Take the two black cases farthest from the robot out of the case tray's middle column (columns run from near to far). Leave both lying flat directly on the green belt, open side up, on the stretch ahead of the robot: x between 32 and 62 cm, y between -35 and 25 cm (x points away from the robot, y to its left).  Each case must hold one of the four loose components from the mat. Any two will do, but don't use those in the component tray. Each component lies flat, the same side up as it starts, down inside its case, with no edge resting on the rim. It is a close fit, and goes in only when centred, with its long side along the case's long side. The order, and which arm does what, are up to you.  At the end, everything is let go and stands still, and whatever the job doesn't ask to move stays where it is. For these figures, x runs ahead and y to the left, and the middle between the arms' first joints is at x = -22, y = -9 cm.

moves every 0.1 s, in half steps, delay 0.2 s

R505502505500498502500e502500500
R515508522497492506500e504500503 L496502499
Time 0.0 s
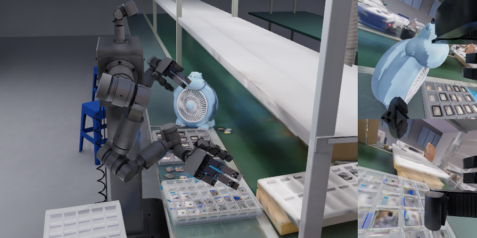C520 R545677591593534513497474596124e451678598 L499655801554584507564465432129e438673811

R530512545495482509500e507500505 L496502499
R543516567490474515500e513500508
R552518588487468518500e518498513
R558520612485460520500e522498515
R559524632481454521500e526496518
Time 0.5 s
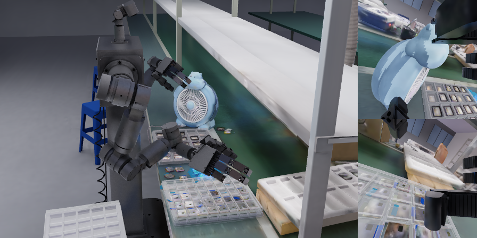C520 R555680606585545527481479596124e454678601 L499655801554584507564465432129e438673811

R553526647479450521500e529494521
R545528660475446521500e531492523
R533528671471444520500e533492523
R520526679469442516500e535490525
R504526680468438511500e533488525
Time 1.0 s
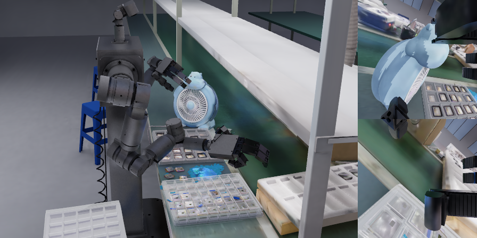C520 R569686647555569548440492580124e462676606 L499655801554584507564465432129e438673811

R488526676466438509500e533488523
R473524670467440507500e535484525
R460522660469440504500e533484525
R450520646472442500500e531484523
R444520631472446496500e529482522
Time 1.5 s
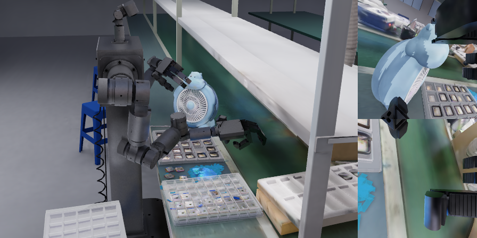C520 R565691699519588544404506528124e472672614 L499655801554584507564465432129e438673811

R441518615475450494500e527482520
R439516596477454493500e524484518
R442514580481458493500e518486515
R448514563485466494500e514488512
R457512546489474494500e513490510
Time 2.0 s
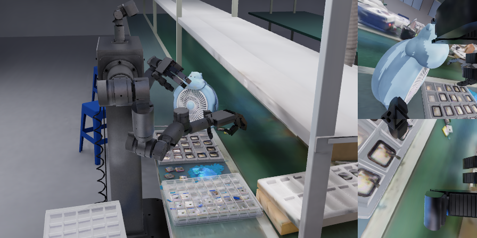C520 R551694726509595530402514485124e478668618 L499655801554584507564465432129e438673811

R467512532490480497500e509494505
R480510515494488499500e504496503
R492508503e500500500
R496508497
R496510497
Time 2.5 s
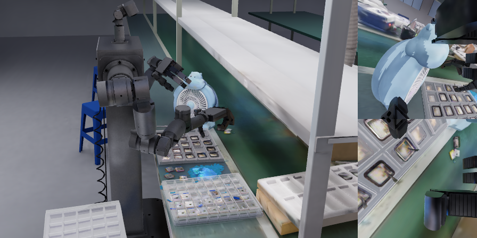C520 R544694734508596525406516468124e481666621 L499655801554584507564465432129e438673811

R496510497
R498508498
R499508496
R498506498
R498504500
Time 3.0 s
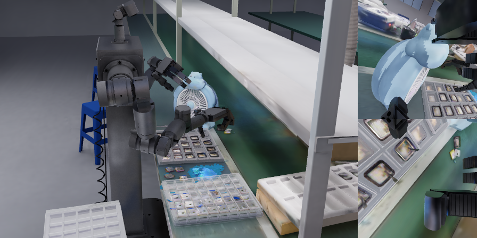C520 R544695734508596525406516468124e480666621 L499655801554584507564465432129e438673811

hold
hold
hold
R498508500500500500460
R494516497500500500460
R494518497500500498460
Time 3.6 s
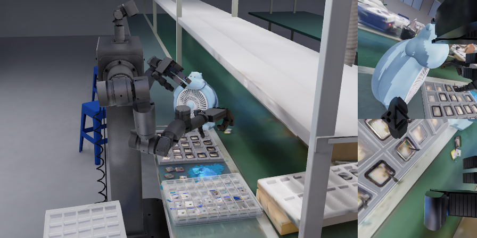C520 R543696734508596525406516468079e479666621 L499655801554584507564465432129e438673811

R496516497500500498460e475506508
R496514497e475504508
R496508501500500500494
R498508500500500500492
R500510500
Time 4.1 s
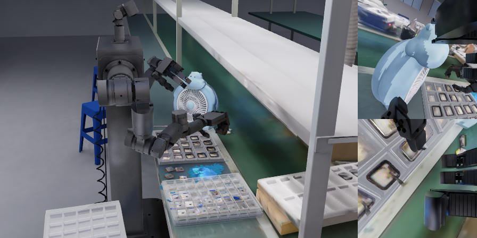C520 R542700733509596525406516469034e476667622 L499655801554584507564465432129e438673811

R500508500
R500508500
R500508500
R500508500e489500506
R502506500e489500506
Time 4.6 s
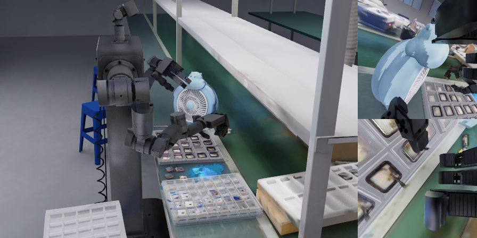C520 R542702733508596525406516469030e476667622 L499655801554584507564465432129e438673811

R500506500
R500506500
hold
R500502500
R500504500
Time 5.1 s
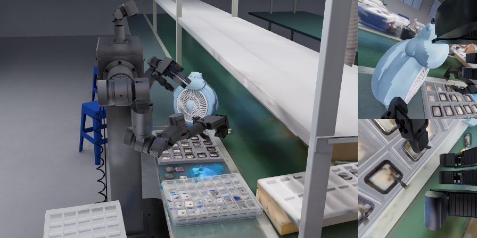C520 R542704733508596525406516469030e475667623 L499655801554584507564465432129e438673811

R500504500
R500504500
R500506500
R500506498
R500504500e491500505
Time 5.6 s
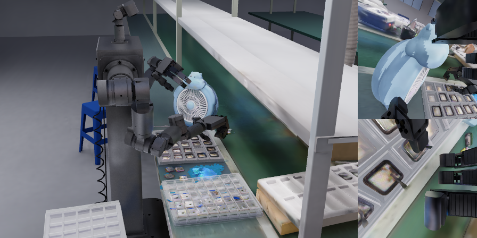C520 R542705733508596525406516469030e476666623 L499655801554584507564465432129e438673811

R500504500e491500507
R500504500
R500504500
hold
hold
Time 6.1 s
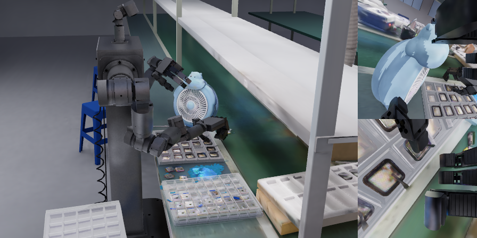C520 R542706733508596525406516469030e476666624 L499655801554584507564465432129e438673811

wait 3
R503508505
R504514511
R507514509
R511508506
R514504500
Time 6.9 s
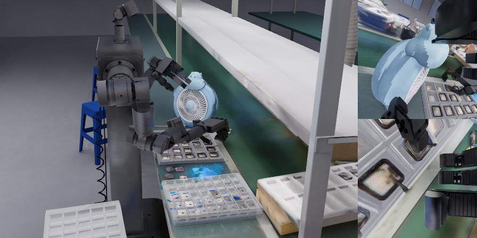C520 R543709735508596525406516469031e478664625 L499655801554584507564465432129e438673811

R510500499
R508500501
R508500501
R502492500498502500500e483504504
R496484497498504500500e469512502
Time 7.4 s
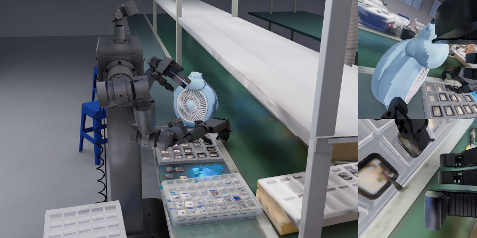C520 R545709735508597525406516469031e479662627 L499655801554584507564465432129e438673811

R492490499502504502500
R492498499502504502500
R494500499500504500500
R494500499500504500500
R494500497
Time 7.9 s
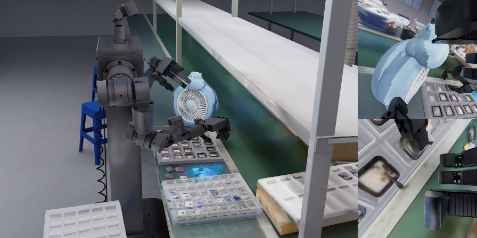C520 R544707735509597524405516472031e476664627 L499655801554584507564465432129e438673811

R494500499502504500500
R496500499
R496500497500504500500
R494500497
R494500499
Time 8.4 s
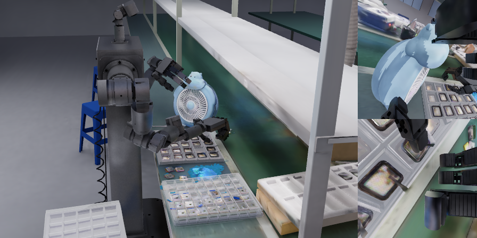C520 R543707734510596524404516475031e473664628 L499655801554584507564465432129e438673811

R496500499500504500500
R496500499
R496500499500502500500
R496500497500504502500
hold
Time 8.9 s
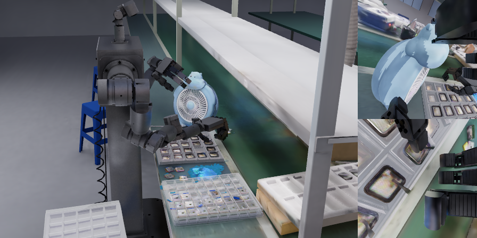C520 R542707734510596524404516478031e471664628 L499655801554584507564465432129e438673811

Re507500497
Re509502495
hold
hold
hold
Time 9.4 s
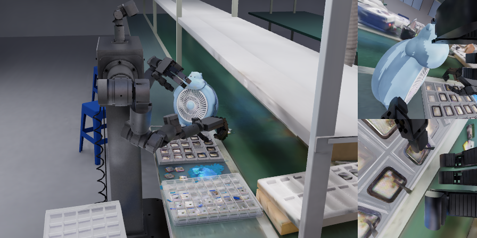C520 R542706734510596524403516479031e471664628 L499655801554584507564465432129e438673811

hold
hold
R496504499
R494506499
R494508497
R496504497
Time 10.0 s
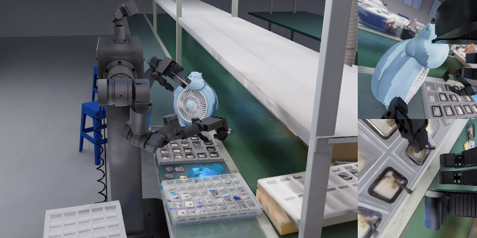C520 R541707734510596524403515479031e471665628 L499655801554584507564465432129e438673811

R496504499
R496506499
R496504499
R496504499
R496506499
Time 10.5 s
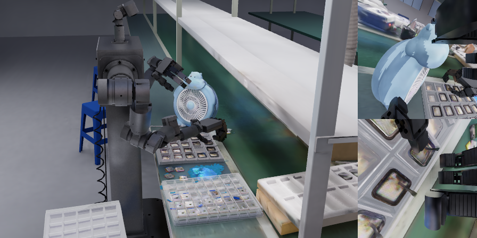C520 R540708733510596524403516479030e471665628 L499655801554584507564465432129e438673811

R498504500
R498502500
R496504499
R496504499
R496504497
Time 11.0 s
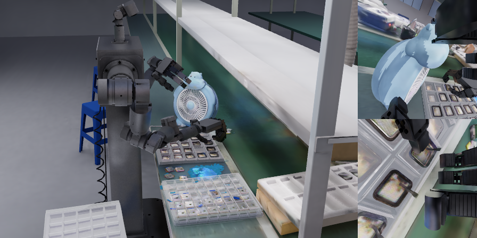C520 R540708733511596524403516480029e471665628 L499655801554584507564465432129e438673811

R496504499
R496504499
R496504499
R494506499
R494504499
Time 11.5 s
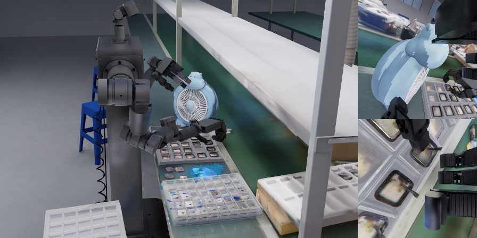C520 R539708733512596525404517480029e470665628 L499655801554584507564465432129e438673811

R494504499
R494506499
R496504499
R496504499
R496506501
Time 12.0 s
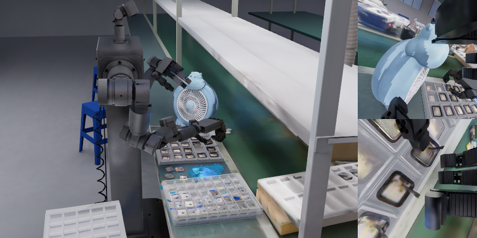C520 R539708733512596525404517480030e470665628 L499655801554584507564465432129e438673811

R496504501
R496504499
R496504499
R498504502
R498504502
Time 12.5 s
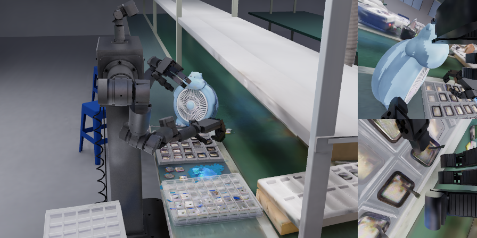C520 R539708733512596524404517480030e470665628 L499655801554584507564465432129e438673811

R496504499
R496504499
R498504500
R496504499
R496506499
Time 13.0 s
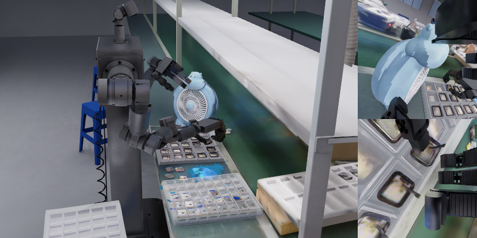C520 R539708733512596525404517480030e470665628 L499655801554584507564465432129e438673811

R498506502
R498504502
R496504499
R496504499
R496504499
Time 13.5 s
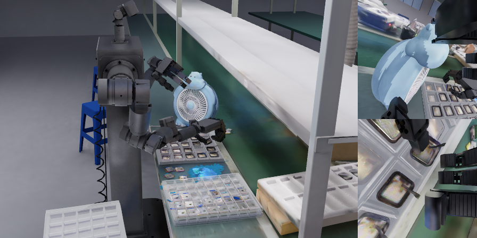C520 R539708733512596525404517480030e470665628 L499655801554584507564465432129e438673811

R494504499
R494504499
R496504499
R496504501
R496504501
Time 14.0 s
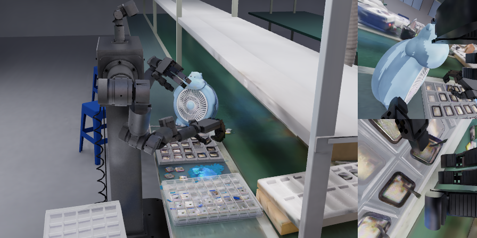C520 R538708733512596525404517480031e469666628 L499655801554584507564465432129e438673811

R496504499
R496506499
R496506501
R498504502
R498504500
R496504499
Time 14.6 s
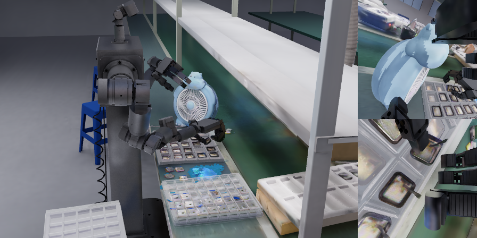C520 R538708733512596525404518480031e469666628 L499655801554584507564465432129e438673811

R496504499
R496504499
R496504501
R496506501
R498506500
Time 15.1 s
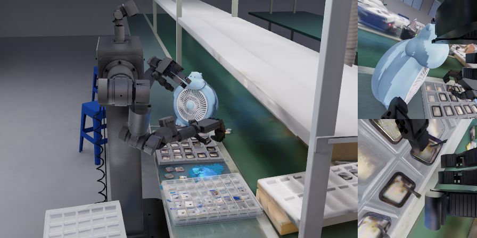C520 R538708733512596524404517480031e469666627 L499655801554584507564465432129e438673811

R498504500
R496504499
R496504499
R494506499500498500468
R492506499500498500468
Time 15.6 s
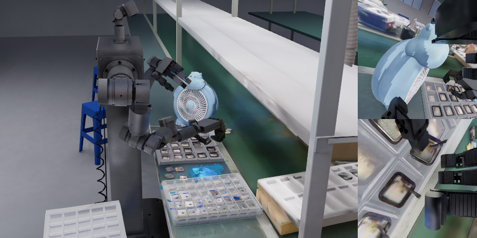C520 R538708733512596525404517480031e469666627 L499655801554584507564465432129e438673811

R492502499500500502511
R492498501500500502511
R492494501500500502511
R490490501500498502505
R488488500502498502507
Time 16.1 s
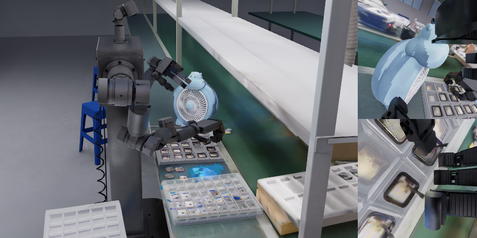C520 R537708732512597523404517480017e467667626 L499655801554584507564465432129e438673811

R490488499502500500506
R490490497
R490490499
R490494501
R492498501
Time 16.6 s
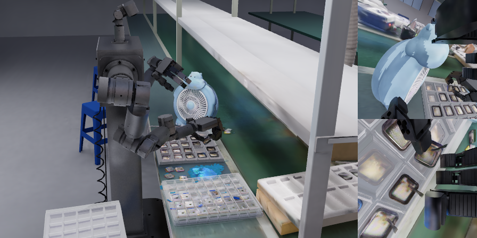C520 R535705731513596523404517480024e463668625 L499655801554584507564465432129e438673811

R494500499
R494498501
R492498501
R494500501
R494502501
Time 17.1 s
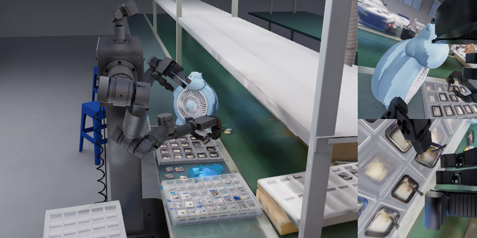C520 R534704731513596524404518480024e461669625 L499655801554584507564465432129e438673811

R494504501
R492504501
R492502501
R492504501
R494504501
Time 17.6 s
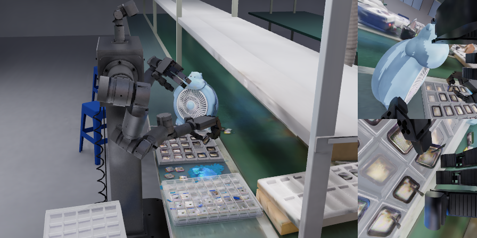C520 R533704731513596524404518480023e461669625 L499655801554584507564465432129e438673811

R496502501
hold
R496504501
R496504501
R498502502
hold
R496502501
R496502501
R496504501
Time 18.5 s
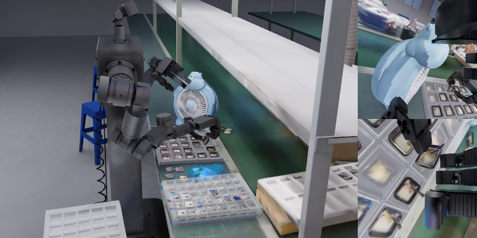C520 R533704731513596524404518480024e460669625 L499655801554584507564465432129e438673811

R496502501
hold
R498504500
R498504502
R496502501
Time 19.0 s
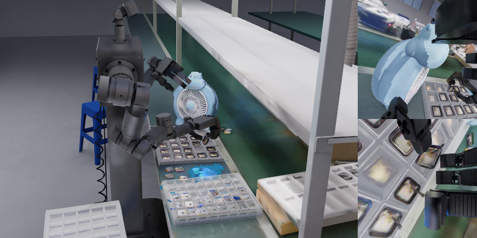C520 R532704731513596524404518480024e460669625 L499655801554584507564465432129e438673811

R496502501
R496504501
hold
R498510500
R498516498
R496518499
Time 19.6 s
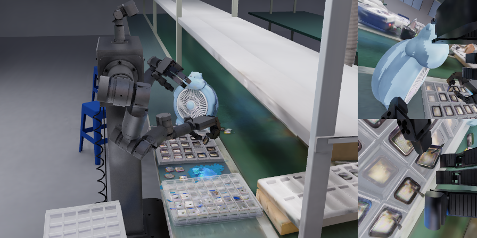C520 R533704731513596525404518480023e461669625 L499655801554584507564465432129e438673811

R496522499
R496520499
R494520499500498502489
R494522499500498502489
R494520497498500502491
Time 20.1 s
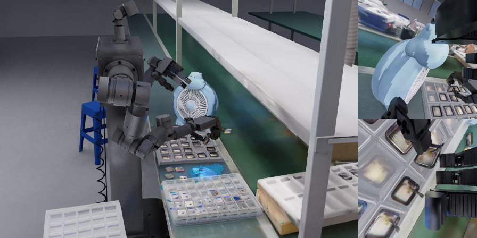C520 R534705732513596526404519480012e463669625 L499655801554584507564465432129e438673811

R492522497498500502487e493500503
R490518499
R488518496
R488506496
R488496496
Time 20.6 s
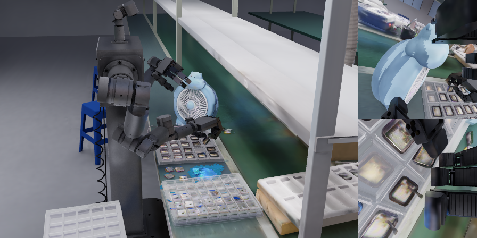C520 R534705732513596525404518480000e462668626 L499655801554584507564465432129e438673811

R496486497
R500482500
R500482502
R500490500
R502494500
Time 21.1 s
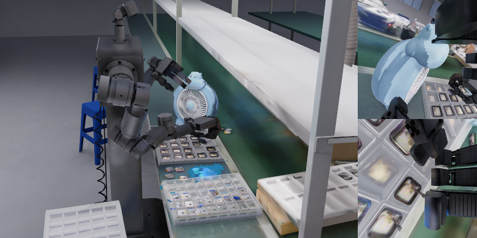C520 R533704731511597523404516479000e459669625 L499655801554584507564465432129e438673811

hold
hold
hold
R494500499500500502527
R490500499499502504527
R490500499499502504514
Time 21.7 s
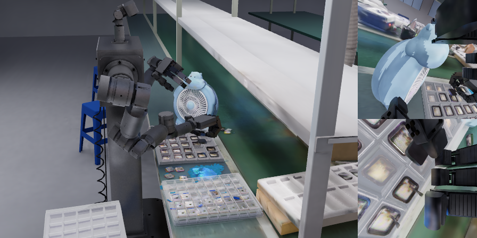C520 R532703731510597523403515479018e457668626 L499655801554584507564465432129e438673811

R492500499499502504500
R492500499e503504494
R492500499501500504519e507506491
R494502497499500504520
R494502497499500504508
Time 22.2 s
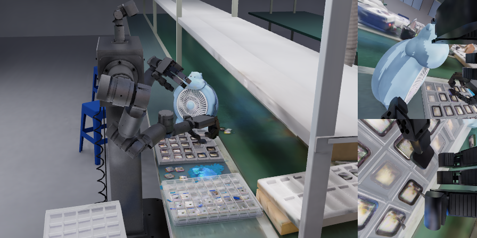C520 R530703730507597523403512480035e455669626 L499655801554584507564465432129e438673811

R494504499
R496502499e509504493
R496502497500500502500e509504493
R496502497
R496502499
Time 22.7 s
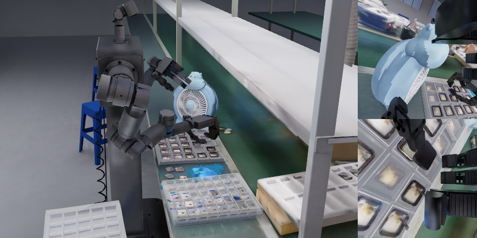C520 R529704730505597523402510480043e455669625 L499655801554584507564465432129e438673811

R498504500
R498504500
R498506500
R500506500
R500504500
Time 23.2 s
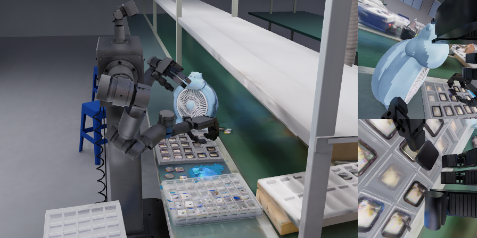C520 R529705730505597523402509480043e455669625 L499655801554584507564465432129e438673811

R498502500
hold
Re510502498
Re510502498
hold
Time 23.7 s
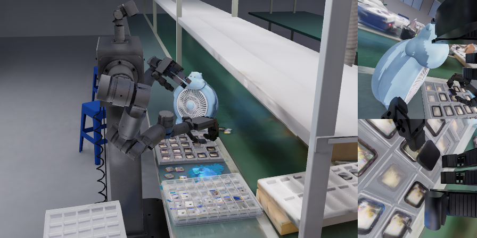C520 R528705729505597523402510480043e456670624 L499655801554584507564465432129e438673811

hold
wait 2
R500502500500500502495
R500504498499500504500
R498504498
R498506500
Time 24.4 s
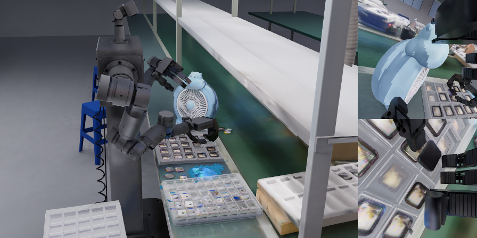C520 R528706729504597522402508480037e456670624 L499655801554584507564465432129e438673811

R500506500
R500504500
R500504500
R502506500
R502504498
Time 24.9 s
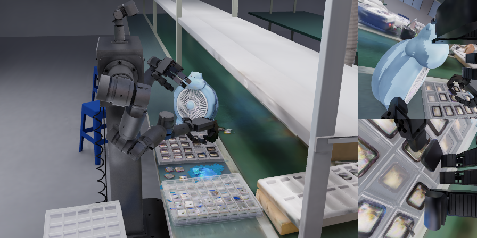C520 R528707729503597523402508480037e457670624 L499655801554584507564465432129e438673811

R502504498
R502504500
R502504500
R502504500
hold
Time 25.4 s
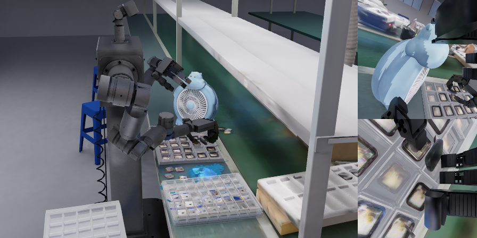C520 R528708729503597523402508480037e457670624 L499655801554584507564465432129e438673811

R500504500
R500504500
hold
hold
hold
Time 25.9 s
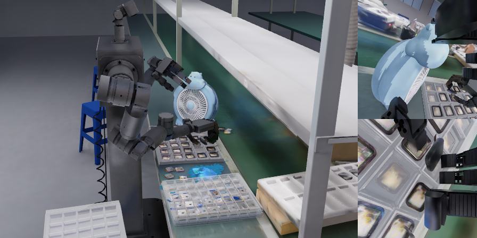C520 R529708730504597523402508480037e458670624 L499655801554584507564465432129e438673811

hold
R502502500
R506502501
R508502501500500502494
R506502501500500502494
R504500501
R504502501
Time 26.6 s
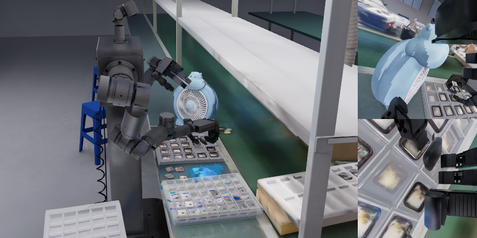C520 R530708730502597523402507480030e459669624 L499655801554584507564465432129e438673811

R506504501
R506502501
R504502499498502498493
R504502499498502500493
R504502499
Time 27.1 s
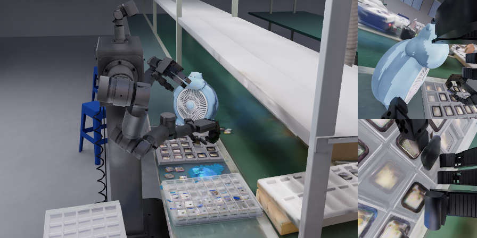C520 R531708731503597523402507480023e460669625 L499655801554584507564465432129e438673811

R504502501
R506502501
hold
R504502501500500498494
R504502501500500498494e513502496
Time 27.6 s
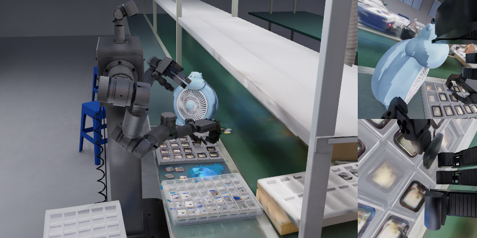C520 R531709731502597523402507480022e461668625 L499655801554584507564465432129e438673811

R504500501
R504500501
R504500501
R504500501
hold
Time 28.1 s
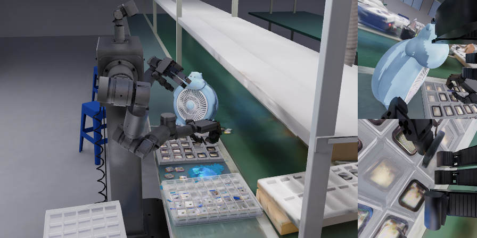C520 R532709731503597522402508480015e463668625 L499655801554584507564465432129e438673811

hold
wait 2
R502498500500500500496
hold
R502498498
R502500498
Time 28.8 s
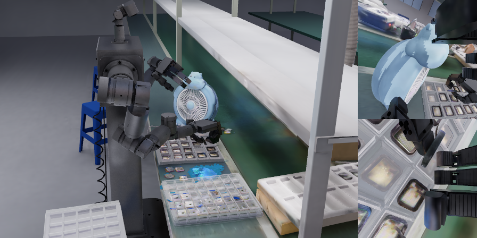C520 R533709731503597522402508480010e463668625 L499655801554584507564465432129e438673811

R504500501
R504500501
R504500501500500500489
R504500501500500500489
hold
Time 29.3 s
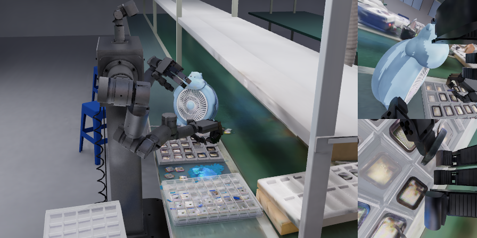C520 R534709730503598522402508481000e464668625 L499655801554584507564465432129e438673811

hold
hold
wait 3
R500488500
R500478500
R502474502
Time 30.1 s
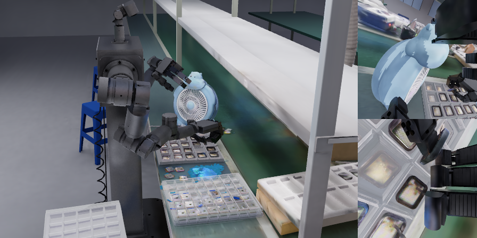C520 R534709730504598521402508481000e463668625 L499655801554584507564465432129e438673811

R504474501
R506474503
R502486502e511500496
Re513502494
hold
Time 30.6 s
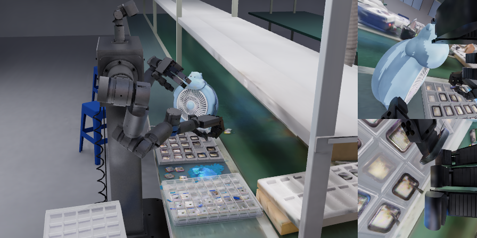C520 R535702731503597522402508480000e462668626 L499655801554584507564465432129e438673811

hold
hold
R508496501e504500499
R525486498505498497500e508500499
R545474495511496494500e511500496
R560468489511494492500e517498496
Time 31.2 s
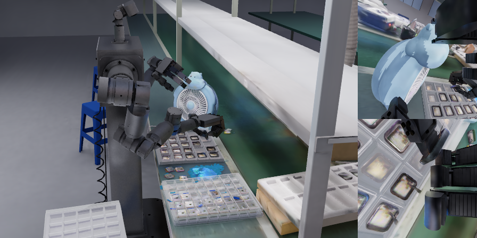C520 R537701730504597524402509480000e465668625 L499655801554584507564465432129e438673811

R572466480509494491500e523496495
R575468473509492491500e525496496
R572474464505488493500e525494494
R570488454496488497500e527492496
R565500445493490503500e527492496
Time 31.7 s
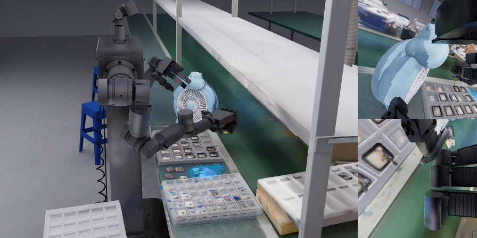C520 R557693723506594533405516473000e471667624 L499655801554584507564465432129e438673811

R556512437493492509500e527492492
R548520432488496510500e523492495
R540526431486498514500e519492497
R531526438486500514500e516492498
R521518451490502511500e510494499
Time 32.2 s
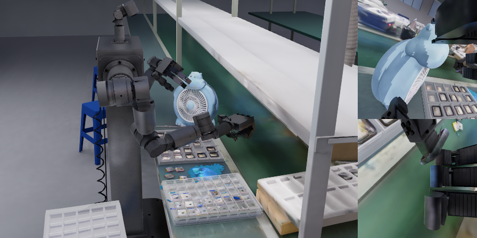C520 R569697708495596526406505467000e476665623 L499655801554584507564465432129e438673811

R511512469495502505500e506498499
R503504490e502500498
hold
hold
hold
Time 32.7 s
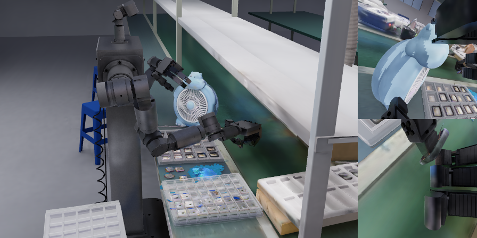C520 R572700701491597522405498468000e480664620 L499655801554584507564465432129e438673811

hold
R506512489497500504500e514500490
R525536457494500513500e540502463
R551558415489504521500e568498435
R574560380486512524500e578492421
R580542372489516521500e572484426
R556522405492514511500e546488448
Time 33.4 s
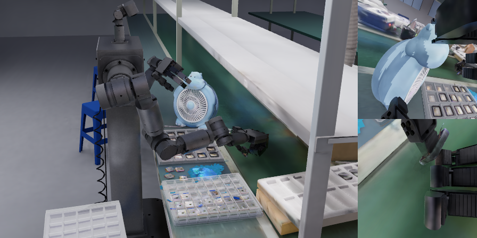C520 R582710685476596517406481472000e488664613 L499655801554584507564465432129e438673811

R524506459497506504500e515496478
R505502493
hold
hold
hold
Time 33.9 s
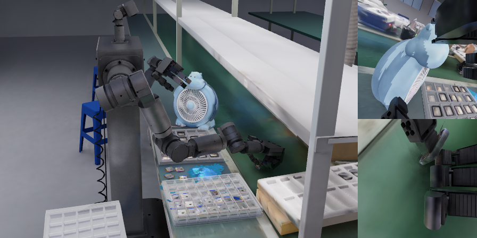C520 R589713673472595516405476479000e497662604 L499655801554584507564465432129e438673811

hold
R500504502
R500508500
R500508500
R500508500
R504506501
R508504499
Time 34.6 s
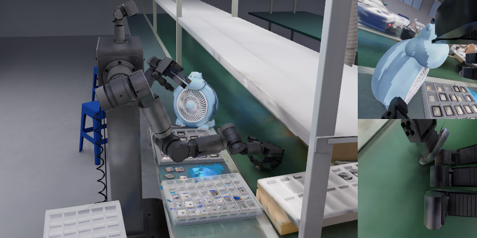C520 R589715673472595516405476479000e498661603 L499655801554584507564465432129e438673811

R512502502500500500515
R514500502500500500515
R516494502500500500523
R518492501498500500518
R512494500498500500510
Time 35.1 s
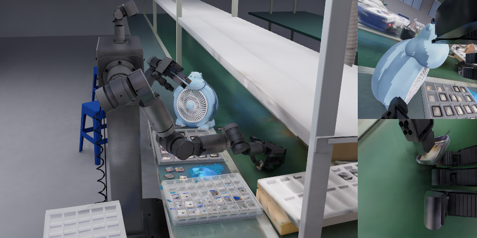C520 R593714674472595516405476479020e502658602 L499655801554584507564465432129e438673811

R510494501500500500519
R512490502500500500518
R504484499500500500518
R496478499500500500512
R488480498500500500505
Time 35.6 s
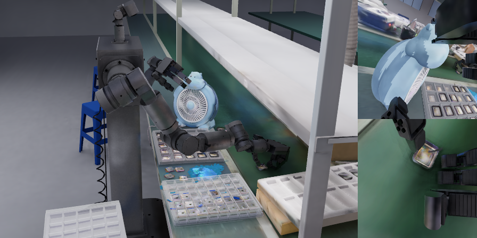C520 R595711674472595516405476479046e503657603 L499655801554584507564465432129e438673811

R480484497
R479484495
R486490498e476510523
R496498499e489502519
hold
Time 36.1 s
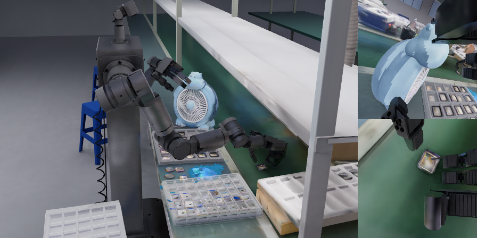C520 R591707673473595515405476479049e498660606 L499655801554584507564465432129e438673811

hold
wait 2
R486490524501496496500e488504514
R456460580502486484500e461510547
R429418627506478475500e436508577
R424388630510480471500e424500590
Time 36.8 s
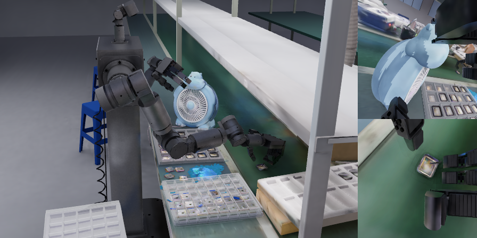C520 R585700684479597515405484472049e491660615 L499655801554584507564465432129e438673811

R441388596512490473500e429492581
R466422552508498485500e452490552
R487470518e483494520
R497496504
hold
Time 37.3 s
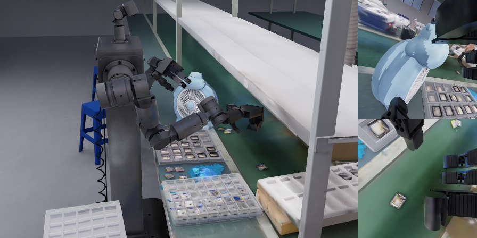C520 R574681702494598520406501465049e479660628 L499655801554584507564465432129e438673811

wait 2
R499498506502498498500e501504496
R493492523505496493500e499506492
R483484546508494485500e495510491
R470480564511492481500e492514489
R459482575515492482500e490516486
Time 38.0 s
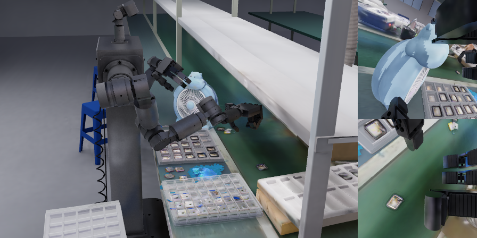C520 R573679707500597523408508463049e479661627 L499655801554584507564465432129e438673811

R448490577517494482500e488518484
R437502574516496486500e487520482
R426518566513500494500e482520483
R419536553510504499500e480520483
R419554539502508500500e480518483
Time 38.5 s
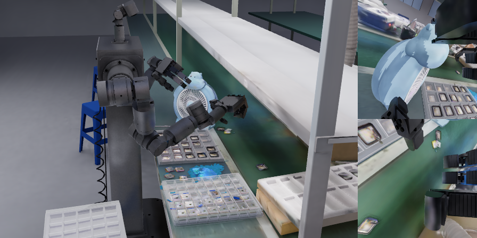C520 R558677727512592537412527461049e475666623 L499655801554584507564465432129e438673811

R418570524497510508500e480516485
R415580514494508513500e480514487
R423584501488508510500e482512487
R432576492486508510500e485510490
R449558490487506508500e487506492
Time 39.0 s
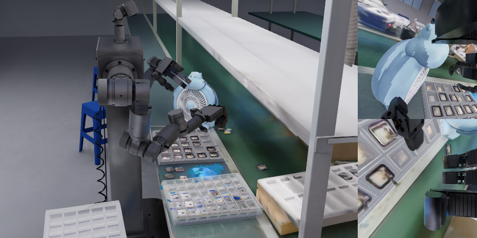C520 R536695733511594532408522467049e470670619 L499655801554584507564465432129e438673811

R469536493493504505500e492504497
R486514498e498502500
hold
hold
hold
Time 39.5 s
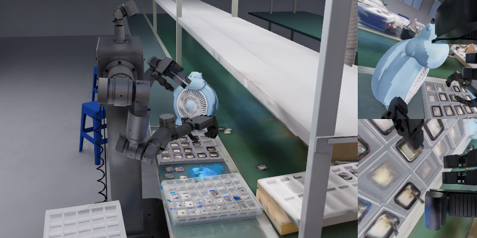C520 R529704732508596525406516469049e468671618 L499655801554584507564465432129e438673811

hold
R498510498500500500482
R495522493500500500482
R497518493498500500506
R502514498e474500510
R504516501e476498513
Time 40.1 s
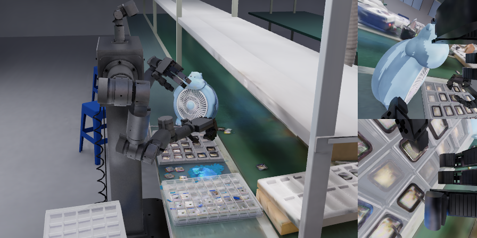C520 R528707731508596525406516469030e468671618 L499655801554584507564465432129e438673811

R508510501
R516504500
R516502500
R512500500e493498507
R510500499e489498508
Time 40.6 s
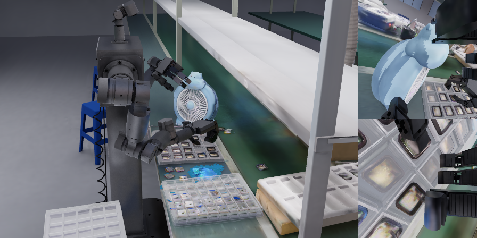C520 R530709732507596526406515469030e466671620 L499655801554584507564465432129e438673811

R508500501
R502492500
R496486497500504500500
R492492497
R492498499500504500500
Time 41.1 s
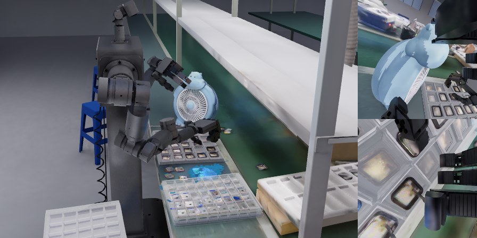C520 R532708731509597524406516471031e464670621 L499655801554584507564465432129e438673811

R494498499500504500500
R494498499500504500500
R494500497
R496500499500504500500
R496500499
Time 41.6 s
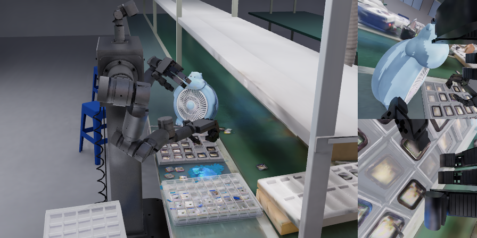C520 R530708730509597524405516474031e461670622 L499655801554584507564465432129e438673811

R496498499500504500500
R494500499
R494500499
R496500497500504500500
R496498497e483498508
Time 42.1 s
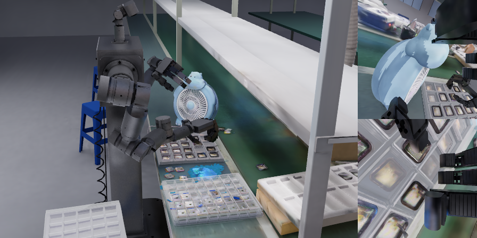C520 R529707730510597524404515476031e459670623 L499655801554584507564465432129e438673811

R496498499502502500500
R496500499502504500500
hold
hold
hold
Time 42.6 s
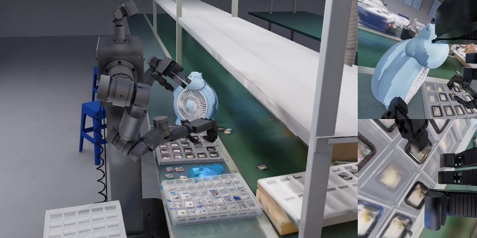C520 R528707729511596524403516479031e457670623 L499655801554584507564465432129e438673811

hold
R496502497
R492506497
R494504499
R496504499
R496506499
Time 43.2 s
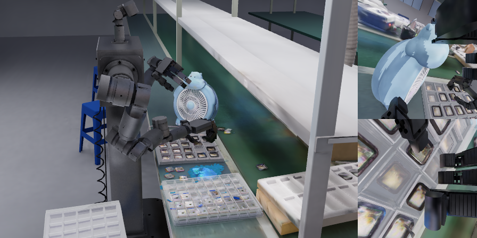C520 R527708729511596524403516479031e456670623 L499655801554584507564465432129e438673811

R496506497
R496504499
R496504499
R496504499
R496504499
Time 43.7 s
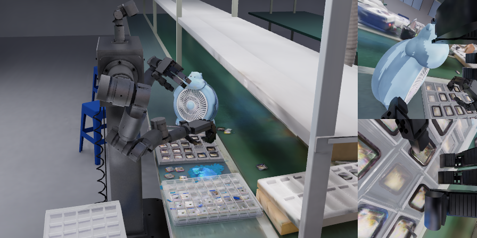C520 R527708729511596525403517480030e456670623 L499655801554584507564465432129e438673811

R496504499
R496504499
R496504499e488498502
R496504499e485498504
R494504499
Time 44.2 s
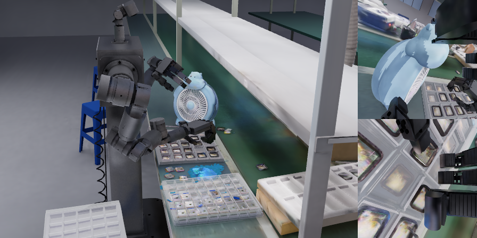C520 R526709729512596525404517480027e456670623 L499655801554584507564465432129e438673811

R494502499
R494502499
R494504499
R494504499
R494504499
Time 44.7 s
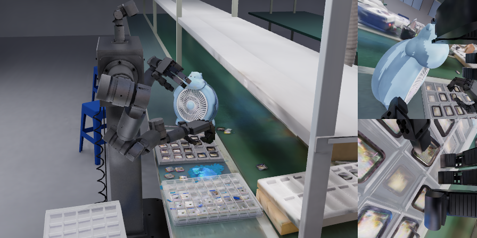C520 R526709729513596524404518480028e454670623 L499655801554584507564465432129e438673811

R496504501
R496502501
R496502499
R496504501
R496504501
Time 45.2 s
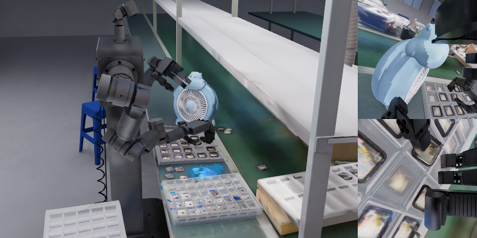C520 R525709728513596524404518480029e454670623 L499655801554584507564465432129e438673811

hold
R498504502
R498504502
R496504499
R496504499
R496502501
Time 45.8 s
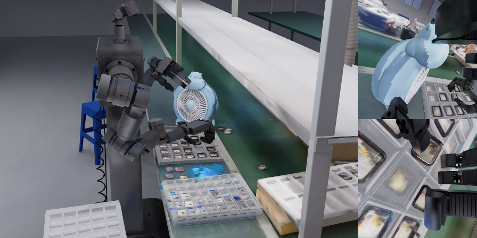C520 R525709729513596524404518481029e454670623 L499655801554584507564465432129e438673811

R496504501
R496504499
R496502501
R496504501
R498504500
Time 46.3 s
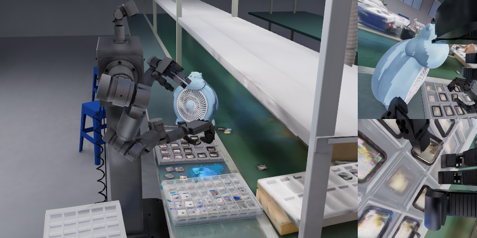C520 R525709729513596524404518480029e454670623 L499655801554584507564465432129e438673811

R498504502
R494502501500498502469
R494498499500498502469
R494498501500500502511
R492498501500500500511
R490494501500498500509
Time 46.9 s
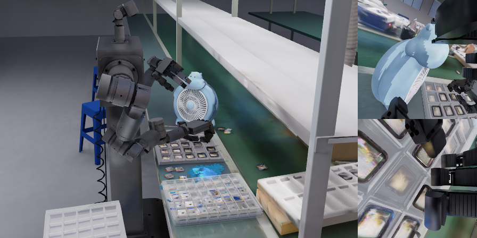C520 R525708728512596524404517480008e452671623 L499655801554584507564465432129e438673811

R490490499500498502506
R488488498502500502508
R490486497502502500507
R492488497
R492490497
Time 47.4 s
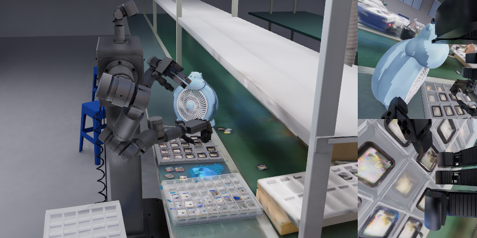C520 R522706728511596524403516480021e448671622 L499655801554584507564465432129e438673811

R494492499
R494496499
R496498499
R496498499
R496498499
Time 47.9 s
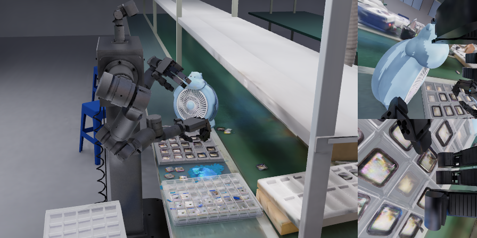C520 R520705727511596524403516480021e445670622 L499655801554584507564465432129e438673811

hold
R498500500
R496500499
R494500499
R494500499
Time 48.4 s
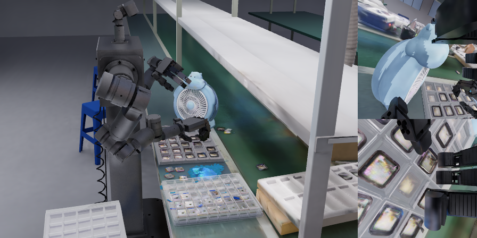C520 R519705727511596524403516479021e444670622 L499655801554584507564465432129e438673811

R496502499
hold
hold
hold
hold
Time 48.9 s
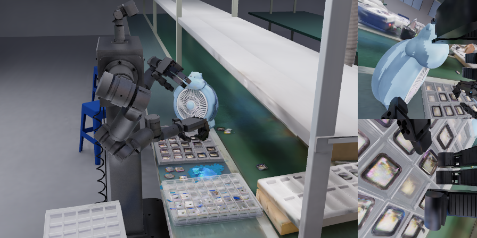C520 R519705727511596524403516480021e445671622 L499655801554584507564465432129e438673811

hold
R510502501500496500510
R521504505500494500510
R527504508500494500500
R527506508498492500500
R516504504
R516502504500496500500
R523504507500494500500
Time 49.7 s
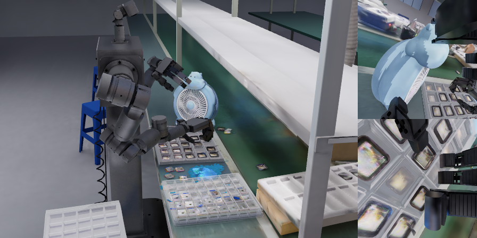C520 R525706729510597524405516473030e452671622 L499655801554584507564465432129e438673811

R525506508500494500500
R521506505500494500500
R518502503
R510508501
R504516501
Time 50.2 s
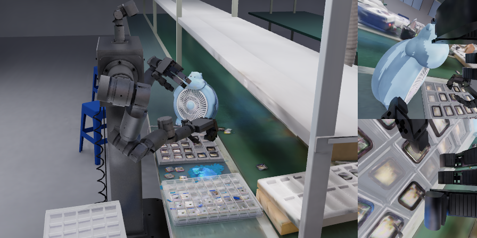C520 R530707731508596525406516469030e459671622 L499655801554584507564465432129e438673811

R504512501
R508504499
R510502498
R512500500
R510500501
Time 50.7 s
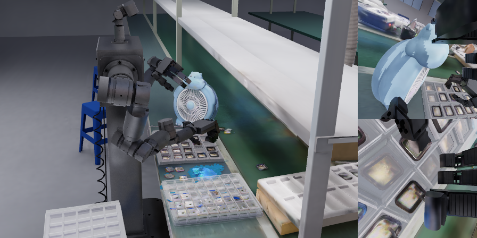C520 R531709731508596525406516469030e462670622 L499655801554584507564465432129e438673811

R502494498
R496486497500504500500
R494490499
R492498499502504502500
R494500499500506500500
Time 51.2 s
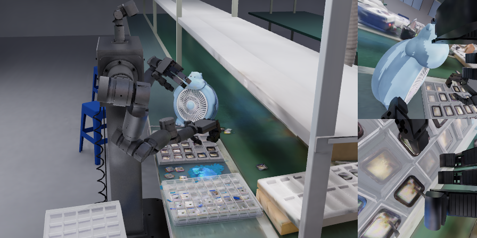C520 R531708730508597525406516471030e460670622 L499655801554584507564465432129e438673811

R494500499
R494498499500502500500
R496500497500504500500
R496500497
R496498497500504500500
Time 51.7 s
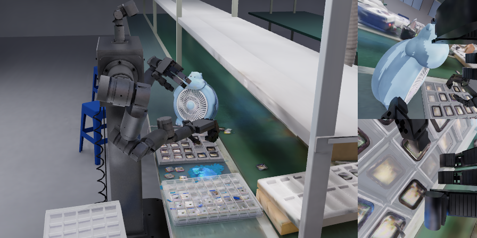C520 R530708730509597524405516475030e458670623 L499655801554584507564465432129e438673811

R494500499
R496500499e503502496
R496500497500504500500e503502496
R494500497
R496500499
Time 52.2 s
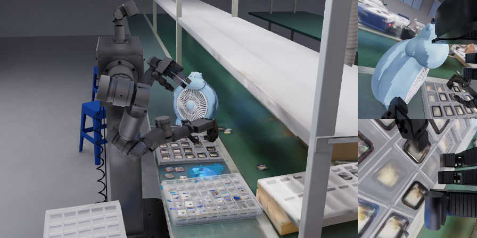C520 R529707729510596524404516477030e457670623 L499655801554584507564465432129e438673811

R496500499500502500500
hold
hold
hold
hold
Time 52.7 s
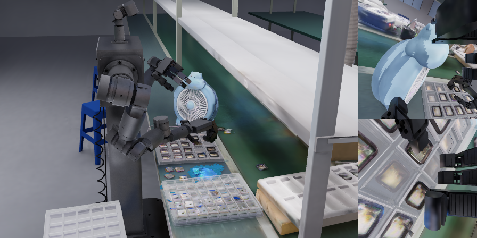C520 R528707729510597524404516478030e456670623 L499655801554584507564465432129e438673811

R496504499
R494506499
R496504499
R496504499
R494504499
R494506499
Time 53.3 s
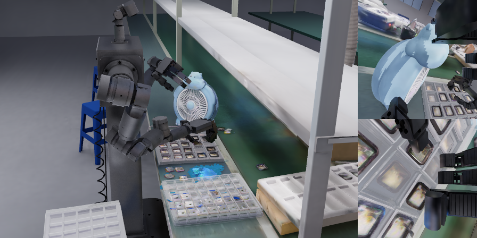C520 R528708729511596524404516479030e456670623 L499655801554584507564465432129e438673811

R496506499
R498504500
R496504499
R496504499
R496504499
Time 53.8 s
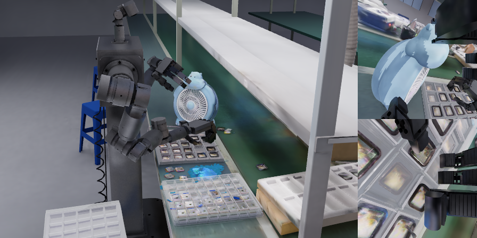C520 R527708729511596524404517479029e456671623 L499655801554584507564465432129e438673811

R496504499
R496504499
R498504500
R496504499e489498504
R494502499e485498504
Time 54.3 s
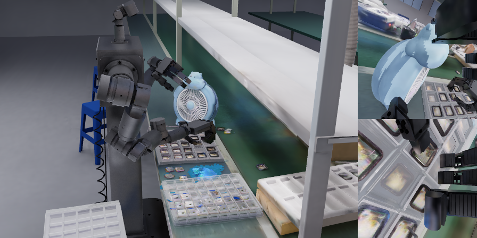C520 R526709729512596525404517479027e455671623 L499655801554584507564465432129e438673811

R494502499
R496504499
R494504499
R494504499
R496502499
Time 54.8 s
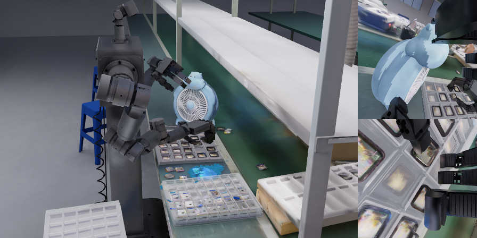C520 R526709729512596524404517479028e454670623 L499655801554584507564465432129e438673811

R496502501
R496504501
R496504499
R496504499
R498502502
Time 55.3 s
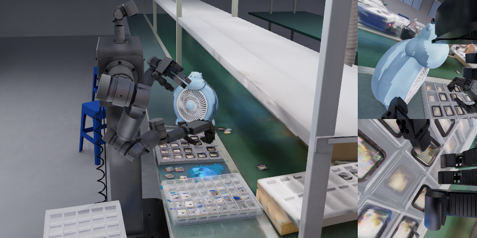C520 R526709729512596524404518480028e454671623 L499655801554584507564465432129e438673811

hold
R496504499
R496504499
R498504502
R498504502
R496502499
R496502499
R498504502
R498504502
R496502499
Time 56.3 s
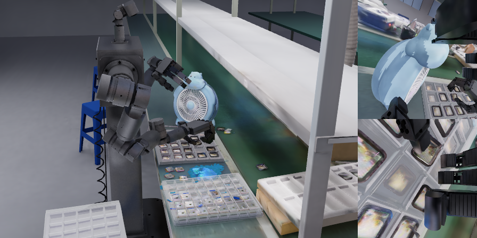C520 R526709729512596524404518480029e454671623 L499655801554584507564465432129e438673811

R496502499
R496504501
R498504502
hold
R496502499
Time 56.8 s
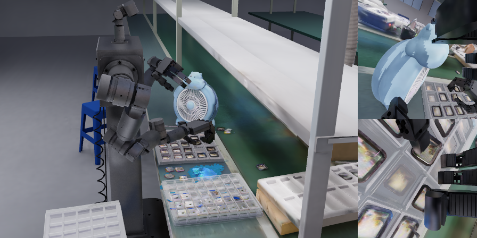C520 R526709729513596524404518480029e454671623 L499655801554584507564465432129e438673811

R496504499
R498504502
hold
R496502499
R496502499
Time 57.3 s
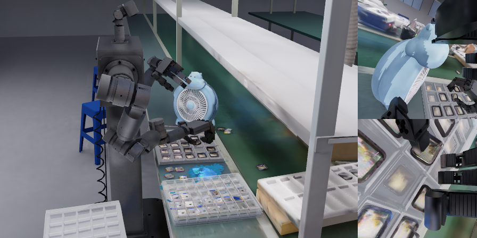C520 R526709729512596524404518480029e454671623 L499655801554584507564465432129e438673811

R498504502
R498504502
R496502499
R496504499
R498504500
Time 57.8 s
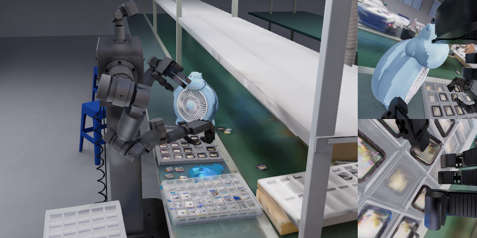C520 R525709729512596524404518480029e454671623 L499655801554584507564465432129e438673811

hold
R496502501
R494502501
R494504499
R496504499
R496504501
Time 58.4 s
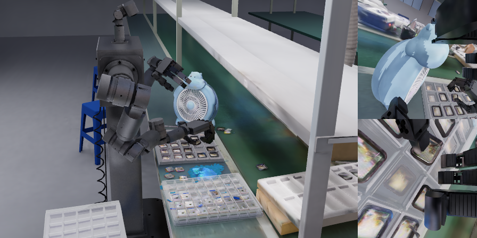C520 R525709728513596524404518480030e454671623 L499655801554584507564465432129e438673811

R496504501
hold
R496504501
R498502502
R498502500
R496504499
R496504501
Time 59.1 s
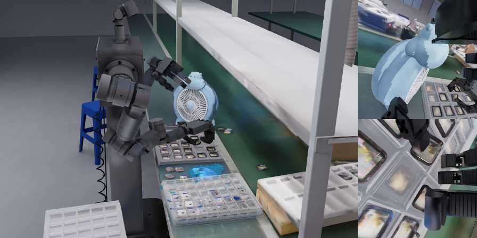C520 R525709728513596524404518480030e454671623 L499655801554584507564465432129e438673811

R496504501
R496504499
R498502500
R496504501
R496506501
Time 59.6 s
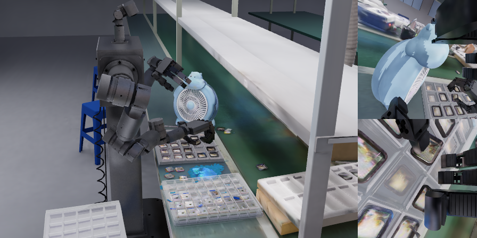C520 R525709728513596524404518480030e454671623 L499655801554584507564465432129e438673811

R496506501
R494506501
R494506501499500504500
R496506501
R494508501499500504495
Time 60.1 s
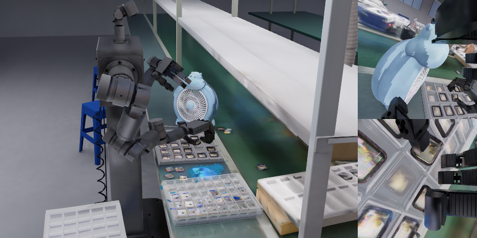C520 R525709729513596524404518480030e454670623 L499655801554584507564465432129e438673811

R494508501500500502495
R494508501
R494508501
R494508501499498504500
R492510501
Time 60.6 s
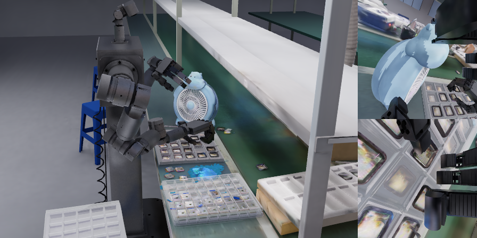C520 R525709729512596524403517481026e453670623 L499655801554584507564465432129e438673811

R492508501
R494508501
R494508501
R492508501
R492508501
R494508501
R494508501
R492508501
R492508501
R494508501
R494508501
R492508501
R492508501
R498498500500498500500
R502486498500498498500
R500492500
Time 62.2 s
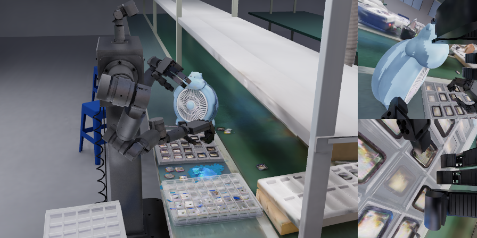C520 R525709729512596524404517480026e453670623 L499655801554584507564465432129e438673811

R505494505502494500507
R513488508502488500508
R512494504500492500500
R506498501
R504498503500498500500
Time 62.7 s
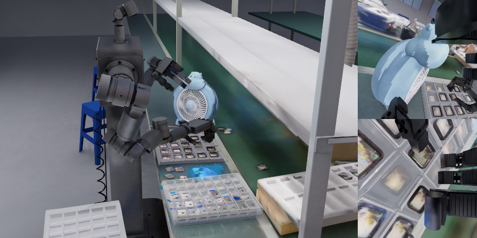C520 R526707730510596525405516474031e454671622 L499655801554584507564465432129e438673811

R504500503
R504500501500496500500
R504500501
R506500501
R506500503500498500500
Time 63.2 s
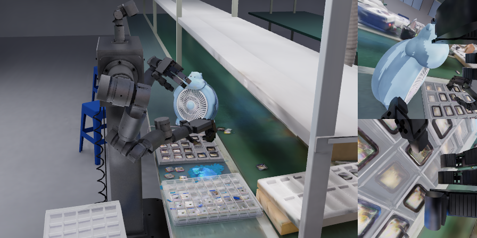C520 R527707730509596525406516472031e456671622 L499655801554584507564465432129e438673811

R504500503
R504498501500498500500
R504498501
R504500503500498500500
hold
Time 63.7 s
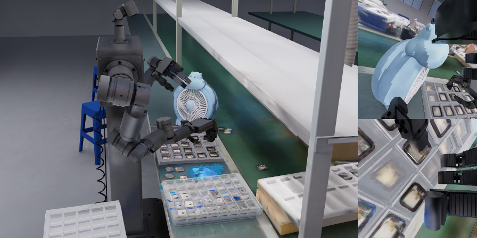C520 R528707730509596525406516470031e458671622 L499655801554584507564465432129e438673811

hold
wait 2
R504508499
R508514499
R511510508
R508502517
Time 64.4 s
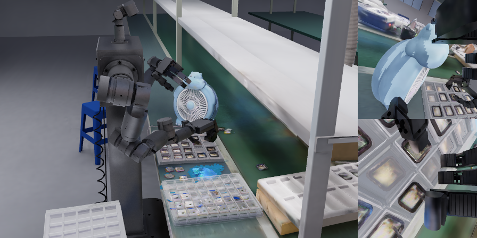C520 R530709731508596525406516469031e461670622 L499655801554584507564465432129e438673811

R505500519
R505500519
R504500511
R504498503
R508498501
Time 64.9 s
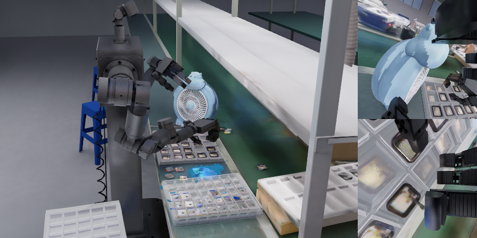C520 R531709735509596525406517470030e465669624 L499655801554584507564465432129e438673811

R503492496
R498486488500504500500
R496490489
R493498495500504502500
R493500495
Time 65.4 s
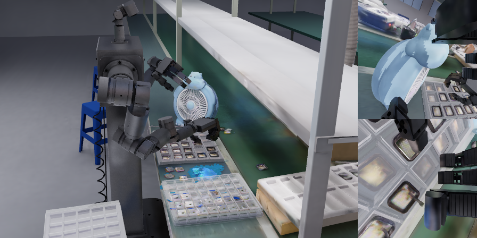C520 R531707733509596525406516471031e462669624 L499655801554584507564465432129e438673811

R494500497500504500500
R496500497
R497498495500504500500
R497500495
R496500497
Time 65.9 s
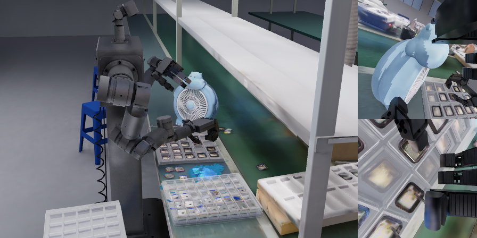C520 R530707732509597524405516474031e459669624 L499655801554584507564465432129e438673811

R496500497500502500500
R496500497
R497500495500504500500
R497500495
R496500497e503504494
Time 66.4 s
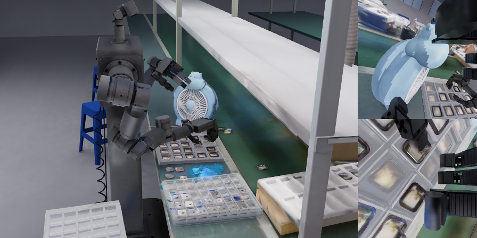C520 R529707731510597524404515477031e457669624 L499655801554584507564465432129e438673811

R496498497500502500500e503502494
R497500495
R498500498500504500500
hold
hold
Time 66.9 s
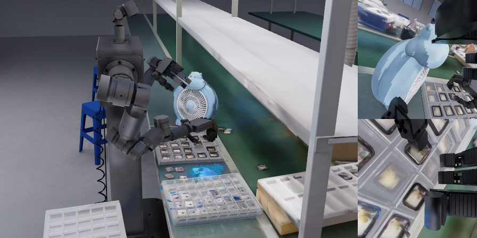C520 R528707730510597524403516479031e456670624 L499655801554584507564465432129e438673811

hold
hold
R496502497
R492506497
R494504499
R496504499
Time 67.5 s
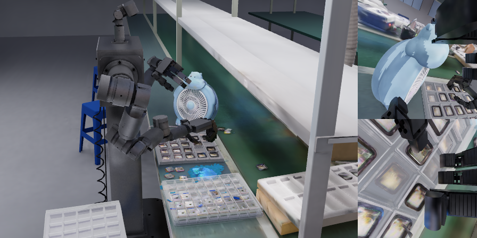C520 R528707730511597524403516479031e456670624 L499655801554584507564465432129e438673811

R496506499
R496506499
R496506499
R496506497
R496504499
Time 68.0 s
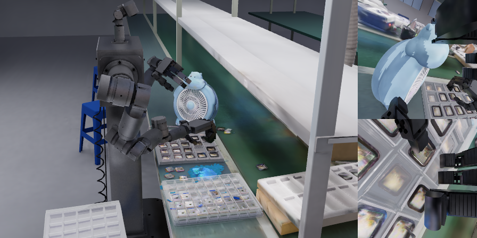C520 R527708730511596524403516480030e456670624 L499655801554584507564465431129e438673811

R496504499
R496504499
R496504499
R496504499
R496504499
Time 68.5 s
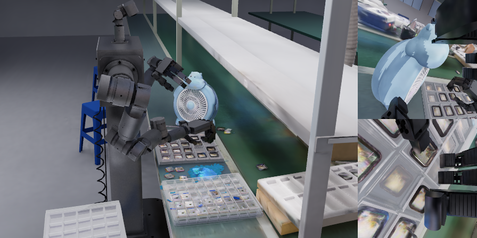C520 R526709730512596524404517480028e456670623 L499655801554584507564465432129e438673811

R494504499
R494502499
R494504499
R494504499
R494502499
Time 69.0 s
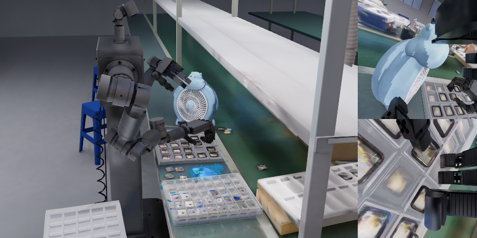C520 R526709729512596524404517480028e455670623 L499655801554584507564465432129e438673811

R494504499
R496504501
R496504501e489498504
R496504501e487498504
R496502501
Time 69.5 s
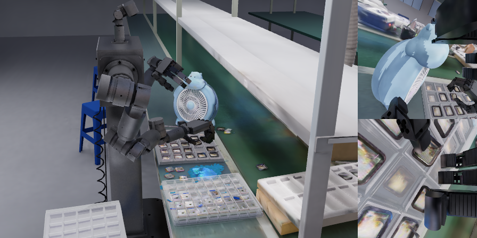C520 R525709729513596524404518480029e454670623 L499655801554584507564465432129e438673811

R496504501
R496504501
R496502499
R496504499
R496504501
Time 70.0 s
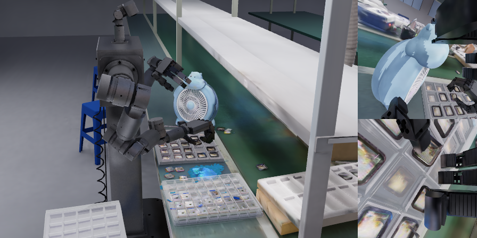C520 R525708729513596524404518480029e453670624 L499655801554584507564465432129e438673811

R498504502
R498504502
R496504501
R496502499
R496502499
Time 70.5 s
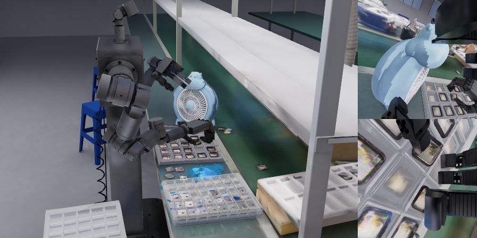C520 R525708729513596524404518480029e453670624 L499655801554584507564465432129e438673811

R496504501
R498504502
R498504502
R496504501
R496504499
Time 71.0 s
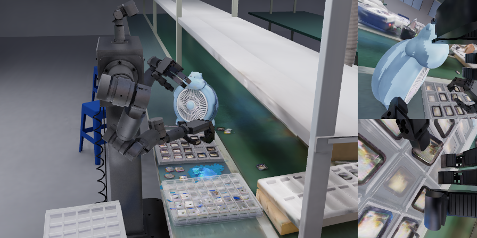C520 R525709729513596524404518480030e453670624 L499655801554584507564465431129e438673811

R496504499
R496502501
R498504502
R498504500
R496502501
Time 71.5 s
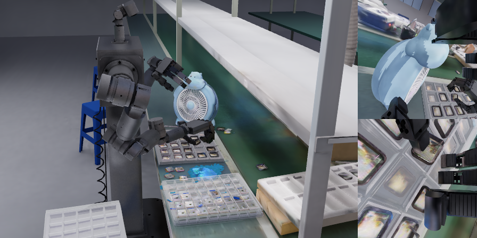C520 R525709729513596524404518480030e453670624 L499655801554584507564465431129e438673811

R496504501
R498504500
R496504499
R494504501502498502469
R492504503502498502469
R492502503500500500511
R492498501500500500511
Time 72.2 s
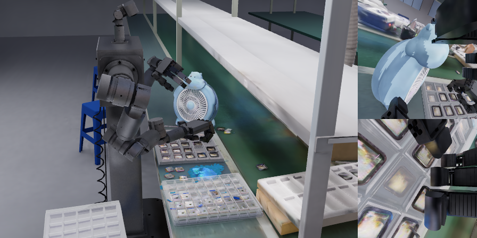C520 R525708729512596524404517480000e453670623 L499655801554584507564465431129e438673811

R490494501500498502509
R488490500500498502506
R486490500502500502507
R490486497502500502506
R492486497
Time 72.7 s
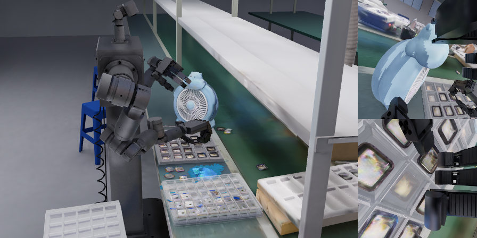C520 R522708729511597524404516479019e449670623 L499655801554584507564465431129e438673811

R492486499
R490490497
R490494497
R492498499
R494500499
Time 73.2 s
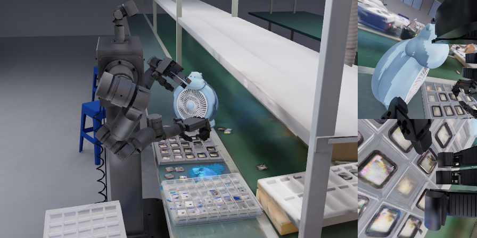C520 R520705728510597524403516479021e445670623 L499655801554584507564465431129e438673811

R496500497
R496500499
R496502499
hold
hold
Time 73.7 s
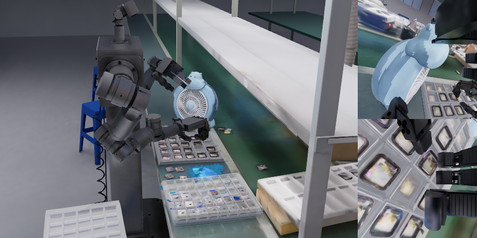C520 R518704728510596524404515479021e444670622 L499655801554584507564465431129e438673811

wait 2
R512498504501500496510
R521498505501500494511
R526500504499500494505
R524500504
R518498503501500496500
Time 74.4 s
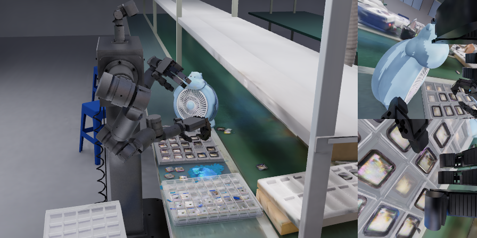C520 R522704729513596525404519479030e448671622 L499655801554584507564465431129e438673811

R516502502
R516506502
R514506502
R514504502
R512504502
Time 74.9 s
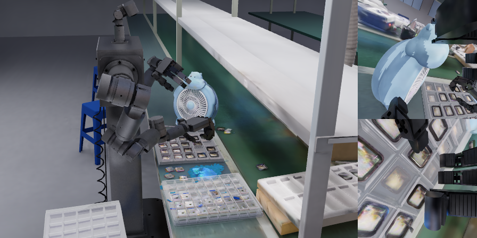C520 R526705729515596525404520479030e453670623 L499655801554584507564465431129e438673811

R508504501
R502504500
R498508500
R498508500
R498506500
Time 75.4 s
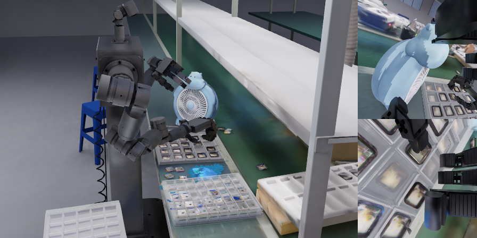C520 R528707730514596525404520479030e456670623 L499655801554584507564465431129e438673811

R498504500
R498504498
R496506499
R496506499
R498504500
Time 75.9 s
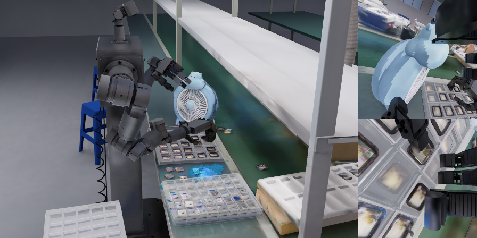C520 R527708729515596525404520479030e456670623 L499655801554584507564465431129e438673811

R496502499
R494502499e485498504
R494502499e485498504
R496502499
hold
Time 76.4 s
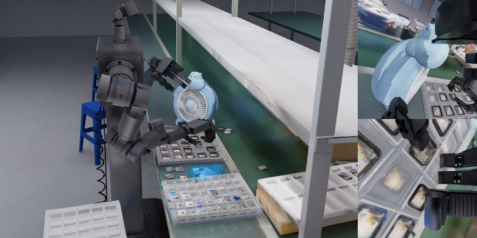C520 R526708729515596525404521479030e455670623 L499655801554584507564465431129e438673811

R496500499
R496502499
R494502499
R496502497
R496504499
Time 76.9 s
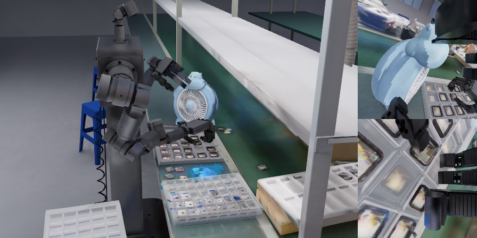C520 R525708729515596525404520479029e454670623 L499655801554584507564465431129e438673811

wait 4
R498502500
hold
R498502500
R498504500500500502500
hold
hold
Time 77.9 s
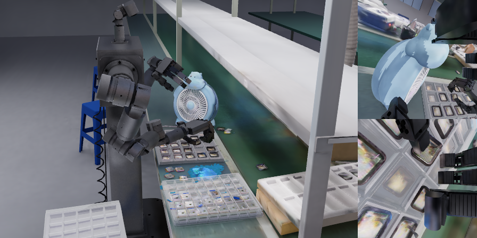C520 R525708729515596525404520479028e454670623 L499655801554584507564465431129e438673811

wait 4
R498504500
hold
R498502500500500502500
R498504500
R498504500500500502496
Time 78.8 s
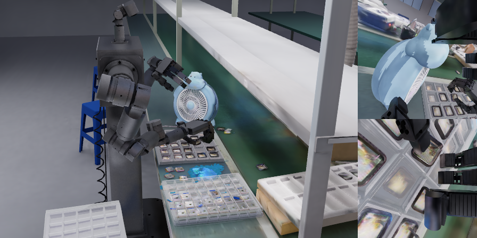C520 R525709729514596525404520479027e454670623 L499655801554584507564465431129e438673811

hold
R498504500
R498504500
hold
hold
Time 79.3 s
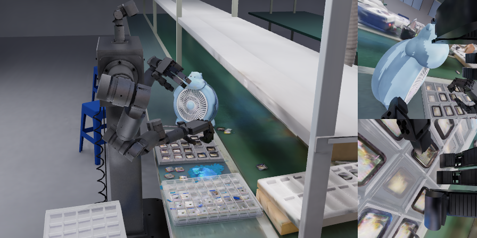C520 R525709729514596525404519480025e453670623 L499655801554584507564465431129e438673811

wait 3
R502494500
R506484501500500498500
R512482502500500500507
R520482503499500504507
R521494507499494506500
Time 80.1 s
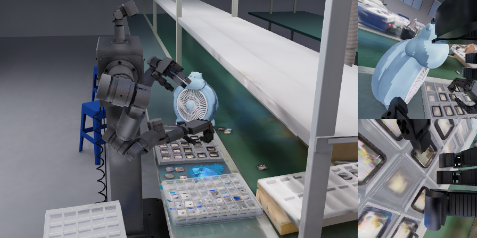C520 R526708729514596524404519479028e453670624 L499655801554584507564465431129e438673811

R519506509499490504500
R511504506500494502500
R506508501
R504514501e528504490
R512510500e529502492
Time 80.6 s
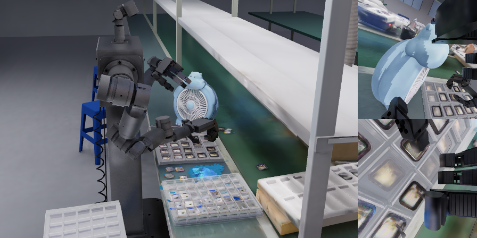C520 R529708731509597524405515474030e457669624 L499655801554584507564465431129e438673811

R516504498
R510500499
R508498501
R510498501
R502494498
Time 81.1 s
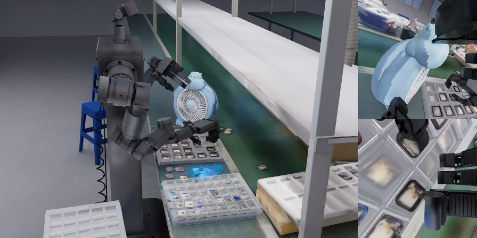C520 R532709731509596525405516474029e460669624 L499655801554584507564465431129e438673811

R494488497
R490490499
R488494498502504500500
R492496499
R494498499500502498500
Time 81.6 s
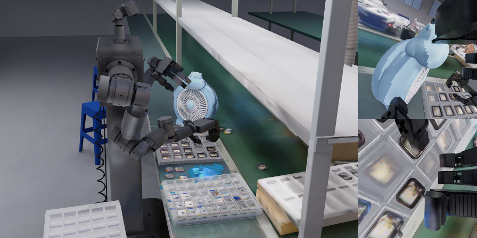C520 R531708730509597524404516475030e458670624 L499655801554584507564465431129e438673811

R494498499
R496498497500502498500
R496500497e505504495
R496500499501502496500e505504495
R496500499
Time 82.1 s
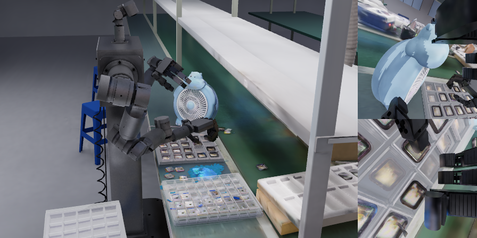C520 R529707730511596525404517477030e457670624 L499655801554584507564465431129e438673811

R496498497
R496498497500502498500
R496498499
R496498499500502498500
R494500499
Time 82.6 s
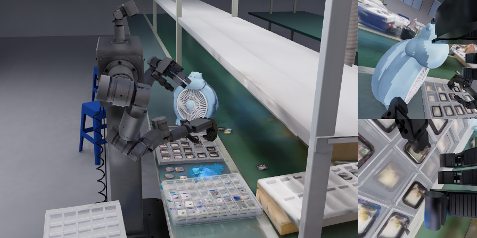C520 R528706730514596525404520478030e456670623 L499655801554584507564465431129e438673811

R496500499500502498500
hold
hold
hold
hold
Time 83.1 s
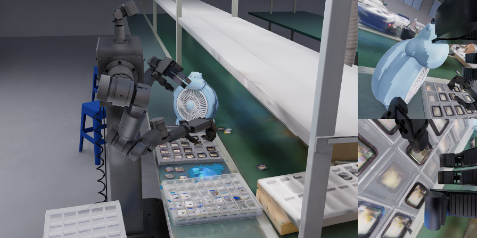C520 R528707730515596524404521479030e456670623 L499655801554584507564465431129e438673811

R498500500500500498494
R498502500500500498494
R498504498
R496504499
hold
R498502500
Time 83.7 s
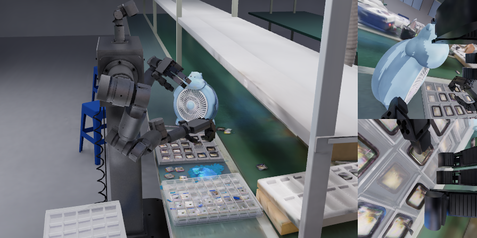C520 R527707729516596525404521479023e456670623 L499655801554584507564465431129e438673811

R498504500
R498504500
R498504500e490498502
Re490498502
hold
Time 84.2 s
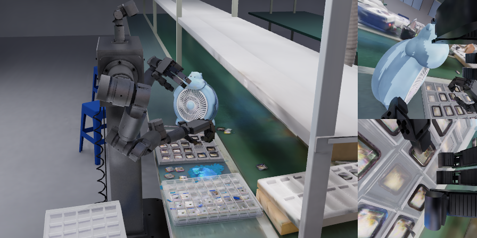C520 R527708729516596525404521480023e456670623 L499655801554584507564465431129e438673811

hold
hold
R500496500502500500506
R500494498502500498506
R500498500
R500504500
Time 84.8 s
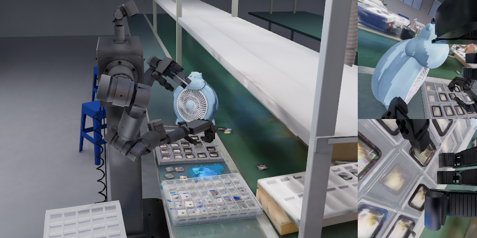C520 R526708729516595525405522479028e455670623 L499655801554584507564465431129e438673811

R500504500
R500504500
R498506500
R496504499
R496502499e488498502
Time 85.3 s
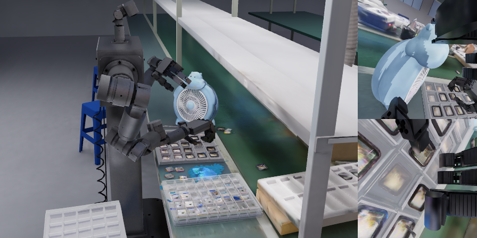C520 R527708729517595526405522480028e456670623 L499655801554584507564465431129e438673811

R496502499e485498504
R496500499
R494500499
R494502499
R496502499
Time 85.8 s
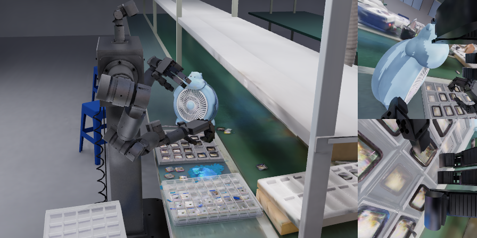C520 R526708729517595526405523480027e454670623 L499655801554584507564465431129e438673811

R496502499
R496502499
hold
hold
hold
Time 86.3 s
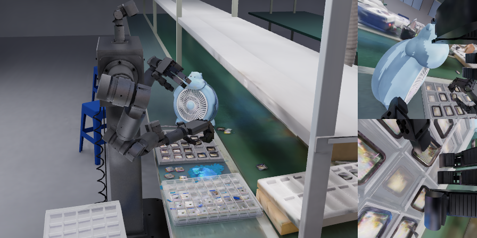C520 R525708729517595526405523480026e453670623 L499655801554584507564465431129e438673811

hold
hold
R502500500
R502502500498500502500
R502502500
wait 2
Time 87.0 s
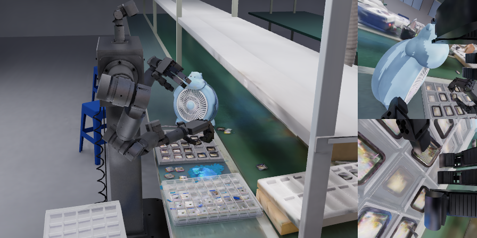C520 R525708729516595525405522480026e453670623 L499655801554584507564465431129e438673811

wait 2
R498500500
hold
R498500500
R496500499
R496500499
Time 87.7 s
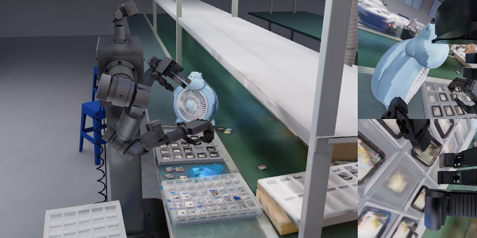C520 R525708729516595525405522480026e453670624 L499655801554584507564465431129e438673811

hold
hold
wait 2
R498498500500500500496
hold
R498498500
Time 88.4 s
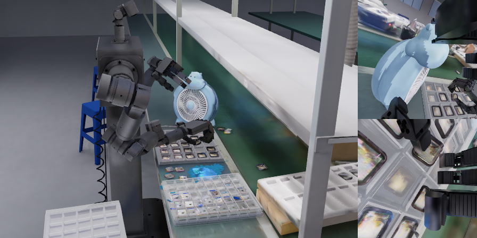C520 R525709729516595525404522480024e452670623 L499655801554584507564465431129e438673811

R498496500
R496494499
R496492499
R496492499
R494492499
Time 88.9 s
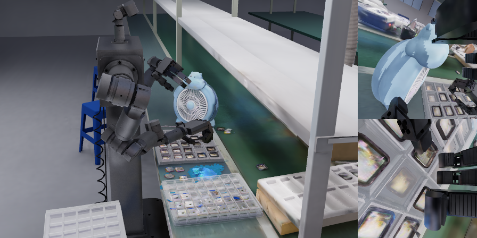C520 R524708729516596524404521479023e451670623 L499655801554584507564465431129e438673811

R494492499
R494492499
R496494499
hold
hold
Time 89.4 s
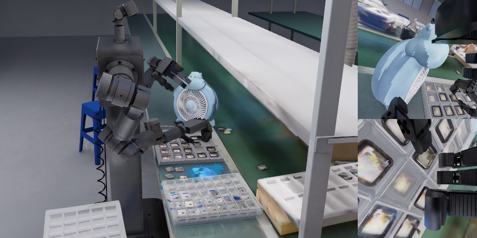C520 R522707728516596524404521479023e449670623 L499655801554584507564465431129e438673811

hold
R512500502500496502507
R523502505499494504507
R527502506499494504500
R527502506499494504500
R518502503
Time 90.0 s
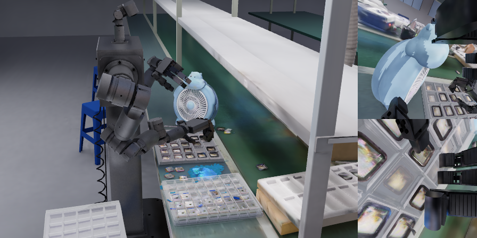C520 R526707729513596524405519476028e451670623 L499655801554584507564465431129e438673811

R510508501499498504500
R506518501
R504512501e521502495
R512504502
R516502502
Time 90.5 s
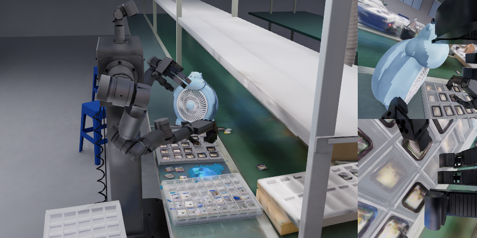C520 R529709730509596525405516474028e457670624 L499655801554584507564465431129e438673811

R512500500
R510500499
R512500502
R504492501500502500500
R494486497500504500500
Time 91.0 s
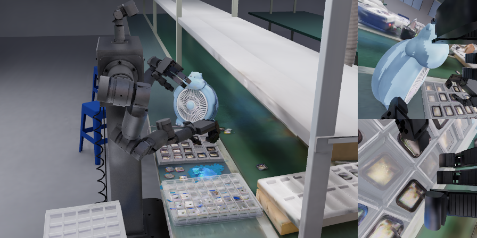C520 R532709731509596525405516473027e460670624 L499655801554584507564465431129e438673811

R490490499500504498500e493504495
R490494499e503506492
R494496497502502498500
R494498499
R494498497500502498500
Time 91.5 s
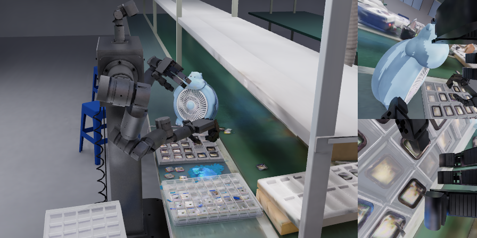C520 R530707730512596525404518477029e458670623 L499655801554584507564465431129e438673811

R494496499
R496498499
R496500499500500498500
R496500499
R496500499
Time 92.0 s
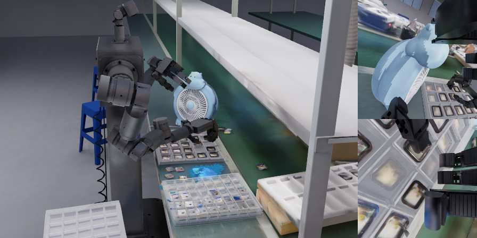C520 R529707730513596525404519477029e457670623 L499655801554584507564465431129e438673811

R494500499500502498500
R494500497
R496500497
R496500499
R494500499
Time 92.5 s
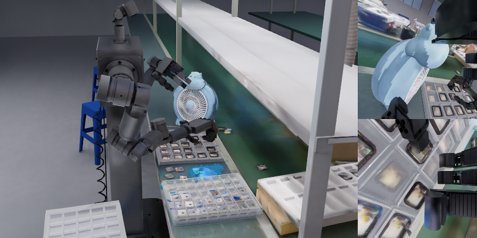C520 R528707729514596525404520478029e457671623 L499655801554584507564465431129e438673811

R494500499500502498500
R496500499
R496500499
hold
hold
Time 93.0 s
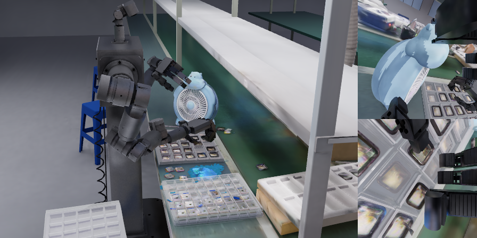C520 R527707729515596525405521479029e456671622 L499655801554584507564465431129e438673811

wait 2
R500502500
R500506500
R498508500
hold
R500504500
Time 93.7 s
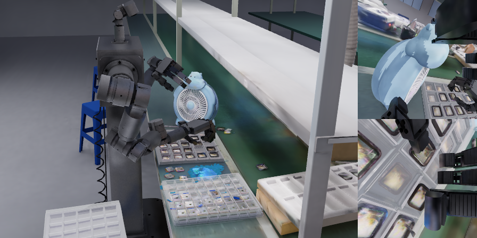C520 R527708729515596525404521479028e456671622 L499655801554584507564465431129e438673811

R498504500
R498504500
hold
R498500500e487498506
R496502499e483498506
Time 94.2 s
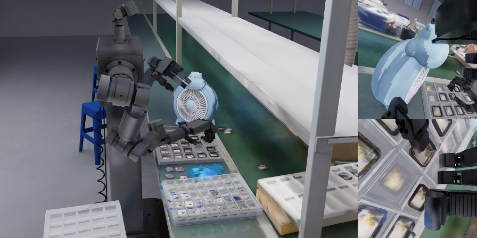C520 R526708729516595526405521479028e456671623 L499655801554584507564465431129e438673811

R494502499
R494502499
R496502499
R496502499
R494502499
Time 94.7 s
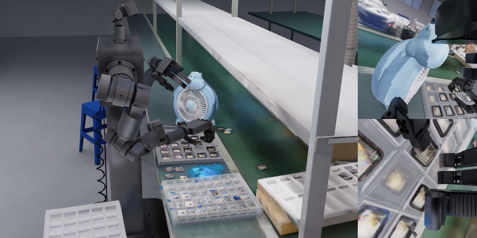C520 R526708729516595525405522479027e454670623 L499655801554584507564465431129e438673811

R496500499
R496500499
R496502499
R496502499
hold
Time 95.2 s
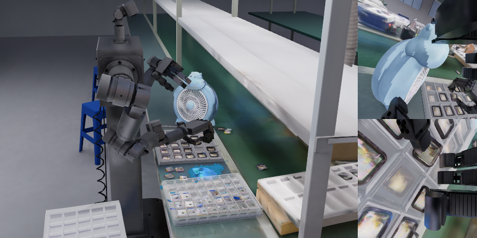C520 R525708729516595525404521480026e454671623 L499655801554584507564465431129e438673811

hold
hold
hold
hold
hold
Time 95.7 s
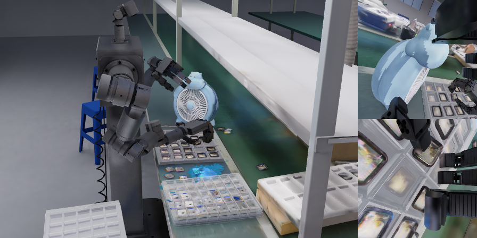C520 R524708729516595525405522479026e453671623 L499655801554584507564465431129e438673811

R502500500
R504500501
hold
R504500501
R506502501
hold
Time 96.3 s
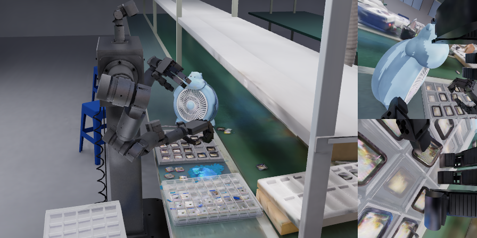C520 R525708729516595526405521479026e454670623 L499655801554584507564465431129e438673811

hold
R500498500
R498498500
R496500499
hold
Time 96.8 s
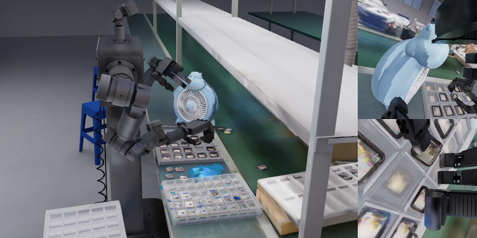C520 R525708729516595525405521479027e454670623 L499655801554584507564465431129e438673811

hold
R498500500
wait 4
R498500500
R498498500
R496498499
hold
hold
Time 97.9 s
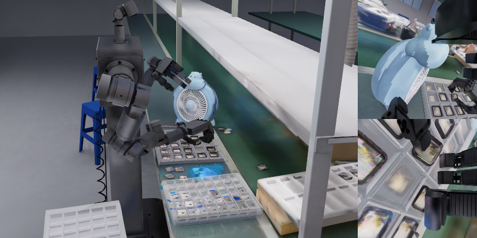C520 R525708729516595525404521480027e453671623 L499655801554584507564465431129e438673811

hold
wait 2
R498502502500500500487
R498502502500500500487
R500498500
hold
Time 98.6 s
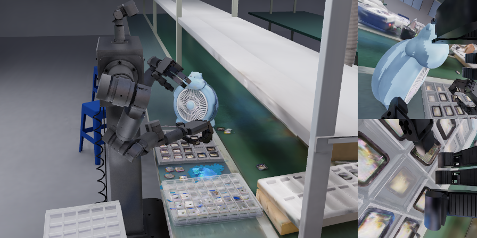C520 R524709729516595525405522480014e453671623 L499655801554584507564465431129e438673811

hold
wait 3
R498494500
R496490499500500502500
R494492499
R494494499499500504500
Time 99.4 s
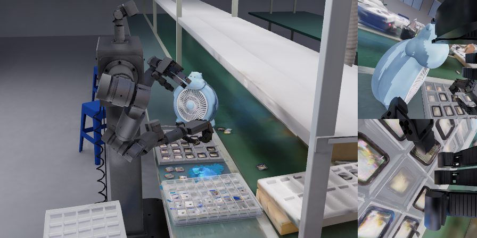C520 R524707728516596525404521479015e451670623 L499655801554584507564465431129e438673811

R494494499
R494492501499500504500
R494494499499500506500
R492494499499500506500
R492494499499500506500
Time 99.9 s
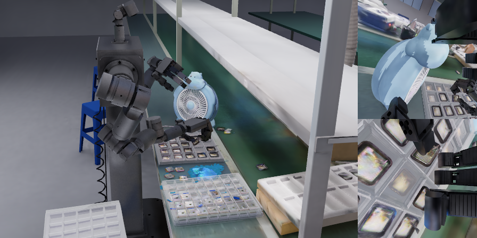C520 R522705728512596524404517479015e446669624 L499655801554584507564465431129e438673811

R490494501
R494498501
hold
hold
hold
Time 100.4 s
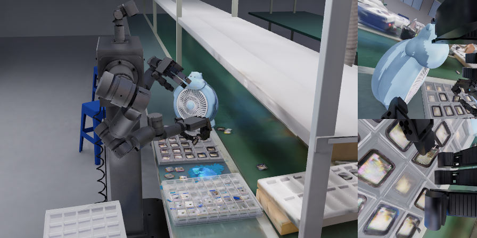C520 R521704728510597523403515479015e442668626 L499655801554584507564465431129e438673811

R496498497499500504500
R492496499
R490496501499500504500
R492498499
R494498499499500504500
hold
R496500499e510510489
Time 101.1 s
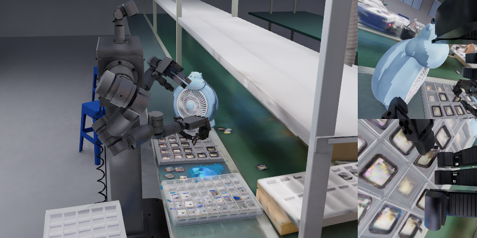C520 R519703728507597523403512479015e439666627 L499655801554584507564465431129e438673811

R496500499500500502500e512512488
R496500499
R496498499499500504500
hold
R496500499e514512486
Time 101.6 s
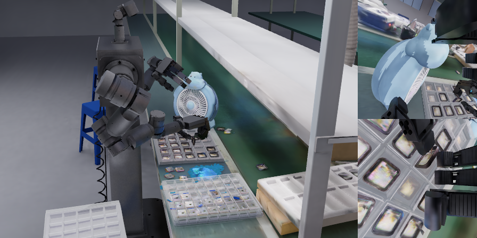C520 R518703728505597522403510478014e439667626 L499655801554584507564465431129e438673811

R496500497e519518481
R496500497
R496500497
R496500499
R496500499500500502500
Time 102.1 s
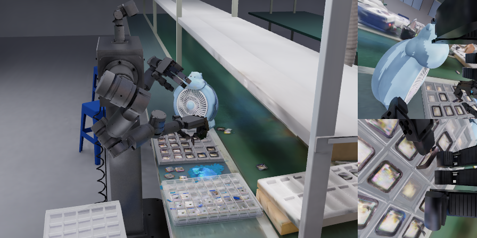C520 R517703728504597523403509478014e439668625 L499655801554584507564465431129e438673811

hold
R498500500e518512487
Re518512487
hold
hold
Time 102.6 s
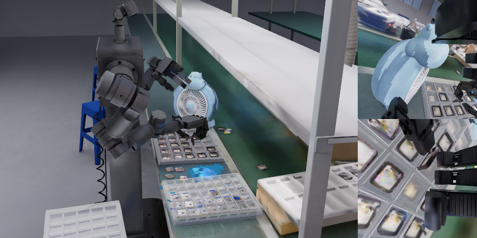C520 R516703728503597523403508479014e440668624 L499655801554584507564465431129e438673811

hold
hold
hold
R496500499
R494500499
R494500499
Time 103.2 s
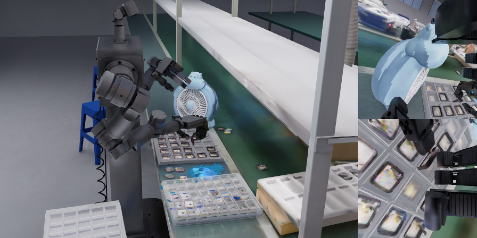C520 R516703728503597522403508479014e440668624 L499655801554584507564465431129e438673811

R496500499
R496500499
R494500497
R496502499e509506491
R496502499e511506492
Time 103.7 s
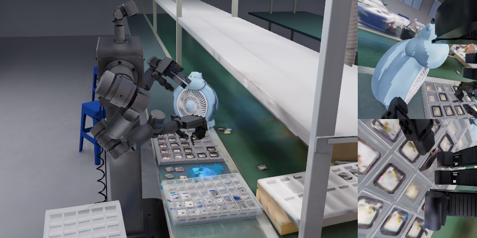C520 R514703727503597523403508479014e439669623 L499655801554584507564465431129e438673811

hold
R496500499
hold
R498500498
hold
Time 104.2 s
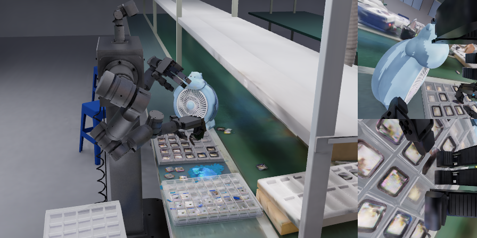C520 R513704727502597523403507478014e440669622 L499655801554584507564465431129e438673811

hold
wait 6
R506496501500504502500
R512492502500506502500
R512492500500504500517
R510496499500500500517
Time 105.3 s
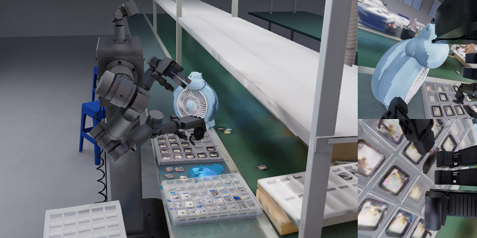C520 R514703727503597522402507481014e439669623 L499655801554584507564465431129e438673811

R508498501500500500507
R506502501
R504506501
R504508501
R504508499e517506492
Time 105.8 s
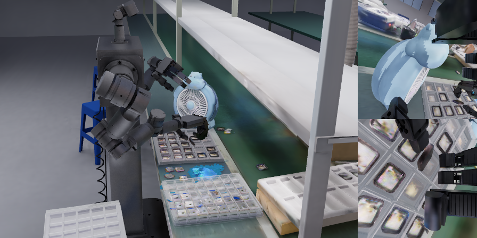C520 R516703727503597522402507481029e441669624 L499655801554584507564465431129e438673811

R502504498e513506494
R500504500
R500506500
R500506500
R500504500
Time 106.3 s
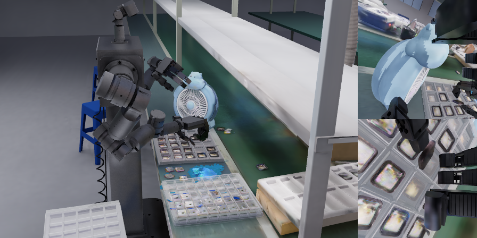C520 R517704727503597522402507481029e443670623 L499655801554584507564465431129e438673811

R500504500
R500506500
R500506500
hold
R500502500
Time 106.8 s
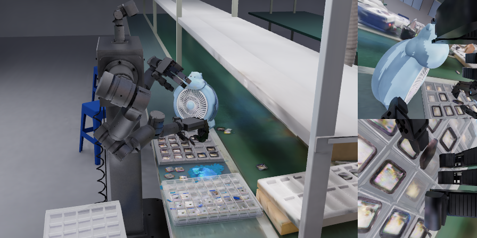C520 R517706727503597522402507481029e443670623 L499655801554584507564465431129e438673811

R500504500
R500506500
R500506500
R500504500
R500504500
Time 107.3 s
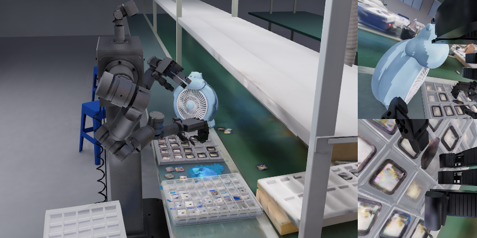C520 R517707727503598522402507481030e444670622 L499655801554584507564465431129e438673811

hold
hold
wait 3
R502504500500500500493
R504506501500500500492
R504506501
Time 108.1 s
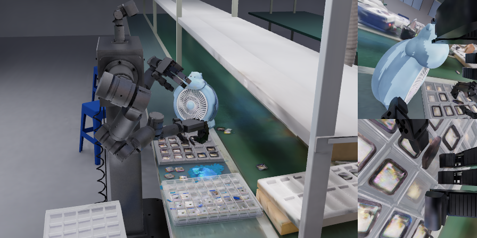C520 R517707727503597522402507481022e445670622 L499655801554584507564465431129e438673811

R502504500
R504504501500500500494
R504504501500500500494
R504504501
hold
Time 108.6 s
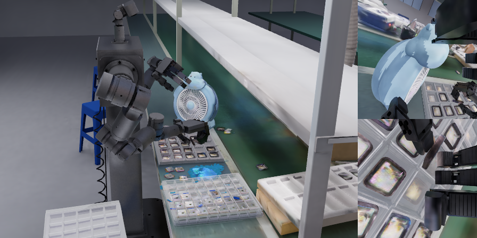C520 R518708728503597522402507481014e446670622 L499655801554584507564465431129e438673811

R502502498
R504502499
R504502501
R504500501
R504500501
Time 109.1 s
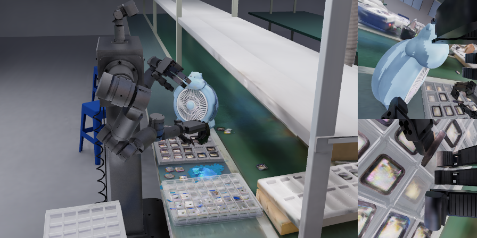C520 R518709728503597522402507481014e447670622 L499655801554584507564465431129e438673811

hold
R504500501500500500494
R504500501500500500494
R504500501500500500494
R504500501500500500494
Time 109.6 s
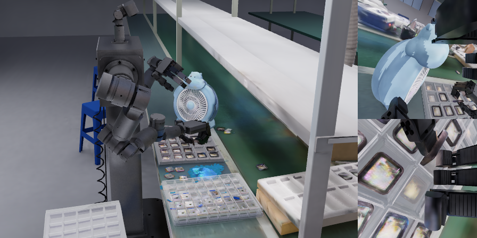C520 R519709728503597522402507481003e448670623 L499655801554584507564465431129e438673811

hold
R502502500
hold
hold
hold
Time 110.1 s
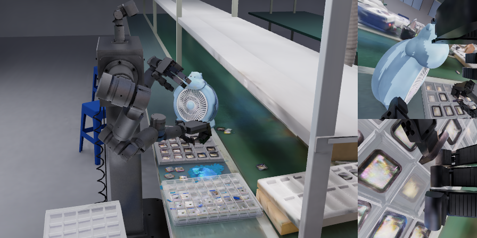C520 R520709728503598522402507481000e448670623 L499655801554584507564465431129e438673811

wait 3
R500488500
R500478500
R502474502
R506474503
R506474503
R502486500
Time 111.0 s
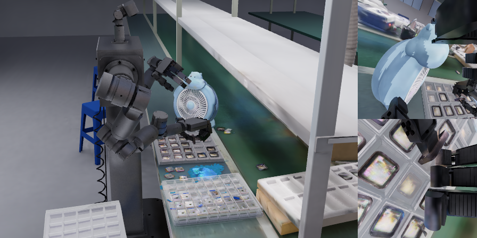C520 R521704728503598521402507481000e446670624 L499655801554584507564465431129e438673811

Re509504495
Re511504496
hold
hold
hold
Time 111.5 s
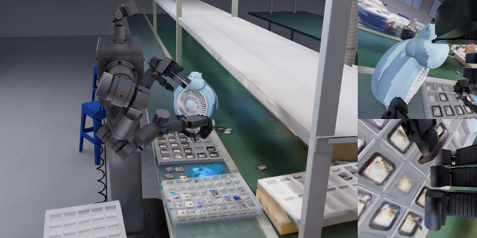C520 R521702728503598522402507481000e447670624 L499655801554584507564465431129e438673811

R502498502e506502499
R505492507502496500500e519504495
R508486511504494501500e534508489
R508484515506492503500e551510485
R512482514506488503500e566510479
R514484512504488503500e576506475
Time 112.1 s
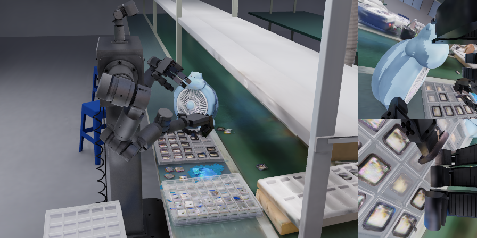C520 R523700730501597525403507477000e454670622 L499655801554584507564465431129e438673811

R517486509501488504500e587500474
R520490501499486504500e593494471
R521496493495486505500e593488469
R524498485493488507500e593478471
R528500478491492507500e589472471
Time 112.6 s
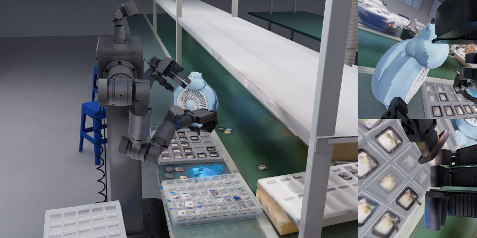C520 R527696732492597525407502464000e478669614 L499655801554584507564465431129e438673811

R530504472489494506500e581468474
R530502472489494506500e570466476
R526502474491496505500e558470480
R519502479493500503500e541476484
R514502486e524484491
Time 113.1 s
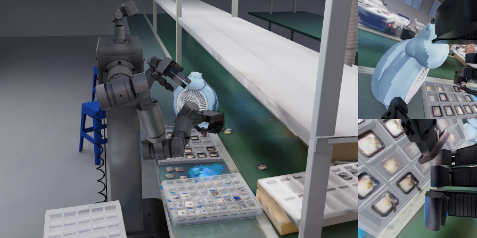C520 R534696725486598516409494459000e496663609 L499655801554584507564465431129e438673811

R507500495e508494497
hold
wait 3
R515506494e508494499
R551518483498504502500e519486495
R596532466496510501500e527478494
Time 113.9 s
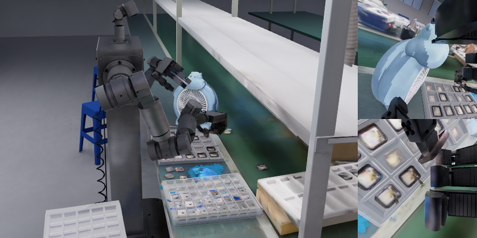C520 R538698723485598515409492460000e502658606 L499655801554584507564465431129e438673811

R627540448497512504500e536470489
R644544428497514506500e541464486
R642542412497514510500e541460486
R627534404496514514500e537460485
R603526408498514514500e532462489
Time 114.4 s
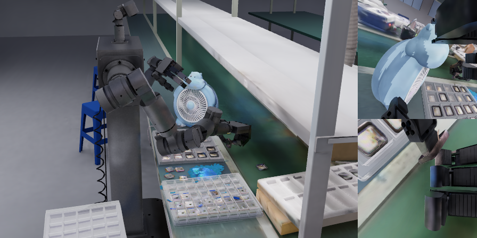C520 R569708708480597515406485471000e509652604 L499655801554584507564465431129e438673811

R571518428500512512500e524470489
R544510452497506506500e513482494
R515504482e504494499
hold
hold
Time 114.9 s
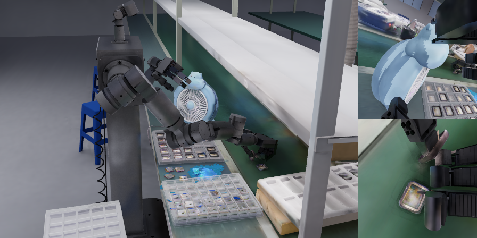C520 R586712692473595516405476479000e515645602 L499655801554584507564465431129e438673811

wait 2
R500504500
R500508500
R500508500
R500508500
R504506503
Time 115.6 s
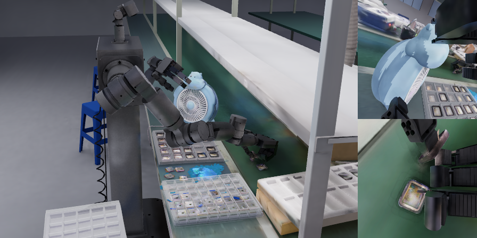C520 R586713692473595515405477479000e514646603 L499655801554584507564465431129e438673811

R508506503
R510502501500500500515
R512498502500498500515
R516494504500500500522
R518492505500500500518
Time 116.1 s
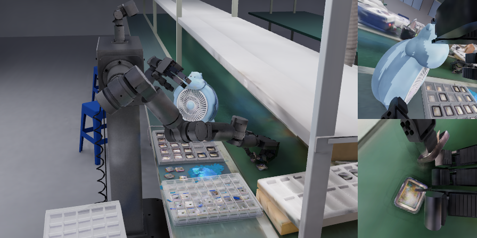C520 R589714692472595516405476479013e512645608 L499655801554584507564465431129e438673811

R510494503500500500510
R507494505498498500518
R512490502500500500517
R506484501500498498518
R502482502500496500511
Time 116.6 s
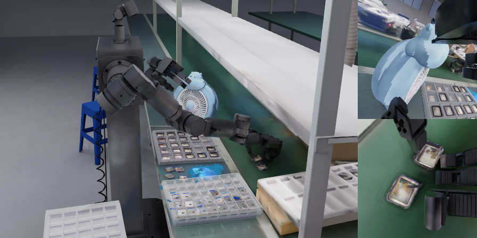C520 R592712693473595516405476479038e512642613 L499655801554584507564465431129e438673811

R496486499500500500506
R486486496
R479484493e525508429
R477488491
R485492494
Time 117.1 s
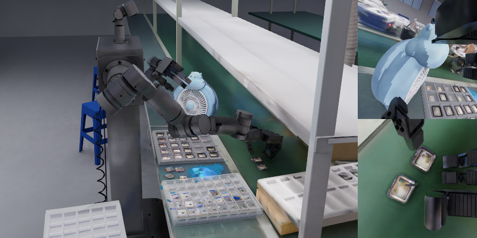C520 R589707693473595516405476478049e517641605 L499655801554584507564465431129e438673811

R496498497
hold
hold
hold
hold
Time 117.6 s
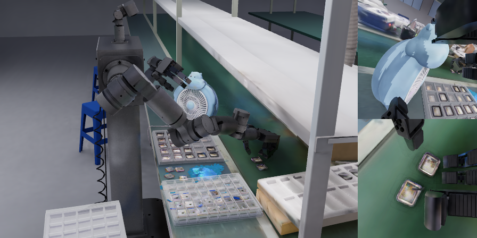C520 R588706692472595516405476478049e518641600 L499655801554584507564465431129e438673811

R498498502e501502496
R491492507499498496500e497508492
R480486513499498492500e494514485
R465482519499496490500e491520478
R452480521498492488500e489526476
R438480521499492490500e486528474
R425480517497492492500e484528471
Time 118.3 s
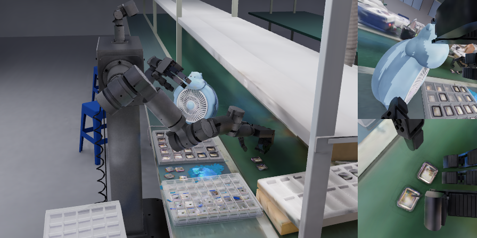C520 R581702697481597513405484475049e516645596 L499655801554584507564465431129e438673811

R415480512497490493500e484528469
R410484507499490496500e482526469
R415486502496490497500e484522473
R424488497496490499500e485518478
R438492497498492502500e488514482
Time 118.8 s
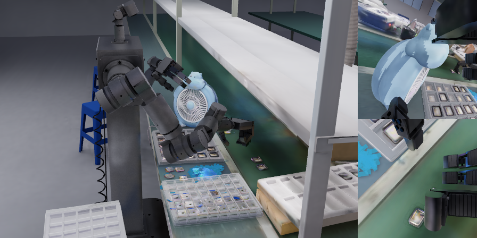C520 R557696700486599508407490465049e512652589 L499655801554584507564465431129e438673811

R464496497e493508491
R488498498e498502498
hold
hold
hold
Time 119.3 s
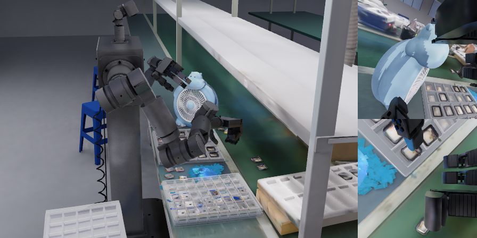C520 R550695699486599507408489463049e510654586 L499655801554584507564465431129e438673811

hold
R494504499e496504499
R474512500500498498500e482518495
R449520501501494496500e465536493
R430526498501494496500e445550488
R414526495502494498500e430560484
R404520492505496497500e414562479
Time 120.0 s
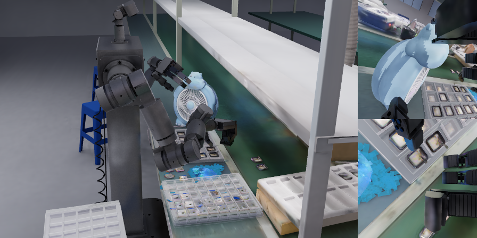C520 R540699699488599507409492460049e502661584 L499655801554584507564465431129e438673811

R401514485507500497500e398560477
R406504476507504497500e386554475
R416496467507508497500e381544472
R429490459504510499500e380532474
R442486453502514500500e382520475
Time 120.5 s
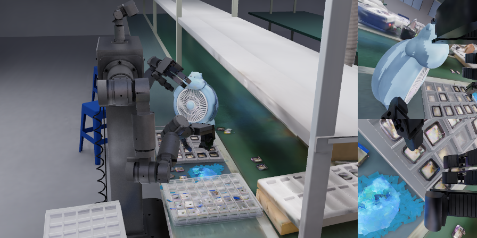C520 R514700692492599513408498462049e473675578 L499655801554584507564465431129e438673811

R453486449502516500500e390510476
R467488447500516500500e402500477
R477492450498514502500e420496482
R483496461497512504500e441494487
R491498476500508502500e465496493
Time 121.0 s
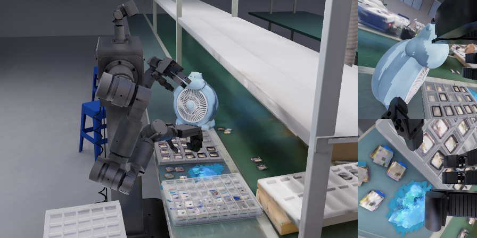C520 R505697680494599514404498474049e450679573 L499655801554584507564465431129e438673811

R497498492e486498496
hold
hold
hold
hold
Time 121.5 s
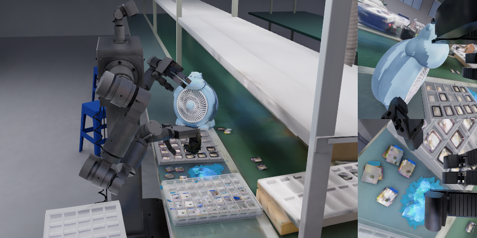C520 R504697676494599513403497478049e441677570 L499655801554584507564465431129e438673811

R505504491500502500500e495498495
R519510470501508496500e474492484
R529518444501514490500e448484472
R528526419498516488500e429474463
R518532406490512484500e421464460
R502536405486506486500e421456460
R486536415484500487500e431456463
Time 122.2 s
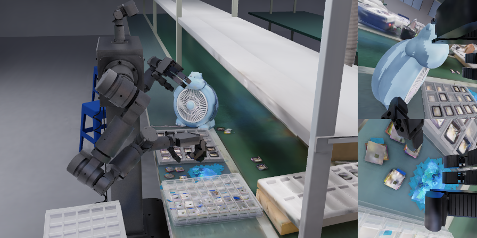C520 R510703660504599512401506488050e430672565 L499655801554584507564465431129e438673811

R479530434485494492500e448460470
R484520459488494496500e468474481
R492508485e489490494
hold
hold
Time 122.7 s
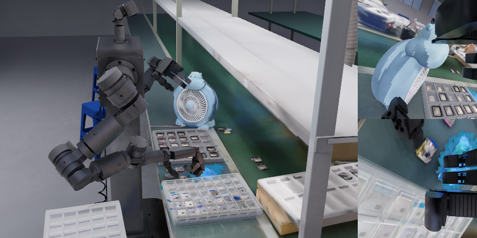C520 R507709645510599502402510485050e418664558 L499655801554584507564465431129e438673811

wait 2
R500502500500500500495
R502504500500500500494
R502504500
R502504500
R502504500
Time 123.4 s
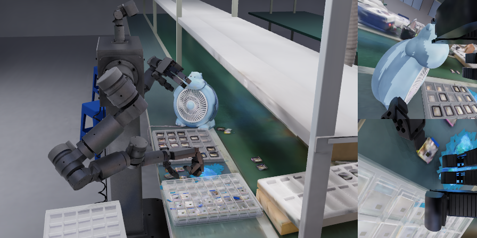C520 R507709645511599501402511485043e417664558 L499655801554584507564465431129e438673811

R500504500
R498506500
R500506500
R500504500
R498506500
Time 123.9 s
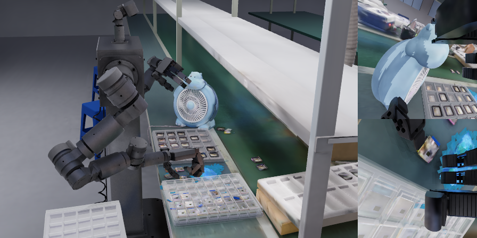C520 R507711645511599501402511485043e416664559 L499655801554584507564465431129e438673811

R500506500
hold
hold
hold
hold
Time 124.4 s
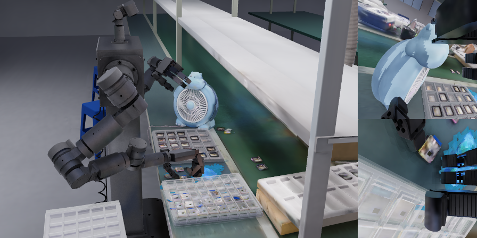C520 R507712645511599502402511485042e415664561 L499655801554584507564465431129e438673811

R500504500500500500495
R500508500500500500495
R500508500
R500506500
R500506500500500500494
R500506498500500500494
R500506498
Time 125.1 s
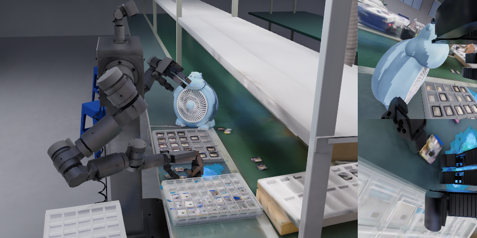C520 R507713645510599503402510485032e414664563 L499655801554584507564465431129e438673811

R500506500
R500504498498500498494
R502502498498500498494e507502491
Re509502491
hold
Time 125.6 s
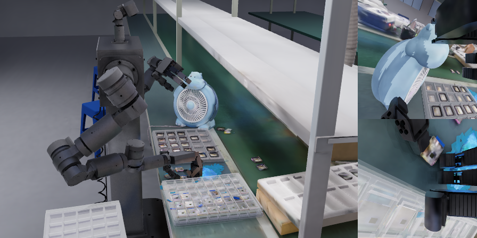C520 R507714646510599503402511485025e413664564 L499655801554584507564465431129e438673811

R503502490
hold
hold
hold
hold
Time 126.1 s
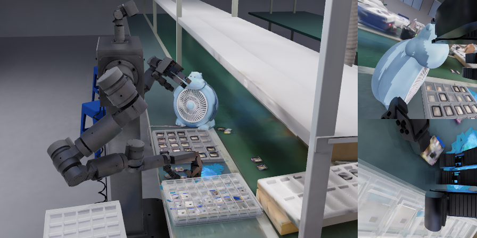C520 R507714646511599503402511485025e414664563 L499655801554584507564465431129e438673811

R500490498
R500480498
R498476502
R498472502
R498472502
R500486502
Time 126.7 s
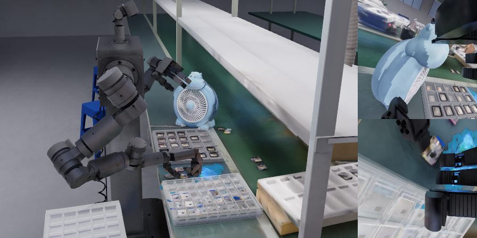C520 R507708645511599501402511485025e416664559 L499655801554584507564465431129e438673811

hold
hold
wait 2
R503500505e508504499
R515500520504496501500e530516500
R531498539506492499500e558530503
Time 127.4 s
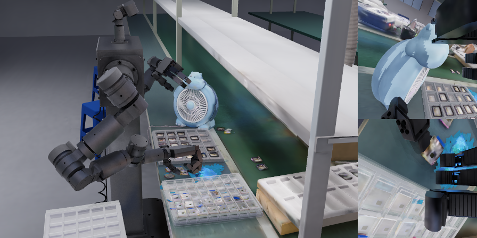C520 R508707646511599503402511485025e424667557 L499655801554584507564465431129e438673811

R547498551507490497500e586538505
R558498557507488497500e608538506
R568496557505488497500e624530506
R577494552501488496500e636520508
R585494541497490495500e636506508
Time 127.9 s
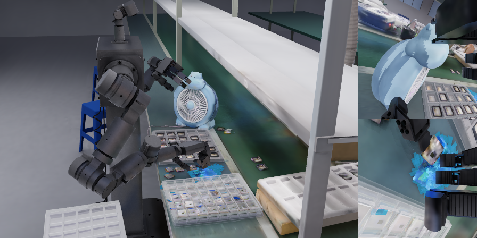C520 R520706659512599509404514477025e444672558 L499655801554584507564465431129e438673811

R589490529497492495500e630492509
R586488519494494497500e616480507
R577488509492498497500e600476507
R560488503494500497500e572478505
R538490500e542484502
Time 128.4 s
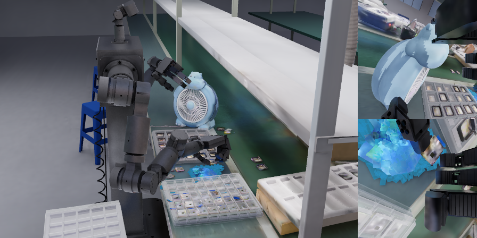C520 R542704667514599506406515470025e474672560 L499655801554584507564465431129e438673811

R514496500e516494500
hold
hold
hold
hold
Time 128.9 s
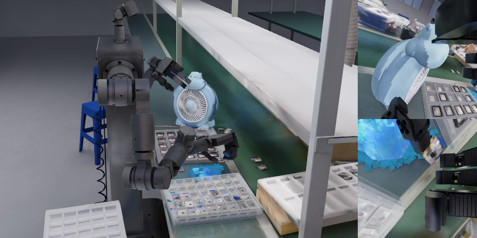C520 R547703667515599504406516469025e483669562 L499655801554584507564465431129e438673811

R508500501498500498500e504500503
R530498504501502496500e510500512
R559496511503502492500e517500523
R583494512501502490500e525500534
R599494515501502490500e530498543
R607494516503502494500e535496552
R607498514e538492556
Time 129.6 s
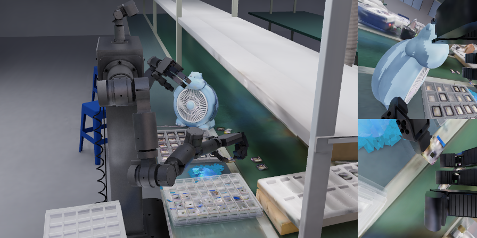C520 R564703669521598505407521471025e488668568 L499655801554584507564465431129e438673811

R597502514504500503500e538486558
R584508517503500508500e538484560
R568514516500498512500e536480560
R545514521504496517500e532478555
R529516522502496516500e527478548
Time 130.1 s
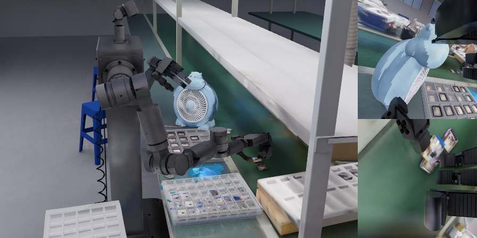C520 R588705673515599507405516472025e497665583 L499655801554584507564465431129e438673811

R515516522504496517500e520480541
R508512517502496512500e513486534
R500506512501498508500e507492519
R499502504e503496507
hold
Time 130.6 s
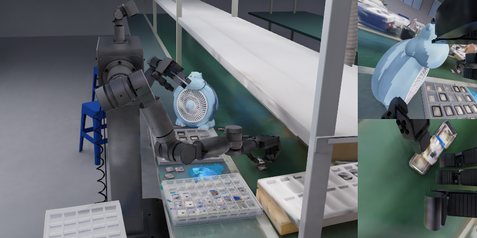C520 R592709678500599510405504469025e502660593 L499655801554584507564465431129e438673811

hold
hold
hold
R500502500
R502502498
R502502498
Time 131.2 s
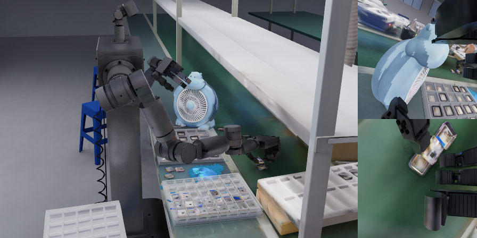C520 R592709678501600510405504469025e502660593 L499655801554584507564465431129e438673811

R501504496500502500500
R500504498
R502502498
R500502498
R500504498
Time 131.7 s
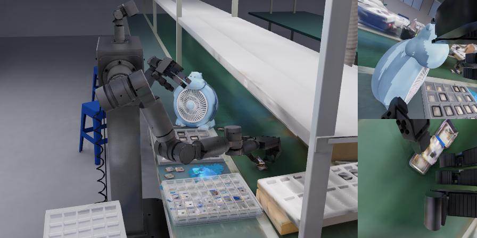C520 R593710677501600510405504470025e501661595 L499655801554584507564465431129e438673811

R500504498
R500506498
R500506498
hold
hold
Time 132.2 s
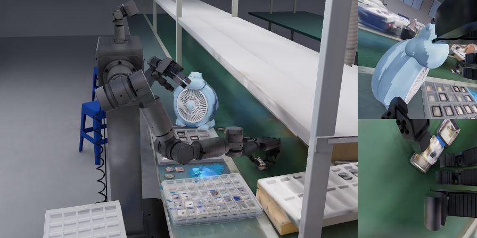C520 R593711676501600510405504470025e500661596 L499655801554584507564465431129e438673811

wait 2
R501504494
R501508490
R501508490
R501506492
R501504494
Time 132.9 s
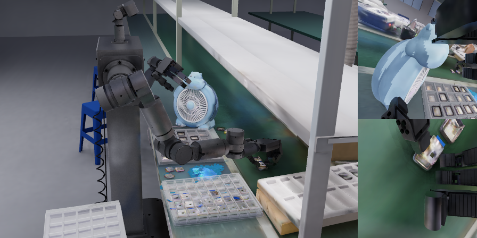C520 R593712674502600509405504470025e499662597 L499655801554584507564465431129e438673811

R503504494
R503502494
R505500497
R505502495
R505500497
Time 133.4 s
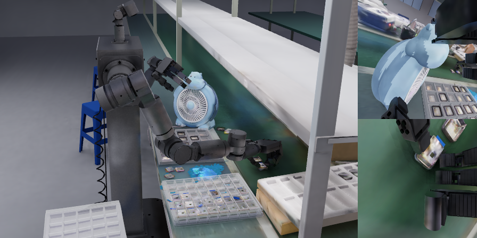C520 R594712674501599510405504469025e499661598 L499655801554584507564465431129e438673811

R505500497
R505502495
R502500498500502500512
R500498500500502500512
R500494498500500500513
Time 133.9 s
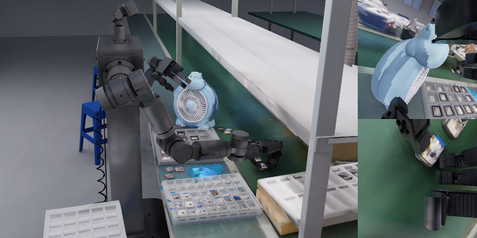C520 R595713673501599510405504470030e500661598 L499655801554584507564465431129e438673811

R500492500500500500511
R496486499500500500516
R494476499500500500512
R499486496498500498505
R501488494496500497506
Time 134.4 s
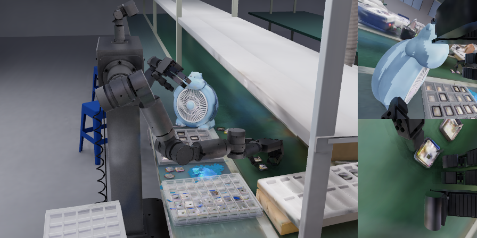C520 R593709673500599511405503470050e502660593 L499655801554584507564465431129e438673811

R496478499500500500505
R501480494
R503492494
hold
hold
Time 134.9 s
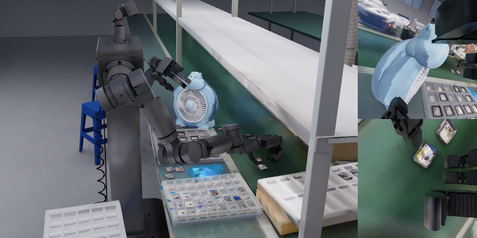C520 R593706672501600510405504470055e507657583 L499655801554584507564465431129e438673811

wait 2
R490504501498498500500e499500494
R463512505498494498500e488510482
R425524513501490496500e470526467
R395532515499486496500e460532456
R368534515500484498500e453532451
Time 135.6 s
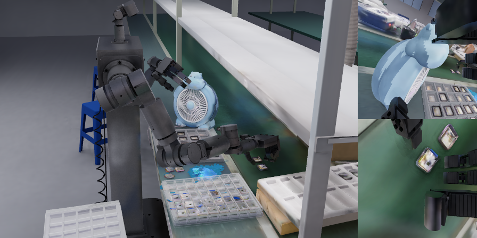C520 R582709674504600509407507465055e503659578 L499655801554584507564465431129e438673811

R352530519506484503500e449528448
R357524513503484505500e452522455
R381514509503488507500e461516464
R422510505505494507505e475508478
R467504501e491504491
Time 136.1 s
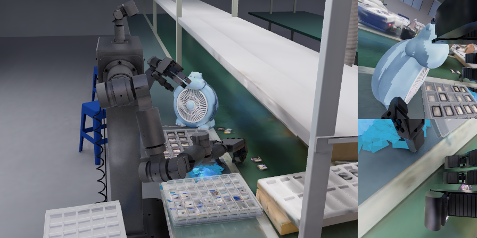C520 R551712678503599513412508454052e494665568 L499655801554584507564465431129e438673811

R458524500501496508500e487506492
R486510498
R492506501
R496502501
R496504501
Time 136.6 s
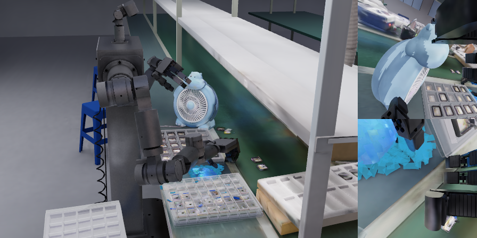C520 R548712678502599514412508454051e492666566 L499655801554584507564465431129e438673811

R496504501
R494504501
R494504501
R496504499
R496504499
R494504501
R494502501
R496504501
R496504501
R494504501
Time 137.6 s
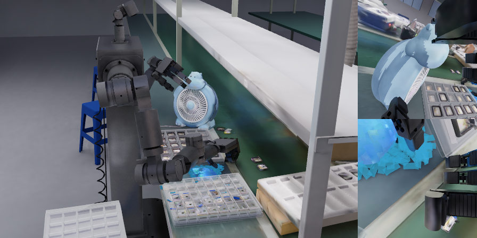C520 R548712678501599514412508454052e492666566 L499655801554584507564465431129e438673811

R488504502e494504499
R468502509502496500500e478512499
R441500516508492503500e456524498
R383516525512486512500e422540497
R500500500500500500500
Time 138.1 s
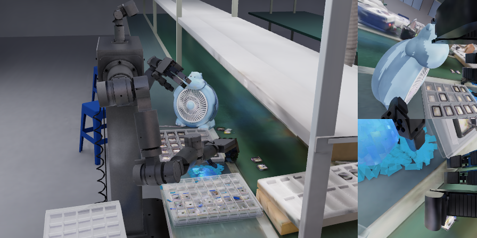C520 R547712678505599514412511454056e489667566 L499655801554584507564465431129e438673811

R500500500500500500500
R491504509503496505500
R506498501
hold
hold
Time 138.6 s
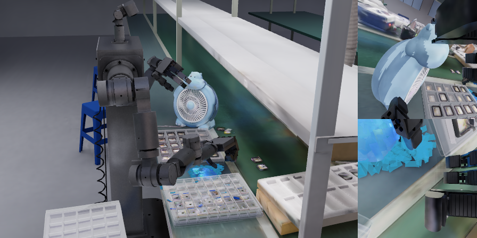C520 R548711677510599513413515453056e488668565 L499655801554584507564465431129e438673811

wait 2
R500488500
R500476500
R502472500
R502472498
R500484498e496500497
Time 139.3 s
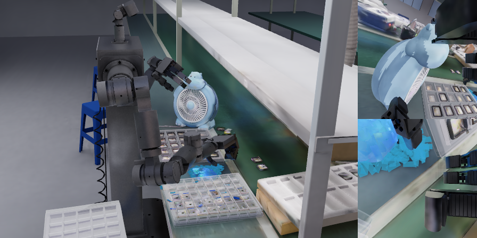C520 R548707677510599513413514453056e490666564 L499655801554584507564465431129e438673811

R494488497500500500493e488506498
R486480498502500502492
R486476496
R487476494
R487478494e494500489
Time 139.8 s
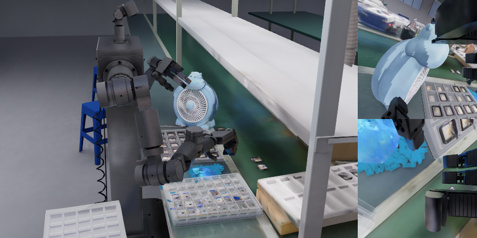C520 R546700676510599513413515453047e492664561 L499655801554584507564465431129e438673811

R491482495e485506494
R483490493
R477492491
R475494488498500500500
R475494488
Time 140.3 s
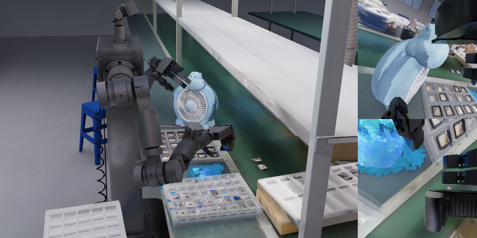C520 R541696674510599513413515453047e490663558 L499655801554584507564465431129e438673811

R478492487e473510490
R478492487498500500500e469514491
R473494490
R485496494
R485500492
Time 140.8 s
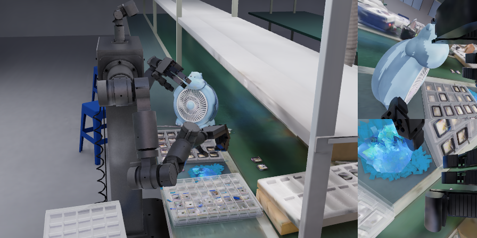C520 R536694671510599512413515453047e486664555 L499655801554584507564465431129e438673811

R477500491498502502500
R475500488e469512493
R475498488e461514492
R473498490
R475500488
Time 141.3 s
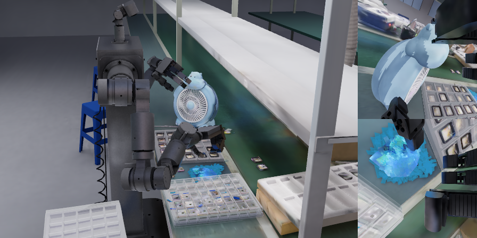C520 R530694668510599510412513454047e481666552 L499655801554584507564465431129e438673811

R475500488
R485500492
R485502492
R479502491498500500500e464510497
R475504488e458510496
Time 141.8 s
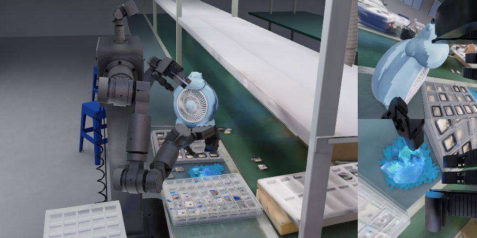C520 R524694665510599509412513454047e473667550 L499655801554584507564465431129e438673811

R471502490
R473502488
R475504488
R475504488498500500500
R485502494
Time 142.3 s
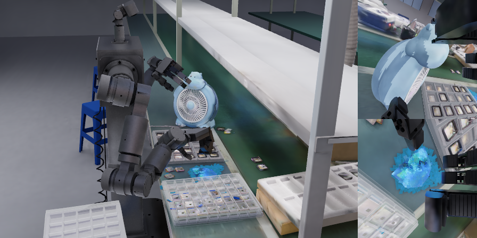C520 R518695662509599509412513454047e466668548 L499655801554584507564465431129e438673811

R485502494e472504500
R479504489e460504498
R473506490
R475508490498500500500
R475508488
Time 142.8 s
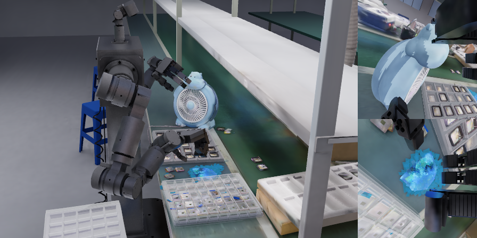C520 R513696660509599508412512454047e458668546 L499655801554584507564465431129e438673811

R475506488
R479504489
R479508489
R477512489498502502500
R477512491
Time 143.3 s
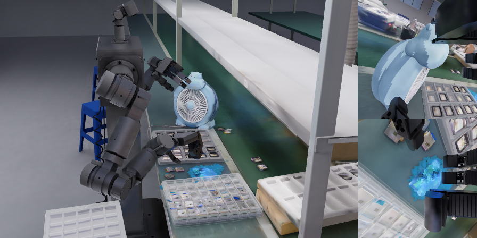C520 R507698657510599508412512454047e449667544 L499655801554584507564465431129e438673811

R477512491
R477512489
R477510489
R483508493
R487510494
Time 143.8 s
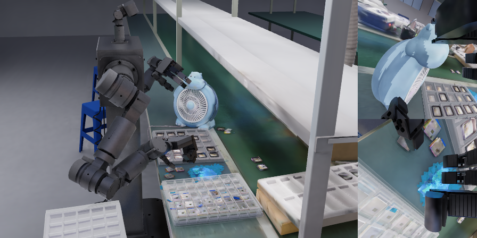C520 R500702654509599506412511454047e440665543 L499655801554584507564465431129e438673811

R487512494
R487510494
R489510494
R491510495
R490508497498500500500
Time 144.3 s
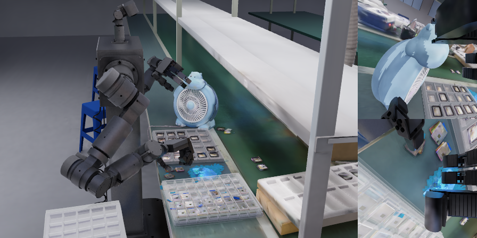C520 R497704652510599506412512454047e434663544 L499655801554584507564465431129e438673811

R490508497
R492506497
R494506497
R494506497
R496502497
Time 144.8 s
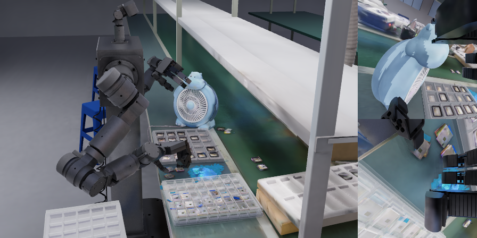C520 R495706651510599505412511454047e430662544 L499655801554584507564465431129e438673811

R498502498
R496506497
R496506499
R496504499
R498504498
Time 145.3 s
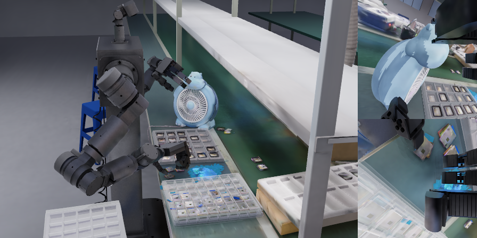C520 R494707651510599505412511454047e428661544 L499655801554584507564465431129e438673811

R498504500
R496504499
R496504497
R498504498
R498502500
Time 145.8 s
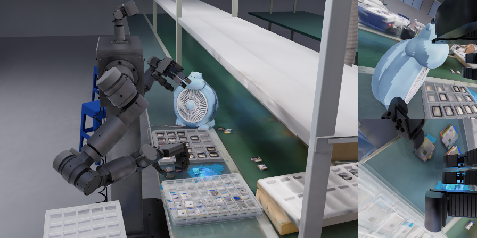C520 R493708650510599505412511454047e426661545 L499655801554584507564465431129e438673811

R496502499
R496504499
R498504498
R498504498
hold
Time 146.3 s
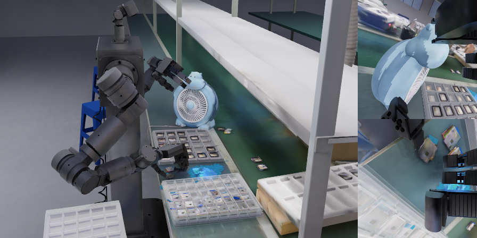C520 R493709650510599505412511454047e425661545 L499655801554584507564465431129e438673811

hold
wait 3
R502502500
R502504502
R502504502
R502504500
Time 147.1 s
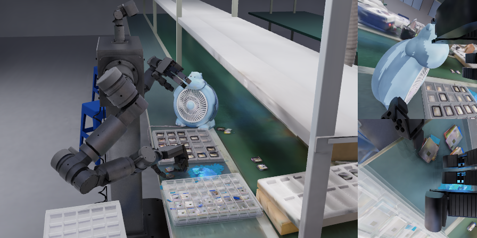C520 R493710650510599505412511454047e425661546 L499655801554584507564465431129e438673811

R502502502
R502502502500500500494
R500504500498500500494
R500506500
R500506500
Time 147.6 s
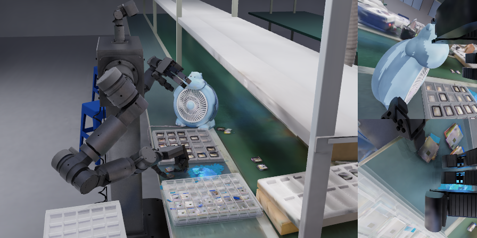C520 R493710650510599505412511454040e425661546 L499655801554584507564465431129e438673811

R500504500
R502504500
R502504500
hold
hold
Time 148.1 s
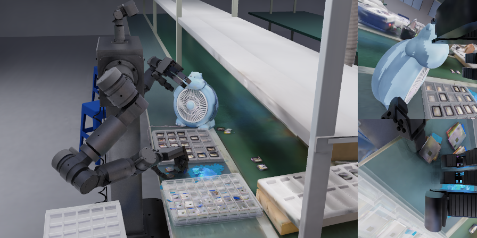C520 R493712650510599504412511454040e425662547 L499655801554584507564465431129e438673811

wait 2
R500504500
R500506500
R498506500500500500494
R500506500502500500494
R500508500
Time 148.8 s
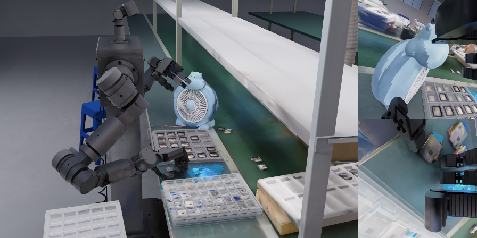C520 R493713650510599505412511454035e424662548 L499655801554584507564465431129e438673811

R500506500
R500506500500500500496
R500506498
R500504498498500500494
R500500500498500500495
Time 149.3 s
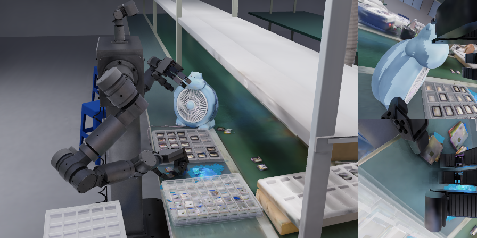C520 R492714651509599506412511454028e423662549 L499655801554584507564465431129e438673811

hold
hold
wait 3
R500490498
R500478498
R500474500
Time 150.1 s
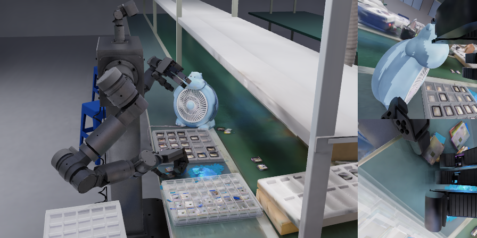C520 R493713650509599505412511454025e424662548 L499655801554584507564465431129e438673811

R500472502
R500472502
R500484500
hold
Re491500505
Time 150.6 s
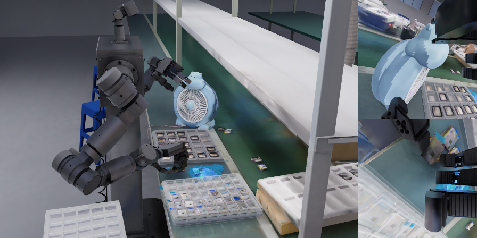C520 R493707650510599505412511454025e427661544 L499655801554584507564465431129e438673811

Re491500505
hold
hold
hold
hold
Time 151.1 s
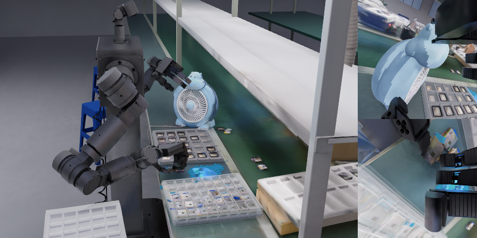C520 R493707650509599505412511454025e427661544 L499655801554584507564465431129e438673811

hold
hold
hold
hold
R508498501500502498500e499504504
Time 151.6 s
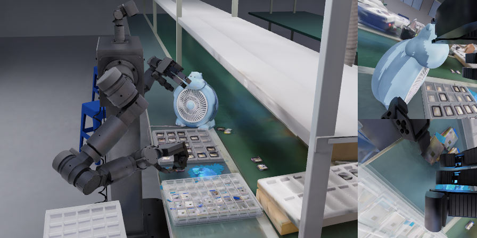C520 R493707650509599505412511454025e428662545 L499655801554584507564465431129e438673811

R532494505e519514507
R559486511498506498500e551526508
R579476514498508498500e573532511
R595468514497508495500e593532512
R597462514495506495500e605526514
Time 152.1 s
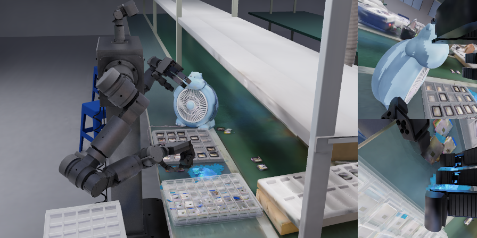C520 R507703652512599503410512458025e440665547 L499655801554584507564465431129e438673811

R593456512493506495500e611516514
R585454511494506497500e611506514
R576454507492504497500e603496513
R560460503492504497500e589490513
R542468500492502497500e566488508
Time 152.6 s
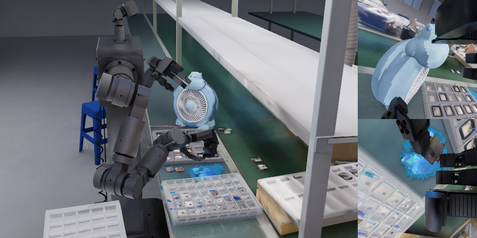C520 R528692655514599498408512462025e463669550 L499655801554584507564465431129e438673811

R526480500494502497500e540492506
R508492501e514496502
hold
hold
hold
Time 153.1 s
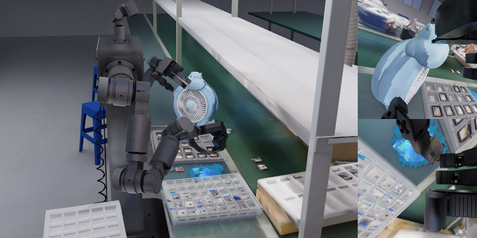C520 R534688655516599494408512463025e475668552 L499655801554584507564465431129e438673811

hold
R504502501e502498498
R516504502500500498500e505500505
R529508506499502496500e506504511
R545512509499506494500e511506520
R559514511499506492500e515506524
R571516512499506490500e518506531
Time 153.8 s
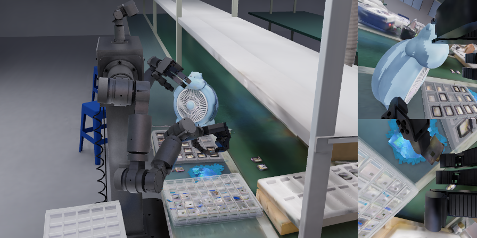C520 R541690657519598492407515465025e478668555 L499655801554584507564465431129e438673811

R581516512499508490500e521506537
R589516511499510492500e526506542
R593518514501510494500e529504547
R595518514501508494500e531502551
R595518514501508494500e532500555
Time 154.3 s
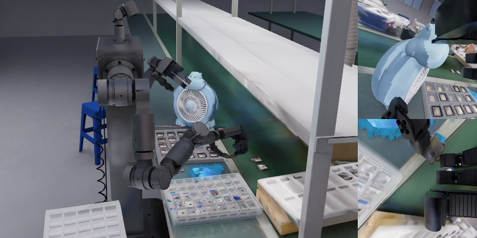C520 R565696660525596490406522473025e484669566 L499655801554584507564465431129e438673811

R592518518502508498500e534496558
R588518521502506500500e535492562
R577518526506504503500e533488562
R564518530507504505500e533484562
R553518536507502507500e533480562
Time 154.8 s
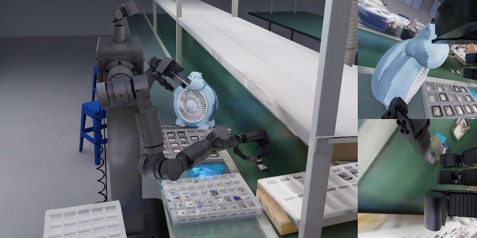C520 R587701664525596491405523479025e492667580 L499655801554584507564465431129e438673811

R542520543507498509500e531476561
R527518550508496511500e528474559
R512516556510496512500e524474556
R501514561512494512500e520474554
R491512561512494514500e519472549
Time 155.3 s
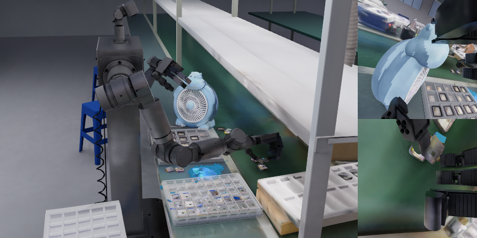C520 R596707676516599498403515479025e500661595 L499655801554584507564465431129e438673811

R485508560508492513500e514474544
R481506558508492511500e512476540
R481504548505492507500e507478533
R478502541507494507500e506482525
R483502530503494505500e505488519
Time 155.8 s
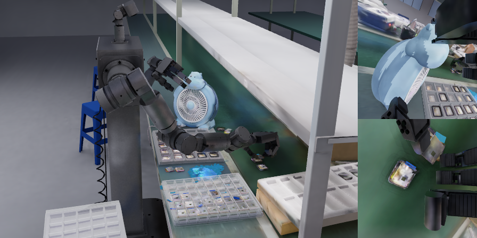C520 R591710692504600508404506473025e504655607 L499655801554584507564465431129e438673811

R489500519503496505500e502492512
R497498506e501498504
hold
hold
hold
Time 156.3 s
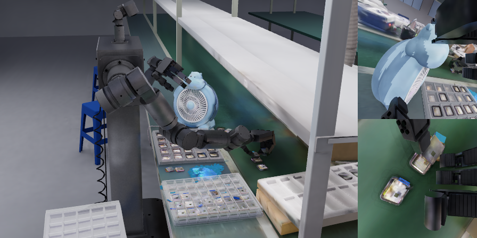C520 R589709696501599510404504471025e505653610 L499655801554584507564465431129e438673811

hold
R500502498
R501502496
R501502496
R501502496500502500500
R500502498
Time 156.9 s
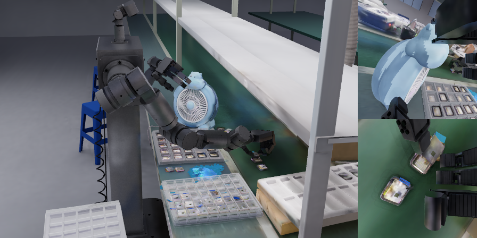C520 R590710695501599510405504471025e504653609 L499655801554584507564465431129e438673811

R500504498
R501504496
R500506498
R502504498
hold
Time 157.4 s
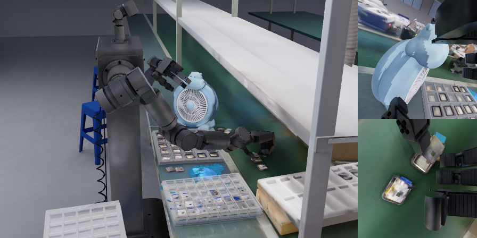C520 R590711694501600510404504472025e504653609 L499655801554584507564465431129e438673811

hold
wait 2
R501504496
R501506492
R503506490
R503506490
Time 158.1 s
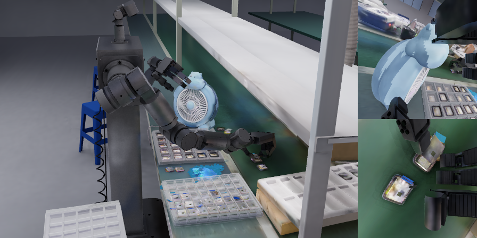C520 R590712694501599510404504471025e504653610 L499655801554584507564465431129e438673811

R503504492
R503504494
R505502495
R505500495
R505500497
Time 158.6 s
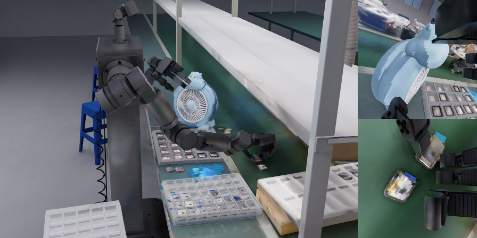C520 R591712692501599511404504471025e505652610 L499655801554584507564465431129e438673811

R505500497
R505500497
R503500496
R502498498500500500512
R500498498500500500512
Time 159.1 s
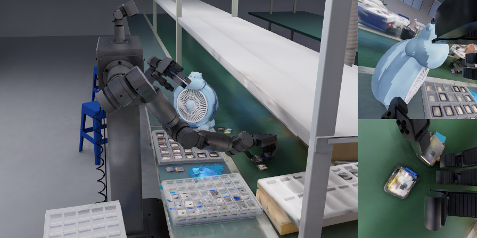C520 R592712691502599510404505471027e506652609 L499655801554584507564465431129e438673811

R498496500500500500513
R498494500500500500510
R498484500500500500514
R496476501500500500511
R496486499500500500505
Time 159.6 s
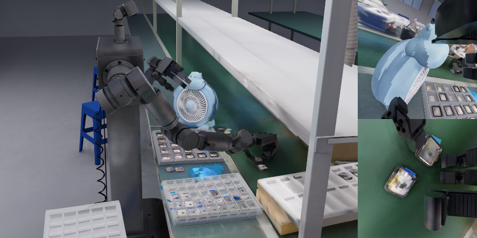C520 R592709691502599510404505471048e506653606 L499655801554584507564465431129e438673811

R496488497500500500506
R498478498500500500506
R498480498
R501492496
R500500498
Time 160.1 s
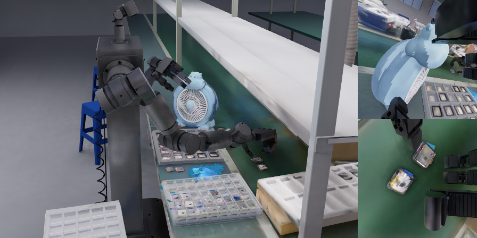C520 R591705691502599510404505471055e506655601 L499655801554584507564465431129e438673811

hold
hold
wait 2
R498488500500500500515
R496476499500500500515
R496474497500500500507
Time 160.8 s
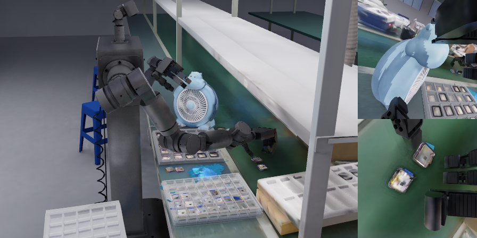C520 R590704691502599510404505471063e507655599 L499655801554584507564465431129e438673811

R496474497
R494474497
R496484497
R494486499498500500521
R490480499498500500521
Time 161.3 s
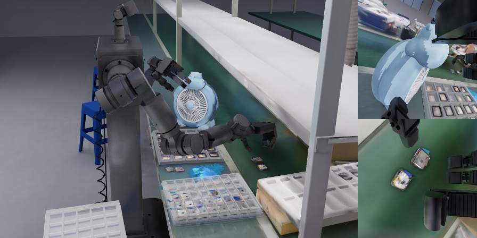C520 R589697691502599510404505471069e509654594 L499655801554584507564465431129e438673811

R490476499500500500508
R490476497
R488476496
R490480497
R496492499
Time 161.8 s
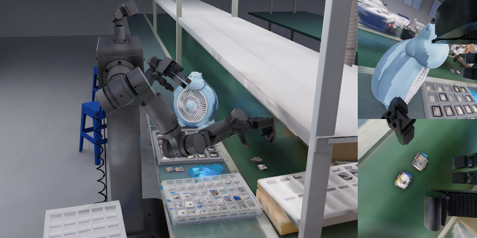C520 R586691690502599510405505471088e511652590 L499655801554584507564465431129e438673811

hold
Re507494497
Re507494497
R503500496
hold
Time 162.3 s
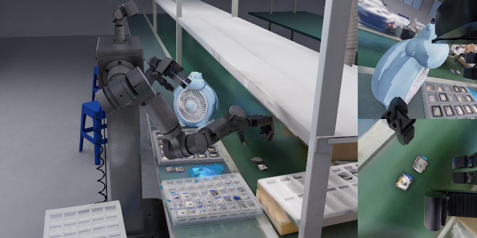C520 R586690690502600509405505470088e512651589 L499655801554584507564465431129e438673811

hold
hold
hold
hold
hold
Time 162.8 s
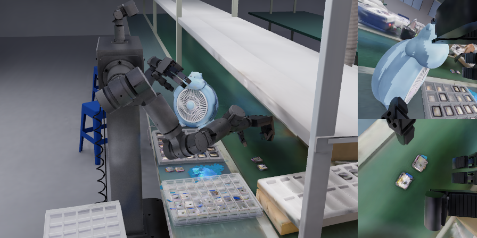C520 R586690690502599510404504471088e512651589 L499655801554584507564465431129e438673811

hold
hold
hold
hold
hold
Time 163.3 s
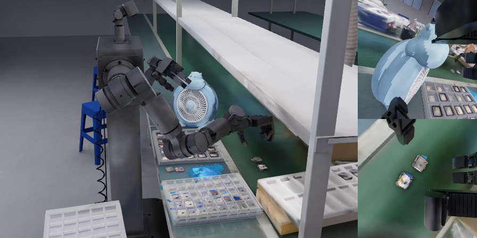C520 R586690690501599510404504471088e512651589 L499655801554584507564465431129e438673811

hold
hold
hold
hold
hold
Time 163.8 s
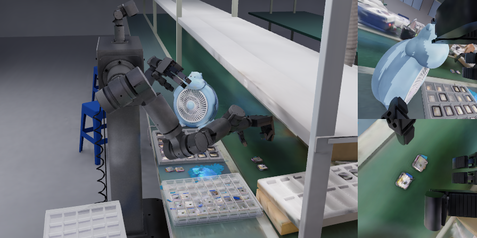C520 R586690690502599510404504471088e512651589 L499655801554584507564465431129e438673811

done
